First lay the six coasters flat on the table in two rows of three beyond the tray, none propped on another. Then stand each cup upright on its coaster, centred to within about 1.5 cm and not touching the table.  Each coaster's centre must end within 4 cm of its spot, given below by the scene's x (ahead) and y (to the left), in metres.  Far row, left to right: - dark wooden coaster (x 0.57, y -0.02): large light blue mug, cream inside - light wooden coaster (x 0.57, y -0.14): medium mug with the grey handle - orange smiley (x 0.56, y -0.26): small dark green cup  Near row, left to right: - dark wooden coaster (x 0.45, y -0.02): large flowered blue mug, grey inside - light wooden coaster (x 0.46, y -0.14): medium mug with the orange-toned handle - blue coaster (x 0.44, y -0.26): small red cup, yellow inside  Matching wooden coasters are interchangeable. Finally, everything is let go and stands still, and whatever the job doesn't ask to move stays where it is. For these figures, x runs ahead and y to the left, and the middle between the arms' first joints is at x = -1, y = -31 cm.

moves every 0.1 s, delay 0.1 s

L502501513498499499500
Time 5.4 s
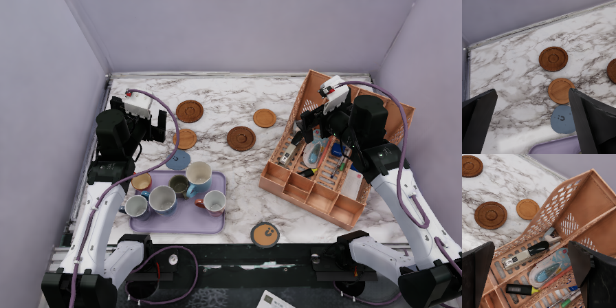C560 R553664376459532586586483548090 L439668380520522596596517476089

L504502526495499498500
L505510537492498498500
L506510540492497497500
L505514536492496497494
L504513536493496497494
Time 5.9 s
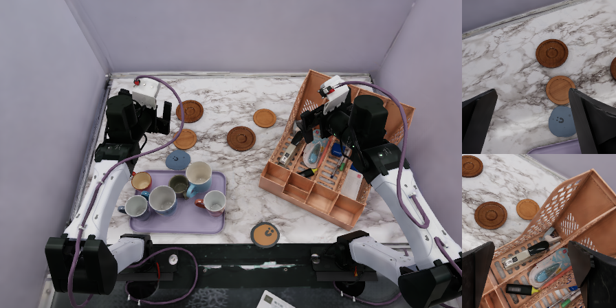C560 R553664376459532586586483548090 L441675389519533593596514475089

L503514537493495497487
L503516538493495497490
L504518537493495496485
L504519537492496496490
L504520536492496496485
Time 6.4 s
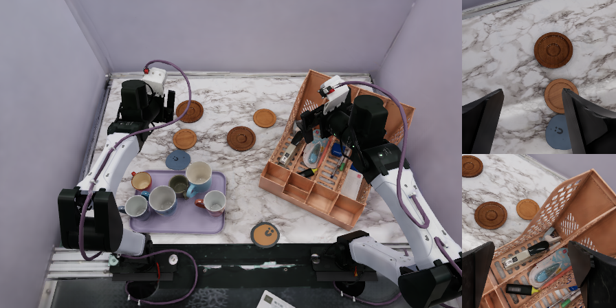C560 R553664376459532586586483548090 L442687404515546587597508479071

L505521536491496497490
L504522535491496497485
L504523535490496497490
L505524535490496497485
L504525534489495497491
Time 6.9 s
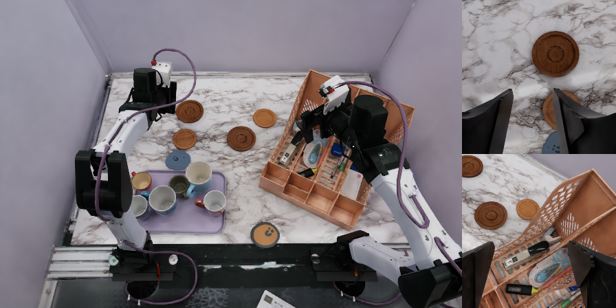C560 R553664376459532586586483548090 L443698416514557581598503481051

L504527533489495497490
L503528532489495498495
L503529529489496498500
L502528526489496498500
L502521518491496498500
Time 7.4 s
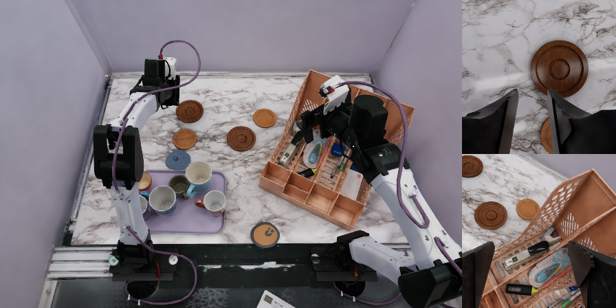C560 R553664376459532586586483548090 L444712431512568572599498486038

L501518513492497498500
L499515508494497499500
L499513509495497499500
L499512508495497499500
L499511508496497499500
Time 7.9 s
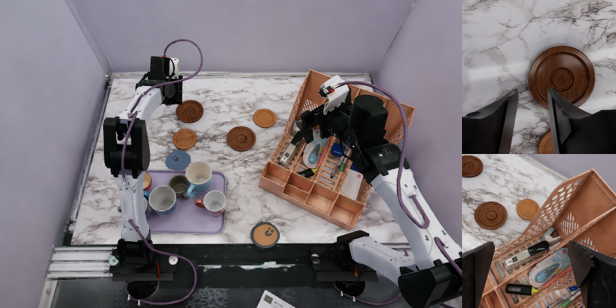C560 R553664376459532586586483548090 L445720436511574566599496488038

L499506506497498499500
L499505503497498499500
L499504502
L499505502498498500500
L499507502497498500500
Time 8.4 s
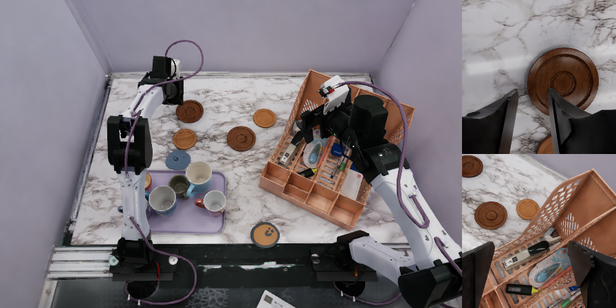C560 R553664376459532586586483548090 L445723437511577563599495489038

L499507502497499500500
L499504503
L499501502
L499498502
L499497503
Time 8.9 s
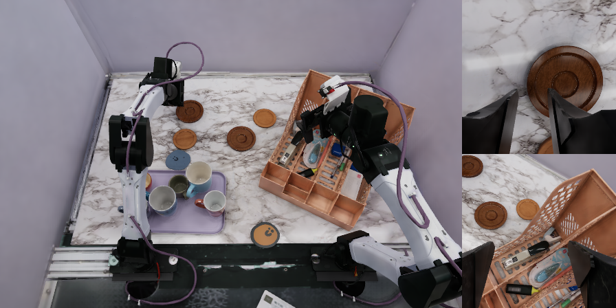C560 R553664376459532586586483548090 L445726437510579561599495490038

L499497503
L499497503
hold
hold
L499502499
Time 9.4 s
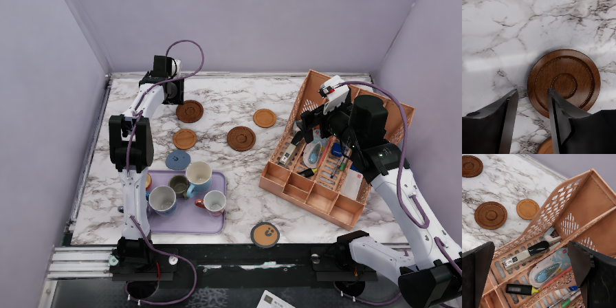C560 R553664376459532586586483548090 L445725438510578561599495490038

hold
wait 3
L497502507501499500500
L494504513
L495511511500499500500
L494517504497499500500
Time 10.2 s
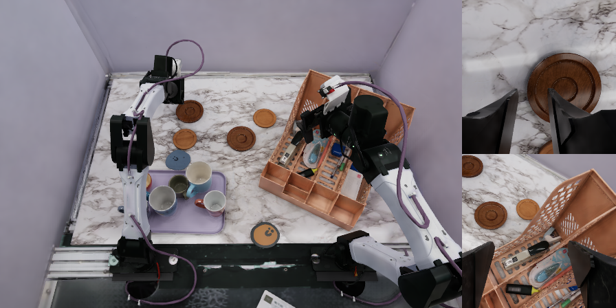C560 R553664376459532586586483548090 L445726440510578562599494490038

L495517497496499500500
L497514495496500500500
L498511495
L499509495497500500500
L499511494
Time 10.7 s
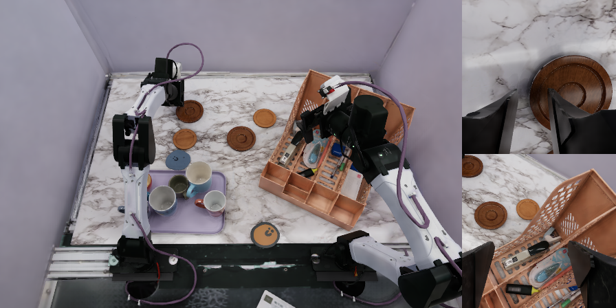C560 R553664376459532586586483548090 L445731440510580559599494491038

L499513493496500500500
L499515492496500500500
L500517491495500500500
L499515491496500500500
L499514492496500500500
L499512492496500500500
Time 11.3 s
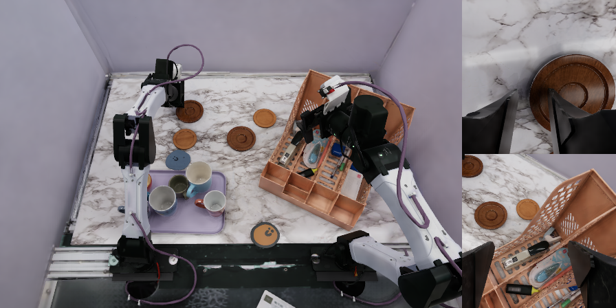C560 R553664376459532586586483548090 L445732439510581558599494491038

L500510494
L500509494
L500508494
L500506495
L500506495
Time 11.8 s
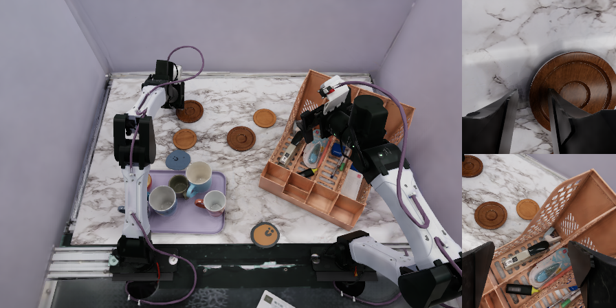C560 R553664376459532586586483548090 L444734439509582557599494492038

L500505496
L500505496
L500504496499500500462
L500504496499500500462
L498505496498500502476
L497504494497501502490
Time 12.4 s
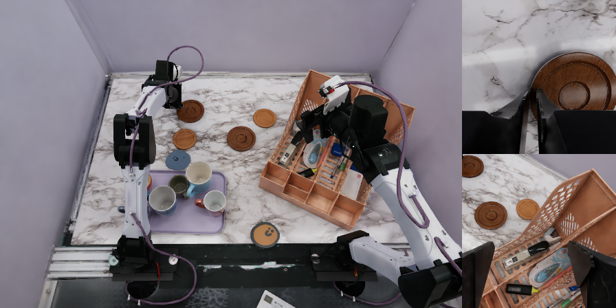C560 R553664376459532586586483548090 L445734439511581557599493492012

L497504494497501502490
L497504494497501502490
L498481500502501502490
L498457507506501501490
L498440508509501501490
L498422509511501501490
L499424512513501501490
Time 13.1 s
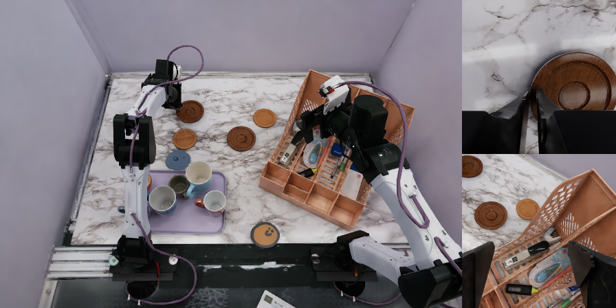C560 R553664376459532586586483548090 L445733438510583556599493492012

L499429513514501501490
L499443510511501501490
L499456506508501501490
L499464504505501501490
L499467505505501500490
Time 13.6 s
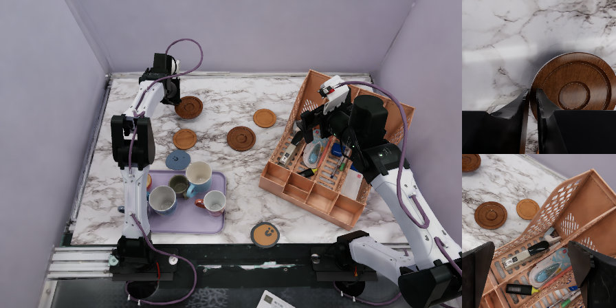C560 R553664376459532586586483548090 L444726437509582556600494493012

L500468506505501500490
L500472507505502500490
L500476507505501500490
L500479507504501500490
L500479508505501500490
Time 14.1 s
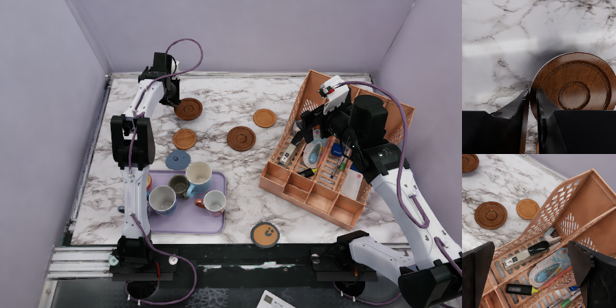C560 R553664376459532586586483548090 L444726435509585553600494493012

L500478509505501500490
L500478511506501500490
L500478511506501500490
L500479512507501500490
L500480511506501500490
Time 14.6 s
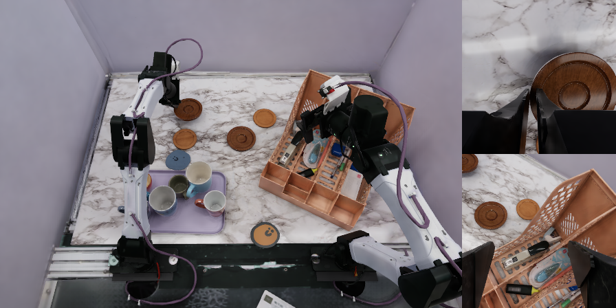C560 R553664376459532586586483548090 L444725435509585552600494493012

L500482511506501500490
L500485509505501500490
L499493504503501501490
L499499501
hold
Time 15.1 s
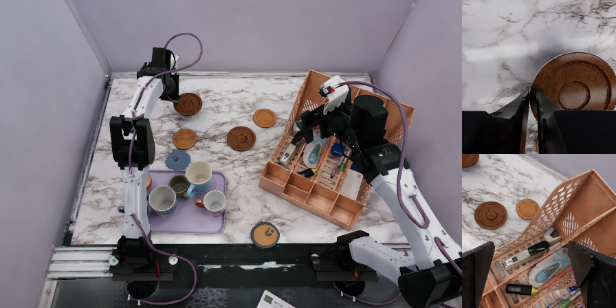C560 R553664376459532586586483548090 L444721437509583556600494492012

hold
L487494505503500500490
L474489509504500500490
L462489510504500500490
L455489510504500499490
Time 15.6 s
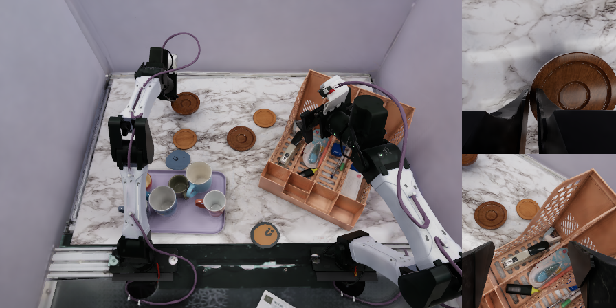C560 R553664376459532586586483548090 L442720438508582557600495492012

L458500509503501499490
L464514506500503499490
L473525506499504499490
L480528508500505498490
L487523509501504498490
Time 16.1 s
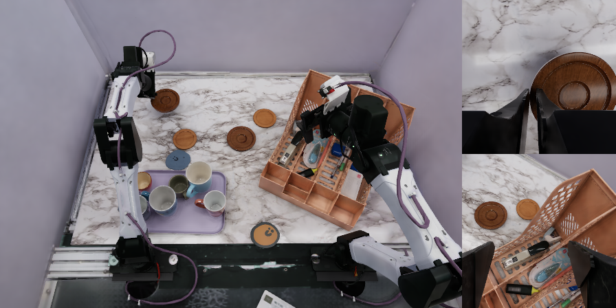C560 R553664376459532586586483548090 L421721441505580559600497495012

L495519506501504498490
L501518503500504498490
L506520500499504497490
L507523497497503497490
L506524495496502497490
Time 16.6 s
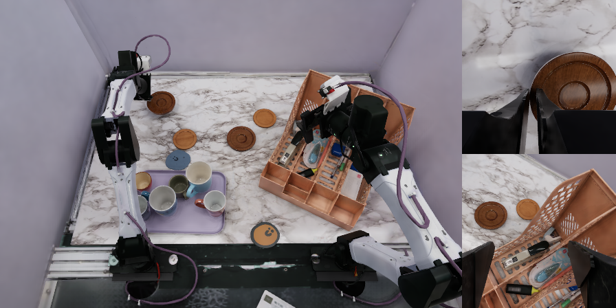C560 R553664376459532586586483548090 L417725443506579560600497493012

L506520497497502497490
L506519497497502497490
L506520496497502497490
L507522495496502497490
L507522495496502497490
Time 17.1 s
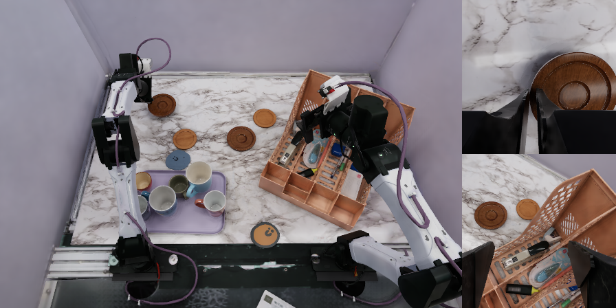C560 R553664376459532586586483548090 L417728442507580559600497493012

L506518496497501498490
L506516497497501498490
L506514497497501498490
L506512497498501498490
L506512498498502498490
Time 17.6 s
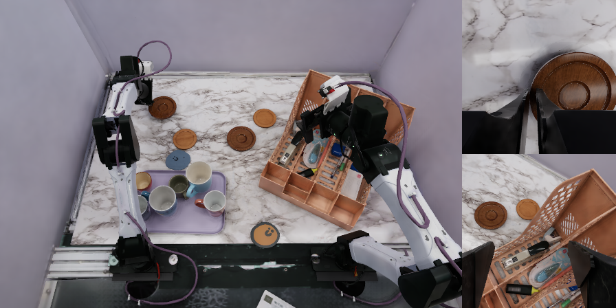C560 R553664376459532586586483548090 L418730441507581558600496493012

L506511498498501498490
L506508498498501498490
L505504499
L504500499
L503500499
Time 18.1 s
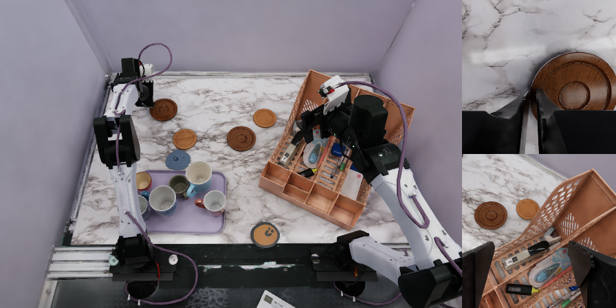C560 R553664376459532586586483548090 L418733441509582557600495492012

hold
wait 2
L500500499500500500514
L500500499500500500514
L500500499500500500513
L499498501
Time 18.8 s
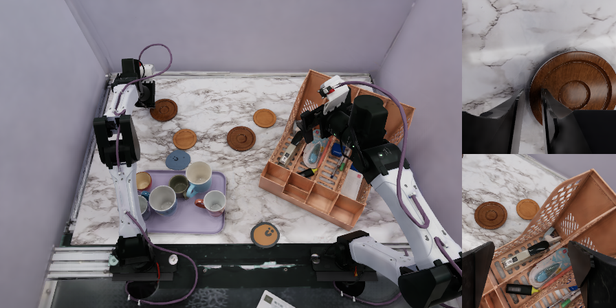C560 R553664376459532586586483548090 L419734440509582556599494492023

L499498501
L500498501
L500497501
L499474505504500501500
L498450510508500501500
L503439509509501501500
L507432507510501502500
L519444493507503502500
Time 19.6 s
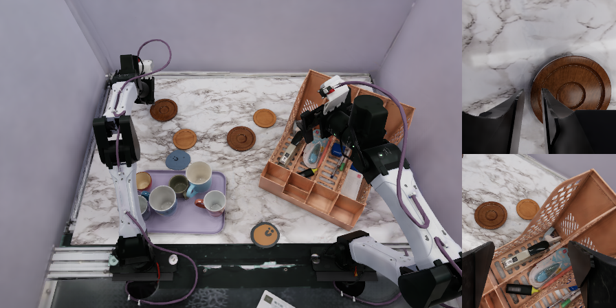C560 R553664376459532586586483548090 L418730442509581558600495492024

L529455481504504502500
L538466472503505503500
L540474472503505504500
L537479474504504505500
L532481477505502505500
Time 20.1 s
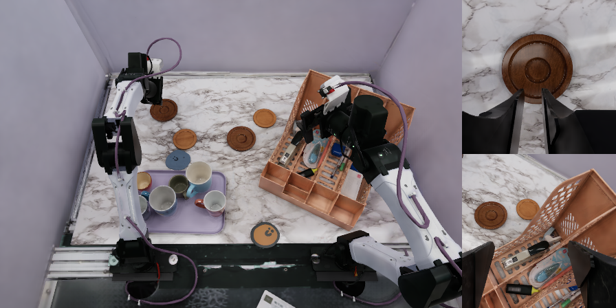C560 R553664376459532586586483548090 L429721434512581558599495485024

L530481477506501505507
L530481478506501505507
L531480478507501505508
L531480479507502505500
L531482478507502504506
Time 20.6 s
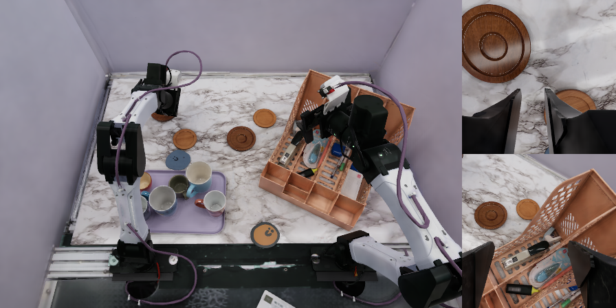C560 R553664376459532586586483548090 L445721420513582556597500478032

L531483479506501504500
L530490480505501504500
L529496480504501504500
L526503479503500505500
L523507478501500505500
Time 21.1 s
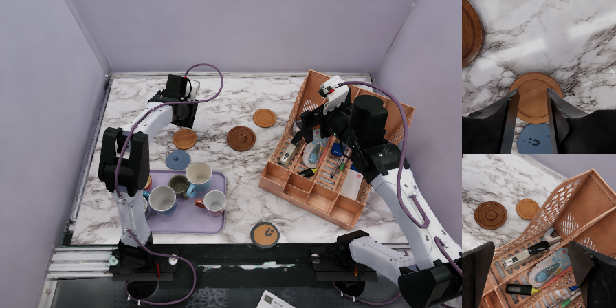C560 R553664376459532586586483548090 L458723409514582555596503471036

L513500487502498504500
L507502493502498504500
L501503497502497503500
L500505497501497503500
L498509497499497503500
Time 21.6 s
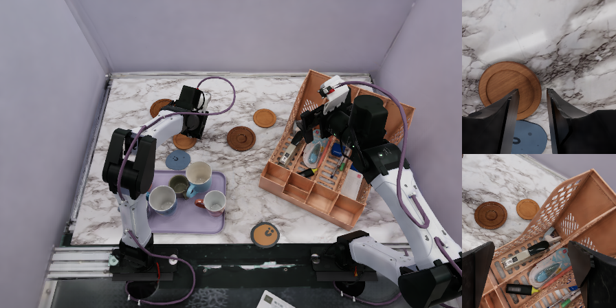C560 R553664376459532586586483548090 L464729403512585552595506468036

L499510499499498503500
L498513499498498504500
L497513499498498504500
L496514498497498504500
L495513499497498503500
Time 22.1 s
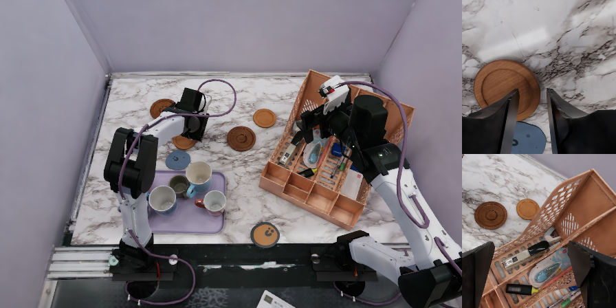C560 R553664376459532586586483548090 L464731402511585551595506469036

L494513499497498503500
L493514499497497504500
L492514499497497504500
L493510500498497503500
L493507501499497503500
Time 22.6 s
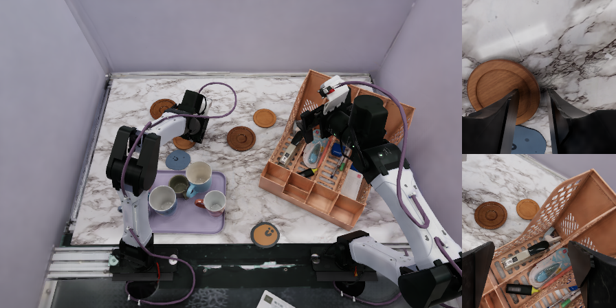C560 R553664376459532586586483548090 L464735402510587548595506469036

L494506501499498503500
L495506500499498503500
L495506500499498503500
L495506500499498503500
L495506500499498503500
L496506500499498502500
L496506499
L497506498
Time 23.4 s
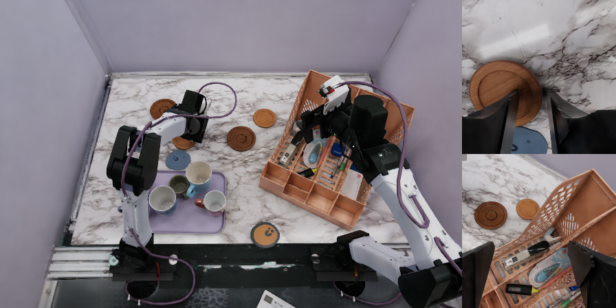C560 R553664376459532586586483548090 L463735402508587549595508470036

L498505497
L499505497
L499505496
L499505496497500501464
L499505496497500501464
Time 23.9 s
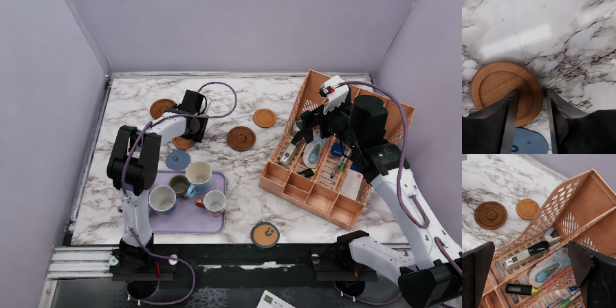C560 R553664376459532586586483548090 L463735403507586550595509471031

L501505495497501499476
L501507493496501499490
L501507493496501499490
L501507492496501499490
L504484499501501498490
L506460506506501496490
L507446507507501496490
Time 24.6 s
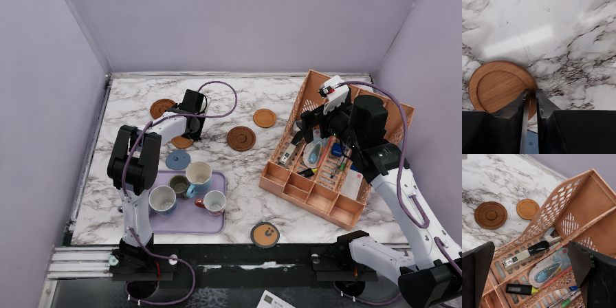C560 R553664376459532586586483548090 L463735404506586551595510472011

L508432509509501495490
L507439506507502496490
L505451500505501496490
L503467495502501497490
L502478491500501498490
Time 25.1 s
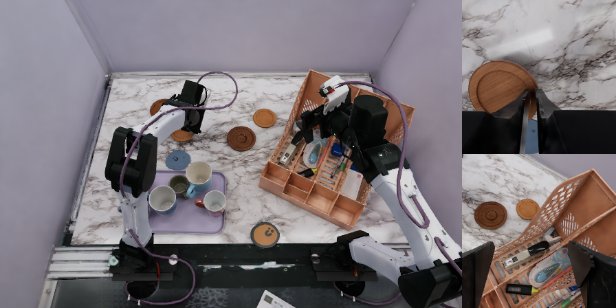C560 R553664376459532586586483548090 L463726405506585552596510472011

L502480492500502498490
L502480494500502498490
L502481494500502498490
L503481496
L504479499502502497490
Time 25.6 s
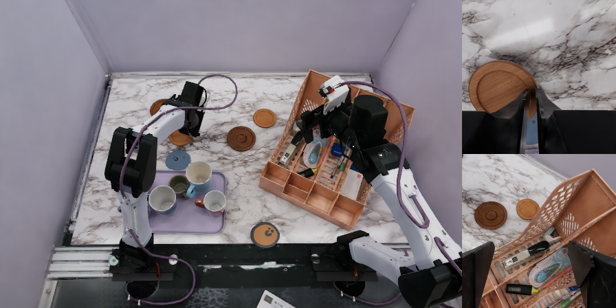C560 R553664376459532586586483548090 L462727402504588547595510472011

L505479501503502497490
L506478502504502497490
L506478504505502497490
L506477504505502496490
L506478504505502497490
L505479504505501497490
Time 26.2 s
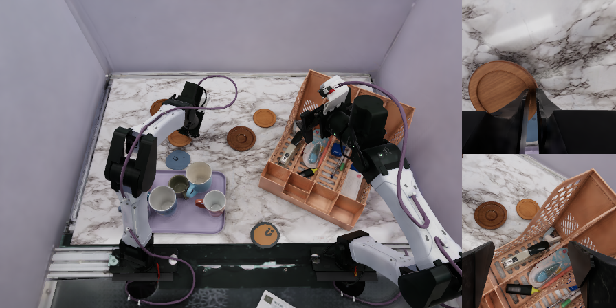C560 R553664376459532586586483548090 L462727401504589545595510472011

L504482503504501498490
L503490502
L502499500
L500505498
L500507498
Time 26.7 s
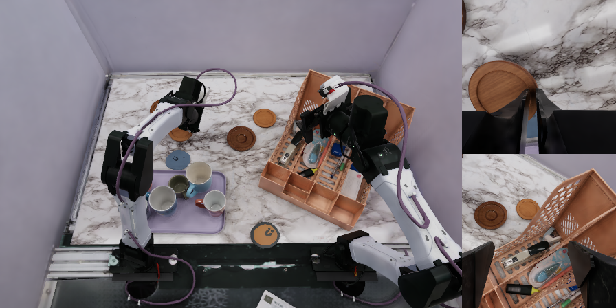C560 R553664376459532586586483548090 L463720402507586550596509472011

L500506498
L500506498
L500506498
L499506499
L499506499
L499506499
L499505499
L499505499
L499505499
L499505499
L499505499
L499503499
hold
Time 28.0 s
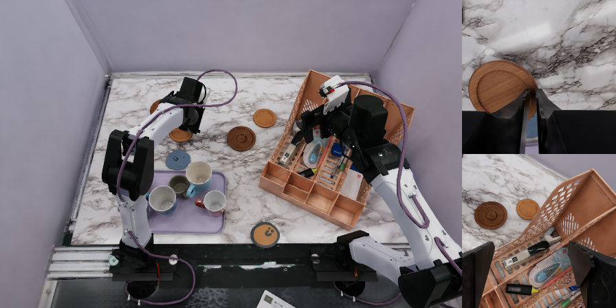C560 R553664376459532586586483548090 L463721402507587549595509471011

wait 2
L510498509502500499490
L520496518504500498490
L528503524504500498490
L532506527505500497490
L526505523505498497490
L515507516505497498490
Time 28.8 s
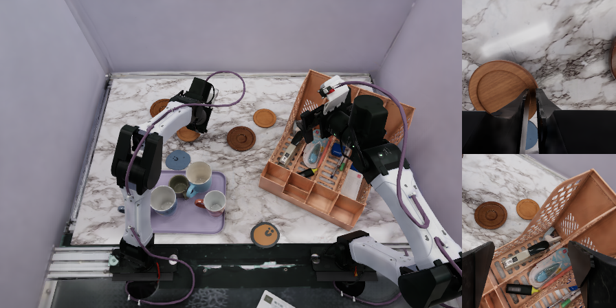C560 R553664376459532586586483548090 L469725405508588547594508468011

L507504512504496499490
L503502511504496499490
L502504508503497499490
L502506506503497500490
L501507505502497500490
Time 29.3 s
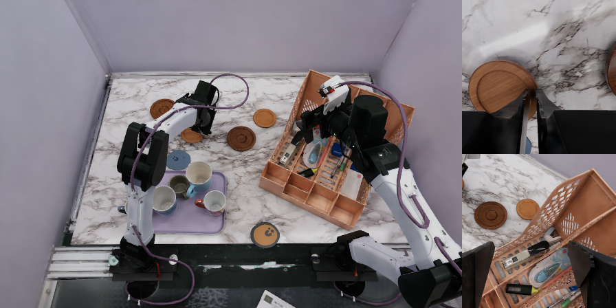C560 R553664376459532586586483548090 L472731406508588547595508468011

L501507503502497500490
L501508503502497500490
L500508503502497500490
L501506504502497500490
L501502505502497500490
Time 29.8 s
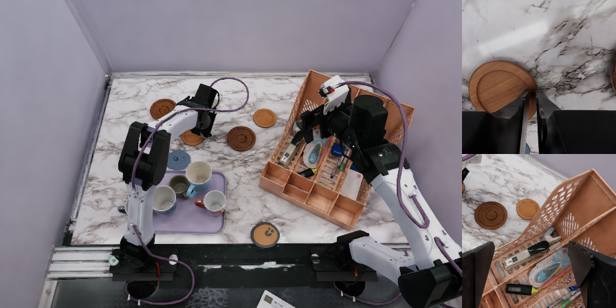C560 R553664376459532586586483548090 L472734405508588546595508469011

L501502504502498500490
L501501504
L501501504
L501501503
L501501503
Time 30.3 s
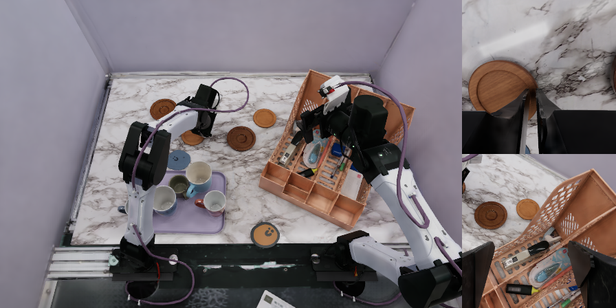C560 R553664376459532586586483548090 L472734406507588547595508469011

L500501502
hold
hold
hold
hold
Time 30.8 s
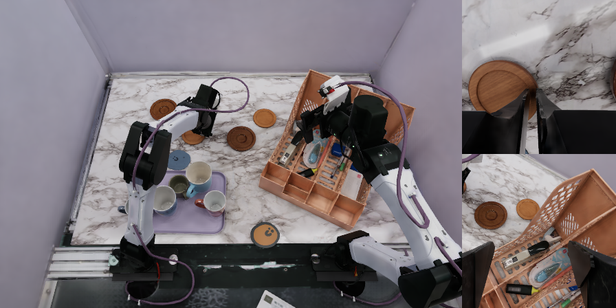C560 R553664376459532586586483548090 L472734407507587548595509471011

hold
L500501499500500500514
L500501499500500500514
L500501499500500500513
hold
L500498501
L500498501
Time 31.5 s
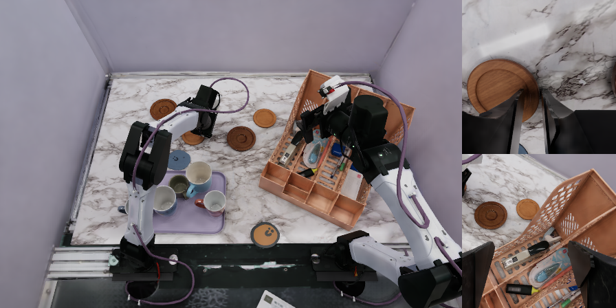C560 R553664376459532586586483548090 L472735406507587548595509471024

hold
L503475506504500498500
L505452512507500497500
L515444512506500495500
L524439511506500493500
L536452505504500491500
L543470497500501491500
L548484494499501490508
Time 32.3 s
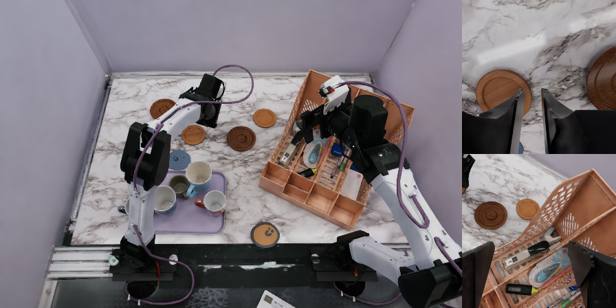C560 R553664376459532586586483548090 L479724411511584553596506472024

L550493497499501489508
L541509497497500491512
L531518497496500492507
L520511500498499494505
L511508502499499496500
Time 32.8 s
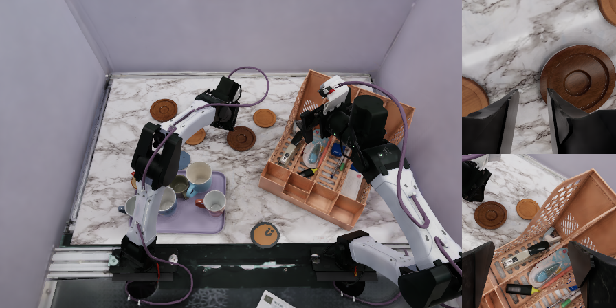C560 R553664376459532586586483548090 L493726408518585549596497471037

L507506503499500497500
L505509502498500498500
L504512500497501499500
L504511500
L504506500499501499500
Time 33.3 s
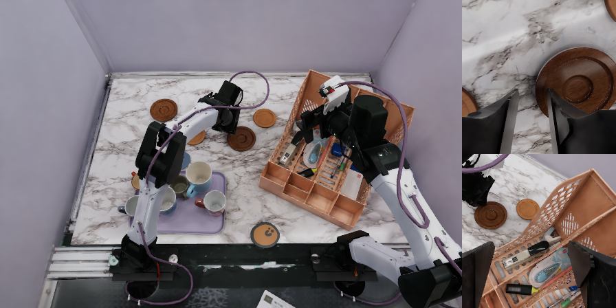C560 R553664376459532586586483548090 L494732407517587547596496472037

L504503501
L503504500499501499500
L502507499498501500500
L501510498497501500500
L502507498
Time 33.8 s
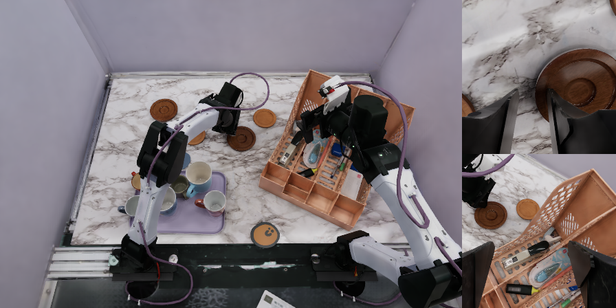C560 R553664376459532586586483548090 L494734408517587546596496472037

L502505498
L502505498
L502505498
L502505498
L502505498
L502505498
L502505498
L501505498
L501505498
L501505498
L500505497
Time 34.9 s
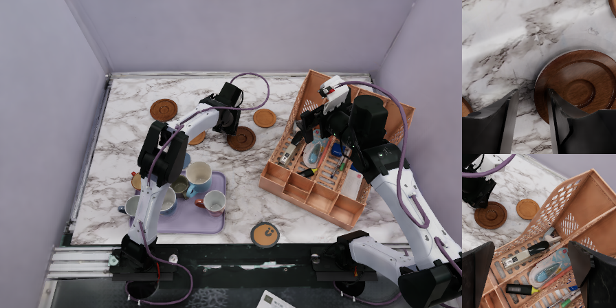C560 R553664376459532586586483548090 L495734408518587546596496472037

L499505497
L498504497
L498504497
L498504497498500501463
L498504497498500501463
L496505497498500502476
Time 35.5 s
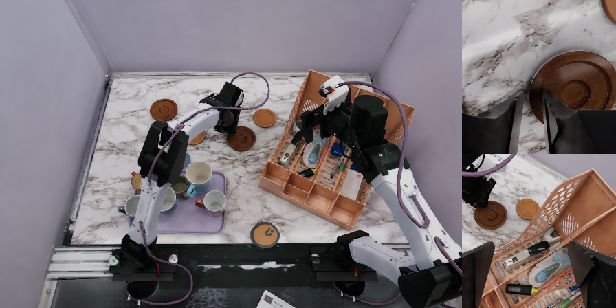C560 R553664376459532586586483548090 L497734408520587545595493471018

L493505497499499503490
L494505497499499503490
L494505497499499503490
L497482503503499501490
L501458509507499499490
L502442510508499498490
L504426511510499496490
L505435510510500496490
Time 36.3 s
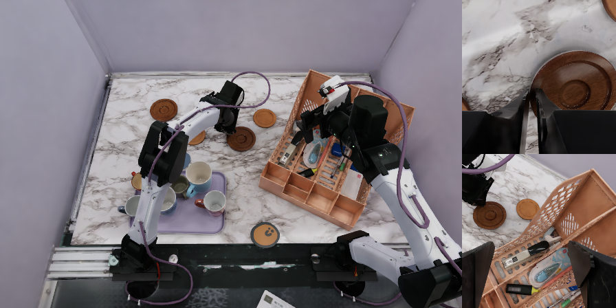C560 R553664376459532586586483548090 L496731407519588544596494471011

L504449505508500497490
L501460501505500498490
L502463502505500498490
L504463504506500497490
L505466506507500497490
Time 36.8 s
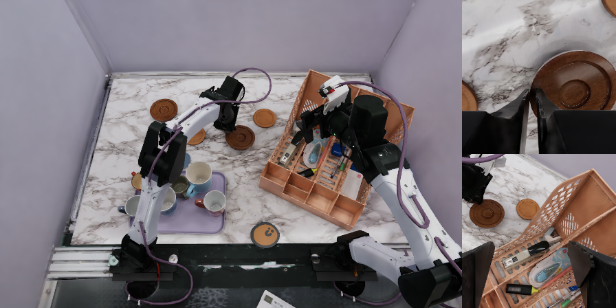C560 R553664376459532586586483548090 L495728406516590541596495472011

L505469505506500497490
L505470506506500497490
L506469508507500497490
L507468510508500496490
L508468511508500496490
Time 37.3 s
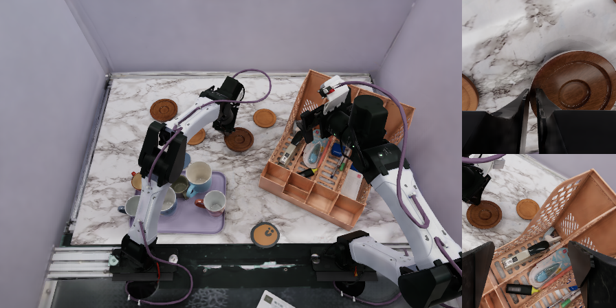C560 R553664376459532586586483548090 L494729404515591538596496472011

L509469511508500496490
L508469511509500496490
L508470511509500496490
L508473510508500496490
L507474509507500496490
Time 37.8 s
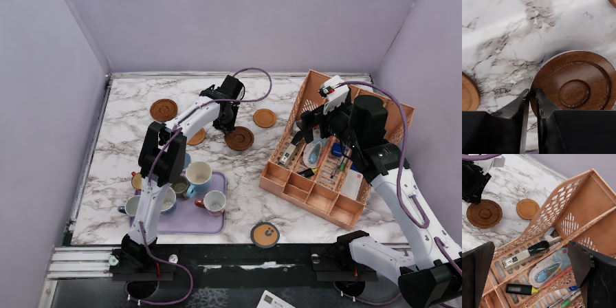C560 R553664376459532586586483548090 L494727404515591539596497472011

L506475509507500496490
L504480506506500497490
L502485504504500498490
L501492502
hold
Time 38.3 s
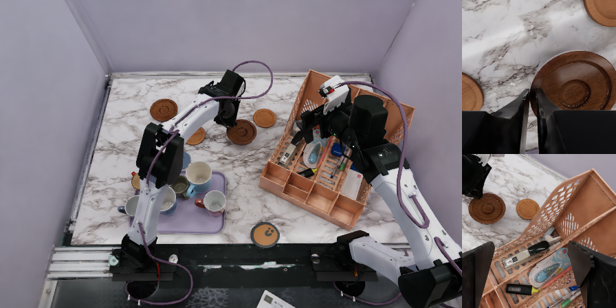C560 R553664376459532586586483548090 L496721407518588545596495471011

L499506499
L499506498
L499506498
L499506499
L499506498
L499506499
L499506499
L499505499
L499505499
L499505499
L499505499
L499505499
L485491502501499499490
L471476506504499498490
L459476506504499498490
L449473508505499498490
L448475509506500497490
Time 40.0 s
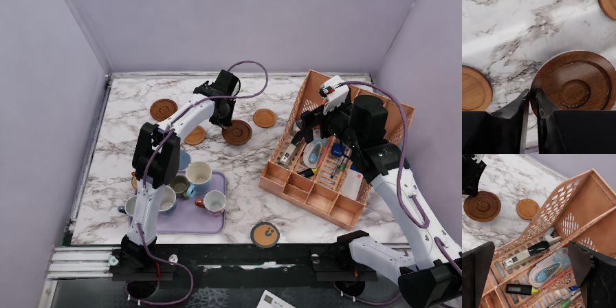C560 R553664376459532586586483548090 L489721407516588544596496473011

L452484507505502498490
L456494504503503498490
L458499502501504499490
L457499502501504498490
L456496503502504498490
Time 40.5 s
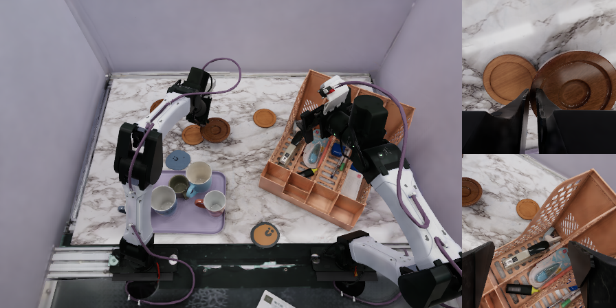C560 R553664376459532586586483548090 L470721409515589544597496475011

L455492503504504498490
L455489503504504498490
L456489503504504498490
L456489503504504497490
L456491502504504498490
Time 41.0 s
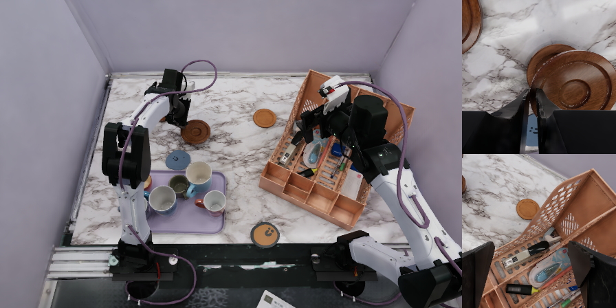C560 R553664376459532586586483548090 L452724409514589542597496476011

L456492501504504498490
L456492503504504498490
L456491505505505498490
L456489507505505498490
L456488509506505498490
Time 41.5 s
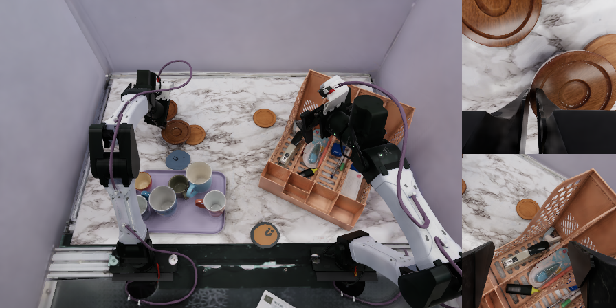C560 R553664376459532586586483548090 L436726410514589543597496476011

L460493510506505498490
L466498511506505498490
L477503509505505498490
L489512505502505498490
L498516502500505497490
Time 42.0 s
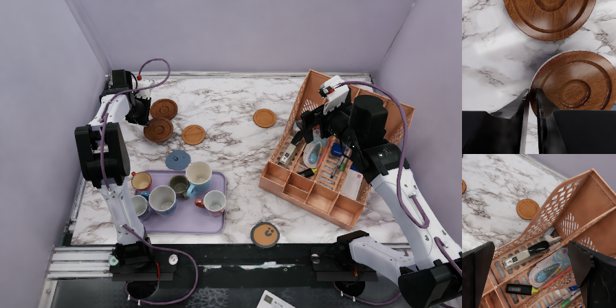C560 R553664376459532586586483548090 L419725412514587547597497475011

L502518499499504497490
L502519496498503497490
L501519494498502497490
L501517495498502497490
L502515496498502497490
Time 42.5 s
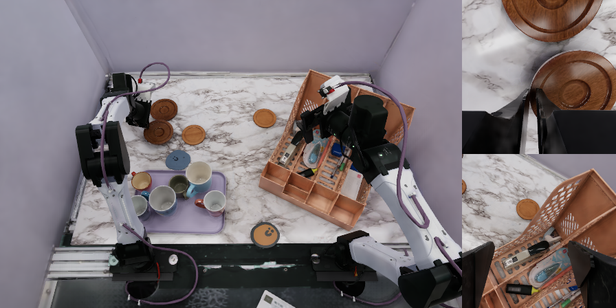C560 R553664376459532586586483548090 L419729412515587546596497474011

L502515497498503497490
L503516496498503497490
L504516495498503497490
L504514495498502497490
L504511496499502497490
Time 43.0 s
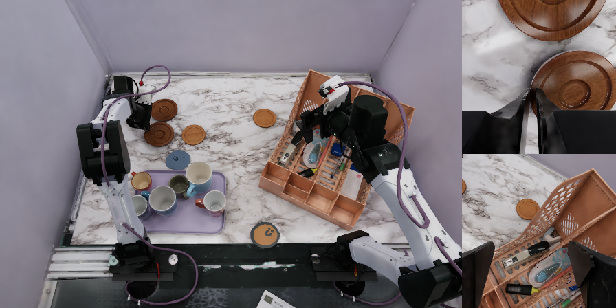C560 R553664376459532586586483548090 L419732412515588545596497473011

L503509498499502497490
L503508497499502497490
L504507497499502497490
L504507497499502497490
L503507497499502497490
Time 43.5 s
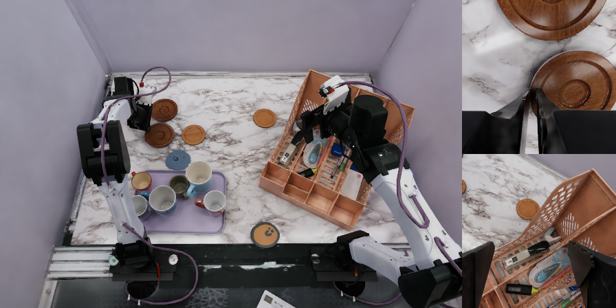C560 R553664376459532586586483548090 L419733412516588545596497473011

L502506498499502498490
L500503499
L499502498
L498502498
L498502498
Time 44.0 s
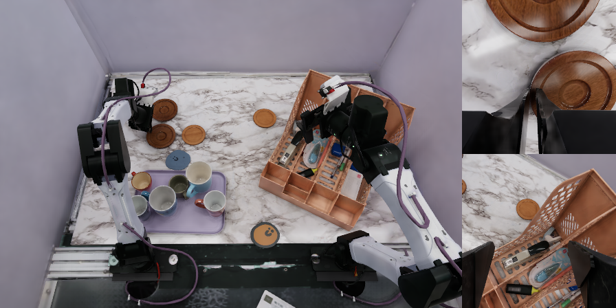C560 R553664376459532586586483548090 L420734411519587545595494471011

L498502498
L498502498
L498501498
L498501498
L498501498
L498501498
L498501498
L498501498
L498501498
L498501498
L499501498
L499501498
L499501498
L499501498499499500514
L499501498499499500514
L499501498499499500513
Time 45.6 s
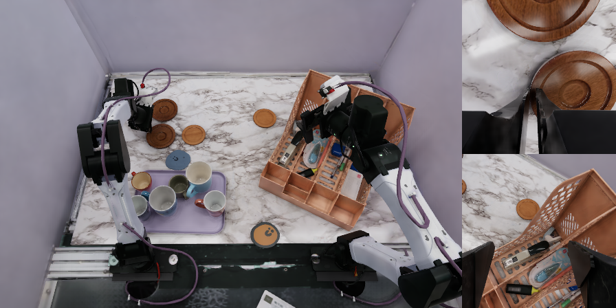C560 R553664376459532586586483548090 L420734411519587545595494471017

L502500499
L504500500
L504500500
L503500500
L502477506504501500500
L501453513509501501500
L506441511510502501500
L511430512513504502500
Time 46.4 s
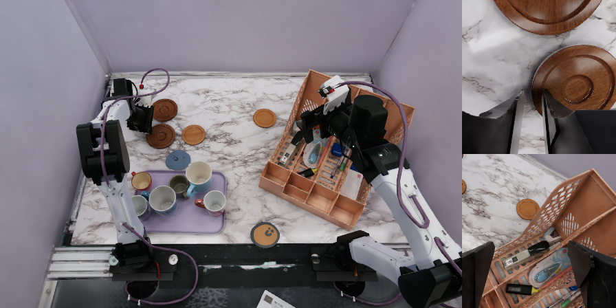C560 R553664376459532586586483548090 L419734410519588543596493472024

L522436504515507502500
L531448496514511502500
L541462488513514503514
L544476485512516503514
L543481486512516502526
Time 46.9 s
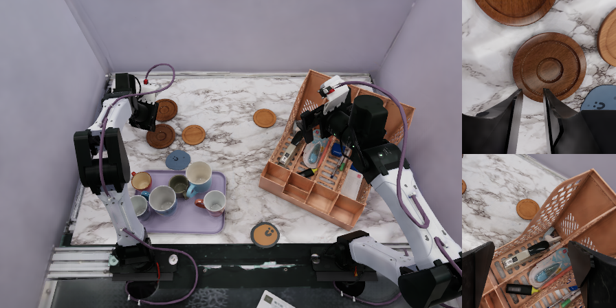C560 R553664376459532586586483548090 L427723404521587544593496464032

L540480489514516502517
L539476492516516502529
L541475493517516501518
L541479496517516501526
L539484499516515500515
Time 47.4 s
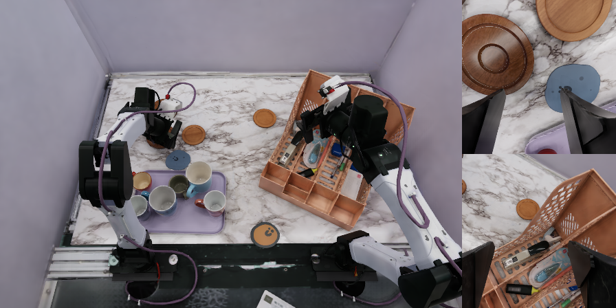C560 R553664376459532586586483548090 L441726391527588540585498448071

L528485506515511500511
L521488507512508500507
L516487507512507499506
L516488506511506499505
L516487505510506499500
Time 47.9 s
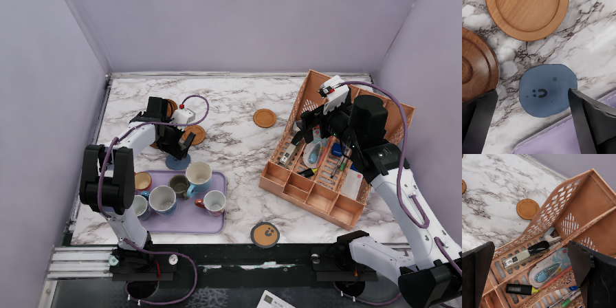C560 R553664376459532586586483548090 L449729386530587538580499439088

L514484509511505499500
L511483512511504499500
L508485513511503499500
L507486513510503499500
L506488512510503498500
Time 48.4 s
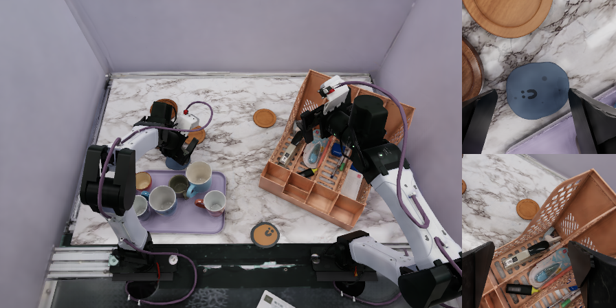C560 R553664376459532586586483548090 L451732383530588536578499437089

L507489512509503498500
L507489512509503498500
L507486514509502498500
L507485515510502498500
L507485515509502498500
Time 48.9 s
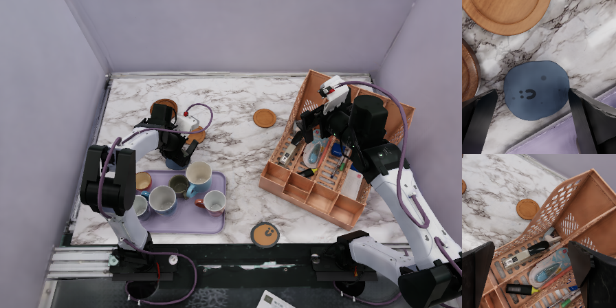C560 R553664376459532586586483548090 L451733382530588536577499437089

L507485514509502498500
L507485514509502498500
L507485513508502498500
L506487510507502499500
L504489507505502499500
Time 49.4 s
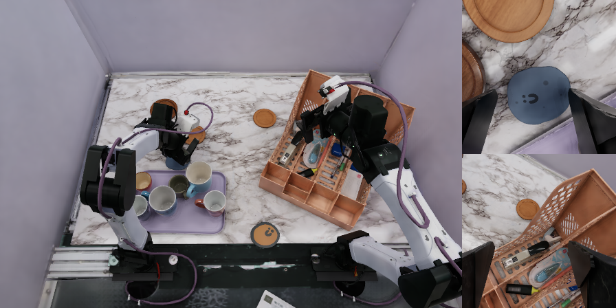C560 R553664376459532586586483548090 L451733384531587539577501436089

L503492505503501499500
L501497502
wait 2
L504499500
L506499500
L506499500
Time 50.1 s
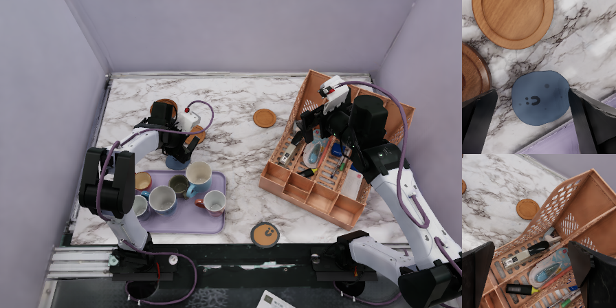C560 R553664376459532586586483548090 L453730386532585542576503435089

L505499500
L502499501
hold
hold
hold
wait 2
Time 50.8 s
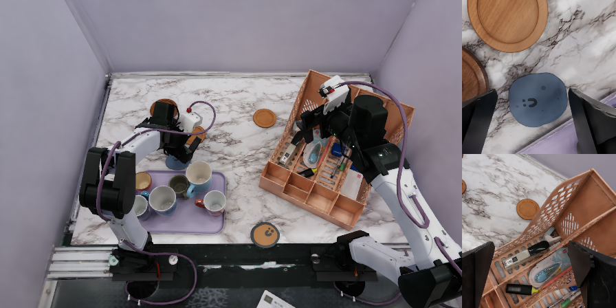C560 R553664376459532586586483548090 L454730386533585542575504434089

hold
L499502498
L499502498
L499502498
L499502498
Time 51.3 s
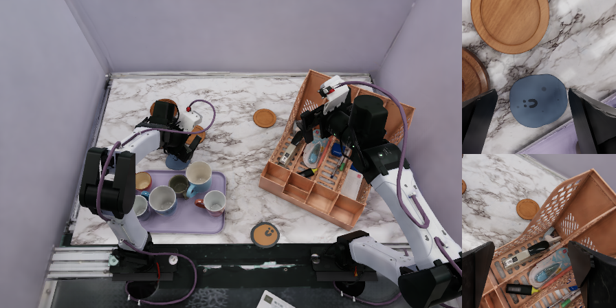C560 R553664376459532586586483548090 L454729386533584542576503435089

L499502498
L499502498
L499502499
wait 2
L499507498498500500500
L499512497497500501500
L499513497497500501500
L499516496496500501500
L499516496496500501500
L499516496495500501500
L499516496496500501500
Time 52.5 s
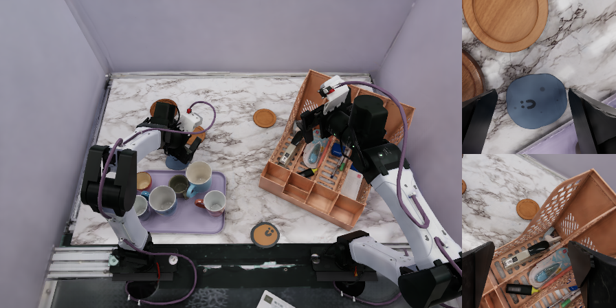C560 R553664376459532586586483548090 L454732385532586540576502435089

L499516496496500501500
L499515496496500501500
L499513496496500501500
L499511497
L500508498
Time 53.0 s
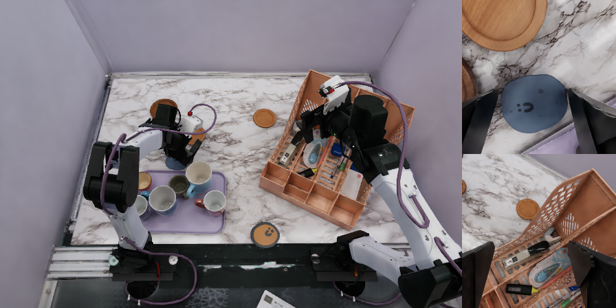C560 R553664376459532586586483548090 L454735384532587537576500435089

L500506498
L500505498
L500505498
L500505498
L500505498
L500504498
L500504499
L499504498
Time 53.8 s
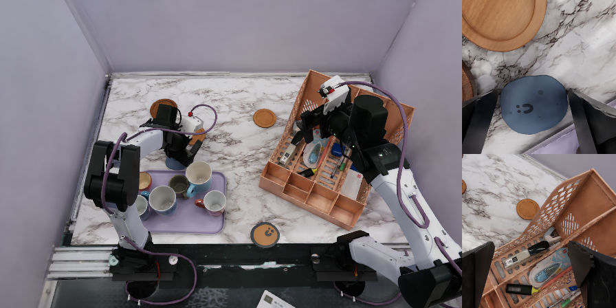C560 R553664376459532586586483548090 L454736384531588536576500435089

L499504498
L499504497
L499504497
L499504497499500500480
L499504497499500500480
L499504497499500500484
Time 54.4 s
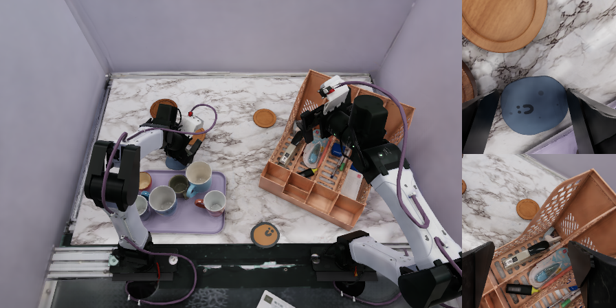C560 R553664376459532586586483548090 L454736385531588536576500435082

L499504497499500500489
L499504497499500500489
L499504497499500500489
L500483509503500499490
L501462520507500498490
L501451522506500498490
L501444522505500498490
L500456510500501499490
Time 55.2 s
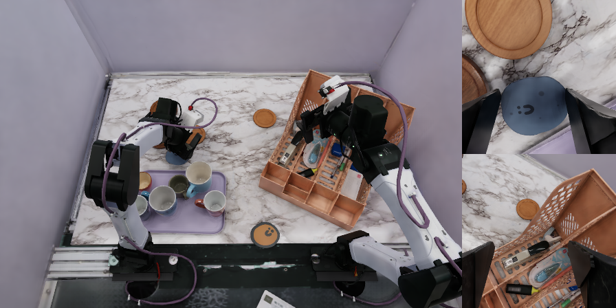C560 R553664376459532586586483548090 L455730389532587538576501435080

L498470498495501500490
L498484492495501500490
L497491492496501499490
L498494495
L499493499
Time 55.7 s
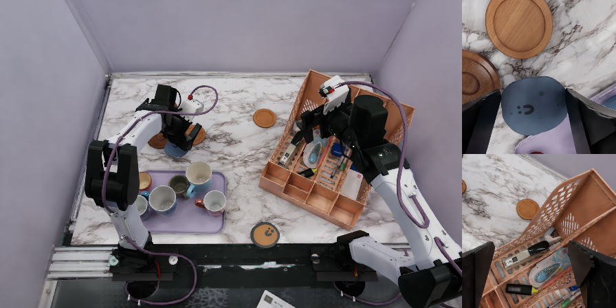C560 R553664376459532586586483548090 L455722390531588535576499435080

L499491501
L499490503502501498490
L499490503503501498490
L499490504503501499490
L499492504503500500490
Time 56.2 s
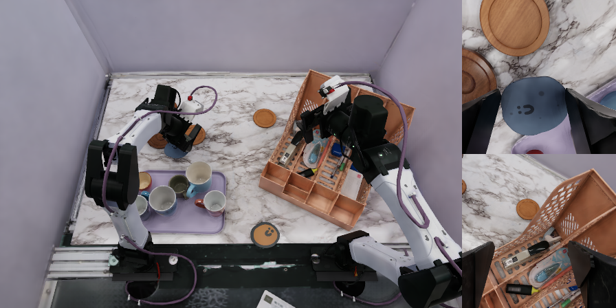C560 R553664376459532586586483548090 L455722389532589533576497435080

L499492503
L500493502
L500494501
L500495501
L500496501
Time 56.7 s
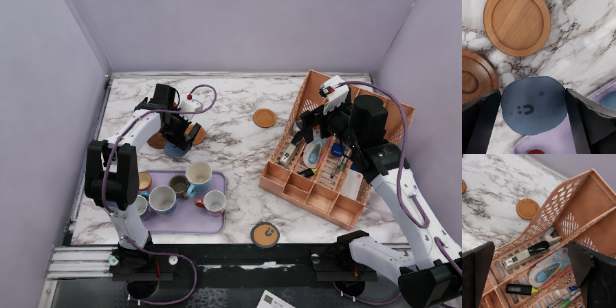C560 R553664376459532586586483548090 L455721390532588534576498435080

L500498501
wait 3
L511495508502501500490
L522489516504501499490
L534489521504501499490
L543496520
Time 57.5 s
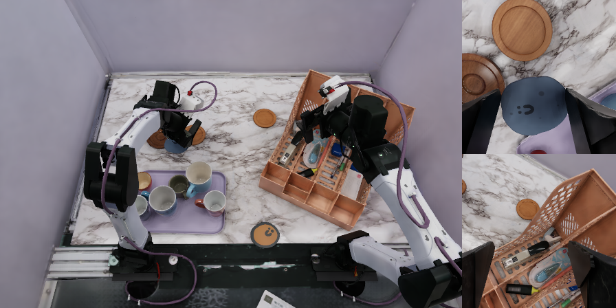C560 R553664376459532586586483548090 L457716393533586539575501434080

L546513516497499500490
L544525514494497501490
L542528514494496501490
L541525516495495501490
L542522517496496501490
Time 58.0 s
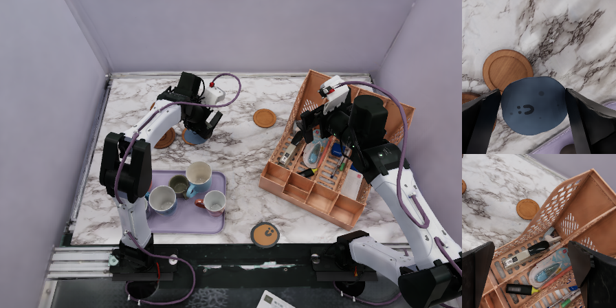C560 R553664376459532586586483548090 L475716400535585540573502431080

L543521518497496500490
L542525516496496501490
L540530512495496501490
L526528506495496502490
L522532504494496502490
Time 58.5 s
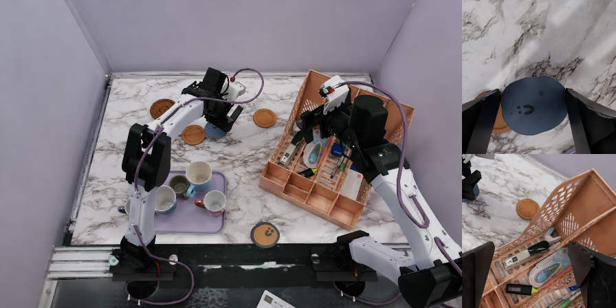C560 R553664376459532586586483548090 L491718408536584541573502432080

L518532503495496502490
L518531506496496502490
L514535501495497502490
L509535498495498502490
L504532497496498502490
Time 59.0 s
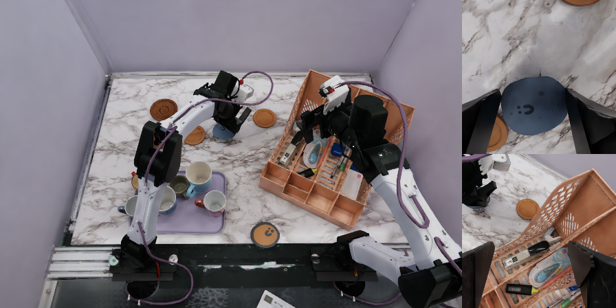C560 R553664376459532586586483548090 L497724409535585539574501433080

L502529498497498502490
L502529498497498502490
L501530496496498502490
L500533494495498503490
L499535493494497503490
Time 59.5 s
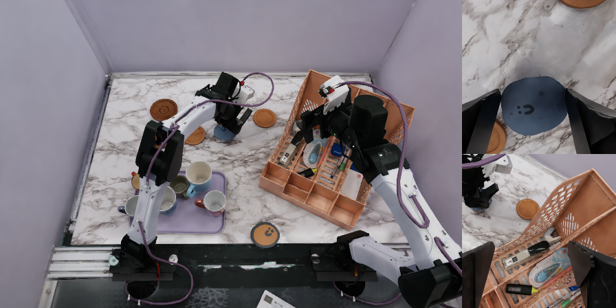C560 R553664376459532586586483548090 L498726410535585540574501433080

L497537493494497503490
L498535493494497503490
L498532493495498503490
L498529494496498502490
L499527494496498502490
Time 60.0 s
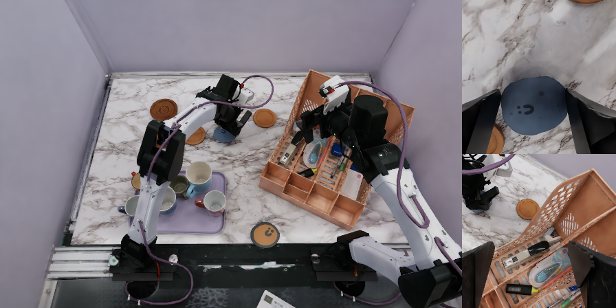C560 R553664376459532586586483548090 L497729410534586538575500433080

L499526494496498502490
L499523495496498502490
L499522495496498502490
L499518495496499502490
L500510496
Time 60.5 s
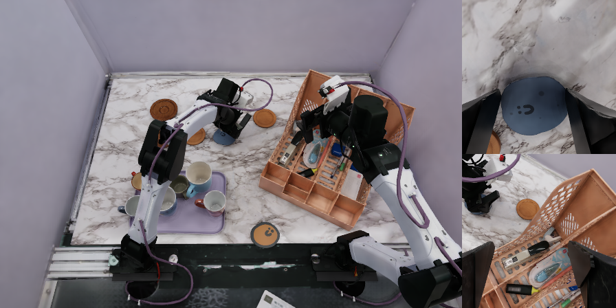C560 R553664376459532586586483548090 L497734409532587537576500435080

L502501499
hold
hold
hold
L501499499500500500514
L501499499500500500511
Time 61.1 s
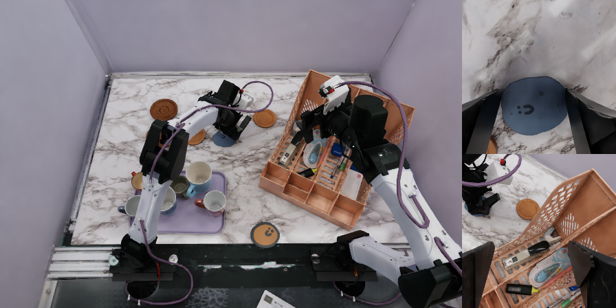C560 R553664376459532586586483548090 L497736408531588536576500435080

L501499499500500500509
hold
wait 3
L501476506504500498500
L504452511507500496500
L504438506508500496500
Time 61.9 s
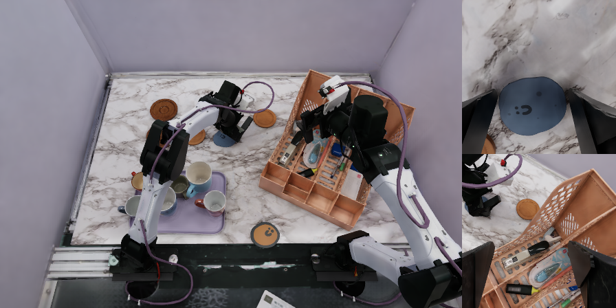C560 R553664376459532586586483548090 L497736408531588536576499435089

L505426501508501495500
L506434484506502496500
L509443470505504496500
L513452460504505496500
L514461454503506496500
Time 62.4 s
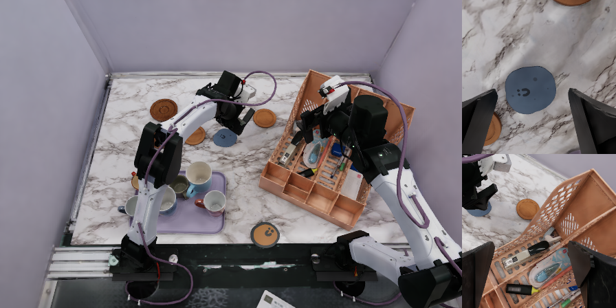C560 R553664376459532586586483548090 L499721405534585539575500434089

L515464456503505495500
L514464459504505495500
L515462461505505494500
L516460462506505493500
L516460462506505493500
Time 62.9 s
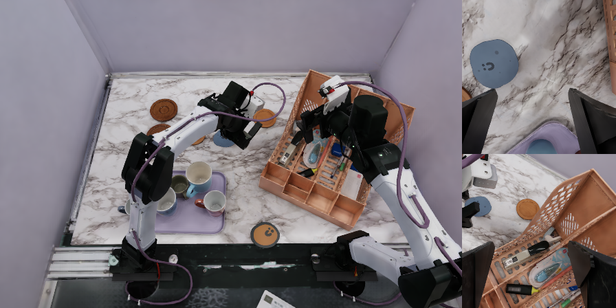C560 R553664376459532586586483548090 L503715389538586535570499429089

L516461462506504493500
L518462464507504492500
L518463464508504491500
L518471463508504491500
L518476462507504492500
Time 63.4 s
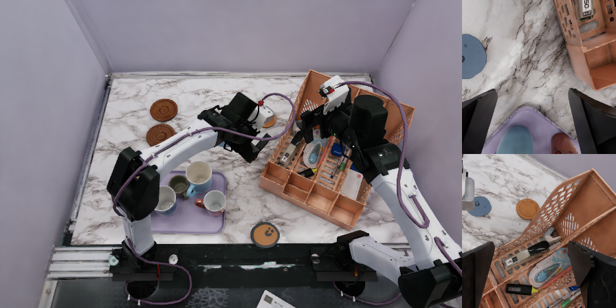C560 R553664376459532586586483548090 L511705371546582534563497423089

L518482461506504492500
L518485462506504492500
L517489462506504492500
L518490463506503492500
L520492465506503492500
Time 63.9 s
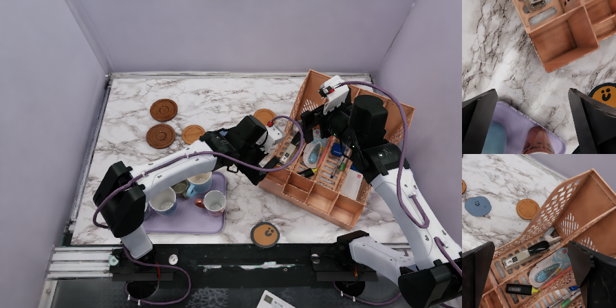C560 R553664376459532586586483548090 L516705353552579532556496418089

L522494466506503492500
L520499468505502492500
L519504469505502493500
L517506470505501492500
L518507471505501491500
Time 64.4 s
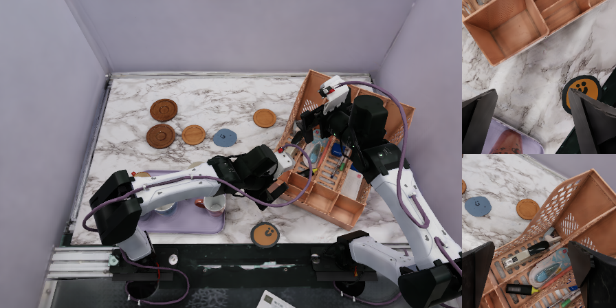C560 R553664376459532586586483548090 L523711337555578529550496414089

L517507472505501491500
L518507473505501490500
L519506473505501490500
L518507475505501490500
L516502484504500491500
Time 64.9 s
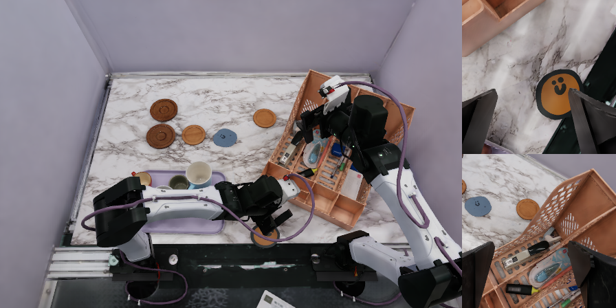C560 R553664376459532586586483548090 L526720322559576527545497411089

L514502488504500492500
L512503492504499494500
L510507490503499495500
L508509489502500497500
L507507493502499497500
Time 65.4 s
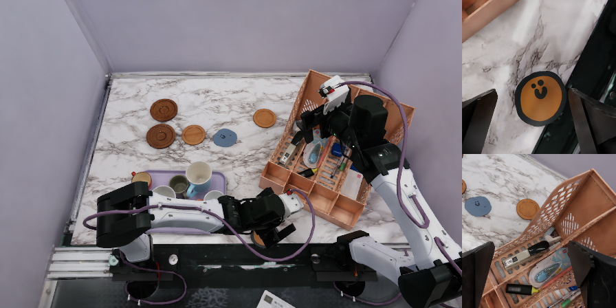C560 R553664376459532586586483548090 L529724315563573527542497409089

L506504497502499497500
L505504499502499497500
L503505499502499497500
L502506499502499498500
L502507498
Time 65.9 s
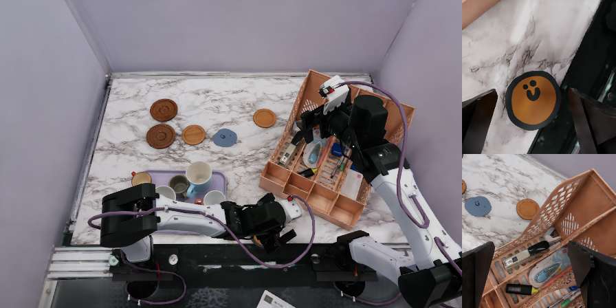C560 R553664376459532586586483548090 L530727313563573526542497409089

L503503499
L503501501502499498500
L503498502502499498500
L503498503502499498500
L503498502502499498500
L503498502502499498500
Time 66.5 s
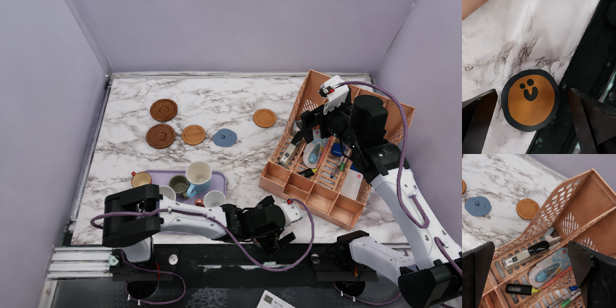C560 R553664376459532586586483548090 L530729312563573527542497409089

L502498502
L501499501
hold
hold
hold
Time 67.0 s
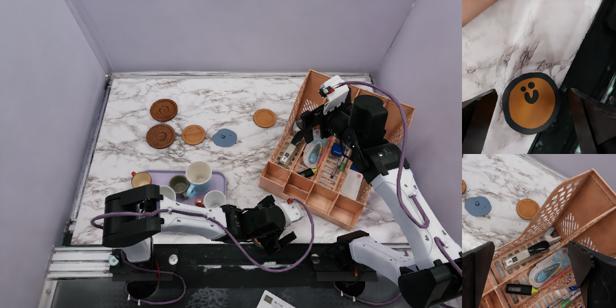C560 R553664376459532586586483548090 L531728313564571528543498410089

hold
L497506502500500502500
L495511504499500503500
L494513505499500504500
L494514504499500504500
L496512502499500504500
L497511502499500503500
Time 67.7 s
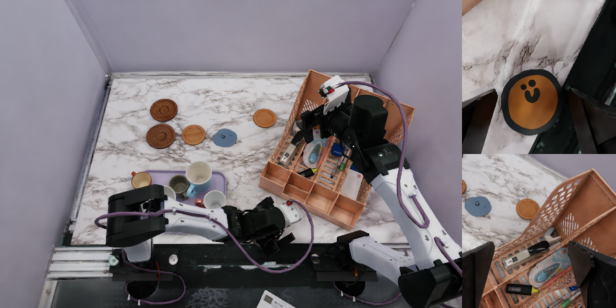C560 R553664376459532586586483548090 L529732312562573528543499410089

L498510502499500503500
L498509501499501503500
L498509501499501503500
L499507501
L499504501
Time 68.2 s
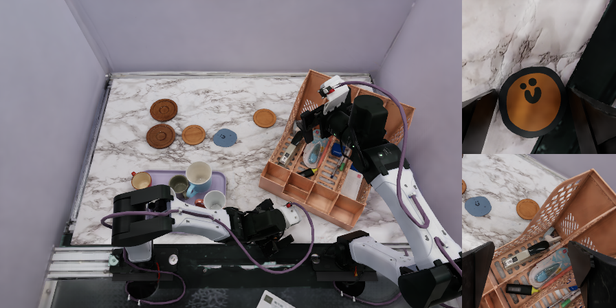C560 R553664376459532586586483548090 L529735312559576528543500410089

L499504500
L498504500
L498504501
L498504501
L498504500
L498504500
L498503501
L498504501499500502481
L498504501499500502481
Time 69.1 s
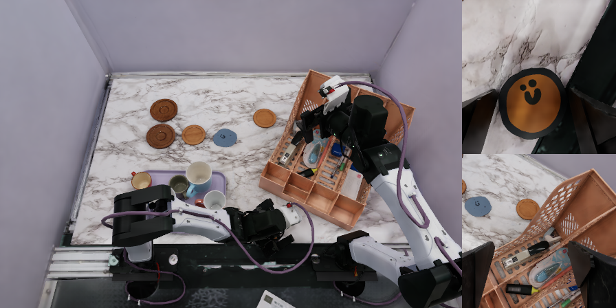C560 R553664376459532586586483548090 L529735312560575528543500409089

L498503500499500501486
L498503499499500501489
L498503499499500501489
L498503499499500501489
L506480501500500497490
L514457502501500492490
L511450502500500493490
L510443503501500493490
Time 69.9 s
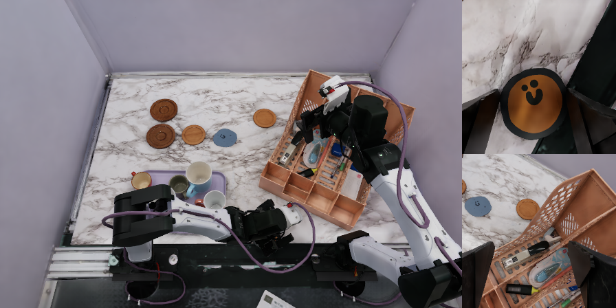C560 R553664376459532586586483548090 L529734312559576528542500409082

L504453502501500495490
L498469502500500499490
L493483501500500502490
L493489501500499503490
L497485502
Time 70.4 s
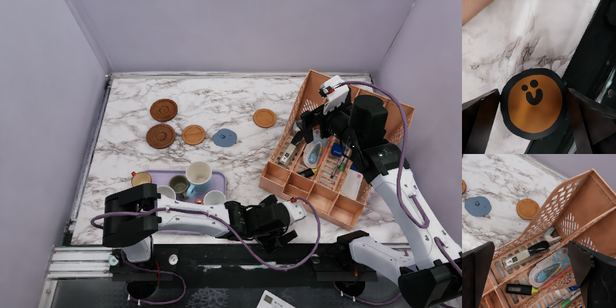C560 R553664376459532586586483548090 L529727312558577527542500409082

L502482502
L505481503501499496490
L506481503501499495490
L507480503501499495490
L507480503501499495490
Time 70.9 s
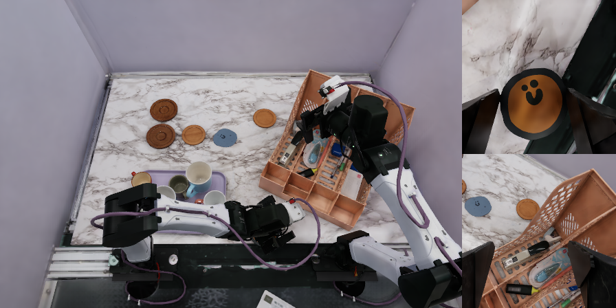C560 R553664376459532586586483548090 L527727312556579526542501409082

L507481503501500495490
L504485503501500495490
L501490502501500497490
L500496501
hold
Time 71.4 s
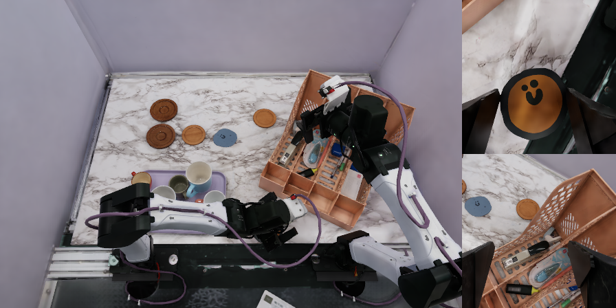C560 R553664376459532586586483548090 L529722313559576527542500409082

L500503500
L500503500
L500503500
L500503500
L500503500
L500503500
L500503500
L500503500
L500503499
L500503500
L500503499
L500502500
L500502500
hold
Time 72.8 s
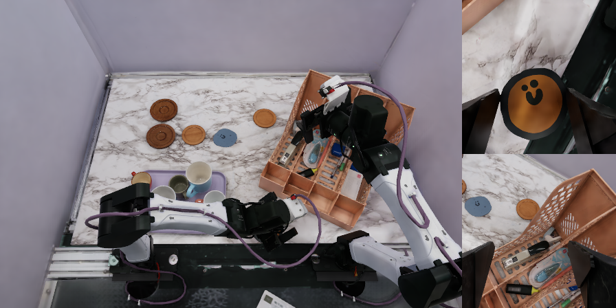C560 R553664376459532586586483548090 L529722313559576527542500409082

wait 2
L501481512501498496490
L502462525501496493490
L497456536501494494490
L493451541501493495490
L488455537501494497490
L483463533500495500490
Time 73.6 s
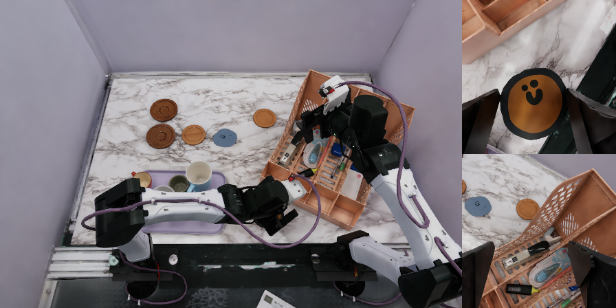C560 R553664376459532586586483548090 L529714325560573534549500413082

L480470532499496502490
L479473534498495502490
L479478536498495502490
L480484537498495502490
L481490537498495501490
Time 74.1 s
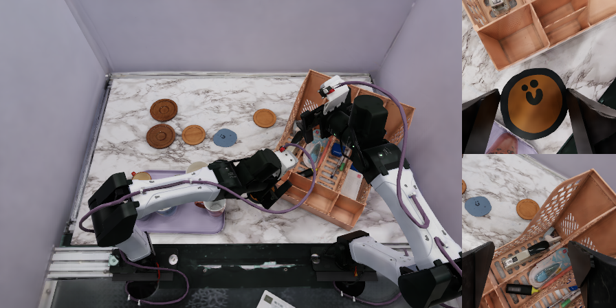C560 R553664376459532586586483548090 L524705341555573540558501418082

L483494537498495501490
L485497538498495501490
L486497539498496501490
L487495540498496500490
L487494540499496500490
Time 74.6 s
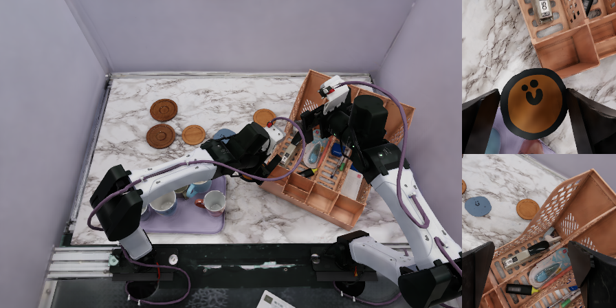C560 R553664376459532586586483548090 L517703358551574545566501425082

L487496539499495500490
L487500538498495500490
L487505538498495500490
L487507539498495500490
L488508539499495500490
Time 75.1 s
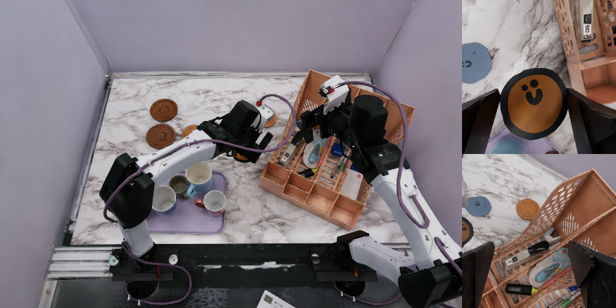C560 R553664376459532586586483548090 L513704374546574549572501431082

L490507540499495499490
L491505541500495498490
L492504543501495497490
L491505544502495497490
L492506544502495497490
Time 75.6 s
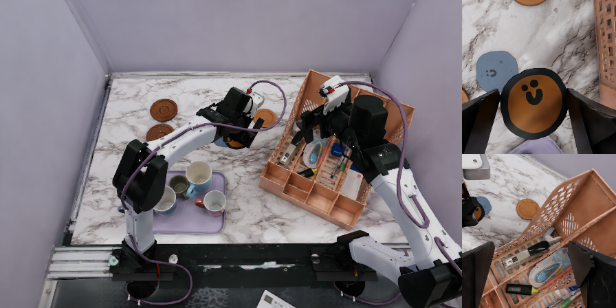C560 R553664376459532586586483548090 L506710391539576552579501439082

L492506544502495497490
L492506544502495497490
L492505544502495497490
L491505544502495497490
L491505544502494497490
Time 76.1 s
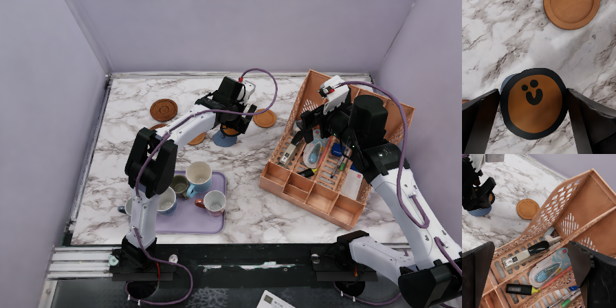C560 R553664376459532586586483548090 L502716407535575556584501446082

L490507543501494497490
L489508543500494498490
L488510541500494498490
L486512539499493499490
L485513535498493499490
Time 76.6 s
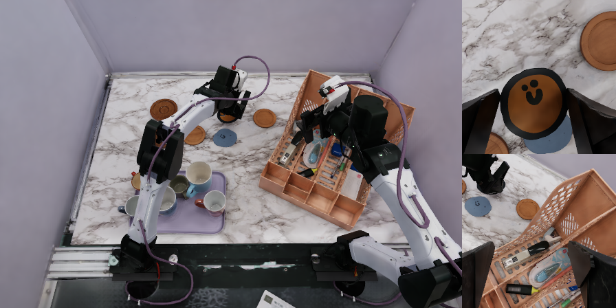C560 R553664376459532586586483548090 L498720425531573561589501454082

L488509523497495499490
L490512517497496499490
L492513511496496499490
L495512511497496499490
L496514506497497499490
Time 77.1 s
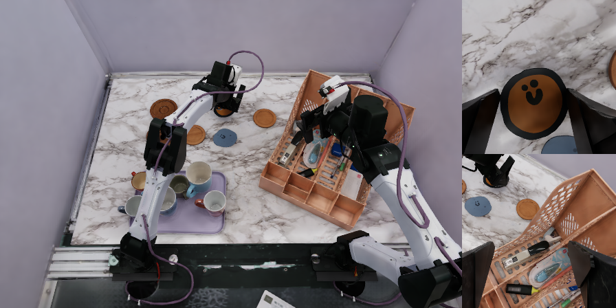C560 R553664376459532586586483548090 L494726437528573563591501459082

L495515500496497499490
L496512497496498499490
L497511497497498499490
L497512497497498499490
L497514496497498499490
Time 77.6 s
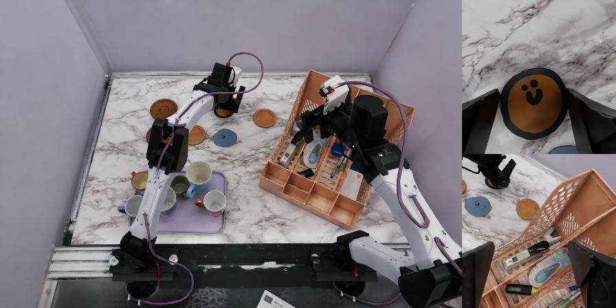C560 R553664376459532586586483548090 L494730438527574562591501459082

L497516495496498499490
L497516495496498499490
L498513496497498499490
L498511497497498499490
L499509497498498499490
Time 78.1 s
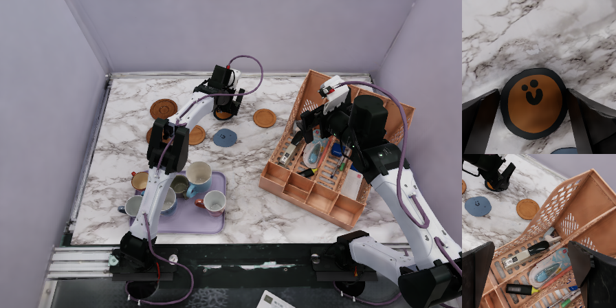C560 R553664376459532586586483548090 L494733437526575561591501459082

L499507498498498499490
L499505498498498498490
L499505498498498498490
L499505498498498498490
L499505498
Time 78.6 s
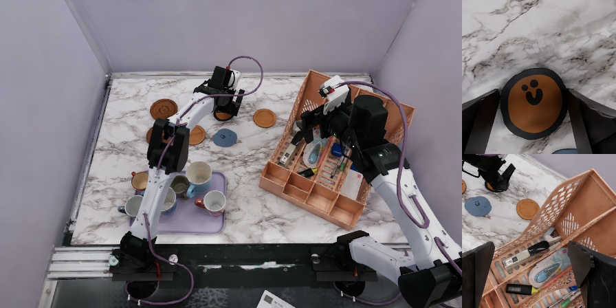C560 R553664376459532586586483548090 L494734437526575560591501460082

L498504498
L498502499
hold
hold
hold
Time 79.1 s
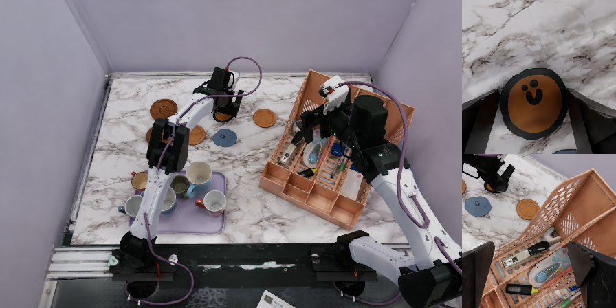C560 R553664376459532586586483548090 L493735437525576560592499461082

hold
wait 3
L501499500500501500514
L501499500500500500508
L501499500500500500507
hold
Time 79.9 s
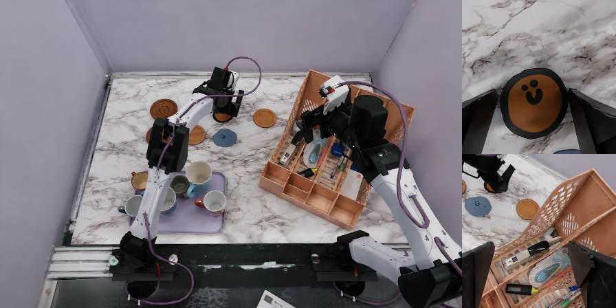C560 R553664376459532586586483548090 L493735437525576560592499462088

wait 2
L503475505504500499500
L504452509507500498500
L510432509510501496500
L514418509512501495500
L522439497509501495500
L528458488506501495500
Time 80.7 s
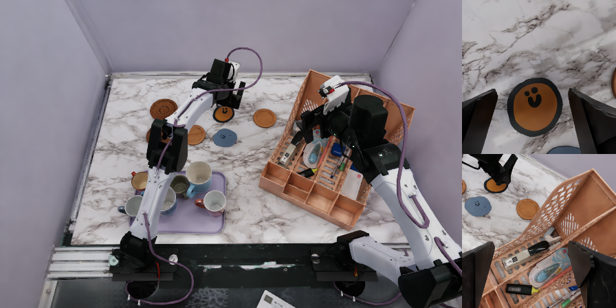C560 R553664376459532586586483548090 L494724441528571565592499461089

L539470483506501494487
L549476482508501492487
L553477486510500490460
L553474490513499489460
L548474495513497489469
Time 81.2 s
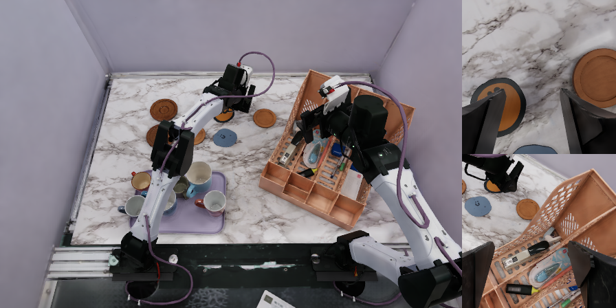C560 R553664376459532586586483548090 L508725434533569564591495458057

L543477496513496489492
L534485498511496492500
L525495498508497494500
L516496500506497496500
L508502502504497498500
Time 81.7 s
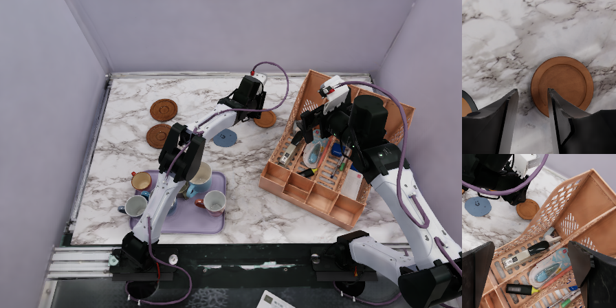C560 R553664376459532586586483548090 L522728430538562568590491458038

L503509502501497500500
L502512500
L501517499
L500516500499498502500
L499513500
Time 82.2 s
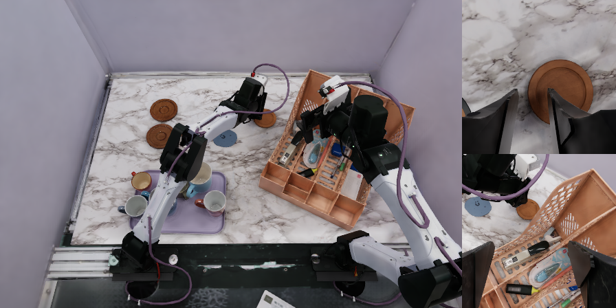C560 R553664376459532586586483548090 L523729431538561570591490459038

L499512500
L498510501500498501500
L497511501500498501500
L496513501499497502500
L497512500499498502500
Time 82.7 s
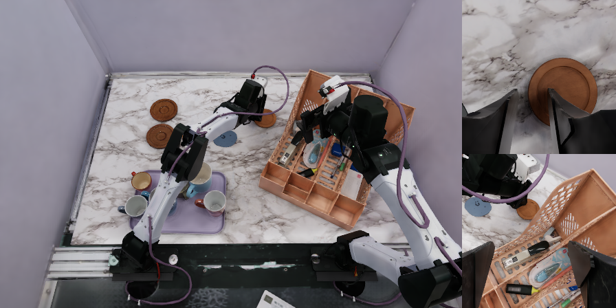C560 R553664376459532586586483548090 L523732431538561569591490459038

L498510500
L498506500
L499505500
L498505500
L499505500
L499505500
L499505500
L498505500
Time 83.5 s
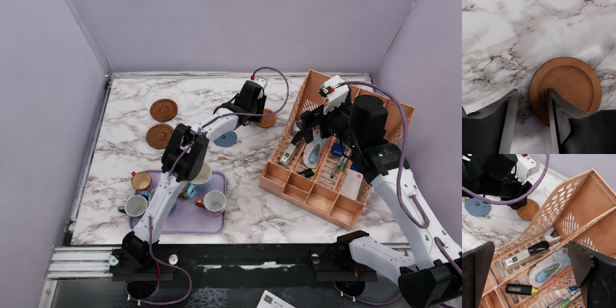C560 R553664376459532586586483548090 L522734431537562570591490460038

L498504500
L498505499
L499505498
L498505498
L498505498
L498504498
L498504498
L498504498
L498504498
L498504498
L499504498
L498504498
L499504498
L498504498
L499504498
L499504498
L499504498499500501463
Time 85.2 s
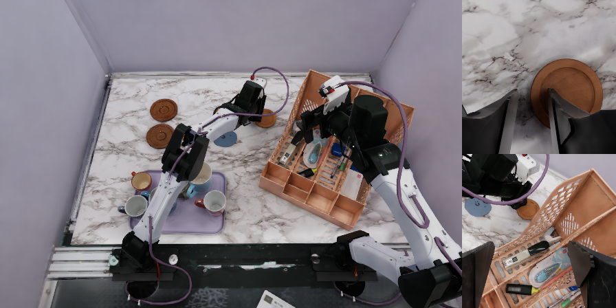C560 R553664376459532586586483548090 L522734431536561570592491461038

L498504499499500501463
L498504498499500501475
L498505498498501501490
L498505498498501501490
L498505498498501501490
L501481502502501499490
L503457505505501496490
L505433508508500494490
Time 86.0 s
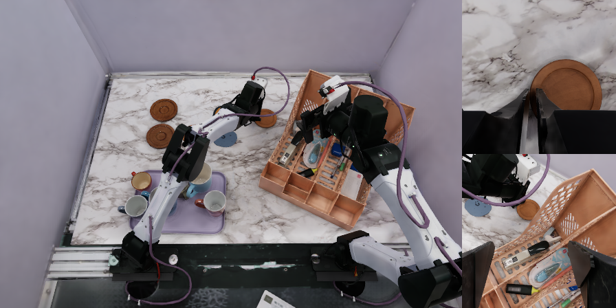C560 R553664376459532586586483548090 L523733431536561571592491462011

L506411510512500492490
L507412511513501491490
L509414513514501490490
L511414515516501489490
L511414516516501488490
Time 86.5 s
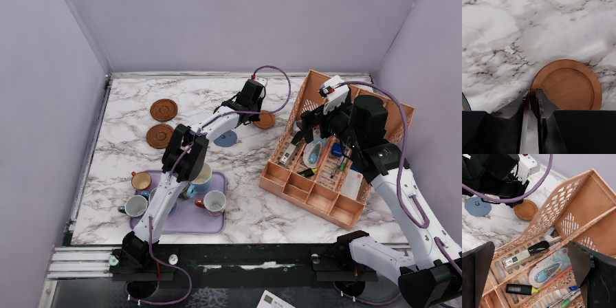C560 R553664376459532586586483548090 L521733429533565568592492462011

L512415517517501488490
L512415517517501488490
L512417517517501488490
L511425515515501489490
L507451508509501493490
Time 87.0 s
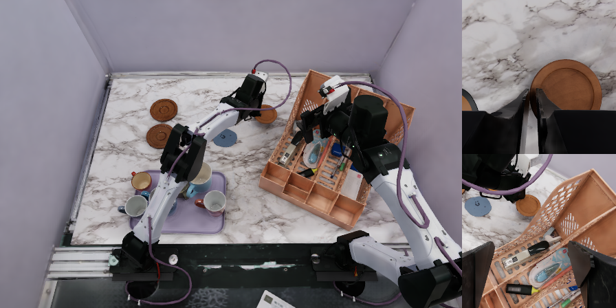C560 R553664376459532586586483548090 L523723431536560572592491462011

L502481502503501498490
L498511496496500502490
L496530493492500505490
L495535492491500505490
L495536492491500505490
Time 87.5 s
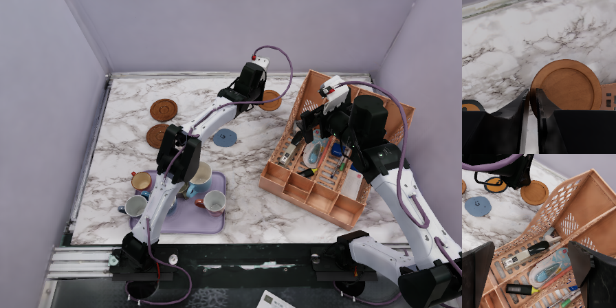C560 R553664376459532586586483548090 L524709433539552576591489461011

L495539492491500505490
L495541492490500506490
L495542492490500506490
L495543492490500506490
L496543493491500506490
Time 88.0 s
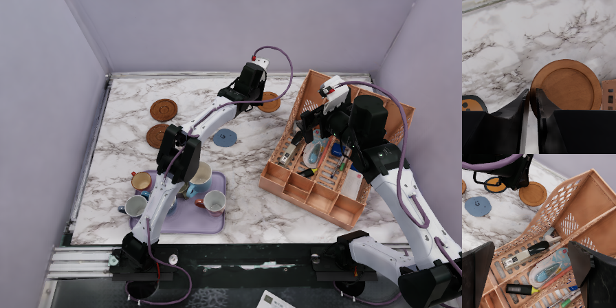C560 R553664376459532586586483548090 L523710432538554575592490461011

L496543494491500505490
L497542494492500505490
L497541494492500505490
L497541495492500505490
L497541495492500505490
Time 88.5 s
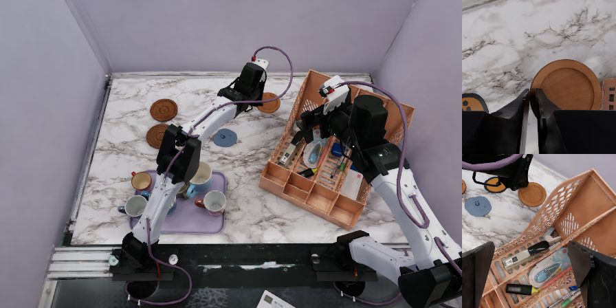C560 R553664376459532586586483548090 L523711432537556574592490461011

L498539495492500504490
L498532495494500504490
L498517497496500502490
L500502498
L501494500
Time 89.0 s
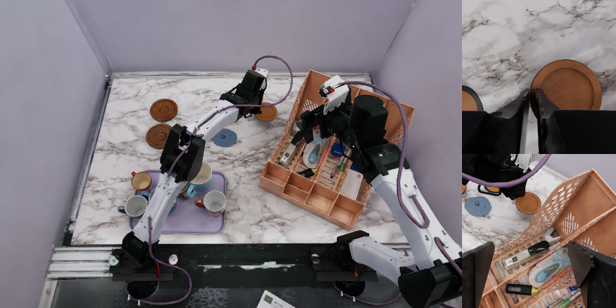C560 R553664376459532586586483548090 L522722430534563570592492462011

L501494500
L501494501
L501494501
L501494501
L501494501
L501495501
L500495501
L500495501
L500495501
L500495501
L500495501
L500495501
L500495501
L500495501
L489477505504497497490
L478458509508493495490
L463458509508489495490
L455462509507486495490
L452478508505484497490
L451498506502484499490
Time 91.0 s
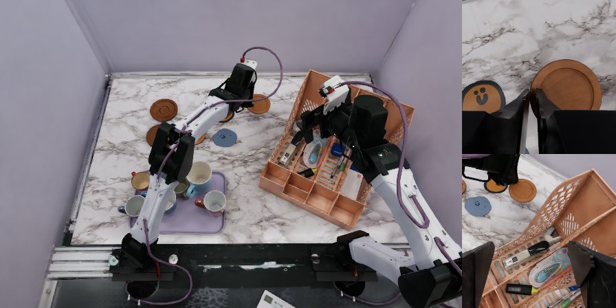C560 R553664376459532586586483548090 L514713432533558574594490467011

L452515503499484501490
L452522501497484501490
L452519502498483501490
L452513502499483501490
L452507503501483501490
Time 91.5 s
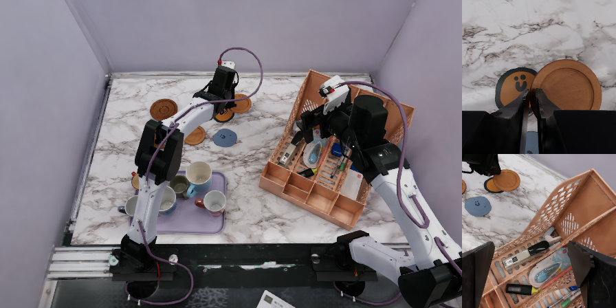C560 R553664376459532586586483548090 L496715433519560578598489484011

L452506503501483500490
L451507502501483501490
L450509502500483501490
L449510501500483501490
L449510500500482501490
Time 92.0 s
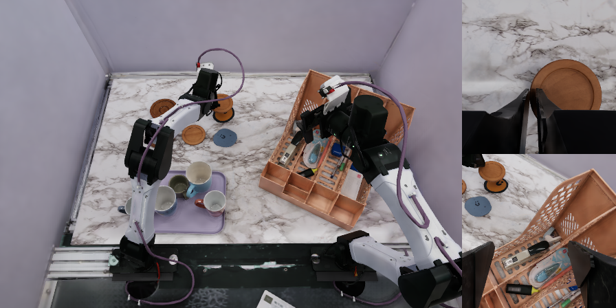C560 R553664376459532586586483548090 L476719434503561580599490505011

L449508500500482501490
L449506502501482501490
L453509502501484501490
L458512501501485501490
L467514499500488501490
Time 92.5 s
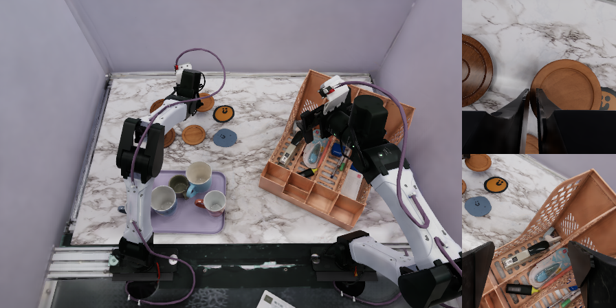C560 R553664376459532586586483548090 L458722436488561579597489523011

L480518497500491502490
L489521496499494502490
L494524495498496502490
L495526494497497502490
L496527495497497502490
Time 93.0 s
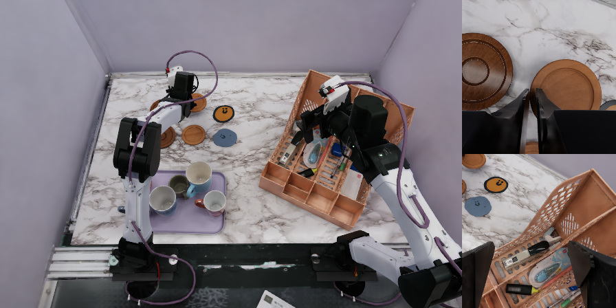C560 R553664376459532586586483548090 L452724436483560578595489530011

L495529494496497503490
L496530494496497503490
L497532493495497503490
L498535492494498503490
L498534492494498503490
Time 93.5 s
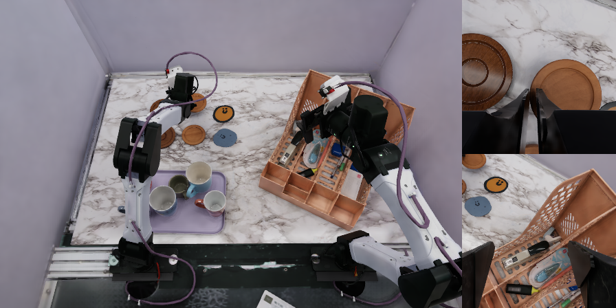C560 R553664376459532586586483548090 L452724437483558579595488530011

L498534492494498503490
L498534492494498503490
L498534492494498503490
L498534492494498503490
L498534492493498503490
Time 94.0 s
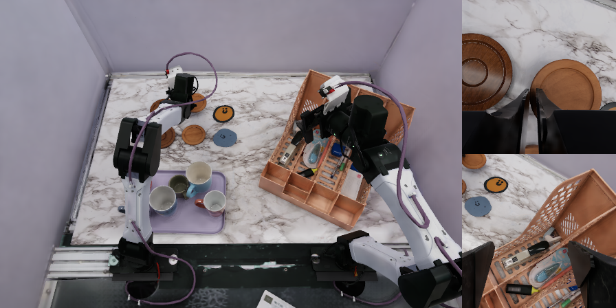C560 R553664376459532586586483548090 L452725437482558580595487530011

L498531491493498503490
L499521493495499502490
L499507496
L500497499
L501498498
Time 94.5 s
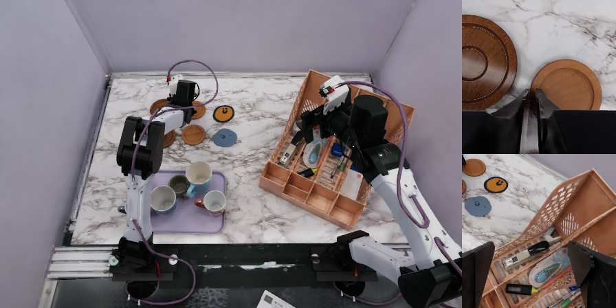C560 R553664376459532586586483548090 L450733435479561576594491533011

L501498498
L501498499500500501514
L501498499500500501514
L501498499500500500513
L501498499
L502498499
L502498500
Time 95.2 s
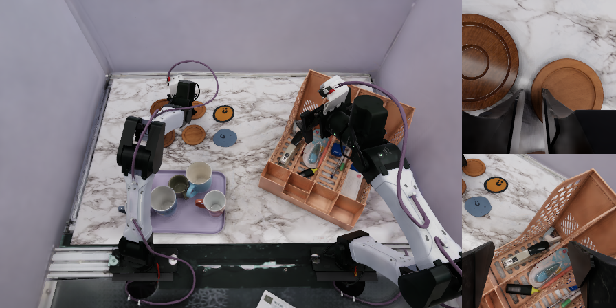C560 R553664376459532586586483548090 L450734435478562576594492533024

L502498500
L502474505504501499500
L503450509507501498500
L502438504507501498500
L501426501507501498500
L498437489505502498500
L495456477500502498500
L492476465496503499500
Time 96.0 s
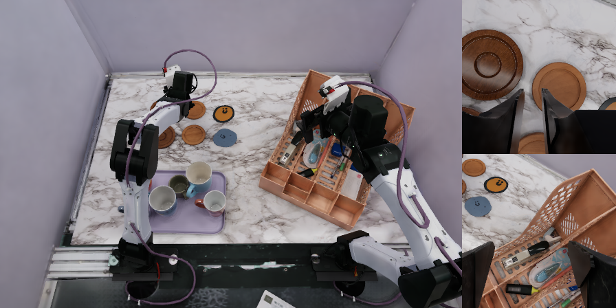C560 R553664376459532586586483548090 L450718433479559578594490533024

L489491456492503499500
L487497454491504499500
L487494455492504499500
L487490457493504498500
L484489457494504499500
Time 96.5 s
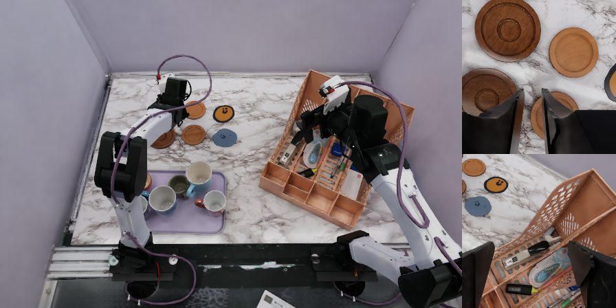C560 R553664376459532586586483548090 L447716417481566573595492531024

L483491457493504499500
L482493456493504499500
L483495456492504499500
L484496455492504499500
L484496454492504499505
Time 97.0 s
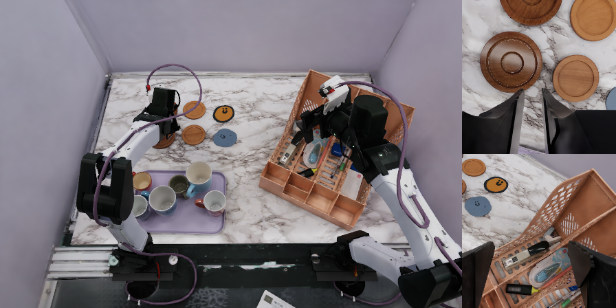C560 R553664376459532586586483548090 L441712398484572568595494529024

L485497454492504499505
L485498453491504499505
L485499453491504500500
L485500453490505500500
L485502452490505500500
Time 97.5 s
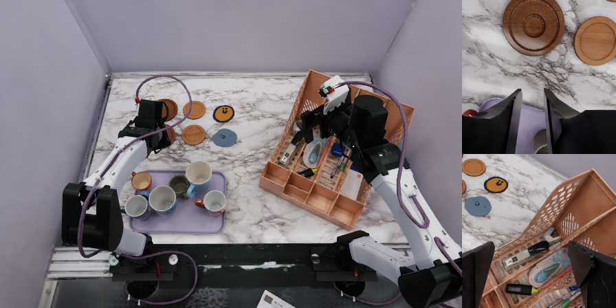C560 R553664376459532586586483548090 L437710383486576563596495528029

L486503454490505499500
L488505458490504499500
L490506464491504499500
L493510472491504499500
L494513478491504499500
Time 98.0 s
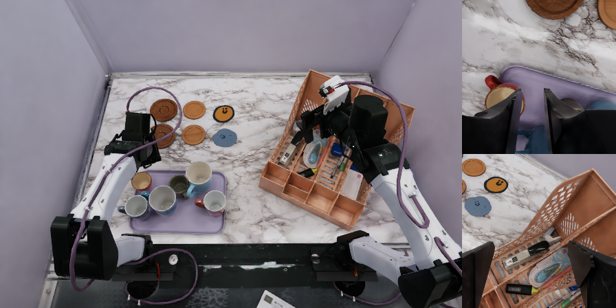C560 R553664376459532586586483548090 L431710366487582556597497525029

L495514483492503499500
L496513486493503499500
L496509490495502499500
L497507492496502499500
L498507494497502499500
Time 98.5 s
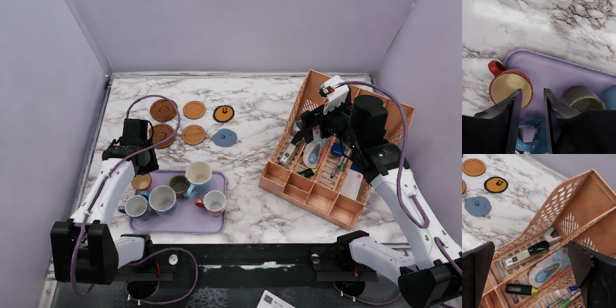C560 R553664376459532586586483548090 L430714361488585551597499524029

L498509494497502499500
L498510494496502499500
L498506497
L498503500
L498502500
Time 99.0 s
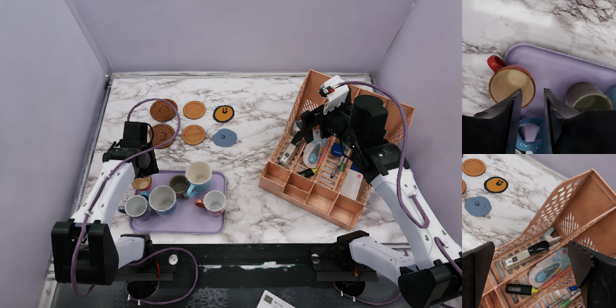C560 R553664376459532586586483548090 L430716358489587548597500523029

L498502500
L499502500
L499502500
L499502500
L500502500
hold
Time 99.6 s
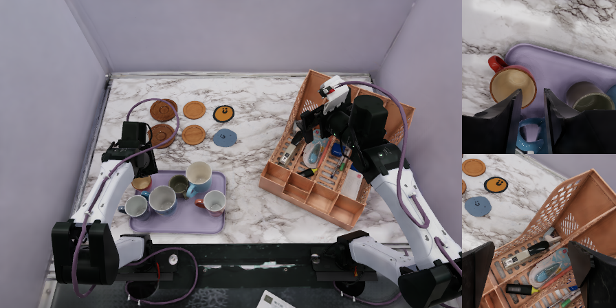C560 R553664376459532586586483548090 L429716358489587548597499523029

hold
hold
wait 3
L501507503503499500500
L502515506505500500500
L502526503503500500500
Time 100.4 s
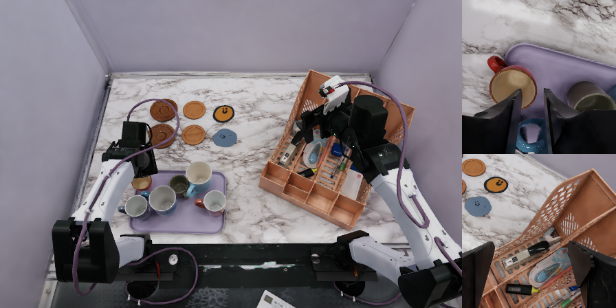C560 R553664376459532586586483548090 L429718358490588547598500522029

L502531501502500500500
L501525503502499500500
L501519504502499500500
L501507506503499500500
L501500507504499500500
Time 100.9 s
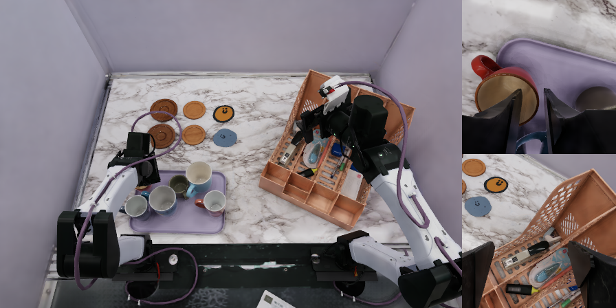C560 R553664376459532586586483548090 L429728356490589545598500522029

L501498506504499500500
L501499504503499500500
L501499504503499500471
L501499503502499500471
L501499503502499500481
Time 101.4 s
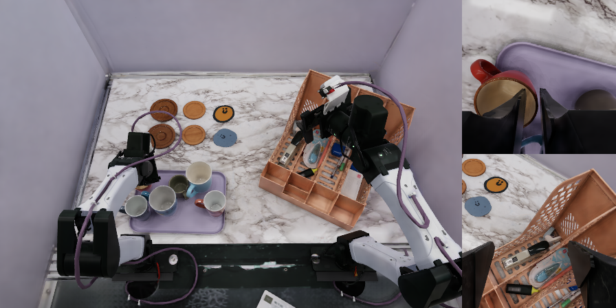C560 R553664376459532586586483548090 L429728357490588546598500522020

L502498501501499500495
L501498501501499500495
L501498501501499500495
L501480503503499500495
L501462505505499500495
L501456503503499500495
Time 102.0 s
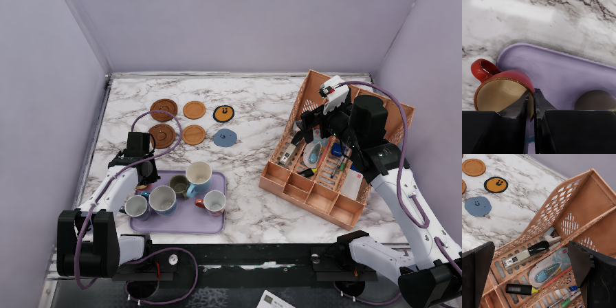C560 R553664376459532586586483548090 L429728357490588546598500522006

L501455503503499500495
L500470500
L500486495
L501493495
L501492499
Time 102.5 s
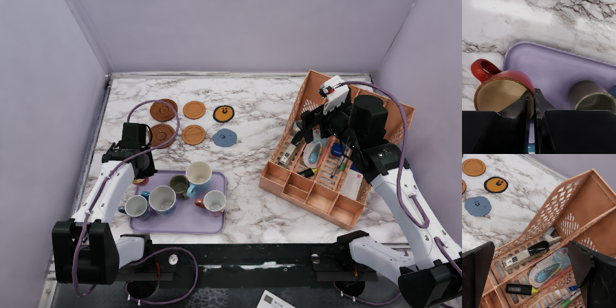C560 R553664376459532586586483548090 L429718357490588546598500522006

L501491503
L501490504
L501490505503499500495
L501491505503499500495
L500494503
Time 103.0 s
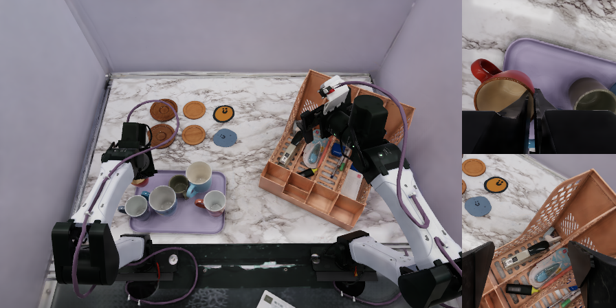C560 R553664376459532586586483548090 L429717356489588546597500522006

L500498501
hold
hold
hold
hold
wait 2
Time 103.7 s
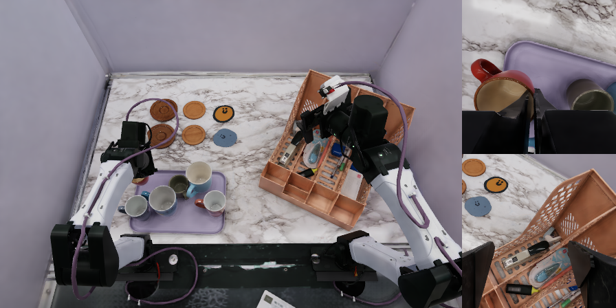C560 R553664376459532586586482548090 L429715357489587547597499523006

hold
L512489511502502500495
L524477522503504500495
L534471529503505500495
L536474530502504500495
L533484523499502500495
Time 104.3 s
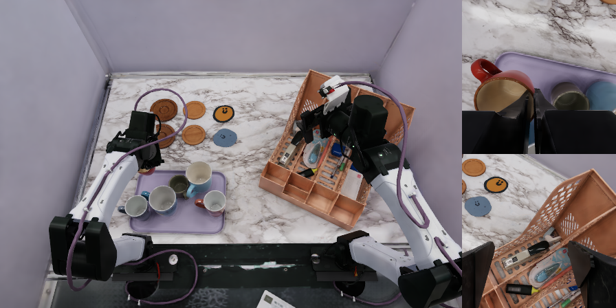C560 R553664376459532586586482548090 L437707364492585552599499517006

L531490518496501501495
L531496519496501501495
L533500521497502501495
L533507522498502501495
L533511523498502501495
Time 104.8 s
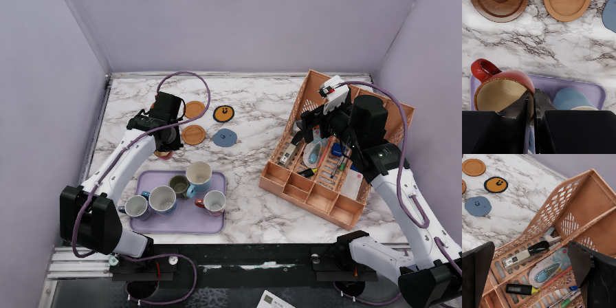C560 R553664376459532586586482548090 L450702373495585552599499512006

L534512525498502501495
L535511527499502501495
L536510528500503501495
L536510528501503501495
L535510528501503500495
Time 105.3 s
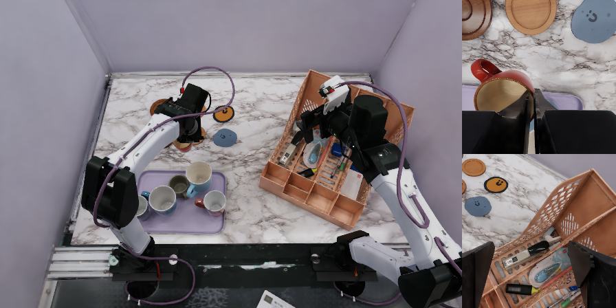C560 R553664376459532586586482548090 L467706382497587550600500505006

L535510529502503500495
L535510530502503500495
L536511530501503501495
L537511530501504501495
L536513528500504501495
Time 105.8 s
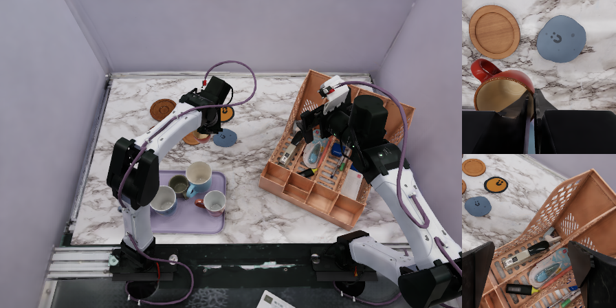C560 R553664376459532586586482548090 L482709393501586551600500499006

L534515524499504502495
L532516522498504502495
L521514514498502503495
L516517510497502503495
L511519506497502503495
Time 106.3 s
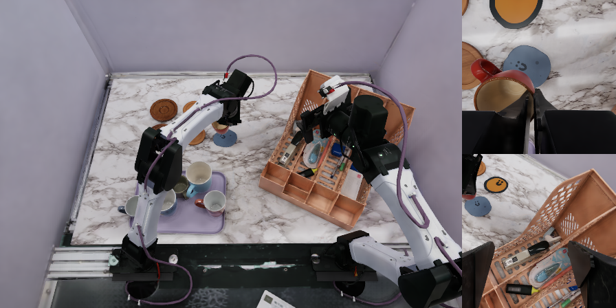C560 R553664376459532586586482548090 L496713403504585552600499493006

L510518508498501503495
L506522506498501503495
L502523502497501503495
L499521501498500503495
L498518502
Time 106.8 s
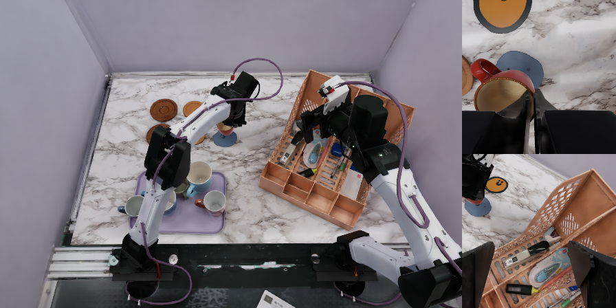C560 R553664376459532586586482548090 L500718405503586550600501492006

L499518503
L499518503
L498521501498500502495
L496523499497500503495
L495523498497500503495
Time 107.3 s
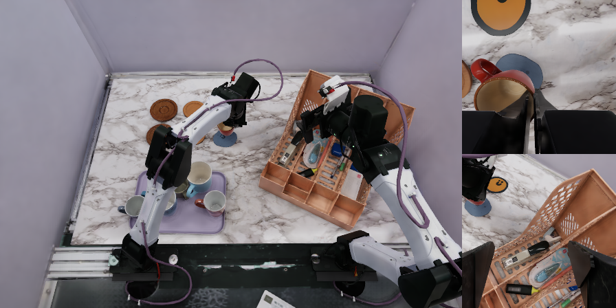C560 R553664376459532586586482548090 L500719406503586551600501492006

L495521498497500503495
L495519498497500503495
L496516499
L496515499
L496514499
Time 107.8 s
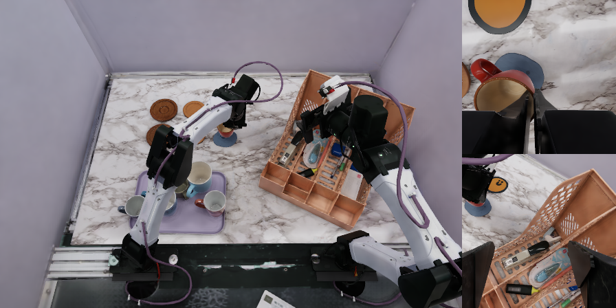C560 R553664376459532586586482548090 L500721405502587549600502492006

L496513499
L496513500
L496510500
L497506500
L498501501
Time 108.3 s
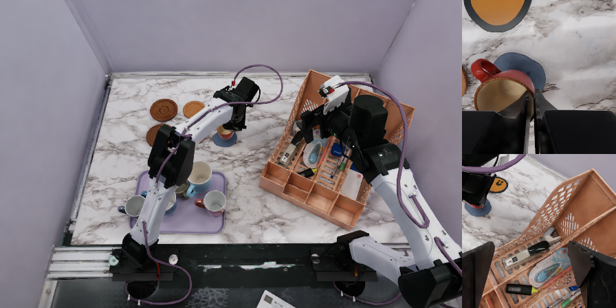C560 R553664376459532586586482548090 L500725405501588548600503492006

L499498501
L499498501
L500498501
L499498500
L500497500
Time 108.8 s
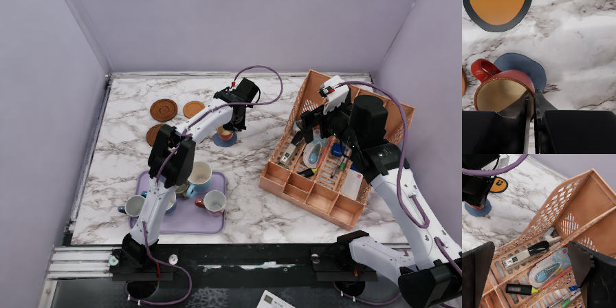C560 R553664376459532586586482548090 L500726405501588548600504492006

L500497500
L500497500
L500497500
L500497500
L500497500
L500497500
L500497500
L500498500
L500498500
L500498500
L500505499
L499512498498500501495
L499515498
L499515499497500501495
L500514499
L500514499
L500509499499500501525
L501503500499500500525
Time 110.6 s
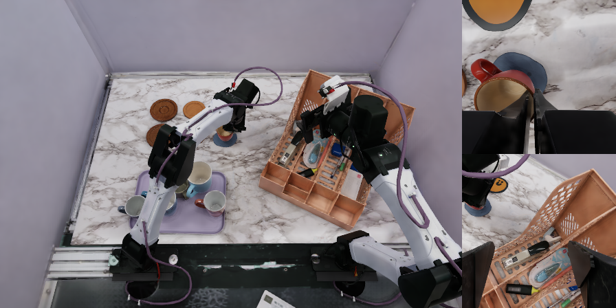C560 R553664376459532586586482548090 L499727405500588547600504492007

L501504500499500500522
L500504500
L504480504503500498500
L507457508506500495500
L508434510509500493500
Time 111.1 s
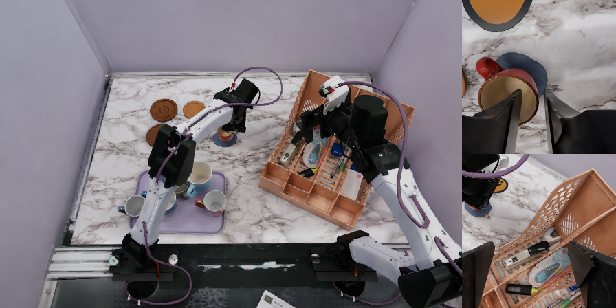C560 R553664376459532586586482548090 L499725405501588548600504492030

L507419509510500492500
L498437492507500495500
L490461475502500499500
L483481459500500501500
L482491455500500501500
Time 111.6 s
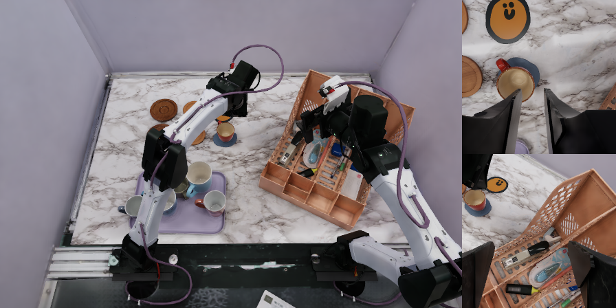C560 R553664376459532586586482548090 L500705406506582557600498492030

L487493454502500499500
L492486459505500497500
L493482462507499496500
L492482464508498495500
L490486462507498496500
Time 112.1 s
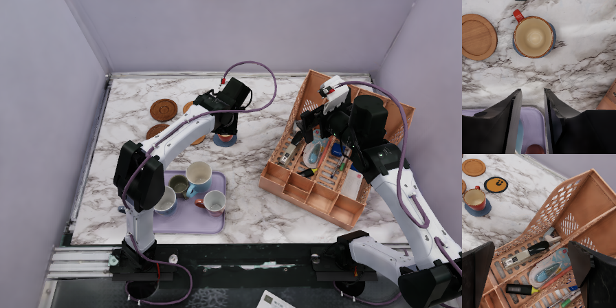C560 R553664376459532586586482548090 L492702387504582557599502490030

L490488462506498496500
L490489462506498496500
L490489461507497496500
L491493461507497495500
L492497465507497495500
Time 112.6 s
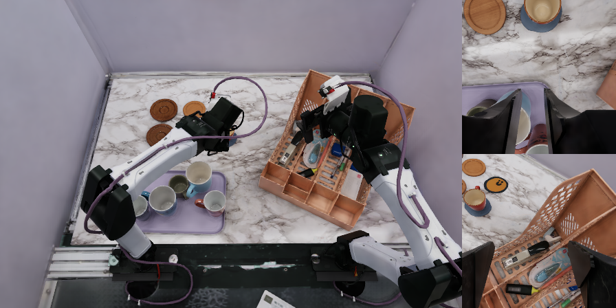C560 R553664376459532586586482548090 L486696371506578563599501489030

L495500474506497495500
L497507482503497497500
L499513488501497499500
L500517490499497500500
L500517491499497501500
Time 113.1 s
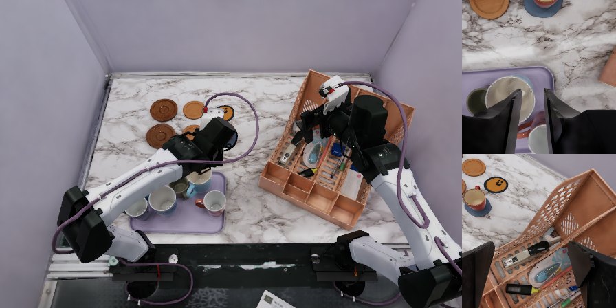C560 R553664376459532586586482548090 L482696361508574567599499489030

L500513492
L500510493
L500510495500498499500
L500511496
L500513497499498500500
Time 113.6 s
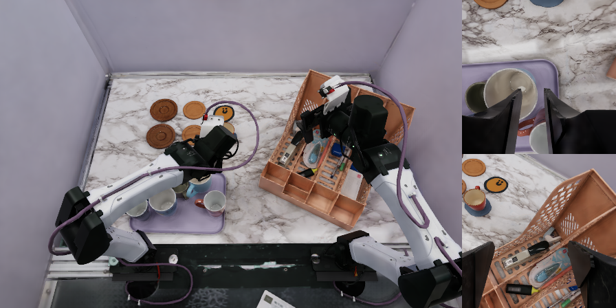C560 R553664376459532586586482548090 L481700358506575566599501490030

L501511498
L502508499
L503506499
L503506499
L503506499
L503506499
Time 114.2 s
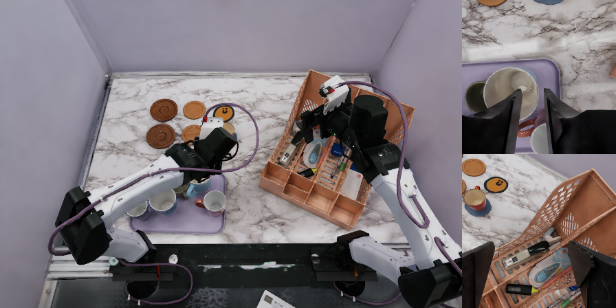C560 R553664376459532586586482548090 L481701358505575566599502490030

L502506499
L501506499
L500505500
L500504500
L501503500
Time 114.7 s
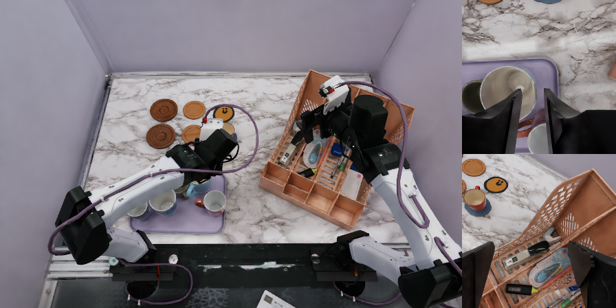C560 R553664376459532586586482548090 L481702357505575566600501492030

L500502500
hold
hold
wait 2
L501508502501500499500
L502516504502500498500
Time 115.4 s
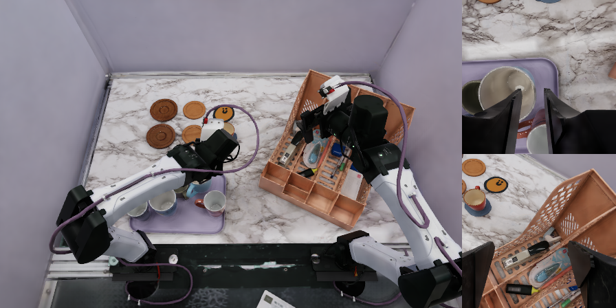C560 R553664376459532586586482548090 L482703357505575566600501492030

L501522504
L502520504
L503513505502500497500
L503509505501500498500
L502507504
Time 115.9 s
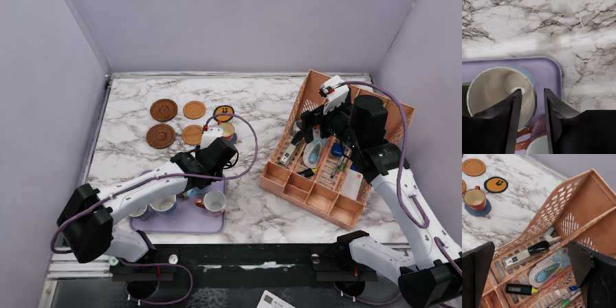C560 R553664376459532586586482548090 L481711357505575566600501492030

L501507502
L500509500
L499509499499501500500
L500508500
L500505501
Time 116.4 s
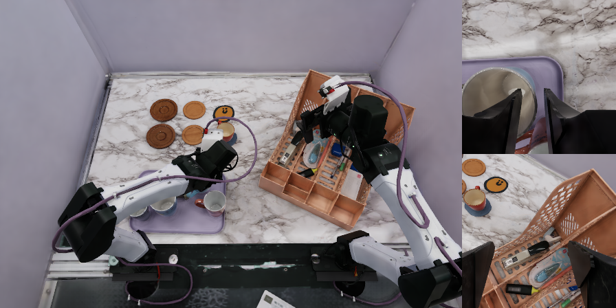C560 R553664376459532586586482548090 L481714357505575566600501492030

L501504501
L501502500
hold
hold
L500501501499500500471
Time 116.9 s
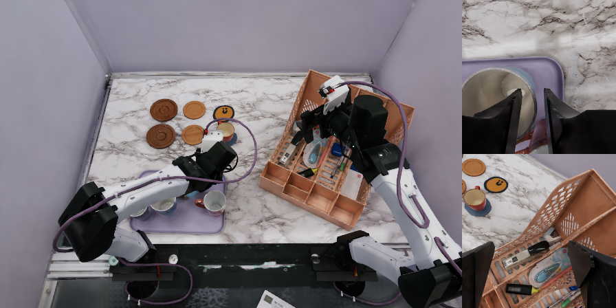C560 R553664376459532586586482548090 L481715357505575566600501492030

L500501500499500500471
L500501500499501501481
L502501499499501500493
L502501499499501500493
L502501499499500499493
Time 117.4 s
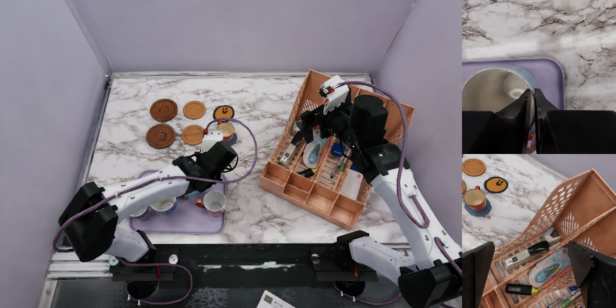C560 R553664376459532586586482548090 L481715357504575566600501492008

L508485506
L513469513501500497494
L515455517
L514444520503499496494
L503441518503499499495
L493445515501500502495
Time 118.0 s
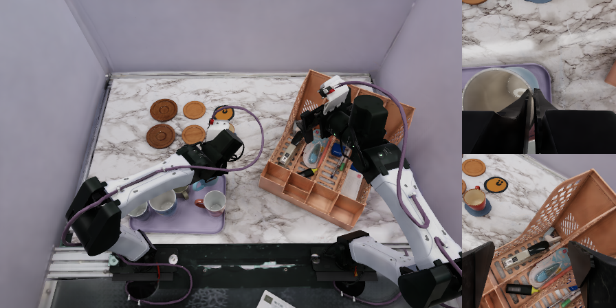C560 R553664376459532586586482548090 L486706361507576565600499491007

L487462508501500504495
L487476503501501505495
L490487500501501504495
L493488500502501502495
L496486503503500501495
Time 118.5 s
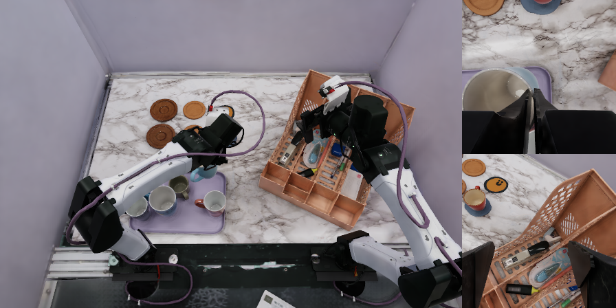C560 R553664376459532586586482548090 L485698363506578563600501490007

L497484505504500500495
L497484505505499500495
L498485506505499499495
L497489505504499499495
L497491503503498500495
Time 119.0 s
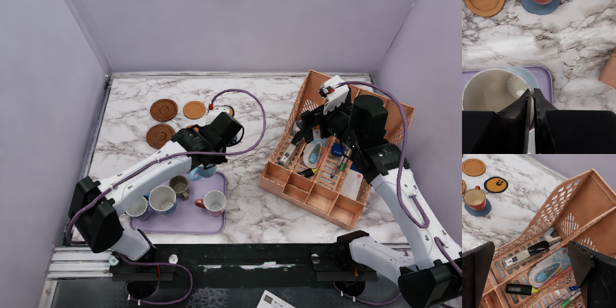C560 R553664376459532586586482548090 L485697363506578563599501489007

L497492503503498500495
L499493502503499499495
L499496500
hold
L501502499
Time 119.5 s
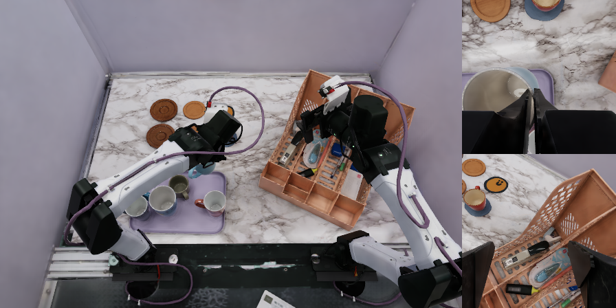C560 R553664376459532586586482548090 L484694364505575566600501490007

L501505500
L501505500
L501505500
L501505499
L501505499
L501505499
L501504499
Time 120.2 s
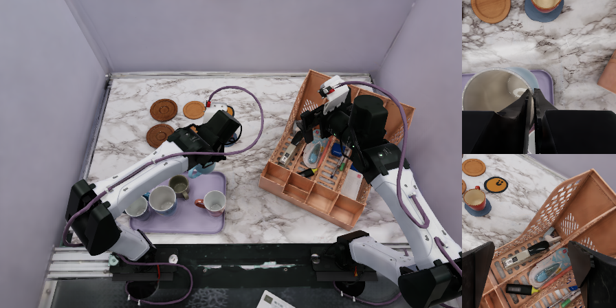C560 R553664376459532586586482548090 L484694364506575566600501490007

L501503500
L501502500
L501502500
L496495512500501500495
L491488524501501499495
L492488524
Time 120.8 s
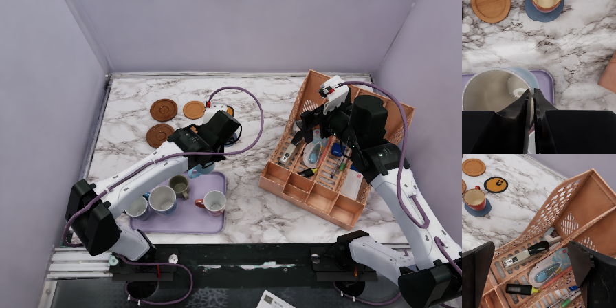C560 R553664376459532586586482548090 L483694365505575566600501491007

L489488531502503499495
L490489533502506499495
L487494539501507499495
L483496545501507500495
L485496546502508500495
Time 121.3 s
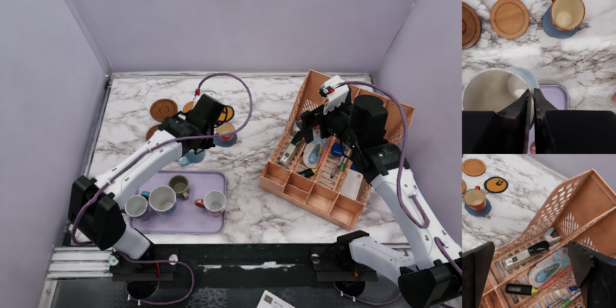C560 R553664376459532586586482548090 L475694376503576565600503492007

L488494545503510499495
L489491546504510498495
L489488548505510498495
L488489549505510498495
L488490549505510499495
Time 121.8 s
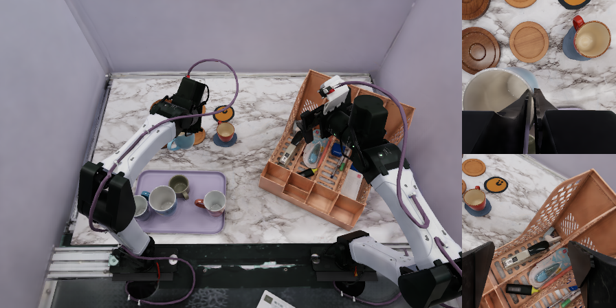C560 R553664376459532586586482548090 L465697391503576564599505489007

L487492548504510499495
L486492548504509499495
L486492548505509499495
L486491548506509499495
L485491548506509499495
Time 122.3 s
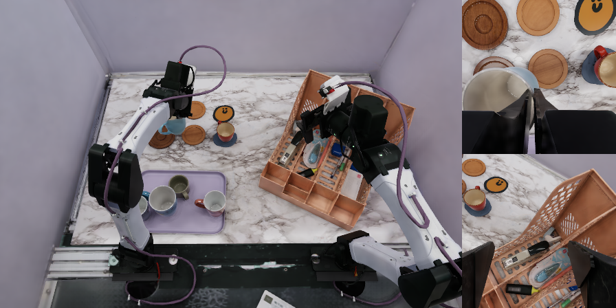C560 R553664376459532586586482548090 L457699407505577564598507484007

L485490549505509499495
L484490549505509499495
L483491547505509499495
L482495543503509500495
L481498540502509500495
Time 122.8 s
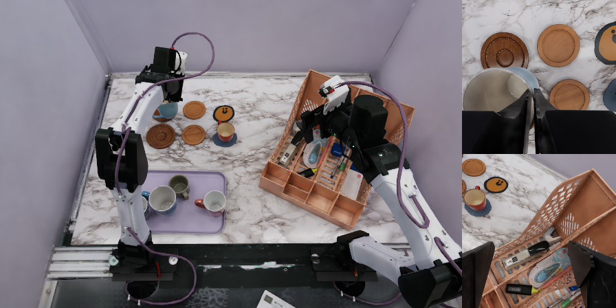C560 R553664376459532586586482548090 L449700425507574566598509480007

L483504536500509500495
L486508529500509499495
L493506518499508499495
L497506513501507498495
L501503513503506498495
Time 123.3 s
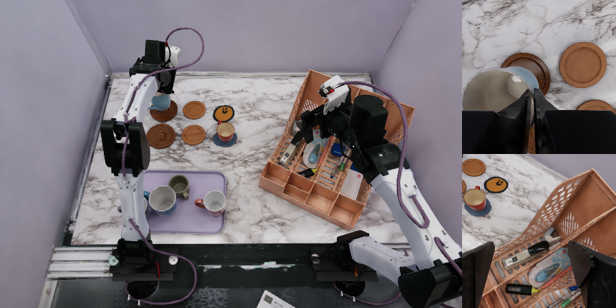C560 R553664376459532586586482548090 L441707437507576565596511476007

L501499514505506498495
L501500513505505498495
L501502510504504498495
L501503507503504497495
L502505505502504497495
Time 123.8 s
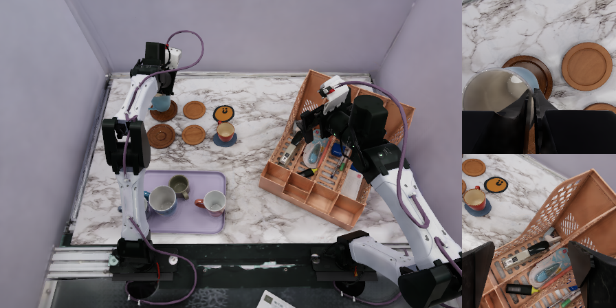C560 R553664376459532586586482548090 L440710438508576564596512474007

L502505504501504497495
L502505504501503497495
L502504504501503498495
L502503504501503498495
L502502504502503498495
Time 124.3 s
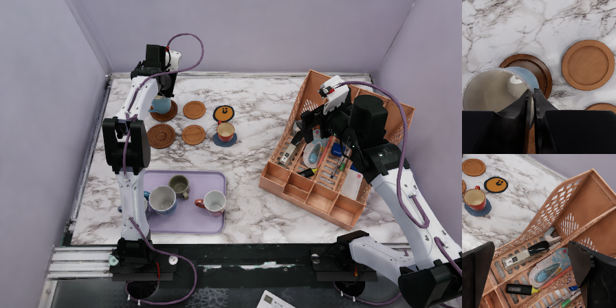C560 R553664376459532586586482548090 L440712438509577563596511473007

L502500505502503497495
L502499505502503497495
L502496506503503497495
L502496506503503497495
L502495505503503498495
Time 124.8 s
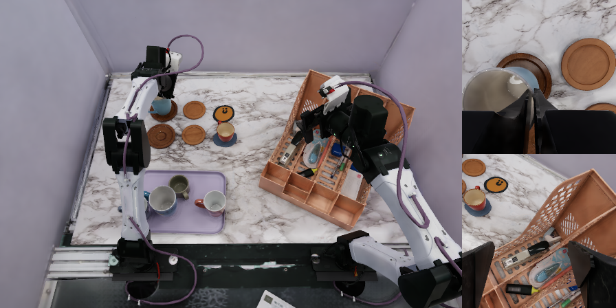C560 R553664376459532586586482548090 L440714438510577563596510473007

L502496504502502499495
L502498503
L502498501
L501498501
L501498501
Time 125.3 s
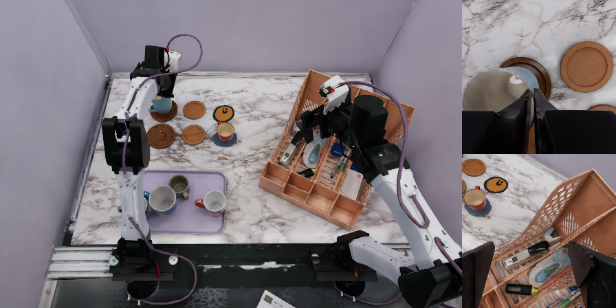C560 R553664376459532586586482548090 L440713439512576564595509471007

L500498501
L500498501
L500498501
L500498501
L500498501
L500498501
L500498501
L500498501
L500498501
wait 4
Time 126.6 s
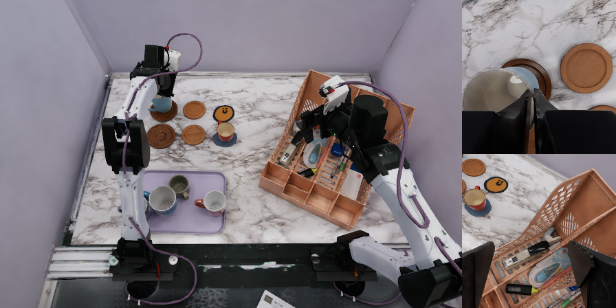C560 R553664376459532586586482548090 L441712439512576564595509471007

hold
L501510499498500500495
L501518499496500500495
L501521499496500500495
L501520499496500500495
L500519496495500500495
L500519495495500500495
L500512494496500500525
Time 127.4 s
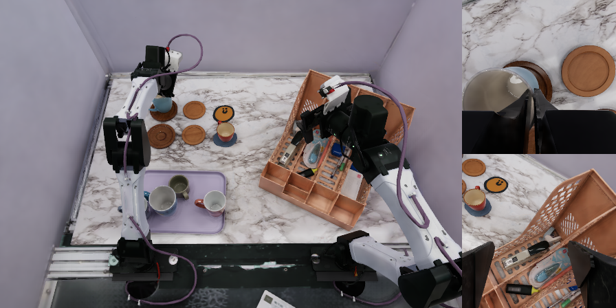C560 R553664376459532586586482548090 L441714440512575564595510471007

L500506494497500499525
L500507494497500499522
L500508492496500499500
L500485495499500499500
L501462498502500499500
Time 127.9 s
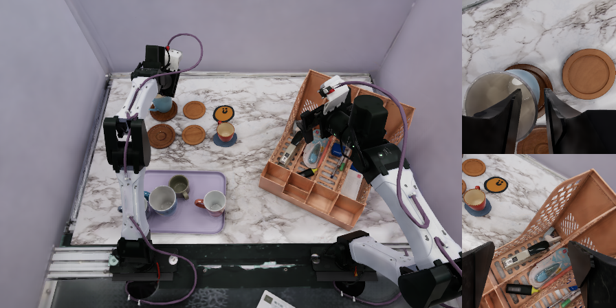C560 R553664376459532586586482548090 L441713441512574566595510471030

L500440497504500499500
L500432491505500499500
L502459478498498499500
L504485469491497499500
L508503455489490497500
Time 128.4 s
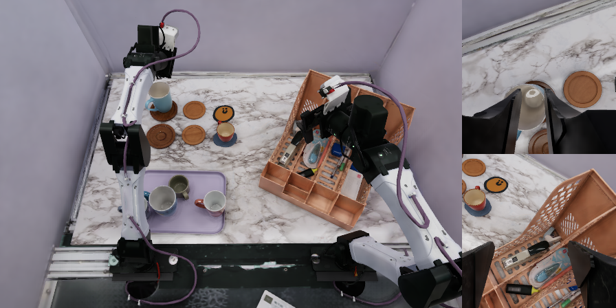C560 R553664376459532586586482548090 L441690446513564576595514473030

L511508447491484495500
L513510438492479494500
L515502442497477494500
L511500450500476495500
L506508451499474495500
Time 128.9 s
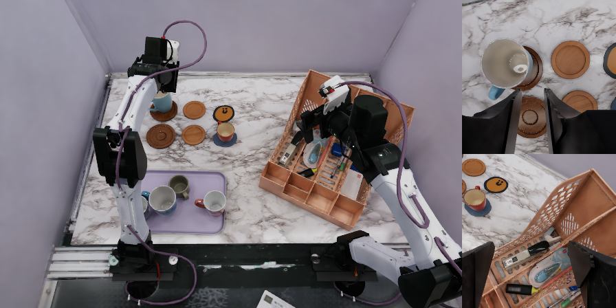C560 R553664376459532586586482548090 L444693428503571571599510487030

L503515449498473495500
L503519447497472495500
L504518445498471495500
L504516446499470495500
L503517445499469496500
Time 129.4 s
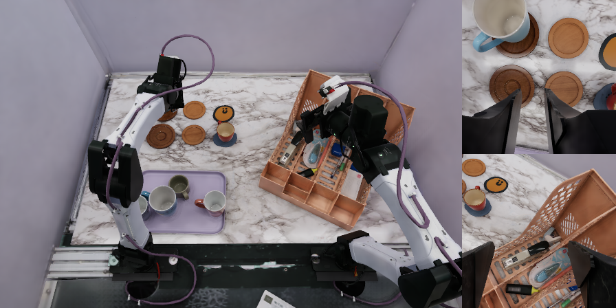C560 R553664376459532586586482548090 L447697413488571569599506510030

L501520445498469496500
L498525442496469497500
L496530439494469499500
L494532436492469500500
L494531435492469501500
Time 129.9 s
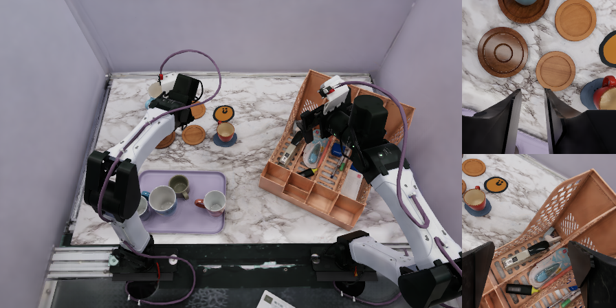C560 R553664376459532586586482548090 L452700399474571566592499539030

L492529433492469502500
L490526431493469502500
L489523429494469503500
L486519430494470504500
L483515442494475505500
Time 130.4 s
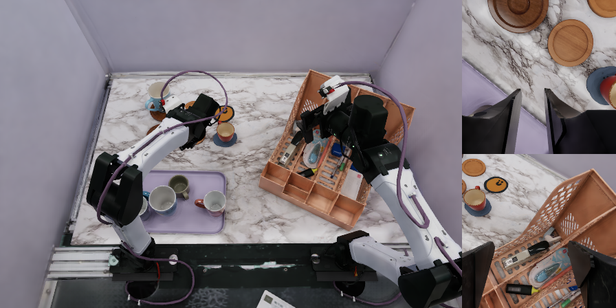C560 R553664376459532586586482548090 L457708382460575553577496564030

L480513447494478507500
L478512451494481508500
L479512452494483508500
L480512455493486509500
L479510459494487509500
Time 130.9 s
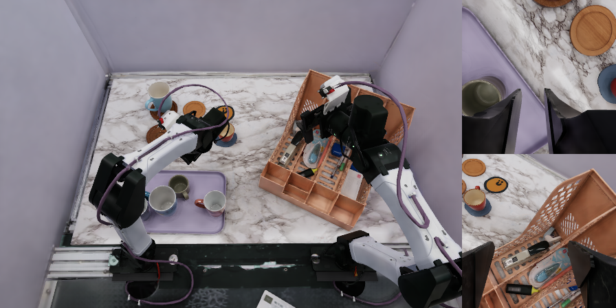C560 R553664376459532586586482548090 L460711370452577543560493580030

L478510464494489509500
L476512466493491510500
L476513467492492510500
L477513468492493510500
L478513469492494510500
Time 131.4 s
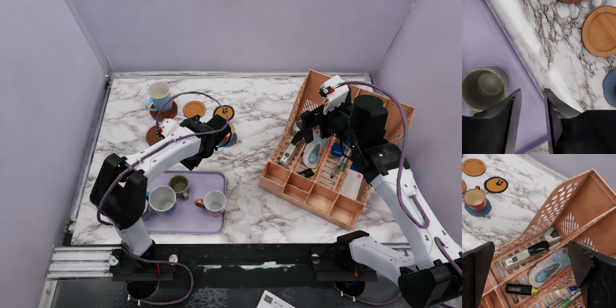C560 R553664376459532586586482548090 L460713367450577539552491585030

L478512470491496511500
L478510472491497511500
L478509473491498511500
L478508474491498511500
L478508474491498511500
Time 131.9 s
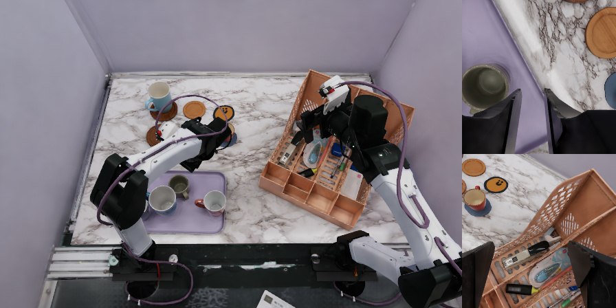C560 R553664376459532586586482548090 L460714365449577538549490587030

L478508474491498511500
L479506476491499511500
L483502482493499509500
L488499489495500506500
L492499493497500504500
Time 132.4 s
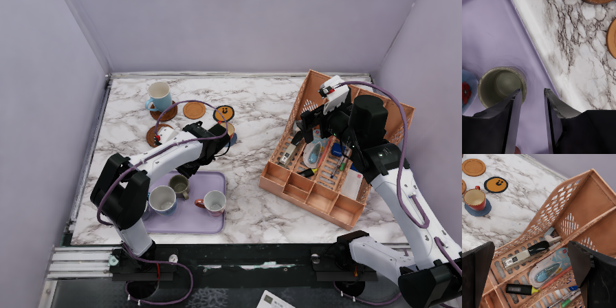C560 R553664376459532586586482548090 L456716360443576533548498588030

L495499495498500503500
L497500498
hold
hold
hold
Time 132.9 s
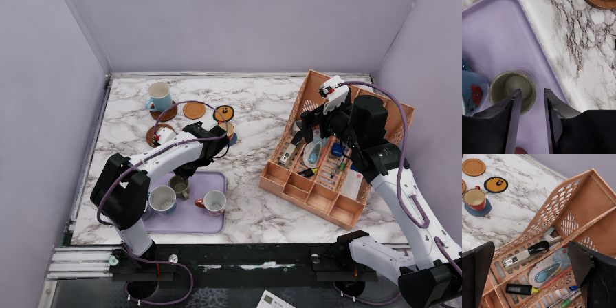C560 R553664376459532586586482548090 L454716359441574531548501588030

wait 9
L502510502501500498500
L502517502
L502519502501500498500
L501519501
L501517501
L500516500
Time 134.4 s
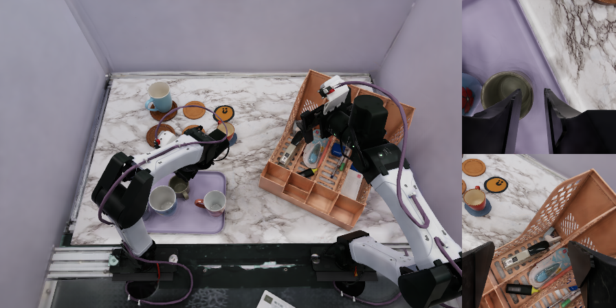C560 R553664376459532586586482548090 L454720359442575532548500588030

L500514500
L500512499499500500500
L499512499
L498512497
L498511497498500501500
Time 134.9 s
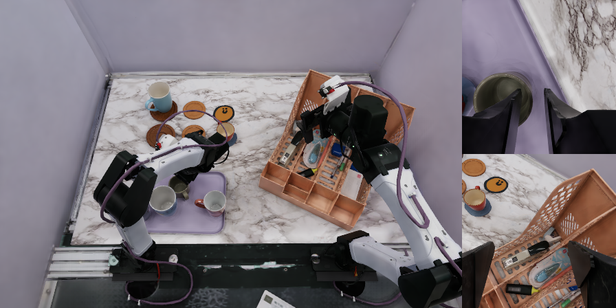C560 R553664376459532586586482548090 L454725359442575532548499588030

L499508498
L499505499
L499503499
L499502499
L499502498
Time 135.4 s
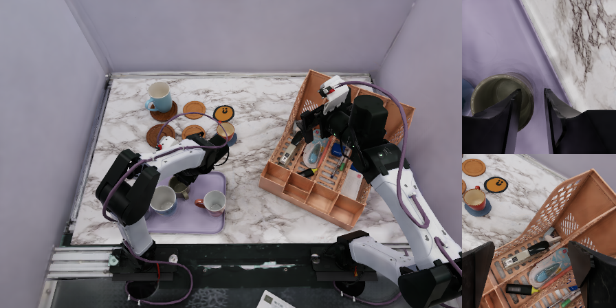C560 R553664376459532586586482548090 L454727359441574532548500588030

L499502498
L499501498
L499501498
hold
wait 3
L500500500500500500470
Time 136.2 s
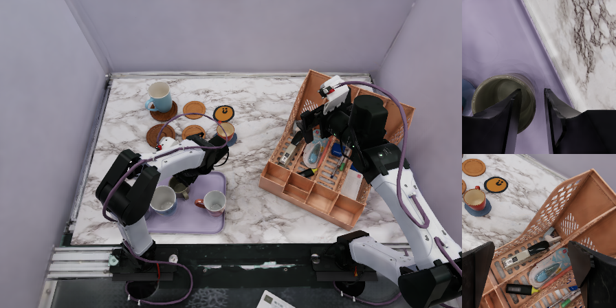C560 R553664376459532586586482548090 L454727358441574531548501588030

L500500500500500500470
L500500500500500500481
L502499500500500499492
L502498500500500498492
L502498500500500498492
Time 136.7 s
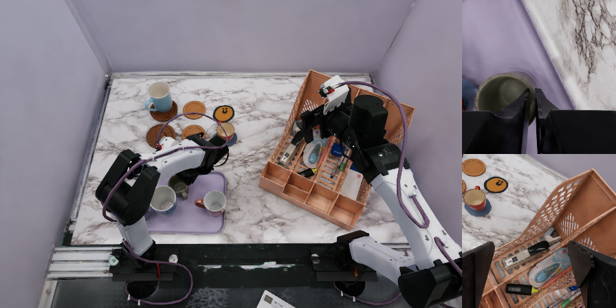C560 R553664376459532586586482548090 L453727358440574531548502588009

L506484508501499498492
L511469516502499497492
L512460519501500498492
L511458517
L502473505497500501493
L496486497495500503493
L494494495495500503493
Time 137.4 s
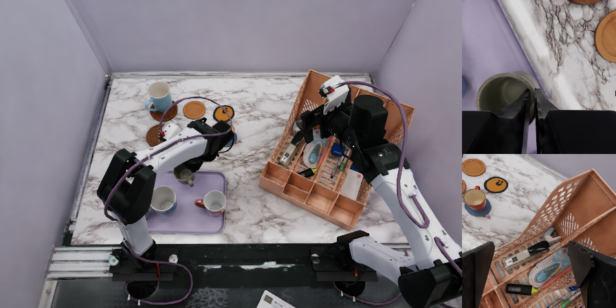C560 R553664376459532586586482548090 L459716364443575534548497587009

L496495497496500502493
L498493500
L498493501
L499494501
L498496500
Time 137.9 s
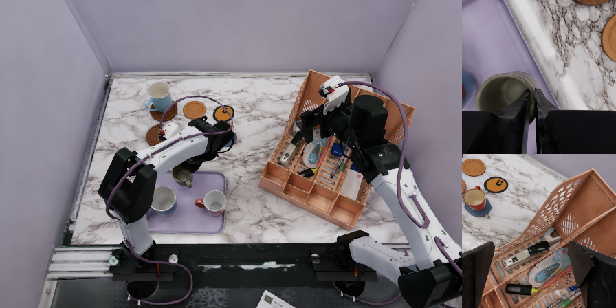C560 R553664376459532586586482548090 L458715363441575532549501587009

L499498500
hold
hold
hold
hold
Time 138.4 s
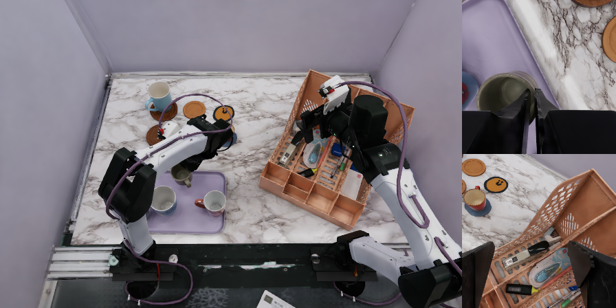C560 R553664376459532586586482548090 L457714363441575531548502587009

hold
L508495513502506499493
L515489525503513499493
L521486537503520499493
L524487544503525500493
L523490545502528502493
L523491546502530503493
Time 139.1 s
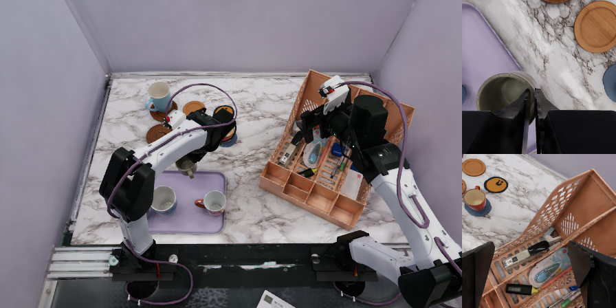C560 R553664376459532586586482548090 L462710371449576541563500578009

L525490547502531503493
L528489549503531501493
L530487550504532500493
L532486550504532499493
L533483551505532499493
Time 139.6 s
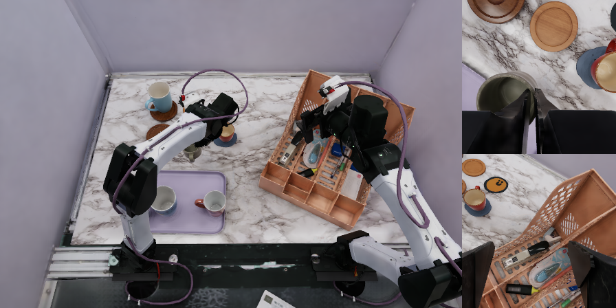C560 R553664376459532586586482548090 L468708383461575553583505555009

L535481553506532499493
L536481553506533498493
L536483552506533498493
L536486552506533498493
L536488551506533498493
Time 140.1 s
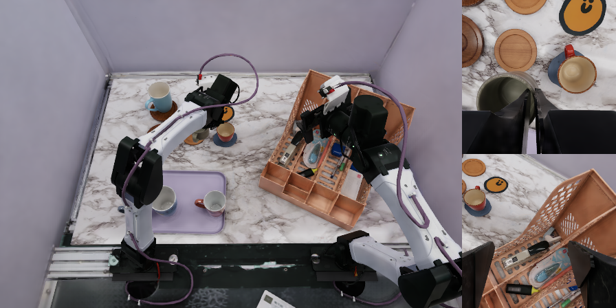C560 R553664376459532586586482548090 L477704400483576562598506519009

L537489551507533497493
L538487551508533497493
L538487551508533496493
L538485550508533496493
L536494545506532496493
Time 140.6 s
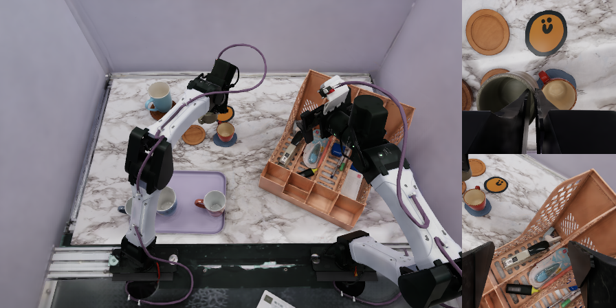C560 R553664376459532586586482548090 L486704415505577563598507483009

L532503538504531498493
L528518529502527498493
L525528524502524498493
L520520516503518497493
L521514520506515496493
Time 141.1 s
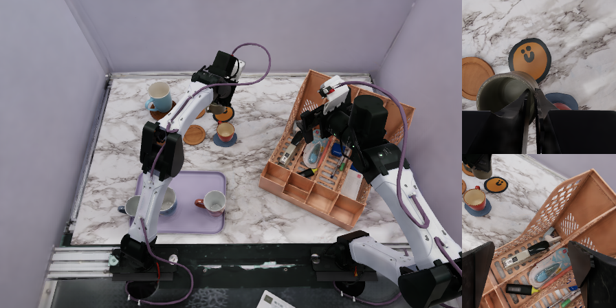C560 R553664376459532586586482548090 L493710425521579558590507457009

L522505525510512494493
L524502530513511492493
L521497528512508492493
L518496523511506492493
L515495519510505493493
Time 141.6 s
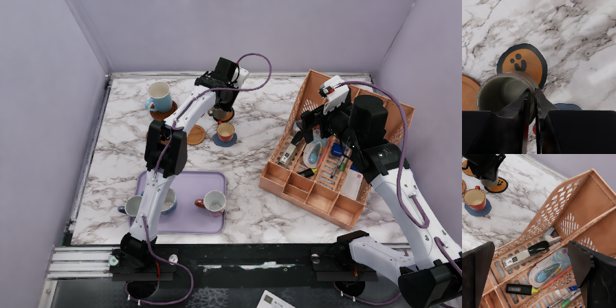C560 R553664376459532586586482548090 L495721427528581552584506446009

L515495517509504493493
L514499514508504494493
L512499512507503494493
L512501511506503495493
L511501511506502495493
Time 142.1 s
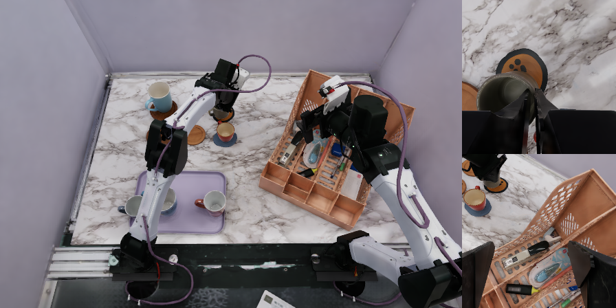C560 R553664376459532586586482548090 L496723429529580553583507444009

L512500511506502495493
L512502510506502495493
L511502510506502495493
L512500511506502495493
L512496512507502494493
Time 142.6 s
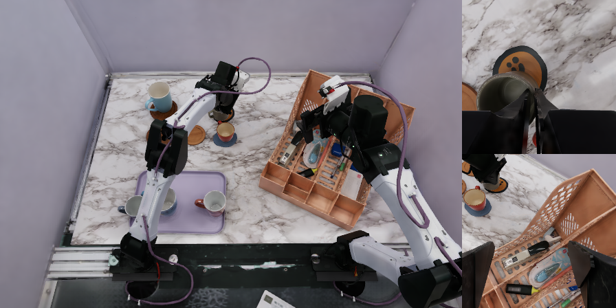C560 R553664376459532586586482548090 L496726428529581552583506444009

L513493513507502494493
L513493513507502494493
L513493513507502494493
L512494512507502494493
L510495511506502495493
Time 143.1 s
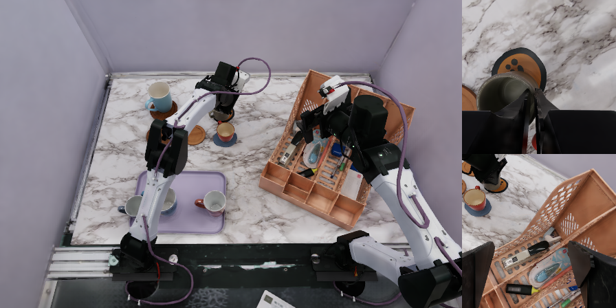C560 R553664376459532586586482548090 L497725428530579553582506444009

L507496508505501497493
L505493507504501498493
L503494505503500499493
L502496502
L501498501
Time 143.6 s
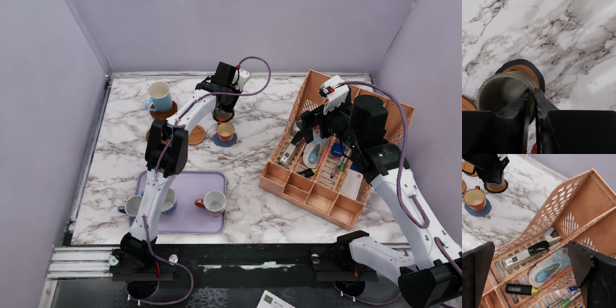C560 R553664376459532586586482548090 L499725431534576555582505443009

hold
hold
hold
hold
hold
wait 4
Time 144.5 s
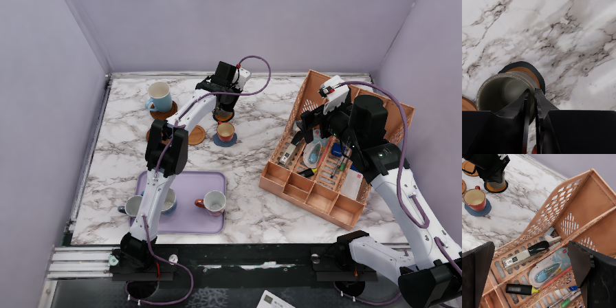C560 R553664376459532586586482548090 L499724431534576556582505443009

L499501498
L499501498
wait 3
L499509499499500500493
L499517498497500501493
L499520498497500501493
L499523497496500502493
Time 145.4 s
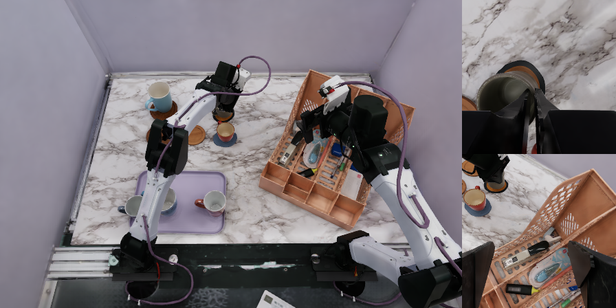C560 R553664376459532586586482548090 L499725431534576555582505443009

L499518498497500501493
L499515498
L500509498499500500523
L500503499500500500523
L500504499500500500520
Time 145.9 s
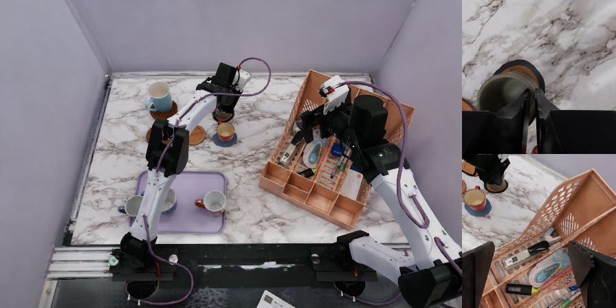C560 R553664376459532586586482548090 L499726431533577555582505443019

L499504499
L501481502503500499500
L503457506506500497500
L503434506508500496500
L502416505510500495500
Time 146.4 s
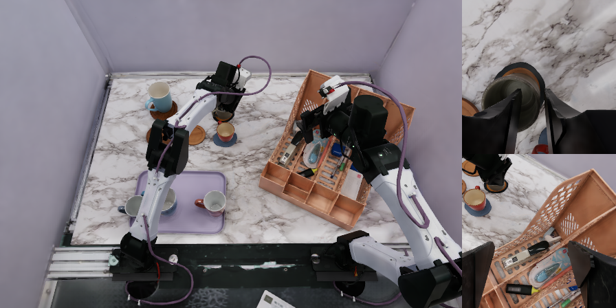C560 R553664376459532586586482548090 L499722432534575557582506443030

L497436492505500497500
L492461479500499500500
L486479463495497501500
L483489454494496501500
L481490450494495501500
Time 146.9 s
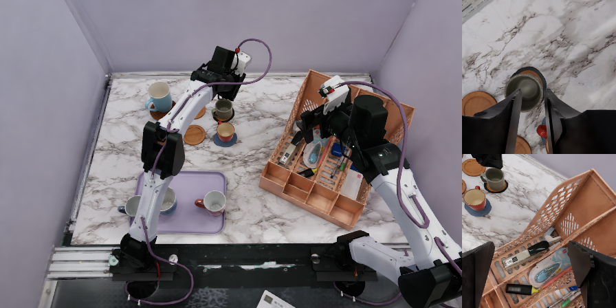C560 R553664376459532586586482548090 L498706430536571560582507444030

L485485452497494499500
L488480456500494497500
L488482456500494497500
L486485456499493497500
L484488457499492497500
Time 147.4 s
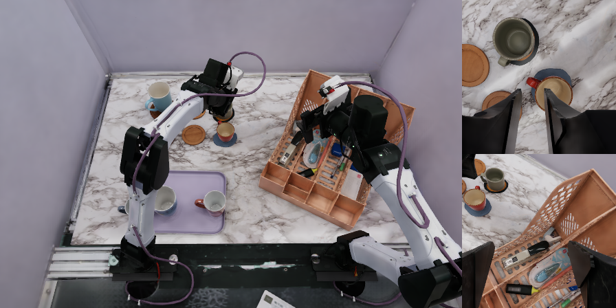C560 R553664376459532586586482548090 L491706413531577556584505446030

L484490456499492498500
L483491454499492498500
L483491454499492498500
L483491454499492497500
L482493455498492497500
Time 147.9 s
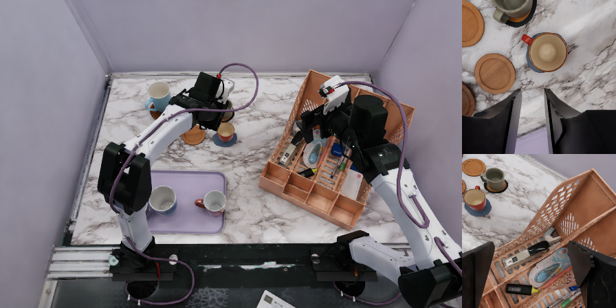C560 R553664376459532586586482548090 L483703395527578556588504453030

L481495454497491498500
L481498453496491499500
L479501450495491500500
L478504448494492500500
L476505447494492500500
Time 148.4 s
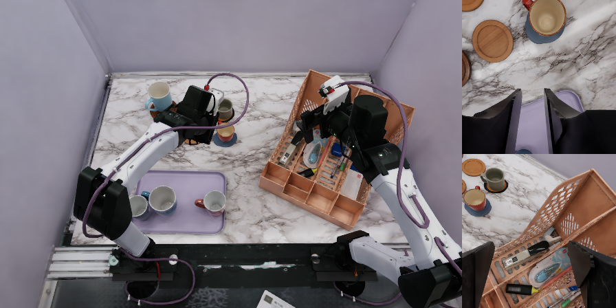C560 R553664376459532586586482548090 L477699380525578558591501459030

L476506447493491501500
L476506446493491501500
L476507446492491501500
L475510446492491502500
L474510446492491502500
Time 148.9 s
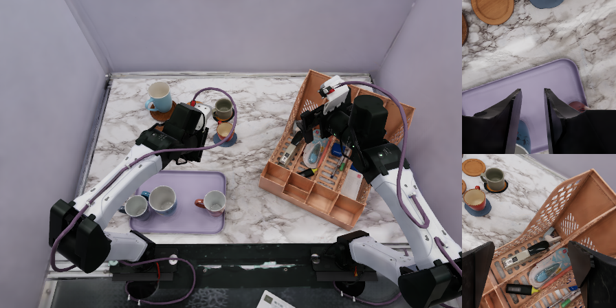C560 R553664376459532586586482548090 L470696363522579557594499465030

L474511446491491502500
L473513445491491503500
L473514448491491503500
L478516459491492504500
L479518464491492504500
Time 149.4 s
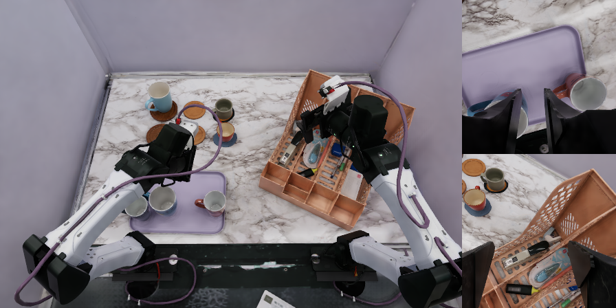C560 R553664376459532586586482548090 L463695347520580556596497471030

L481519469491492504500
L482521470491493504500
L483518472492493504500
L486516478494494504500
L488518483494495505500
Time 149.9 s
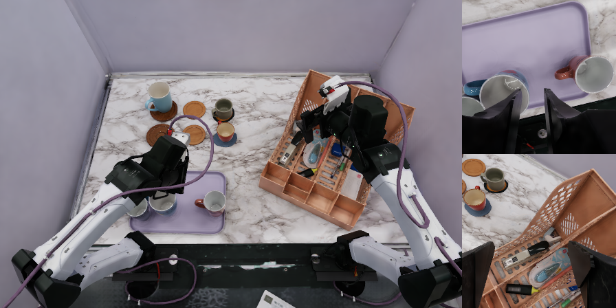C560 R553664376459532586586482548090 L459696338517583554597496476030

L489521486493495505500
L489522488493496505500
L489522489493496505500
L490522489494496505500
L490520490494496505500
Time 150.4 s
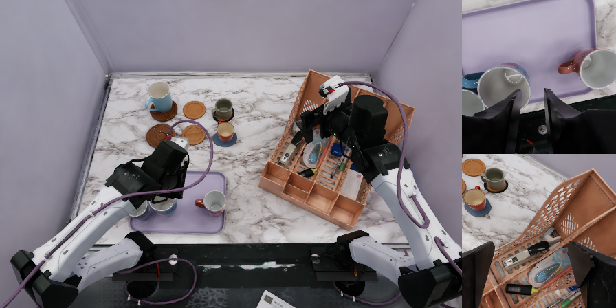C560 R553664376459532586586482548090 L457699336514585551598497478030

L491518491495497504500
L492514492496497504500
L492513493496497504500
L493512493496497503500
L493512493496498503500
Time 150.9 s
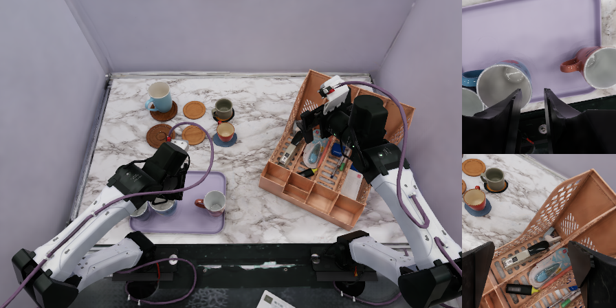C560 R553664376459532586586482548090 L457701335513586550598498479030

L493512493496498503500
L493510494497498503500
L495506495498498502500
L497503498
L498501499
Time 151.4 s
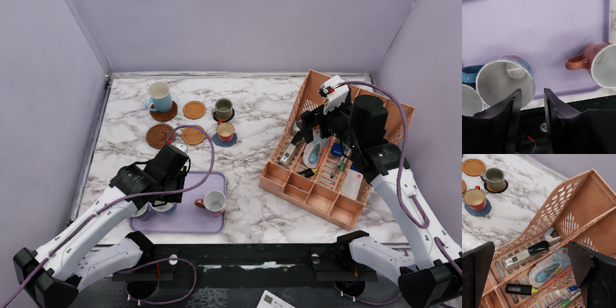C560 R553664376459532586586482548090 L455704334510587548598500481030

hold
hold
hold
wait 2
L500507504502500499500
L500515507503499498500
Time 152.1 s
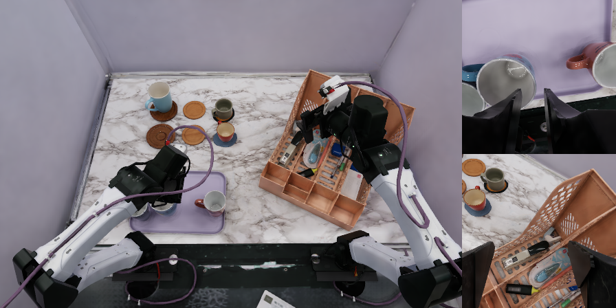C560 R553664376459532586586482548090 L455704333509587548598500481030

L501521508503499498500
L503518509504500498500
L505511511505500497500
L505507509504501497500
L505505508504501498500
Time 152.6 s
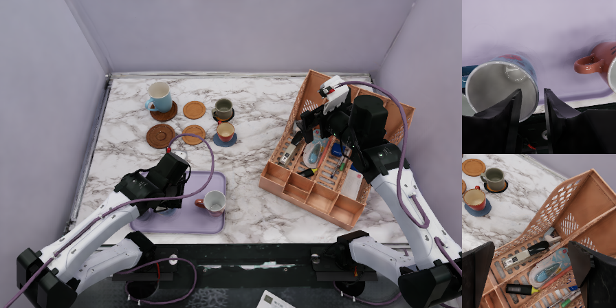C560 R553664376459532586586482548090 L454712333508588547598500482030

L504505506
L503506505502501499500
L502506504501501500500
L503505504
L503504504
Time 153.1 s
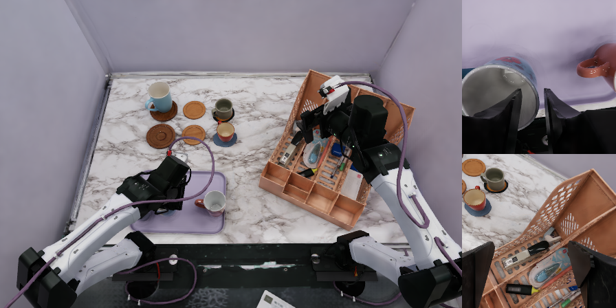C560 R553664376459532586586482548090 L454715333508588547598500482030

L503503504
L503500505
L504498505
L504498505
L503498505
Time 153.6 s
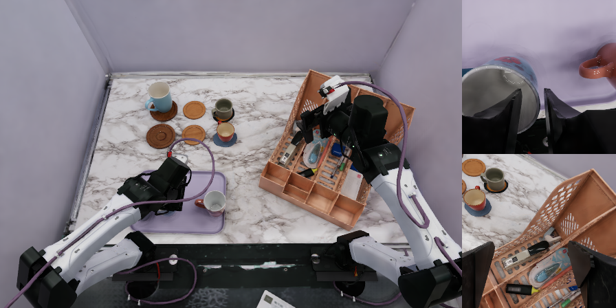C560 R553664376459532586586482548090 L453717332508588547598501482030

L503498505
L502499503
L501499502
hold
hold
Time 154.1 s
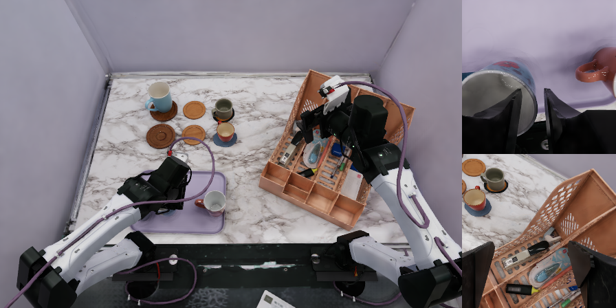C560 R553664376459532586586482548090 L454716334509587548598500482030

hold
L500500499499501501470
L500500499499501500470
L500500500499500500481
L500500500499500500494
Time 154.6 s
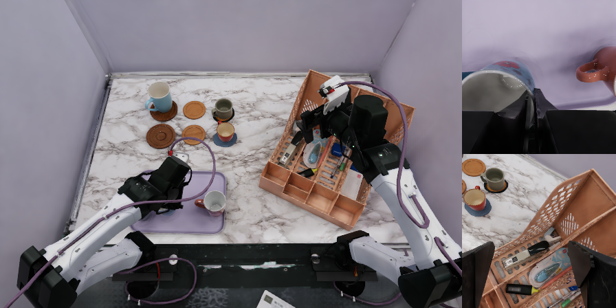C560 R553664376459532586586482548090 L454717334509587548598500481007

L501499499500500500494
L501499499500500500494
L505482507501500499494
L509465516502500498494
L510458518501500498494
L510457519502500498494
L504472510
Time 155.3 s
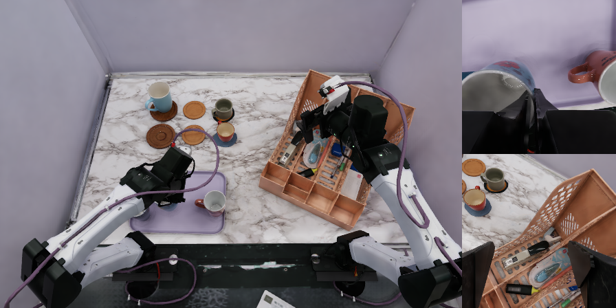C560 R553664376459532586586482548090 L457710337509588547598500481007

L500487502
L497494498
L498494499
L500493501
L500492502
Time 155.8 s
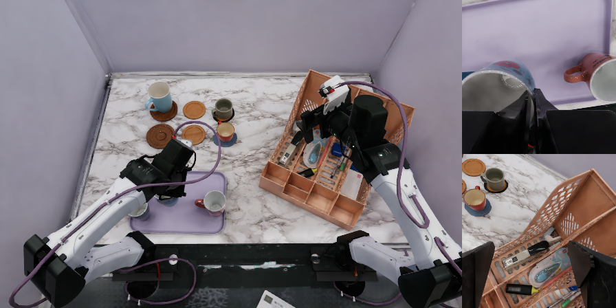C560 R553664376459532586586482548090 L457706338508588546598501481007

L501492503
L501492503
L501494503
L501497501
hold
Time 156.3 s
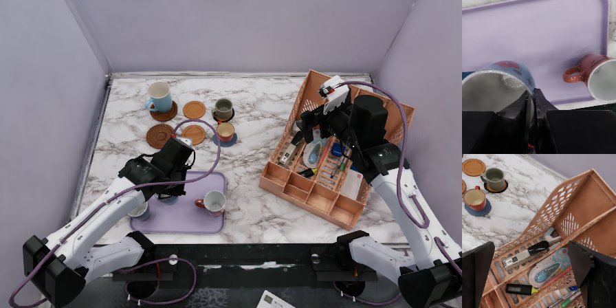C560 R553664376459532586586482548090 L457705339509588547598501481007

hold
hold
hold
hold
L498494513501500500494
L497487527502500499494
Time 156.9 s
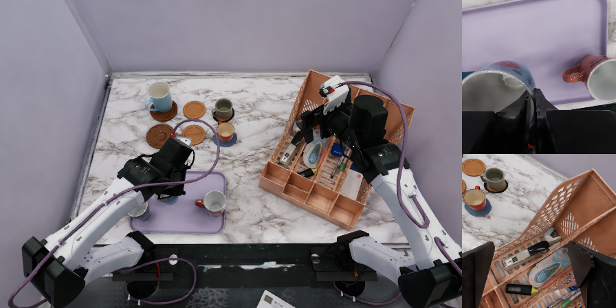C560 R553664376459532586586482548090 L457704339509587548598500481007

L496484533503500499494
L496488540
L496494542502504500494
L495498546501504500494
L494499551502504500494
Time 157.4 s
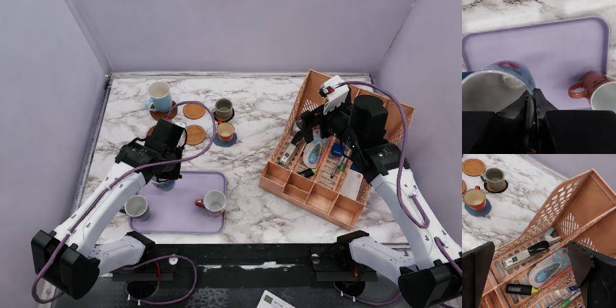C560 R553664376459532586586482548090 L455700349508587549599500484007

L495499552503504500494
L495499553504504499494
L495499554504504499494
L494500554504504499494
L494500554504504499494
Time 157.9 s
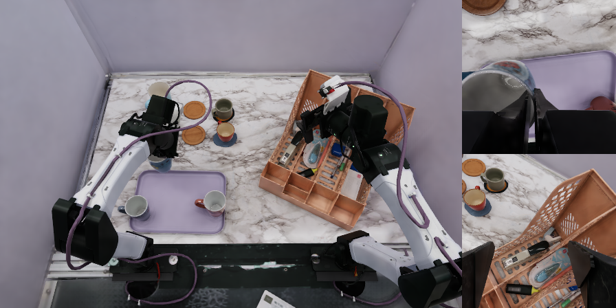C560 R553664376459532586586482548090 L450701368507588547599501484007

L493500553504504500494
L493500553504503500494
L493499553504503500494
L492500553504502499494
L491501553504502499494
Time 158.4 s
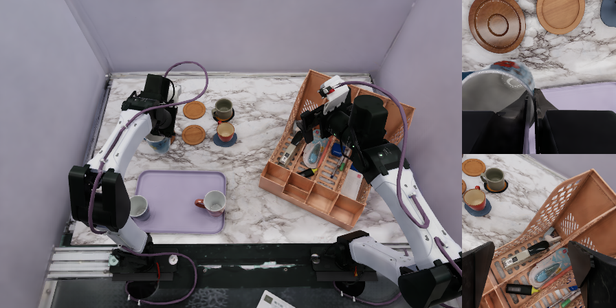C560 R553664376459532586586482548090 L447702386507587548598502483007

L491508548502502499494
L491513543500502500494
L495513530
L497513525501502499494
L499512521503502499494
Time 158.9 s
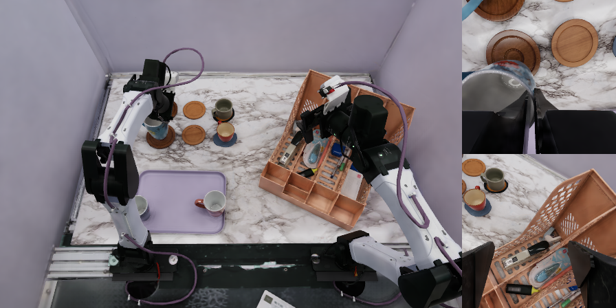C560 R553664376459532586586482548090 L443705401506588547598503483007

L499509523505502499494
L499507522505501499494
L499507516504501499494
L500507511503501499494
L500507507503501499494
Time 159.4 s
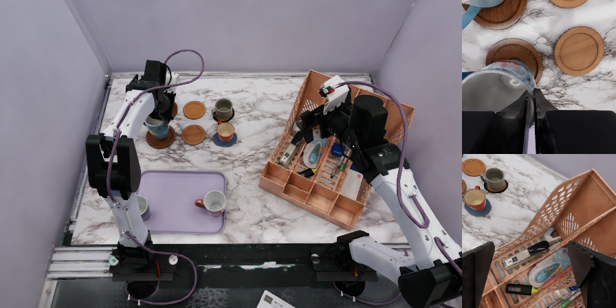C560 R553664376459532586586482548090 L442709405506588547598503482007

L500510505
L500514502500501499494
L500517500
L500516499
L500515500
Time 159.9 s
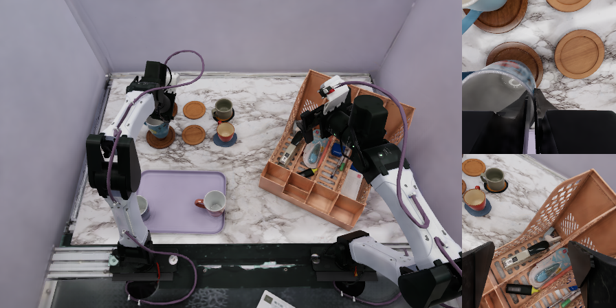C560 R553664376459532586586482548090 L442710406506587548598503482007

L500513500
L500510501
L500509502
L500509501
L500509501
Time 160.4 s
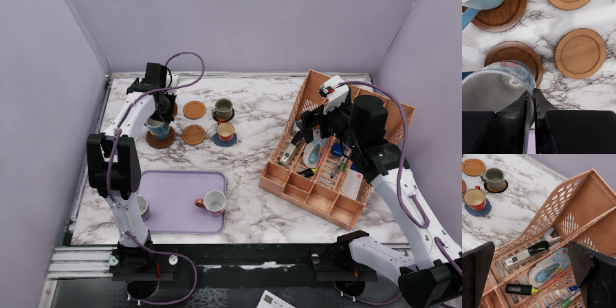C560 R553664376459532586586482548090 L442712405506587548598503482007

L500508501
L499505501
L500503502
L500502501
hold
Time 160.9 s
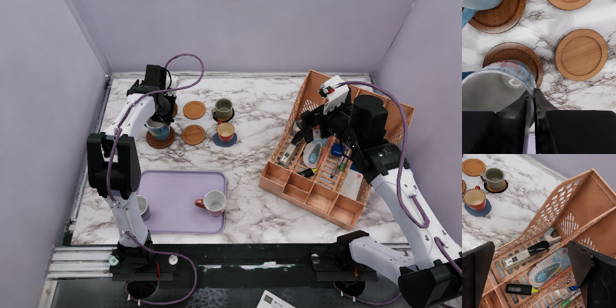C560 R553664376459532586586482548090 L442713406507587548598502481007

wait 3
L500506499498500500494
L500511499496500500494
L500513498496500500494
L500511499496500500494
L500510498496500500494
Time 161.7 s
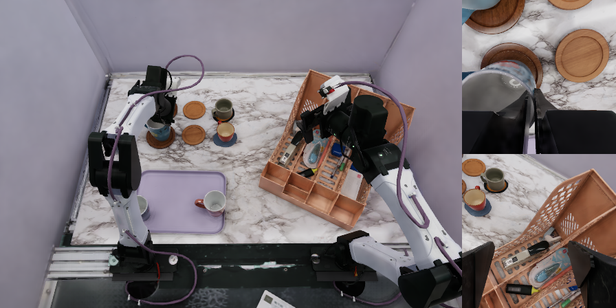C560 R553664376459532586586482548090 L442715406507588547598502481007

L500510498496500500494
L500506499498500500524
L500502499499500500524
L500502499498500500522
L500502497
L500479500501499500500
L500455504505499499500
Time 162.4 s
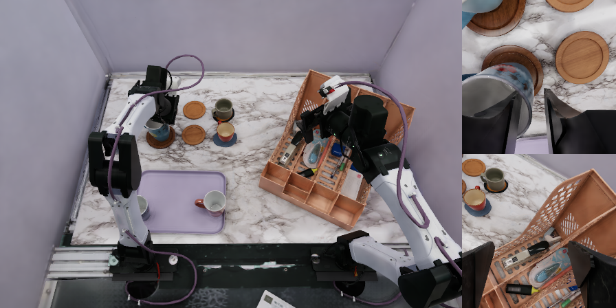C560 R553664376459532586586482548090 L442715406507587548598503480030

L500433504508499499500
L500419501509499499500
L498440481504496499500
L496465464500493499500
L495489447497489499500
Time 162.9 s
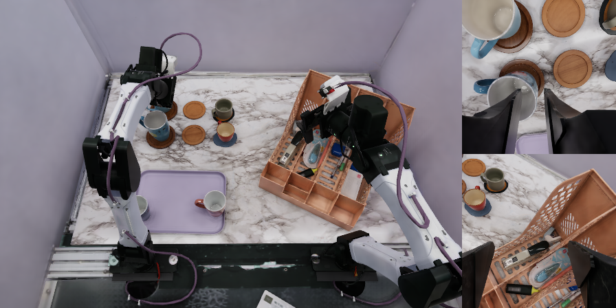C560 R553664376459532586586482548090 L443695411508581559598504481030

L495502440496486499500
L494505442497483499500
L494501448501482499500
L495499453504481498500
L495500453504481498500
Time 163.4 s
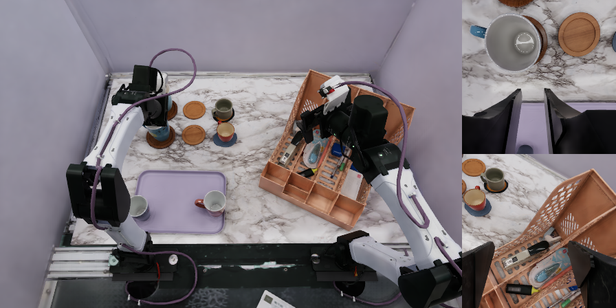C560 R553664376459532586586482548090 L439697390500583556600504495030

L494501454505480499500
L493502454505480499500
L493504454505479499500
L491504453505479499500
L490505453505478499500
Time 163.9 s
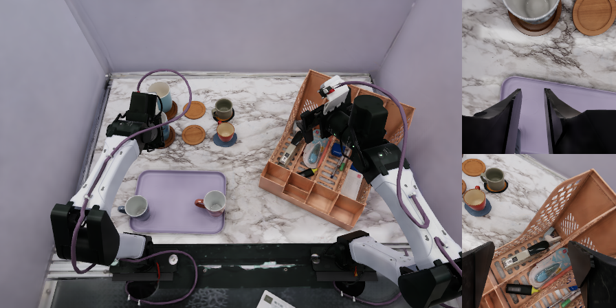C560 R553664376459532586586482548090 L436698373489580559599502515030

L489506452504478499500
L489508450503478499500
L487510448501478499500
L486513445500477500500
L485513447499478500500
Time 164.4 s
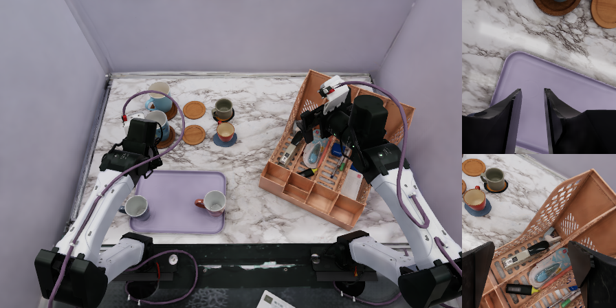C560 R553664376459532586586482548090 L434699357479575563594497534030

L487512457498482501500
L486513462497483502500
L487514466496484503500
L487515467495486503500
L487513469496487504500
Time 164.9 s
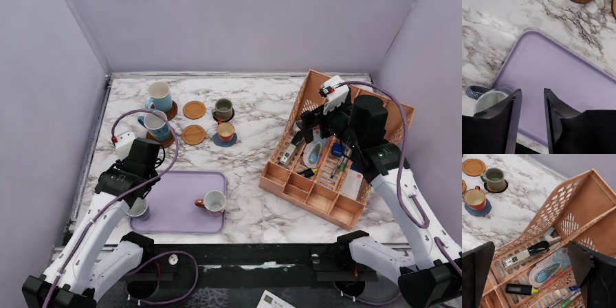C560 R553664376459532586586482548090 L432701345471574561587494549030

L487510474496489504500
L488512478496491504500
L488513482495492505500
L489515484494493505500
L490514485494494505500
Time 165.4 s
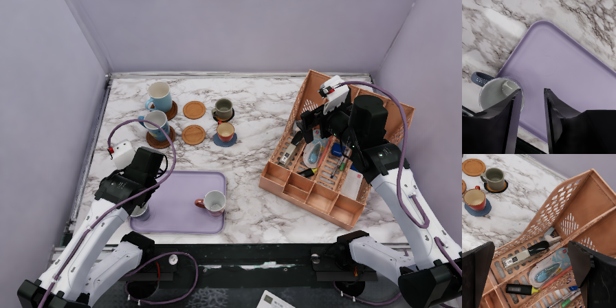C560 R553664376459532586586482548090 L430703340466574558583494556030

L490514485495494505500
L490512486495495505500
L491510487495496505500
L491506489496496505500
L492505489496497505500
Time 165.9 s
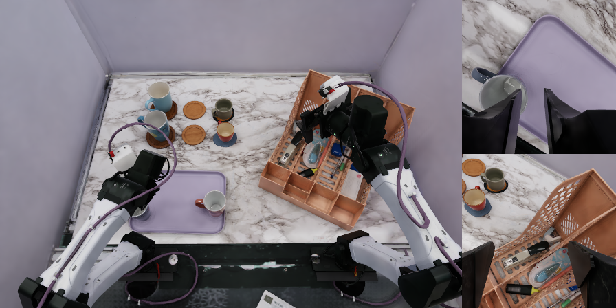C560 R553664376459532586586482548090 L430706339465575556581495558030

L492505489496497505500
L492506489496497505500
L492505490496497505500
L493504493497498504500
L496502496498499502500
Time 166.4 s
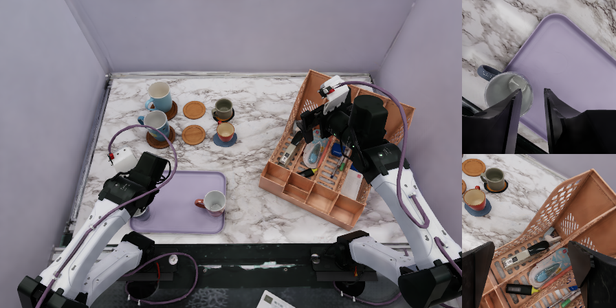C560 R553664376459532586586482548090 L428707337461575554580499560030

L498500499
hold
hold
hold
L502508505502500499500
L503515508504500498500
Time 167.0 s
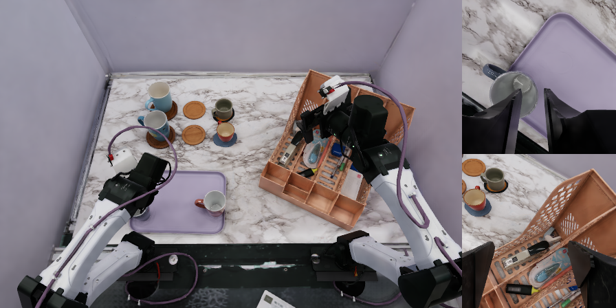C560 R553664376459532586586482548090 L428707336460575552580501560030

L503515508504500498500
L504513509504500498500
L504510510505500498500
L503511509505500498500
L502511506503500499500
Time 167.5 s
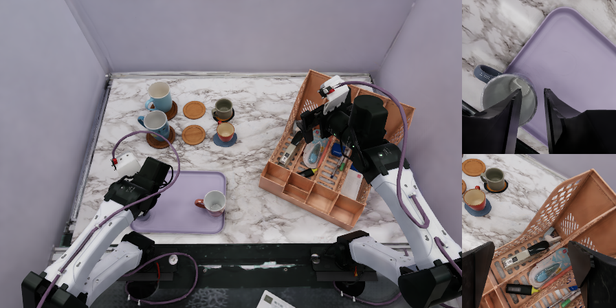C560 R553664376459532586586482548090 L428714336459575552580502560030

L502507505503500499500
L502505505503500499500
L502506504
L501506503501500499500
L501505503
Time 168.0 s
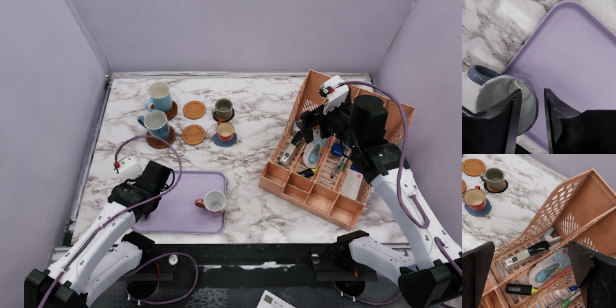C560 R553664376459532586586482548090 L427719335459576551580503560030

L501502504
L502501504
L502500504
L502499504
L502499504
L502499504
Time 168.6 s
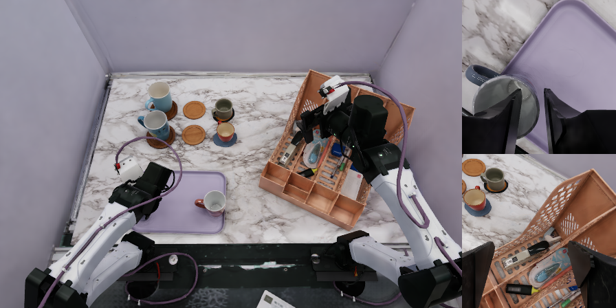C560 R553664376459532586586482548090 L427720335459576551580503560030

L502499503
L501500502
hold
hold
hold
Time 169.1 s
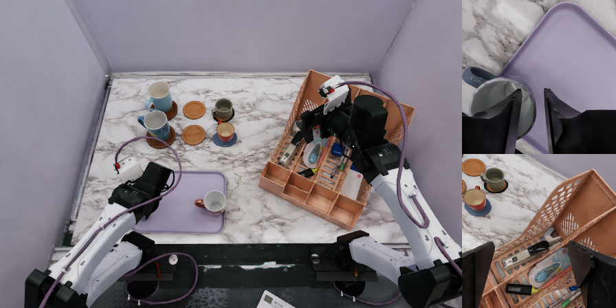C560 R553664376459532586586482548090 L428720336459575553579500561030

hold
hold
L501500499499501500470
L501500499499501500470
L501500499499501500481
L501500500500500500493
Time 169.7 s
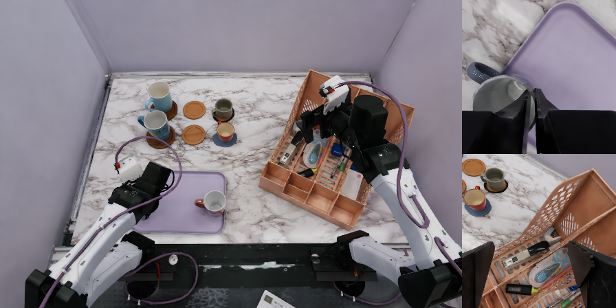C560 R553664376459532586586482548090 L428720336460575553580501560008

L501500500500500500493
L501500500500500500493
L502484501
L502468502501500499493
L501460501
L500457502502499500493
L498472499
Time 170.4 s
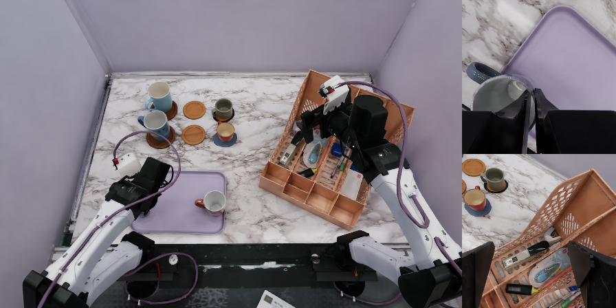C560 R553664376459532586586482548090 L428713337461575553580500560008

L497485496
L497492497
L498493499
L499492502
L499491503
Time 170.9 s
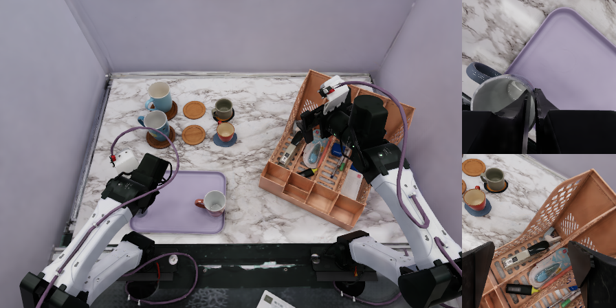C560 R553664376459532586586482548090 L428710335460576551580503560008

L500491503503499500493
L499493503
L499496502
L498498501
L498499501
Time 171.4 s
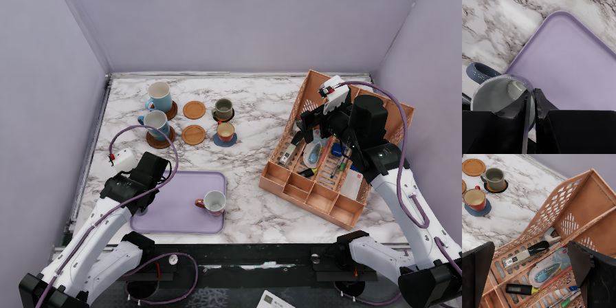C560 R553664376459532586586482548090 L428708336460576551580501560008

L498499501
L499499501
hold
hold
hold
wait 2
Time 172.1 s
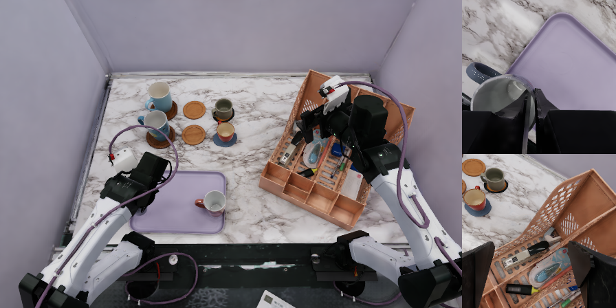C560 R553664376459532586586482548090 L428708336459575552580502561008

L506488516502504499493
L511477531503508499493
L516472543503512499493
L519474549503515498493
L520481547500517498493
L521484545499518498493
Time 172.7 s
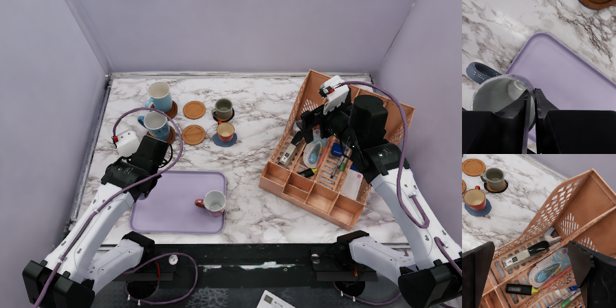C560 R553664376459532586586482548090 L431700347462573557584501555008

L522479546501519498493
L523479547502519498493
L523479547501520498493
L522479547501520498493
L522479548501520498493
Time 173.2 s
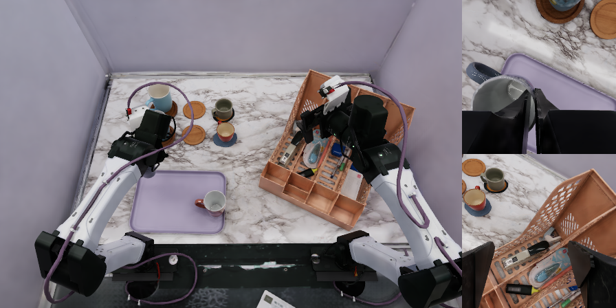C560 R553664376459532586586482548090 L437693362472574561592502539008

L522479547502520498493
L523479547502520498493
L522478547502519497493
L522477548503519497493
L522478547503520497493
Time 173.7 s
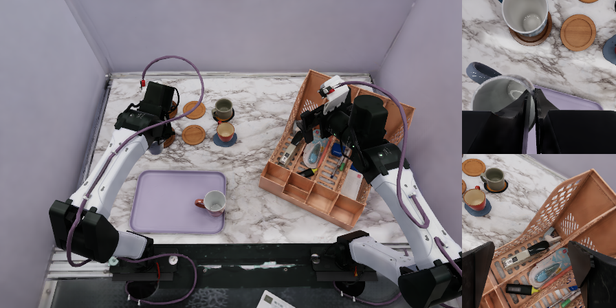C560 R553664376459532586586482548090 L444686378483574565598503522008

L522484547502521498493
L523488548501521498493
L523493549501521498493
L523496548501521498493
L522497546501522498493
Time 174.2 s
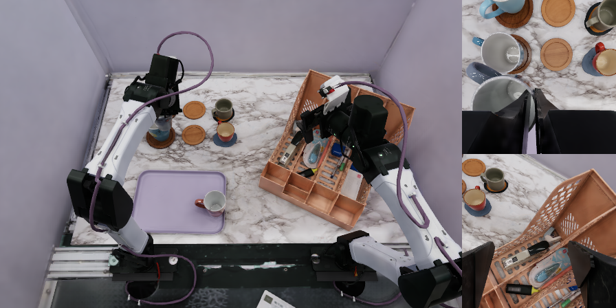C560 R553664376459532586586482548090 L451681396495574567600504504008

L522496547502522498493
L521497546502522498493
L521499544501522498493
L519511538499521498493
L517522533498519498493
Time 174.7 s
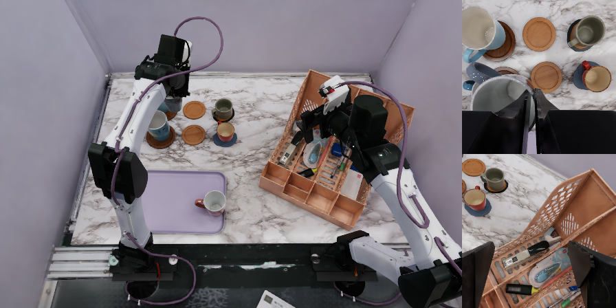C560 R553664376459532586586482548090 L459681413507574567599504484008

L515531530498518498493
L515532532500517497493
L516527537504517496493
L518521542507517495493
L517520541508517495493
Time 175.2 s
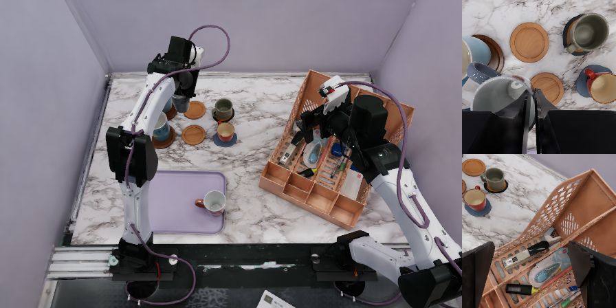C560 R553664376459532586586482548090 L463697422515580559595505470008

L516521539507516495493
L512512528507513495493
L511510527507511494493
L510506528509511494493
L510503529510510494493
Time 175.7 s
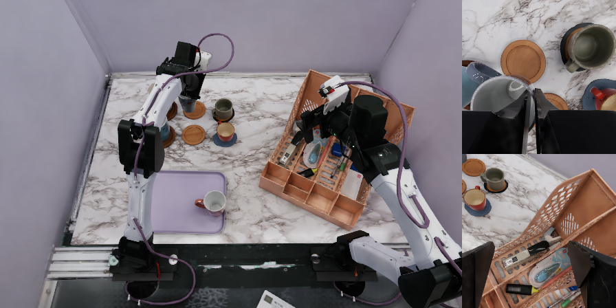C560 R553664376459532586586482548090 L467707430521580557591504460008

L509507524508509494493
L507507517506508495493
L507504512505507495493
L506503510505507495493
L505505508504506495493
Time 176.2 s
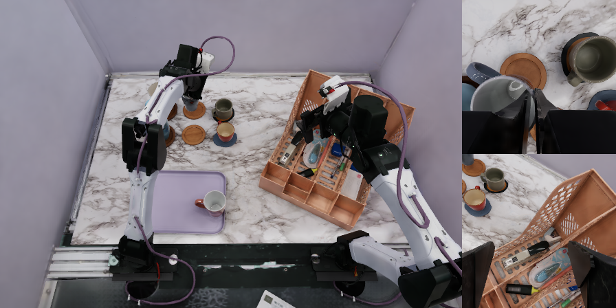C560 R553664376459532586586482548090 L468711435524578559590505457008

L505508506502506495493
L505508504502506495493
L506508504502506495493
L506510503501506495493
L506507503502506495493
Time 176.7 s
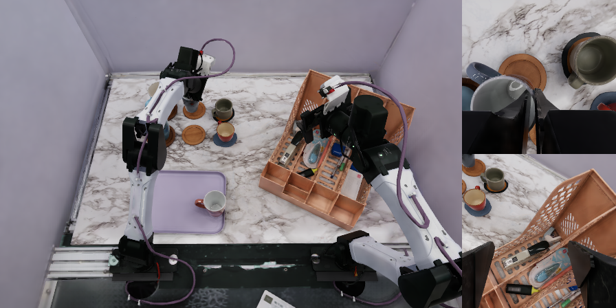C560 R553664376459532586586482548090 L469714434524578558590505456008

L506503505503506495493
L506502505502506495493
L506499505503506495493
L506498506503506495493
L506498506503506495493
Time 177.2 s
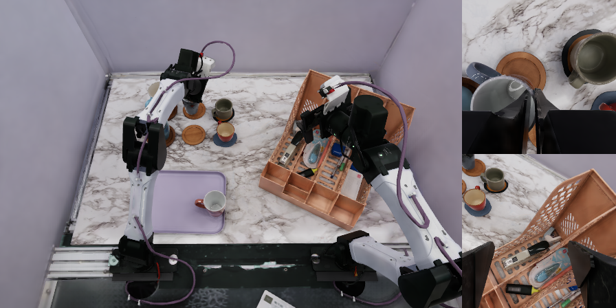C560 R553664376459532586586482548090 L469716434524578557590505456008

L505499505503505495493
L503500504502504496493
L501501502501502498493
hold
hold
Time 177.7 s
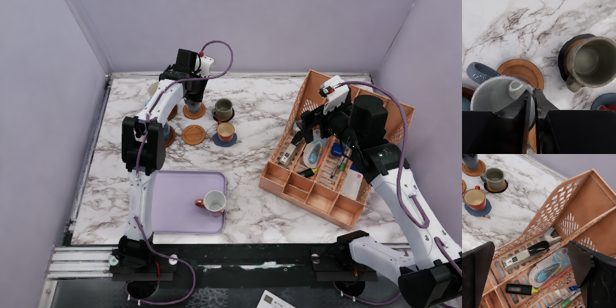C560 R553664376459532586586482548090 L470716435530576558588502452008

hold
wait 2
L500509499498500501493
L500517498496500501493
L500520498495500501493
L500522498495500501493
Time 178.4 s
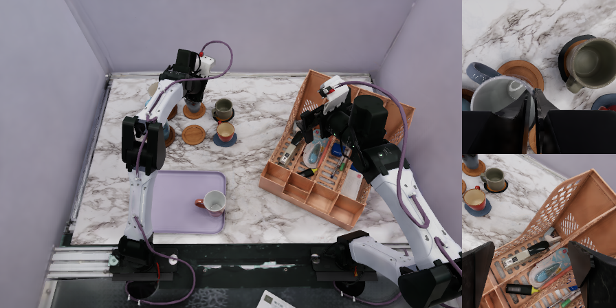C560 R553664376459532586586482548090 L470716436530576558588502452008

L501516498496500501493
L500511498
L500505499498500500523
L500499499500500500523
L500499499499500500521
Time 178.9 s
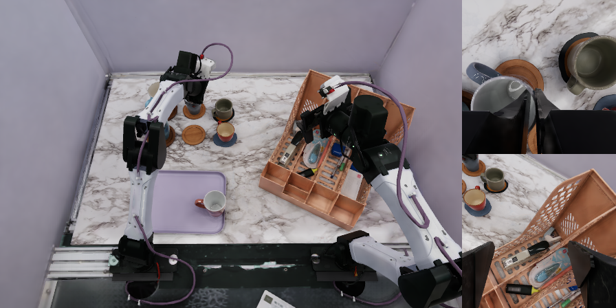C560 R553664376459532586586482548090 L470719436530577557587502452019

L500500498
L501477500502500500500
L502453504505500499500
L501431503508500498500
L500417498508500498500
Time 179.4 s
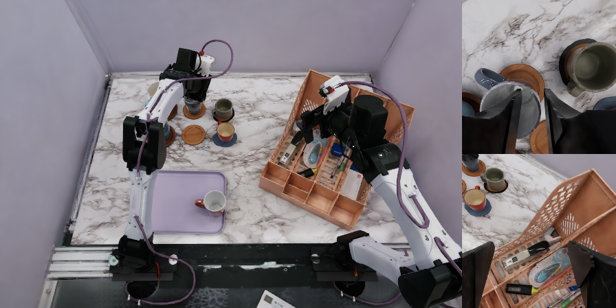C560 R553664376459532586586482548090 L471712438531573560587503451030

L501443485
L503467473497501501500
L506488458493502502500
L510497448491504502500
L513499442492504502500
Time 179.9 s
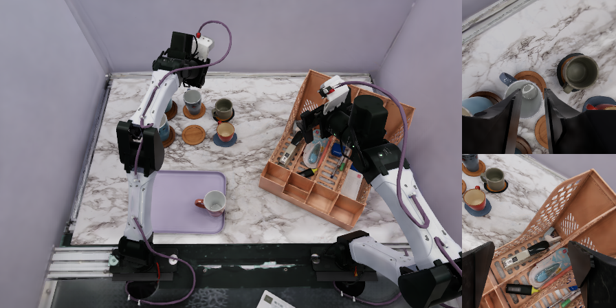C560 R553664376459532586586482548090 L470697436532570564587505451030

L516491443495505502500
L517487447498505501500
L514486450500504501500
L512491451500503501500
L511494451499503502500
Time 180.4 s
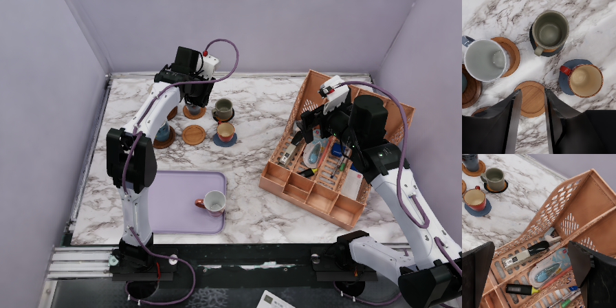C560 R553664376459532586586482548090 L475699415534575556584502445030

L511495451499503502500
L510496451498502502500
L509497450498502502500
L509497450498501502500
L509498450497501501500
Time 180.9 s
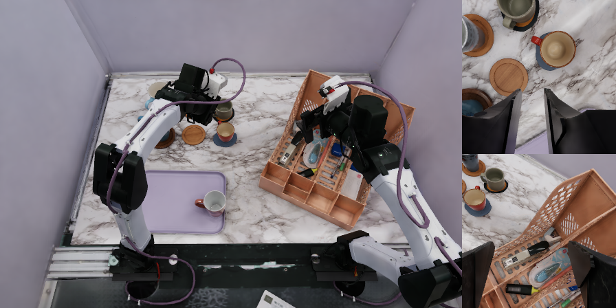C560 R553664376459532586586482548090 L479699397536577552580503440030

L509499449497501501500
L509500450497500501500
L508502449497500502500
L508502449496500502500
L507503449496500502500
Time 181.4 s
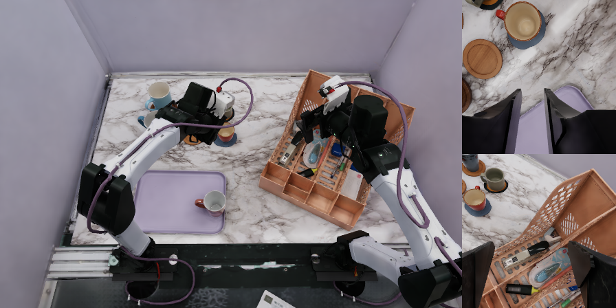C560 R553664376459532586586482548090 L483699379539578548576503435030

L505504448495499502500
L503506447494499503500
L502507446494499503500
L501508446493499504500
L500510445493499505500
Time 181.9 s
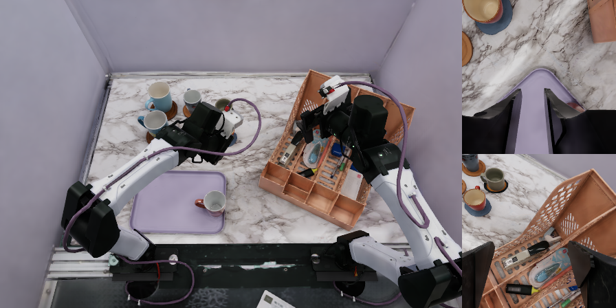C560 R553664376459532586586482548090 L488698362542578545571502430030

L499511445492499506500
L499513445492498506500
L497515446492498507500
L496516450492497507500
L494515456493497508500
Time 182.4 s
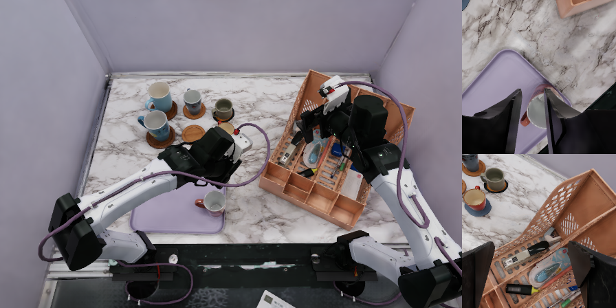C560 R553664376459532586586482548090 L493700343544581539567499425030

L493513464494496508500
L490511476495495507500
L489511480496495507500
L488512482496495506500
L489512481497496507500
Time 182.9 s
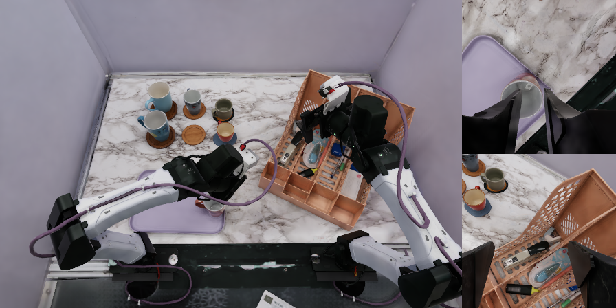C560 R553664376459532586586482548090 L495702333543583535566498425030

L490511481497496506500
L489509486498496506500
L487511489498495506500
L485513491498495507500
L484514492498496507500
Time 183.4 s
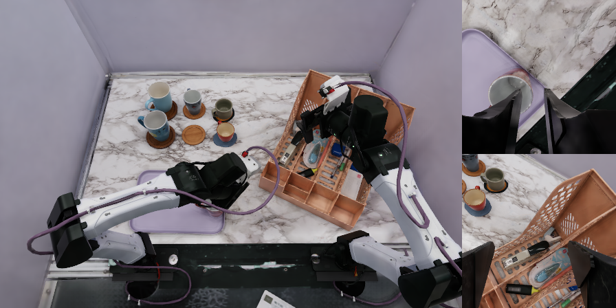C560 R553664376459532586586482548090 L496704329542584534566498425030

L485513492498496507500
L487511494498497506500
L488508495499497505500
L489506495499497505500
L489506495499497505500
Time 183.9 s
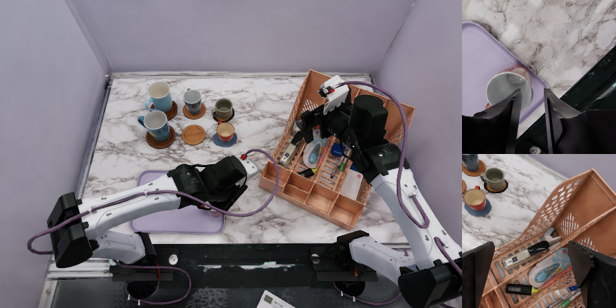C560 R553664376459532586586482548090 L495706328540586533566498425030

L490505496499497505500
L490505496499497505500
L490505496499497504500
L491504496499498504500
L493503497499499503500
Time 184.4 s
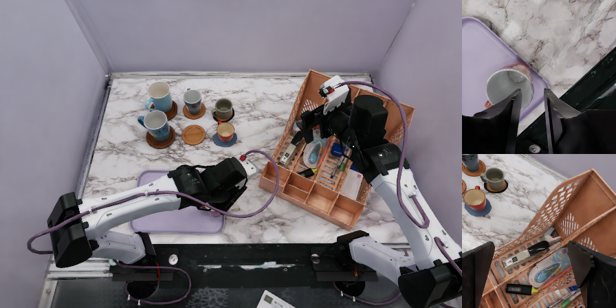C560 R553664376459532586586482548090 L494707328537587533568499426030

L496501499
hold
hold
hold
hold
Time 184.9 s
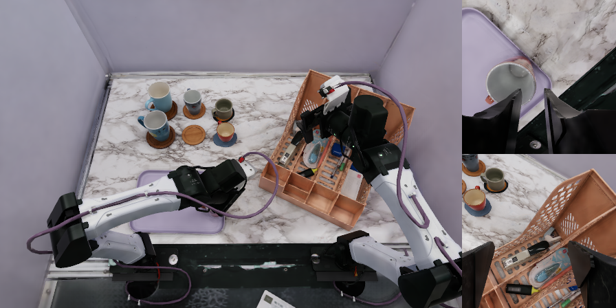C560 R553664376459532586586482548090 L492708327535588533568500427030

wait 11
L504507503501500498500
L506515506502499496500
L506515506502499497500
L504517504
L504513505
L502516504
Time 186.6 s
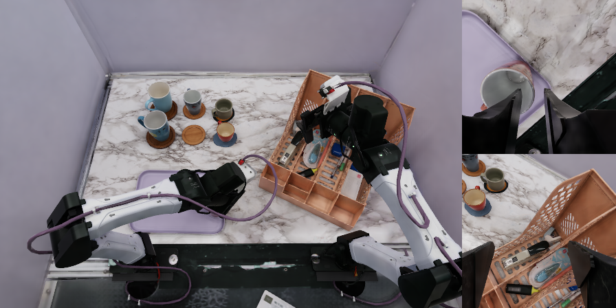C560 R553664376459532586586482548090 L493712327537587534568500427030

L500514503
L500511502500500500500
L500510502
L499512501499500502500
L497514500
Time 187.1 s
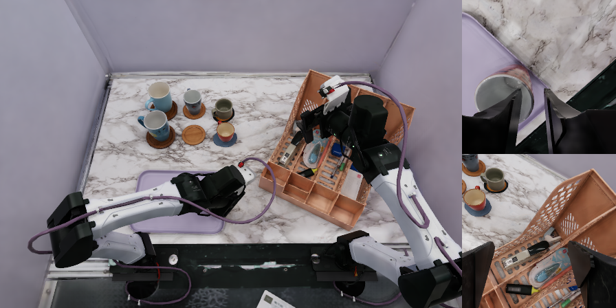C560 R553664376459532586586482548090 L493716327538586534568499427030

L497513500
L497514499
L497512500
L499508500
L500506501
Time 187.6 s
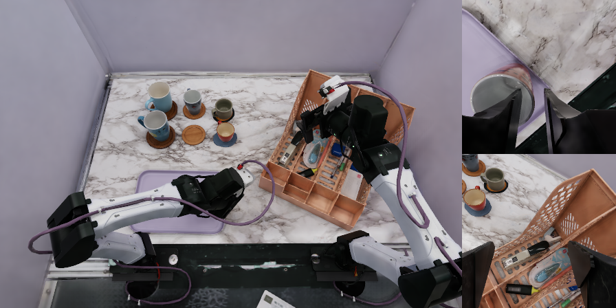C560 R553664376459532586586482548090 L492718327537586534568499427030

L499507501
L499507500
L499506500
L499505500
L499502500
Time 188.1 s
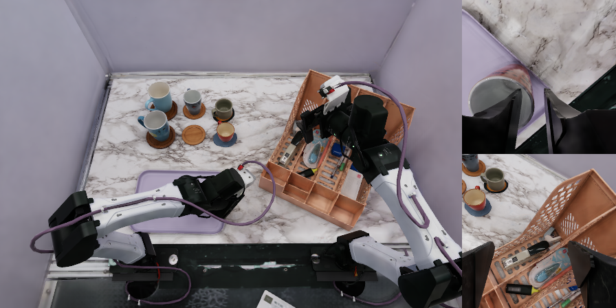C560 R553664376459532586586482548090 L492719327536587534568500427030

hold
hold
hold
L499500500500500501470
L499500500500500501470
L499500500500500500481
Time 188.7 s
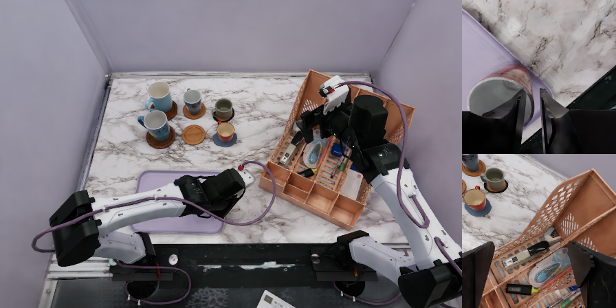C560 R553664376459532586586482548090 L492720327536587533568500427013

L500500500500500500495
L500500500500500500494
L500500500500500500494
L502483501
L503466502501500498494
L502459501500500499494
L502456501501500499494
L500468501
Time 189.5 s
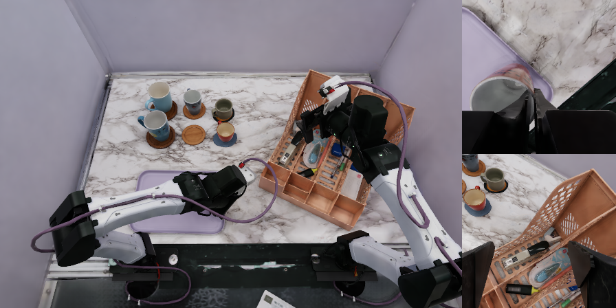C560 R553664376459532586586482548090 L493714327535588533568500427007

L496480499
L496487499
L498487500
L501486502502500497494
L503485502502500497494
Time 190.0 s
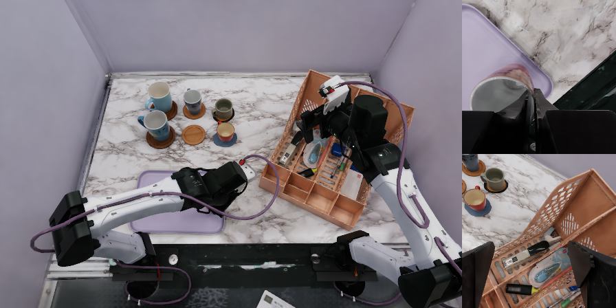C560 R553664376459532586586482548090 L491711327533589532568501427007

L503485503502500497494
L503488503502500497494
L502493502
hold
hold
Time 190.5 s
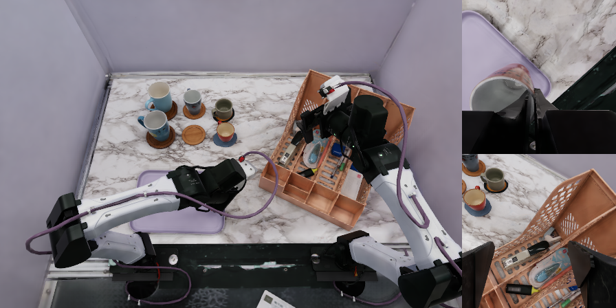C560 R553664376459532586586482548090 L492707327536587533568500427007

hold
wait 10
L499495514500498499494
L497488527501496498494
L498487525501496498494
L496488527501497498494
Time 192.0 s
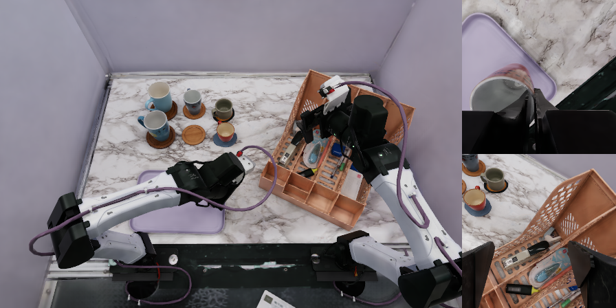C560 R553664376459532586586482548090 L491706332534587536571501430007

L494493527499498499494
L491497534498497500494
L489498541499496500494
L491498540499498499494
L494497539500499498494
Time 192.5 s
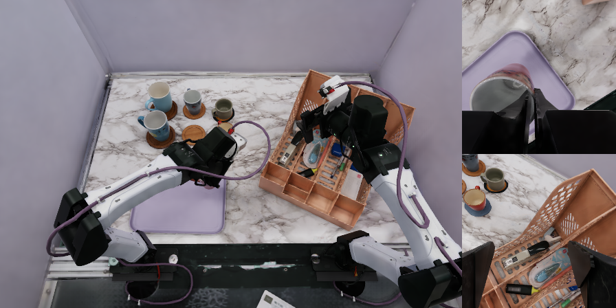C560 R553664376459532586586482548090 L487704347530587539578501437007

L495496541501498497494
L496495542501498497494
L496496543501498496494
L496496544501498496494
L496497544502497496494
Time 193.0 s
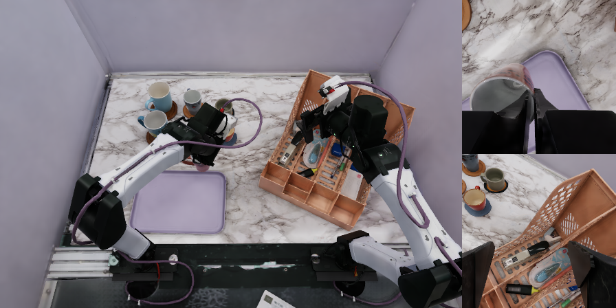C560 R553664376459532586586482548090 L481704364526587541583502444007

L496497544502497497494
L497496545502497497494
L496495545502497496494
L495496545502497496494
L493497543501496497494
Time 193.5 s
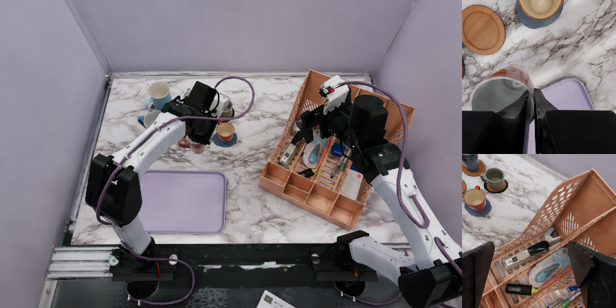C560 R553664376459532586586482548090 L478704380523587543587502450007

L494498543501496497494
L494499543500496497494
L492506537499496498494
L491511531497497499494
L495510517497498499494
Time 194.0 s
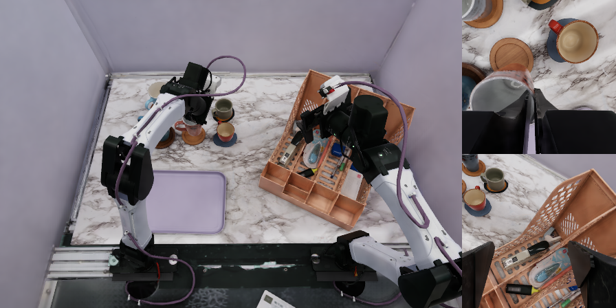C560 R553664376459532586586482548090 L473705401519586547591502459007

L499511515
L502508513500500497494
L503506516502500497494
L502504514502500497494
L504504509502500497494
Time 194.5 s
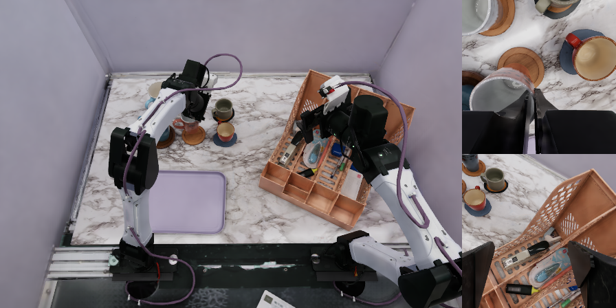C560 R553664376459532586586482548090 L470711407517588545592502462007

L506503505502501497494
L507504502501502497494
L506507500500502497494
L506510497
L506513495498502498494
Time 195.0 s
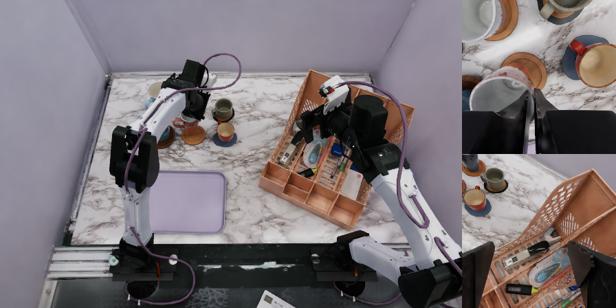C560 R553664376459532586586482548090 L470712409517587546593502462007

L505516494497502499494
L505512495498502498494
L506510496
L506508496
L506506496
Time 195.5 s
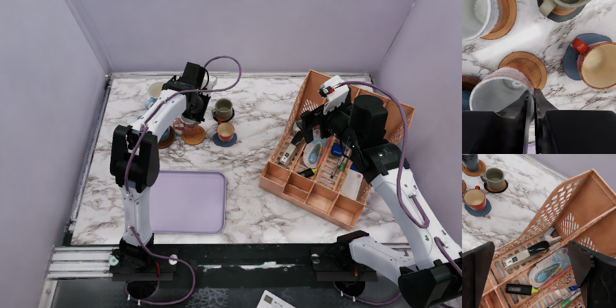C560 R553664376459532586586482548090 L470715408517588545593502462007

L506505497
L506506496
L505504496
L504502498
L504498499
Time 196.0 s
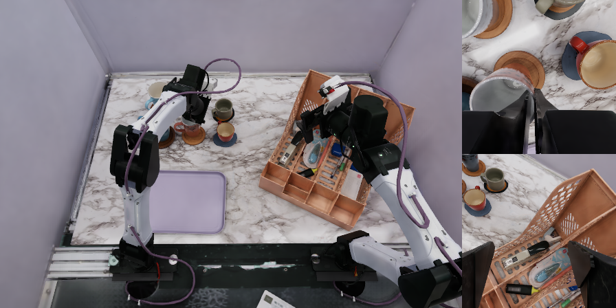C560 R553664376459532586586482548090 L470717407518588544592500462007

L503497500
L502498500
L500498500
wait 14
L500505499499500501494
L500511499497500501494
L500513499497500502494
L499515499496499502494
L499515499496499502494
L499515499496500501494
L500510499497500501524
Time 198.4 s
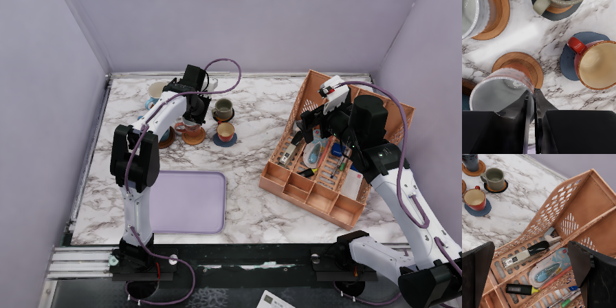C560 R553664376459532586586482548090 L471717407519588544592499461007

L500504499499500501524
L500504499499500501522
L499505500
L501481503503499499500
L502457507507499498500
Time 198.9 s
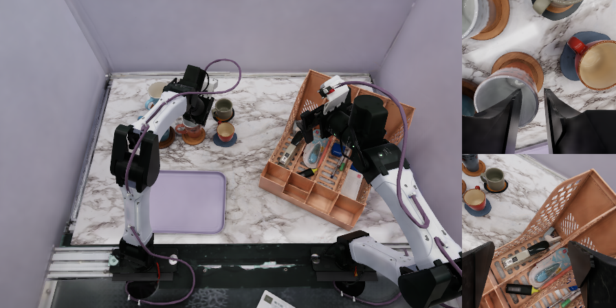C560 R553664376459532586586482548090 L471717407519588544592499461030

L502436507509499497500
L502421505510499497500
L502442486505501498500
L502473467499503500500
L502500450495505501500
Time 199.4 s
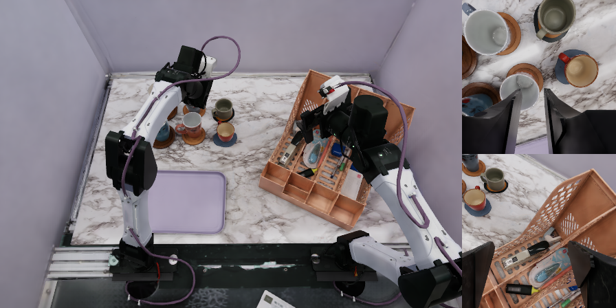C560 R553664376459532586586482548090 L472695411523580556592501461030

L504513443493507502500
L504512445496507501511
L505504451499507499511
L506500455502507498518
L507499456502507497511
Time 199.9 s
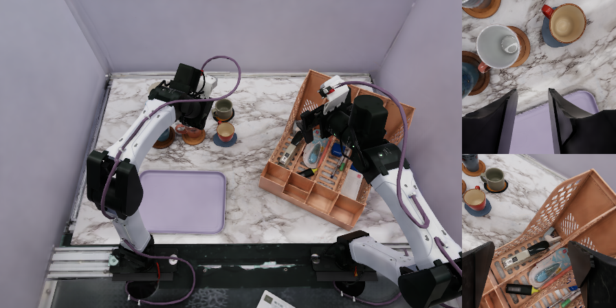C560 R553664376459532586586482548090 L471697391524583549589501455040

L508503456502508497518
L507505455501508498512
L507506455501508498519
L507506455500508498512
L507506455501508498519
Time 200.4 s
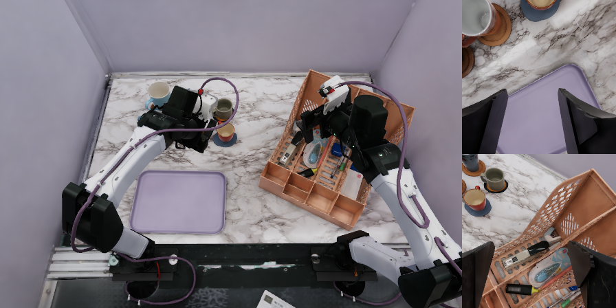C560 R553664376459532586586482548090 L472695373530581551585501447064

L507506455500507498512
L507507455500507498515
L506508459500506498508
L503511468498503499506
L501515474497501500500
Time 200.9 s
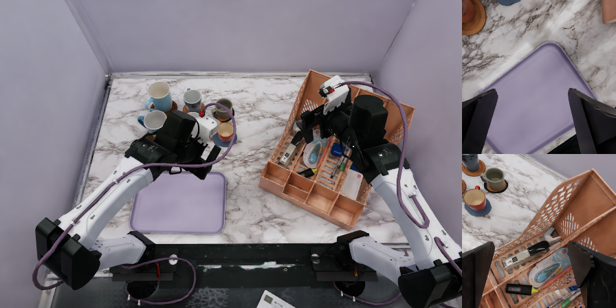C560 R553664376459532586586482548090 L474693354540576551577501437088

L501517479495500501500
L500520480495499502500
L499518482495499502500
L498516484496498502500
L498514489496498502500
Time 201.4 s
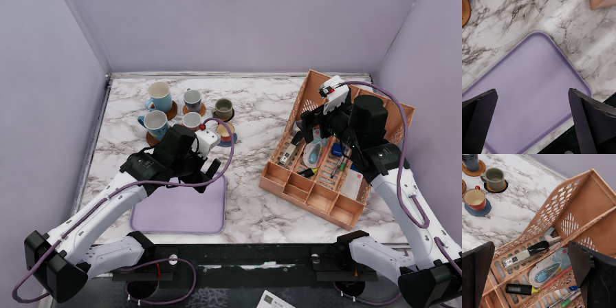C560 R553664376459532586586482548090 L474695347543576549575501433089

L498516491495497503500
L498518492494497503500
L498521491493497504500
L499522491493498504500
L499519492493498504500
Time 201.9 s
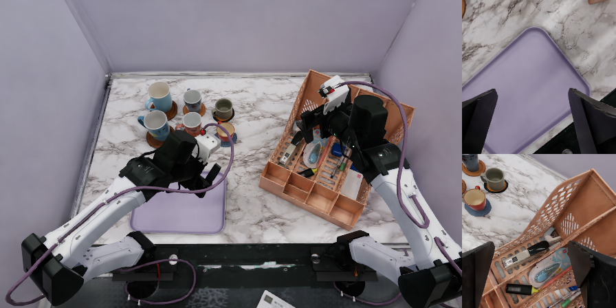C560 R553664376459532586586482548090 L474697344543576549574501433089

L498516494494498503500
L498514496495497503500
L498514496495497503500
L498514496495497503500
L498513496495497503500
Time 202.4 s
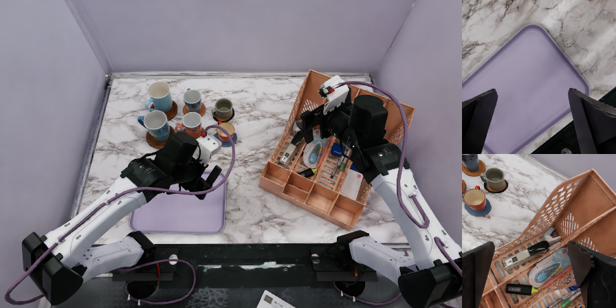C560 R553664376459532586586482548090 L475698343542577548574501433089

L498512497495498503500
L498509498496498502500
L498506499497499501500
L499503499
hold
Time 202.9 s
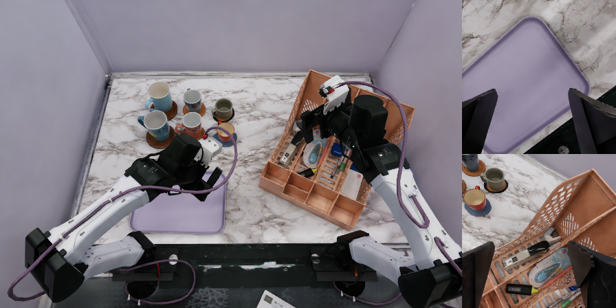C560 R553664376459532586586482548090 L474701342540580546576500435089

hold
hold
hold
hold
hold
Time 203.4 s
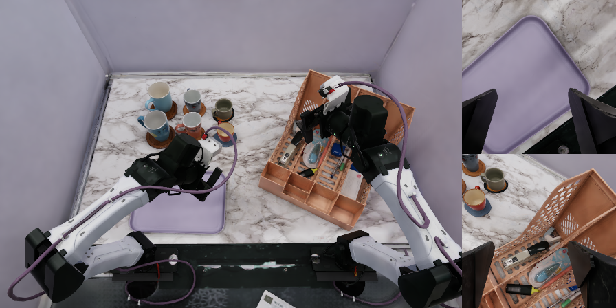C560 R553664376459532586586482548090 L474701342540580545576499435089

hold
hold
hold
hold
hold
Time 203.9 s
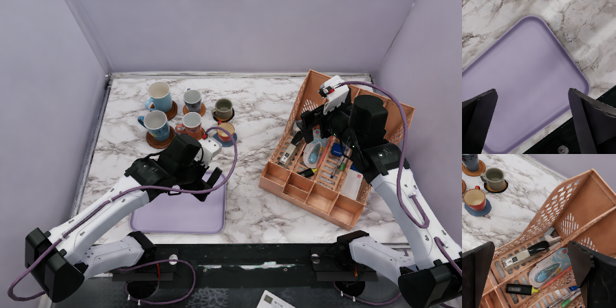C560 R553664376459532586586482548090 L474701342540580545576499435089

hold
hold
hold
hold
hold
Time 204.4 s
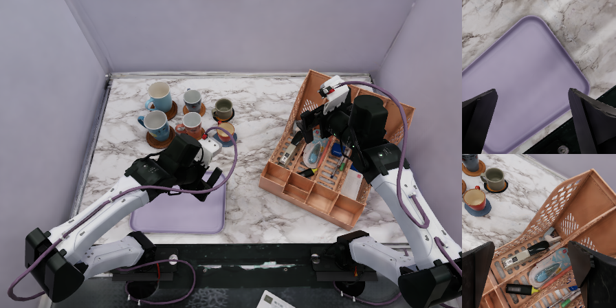C560 R553664376459532586586482548090 L474701342540580545576499435089

done
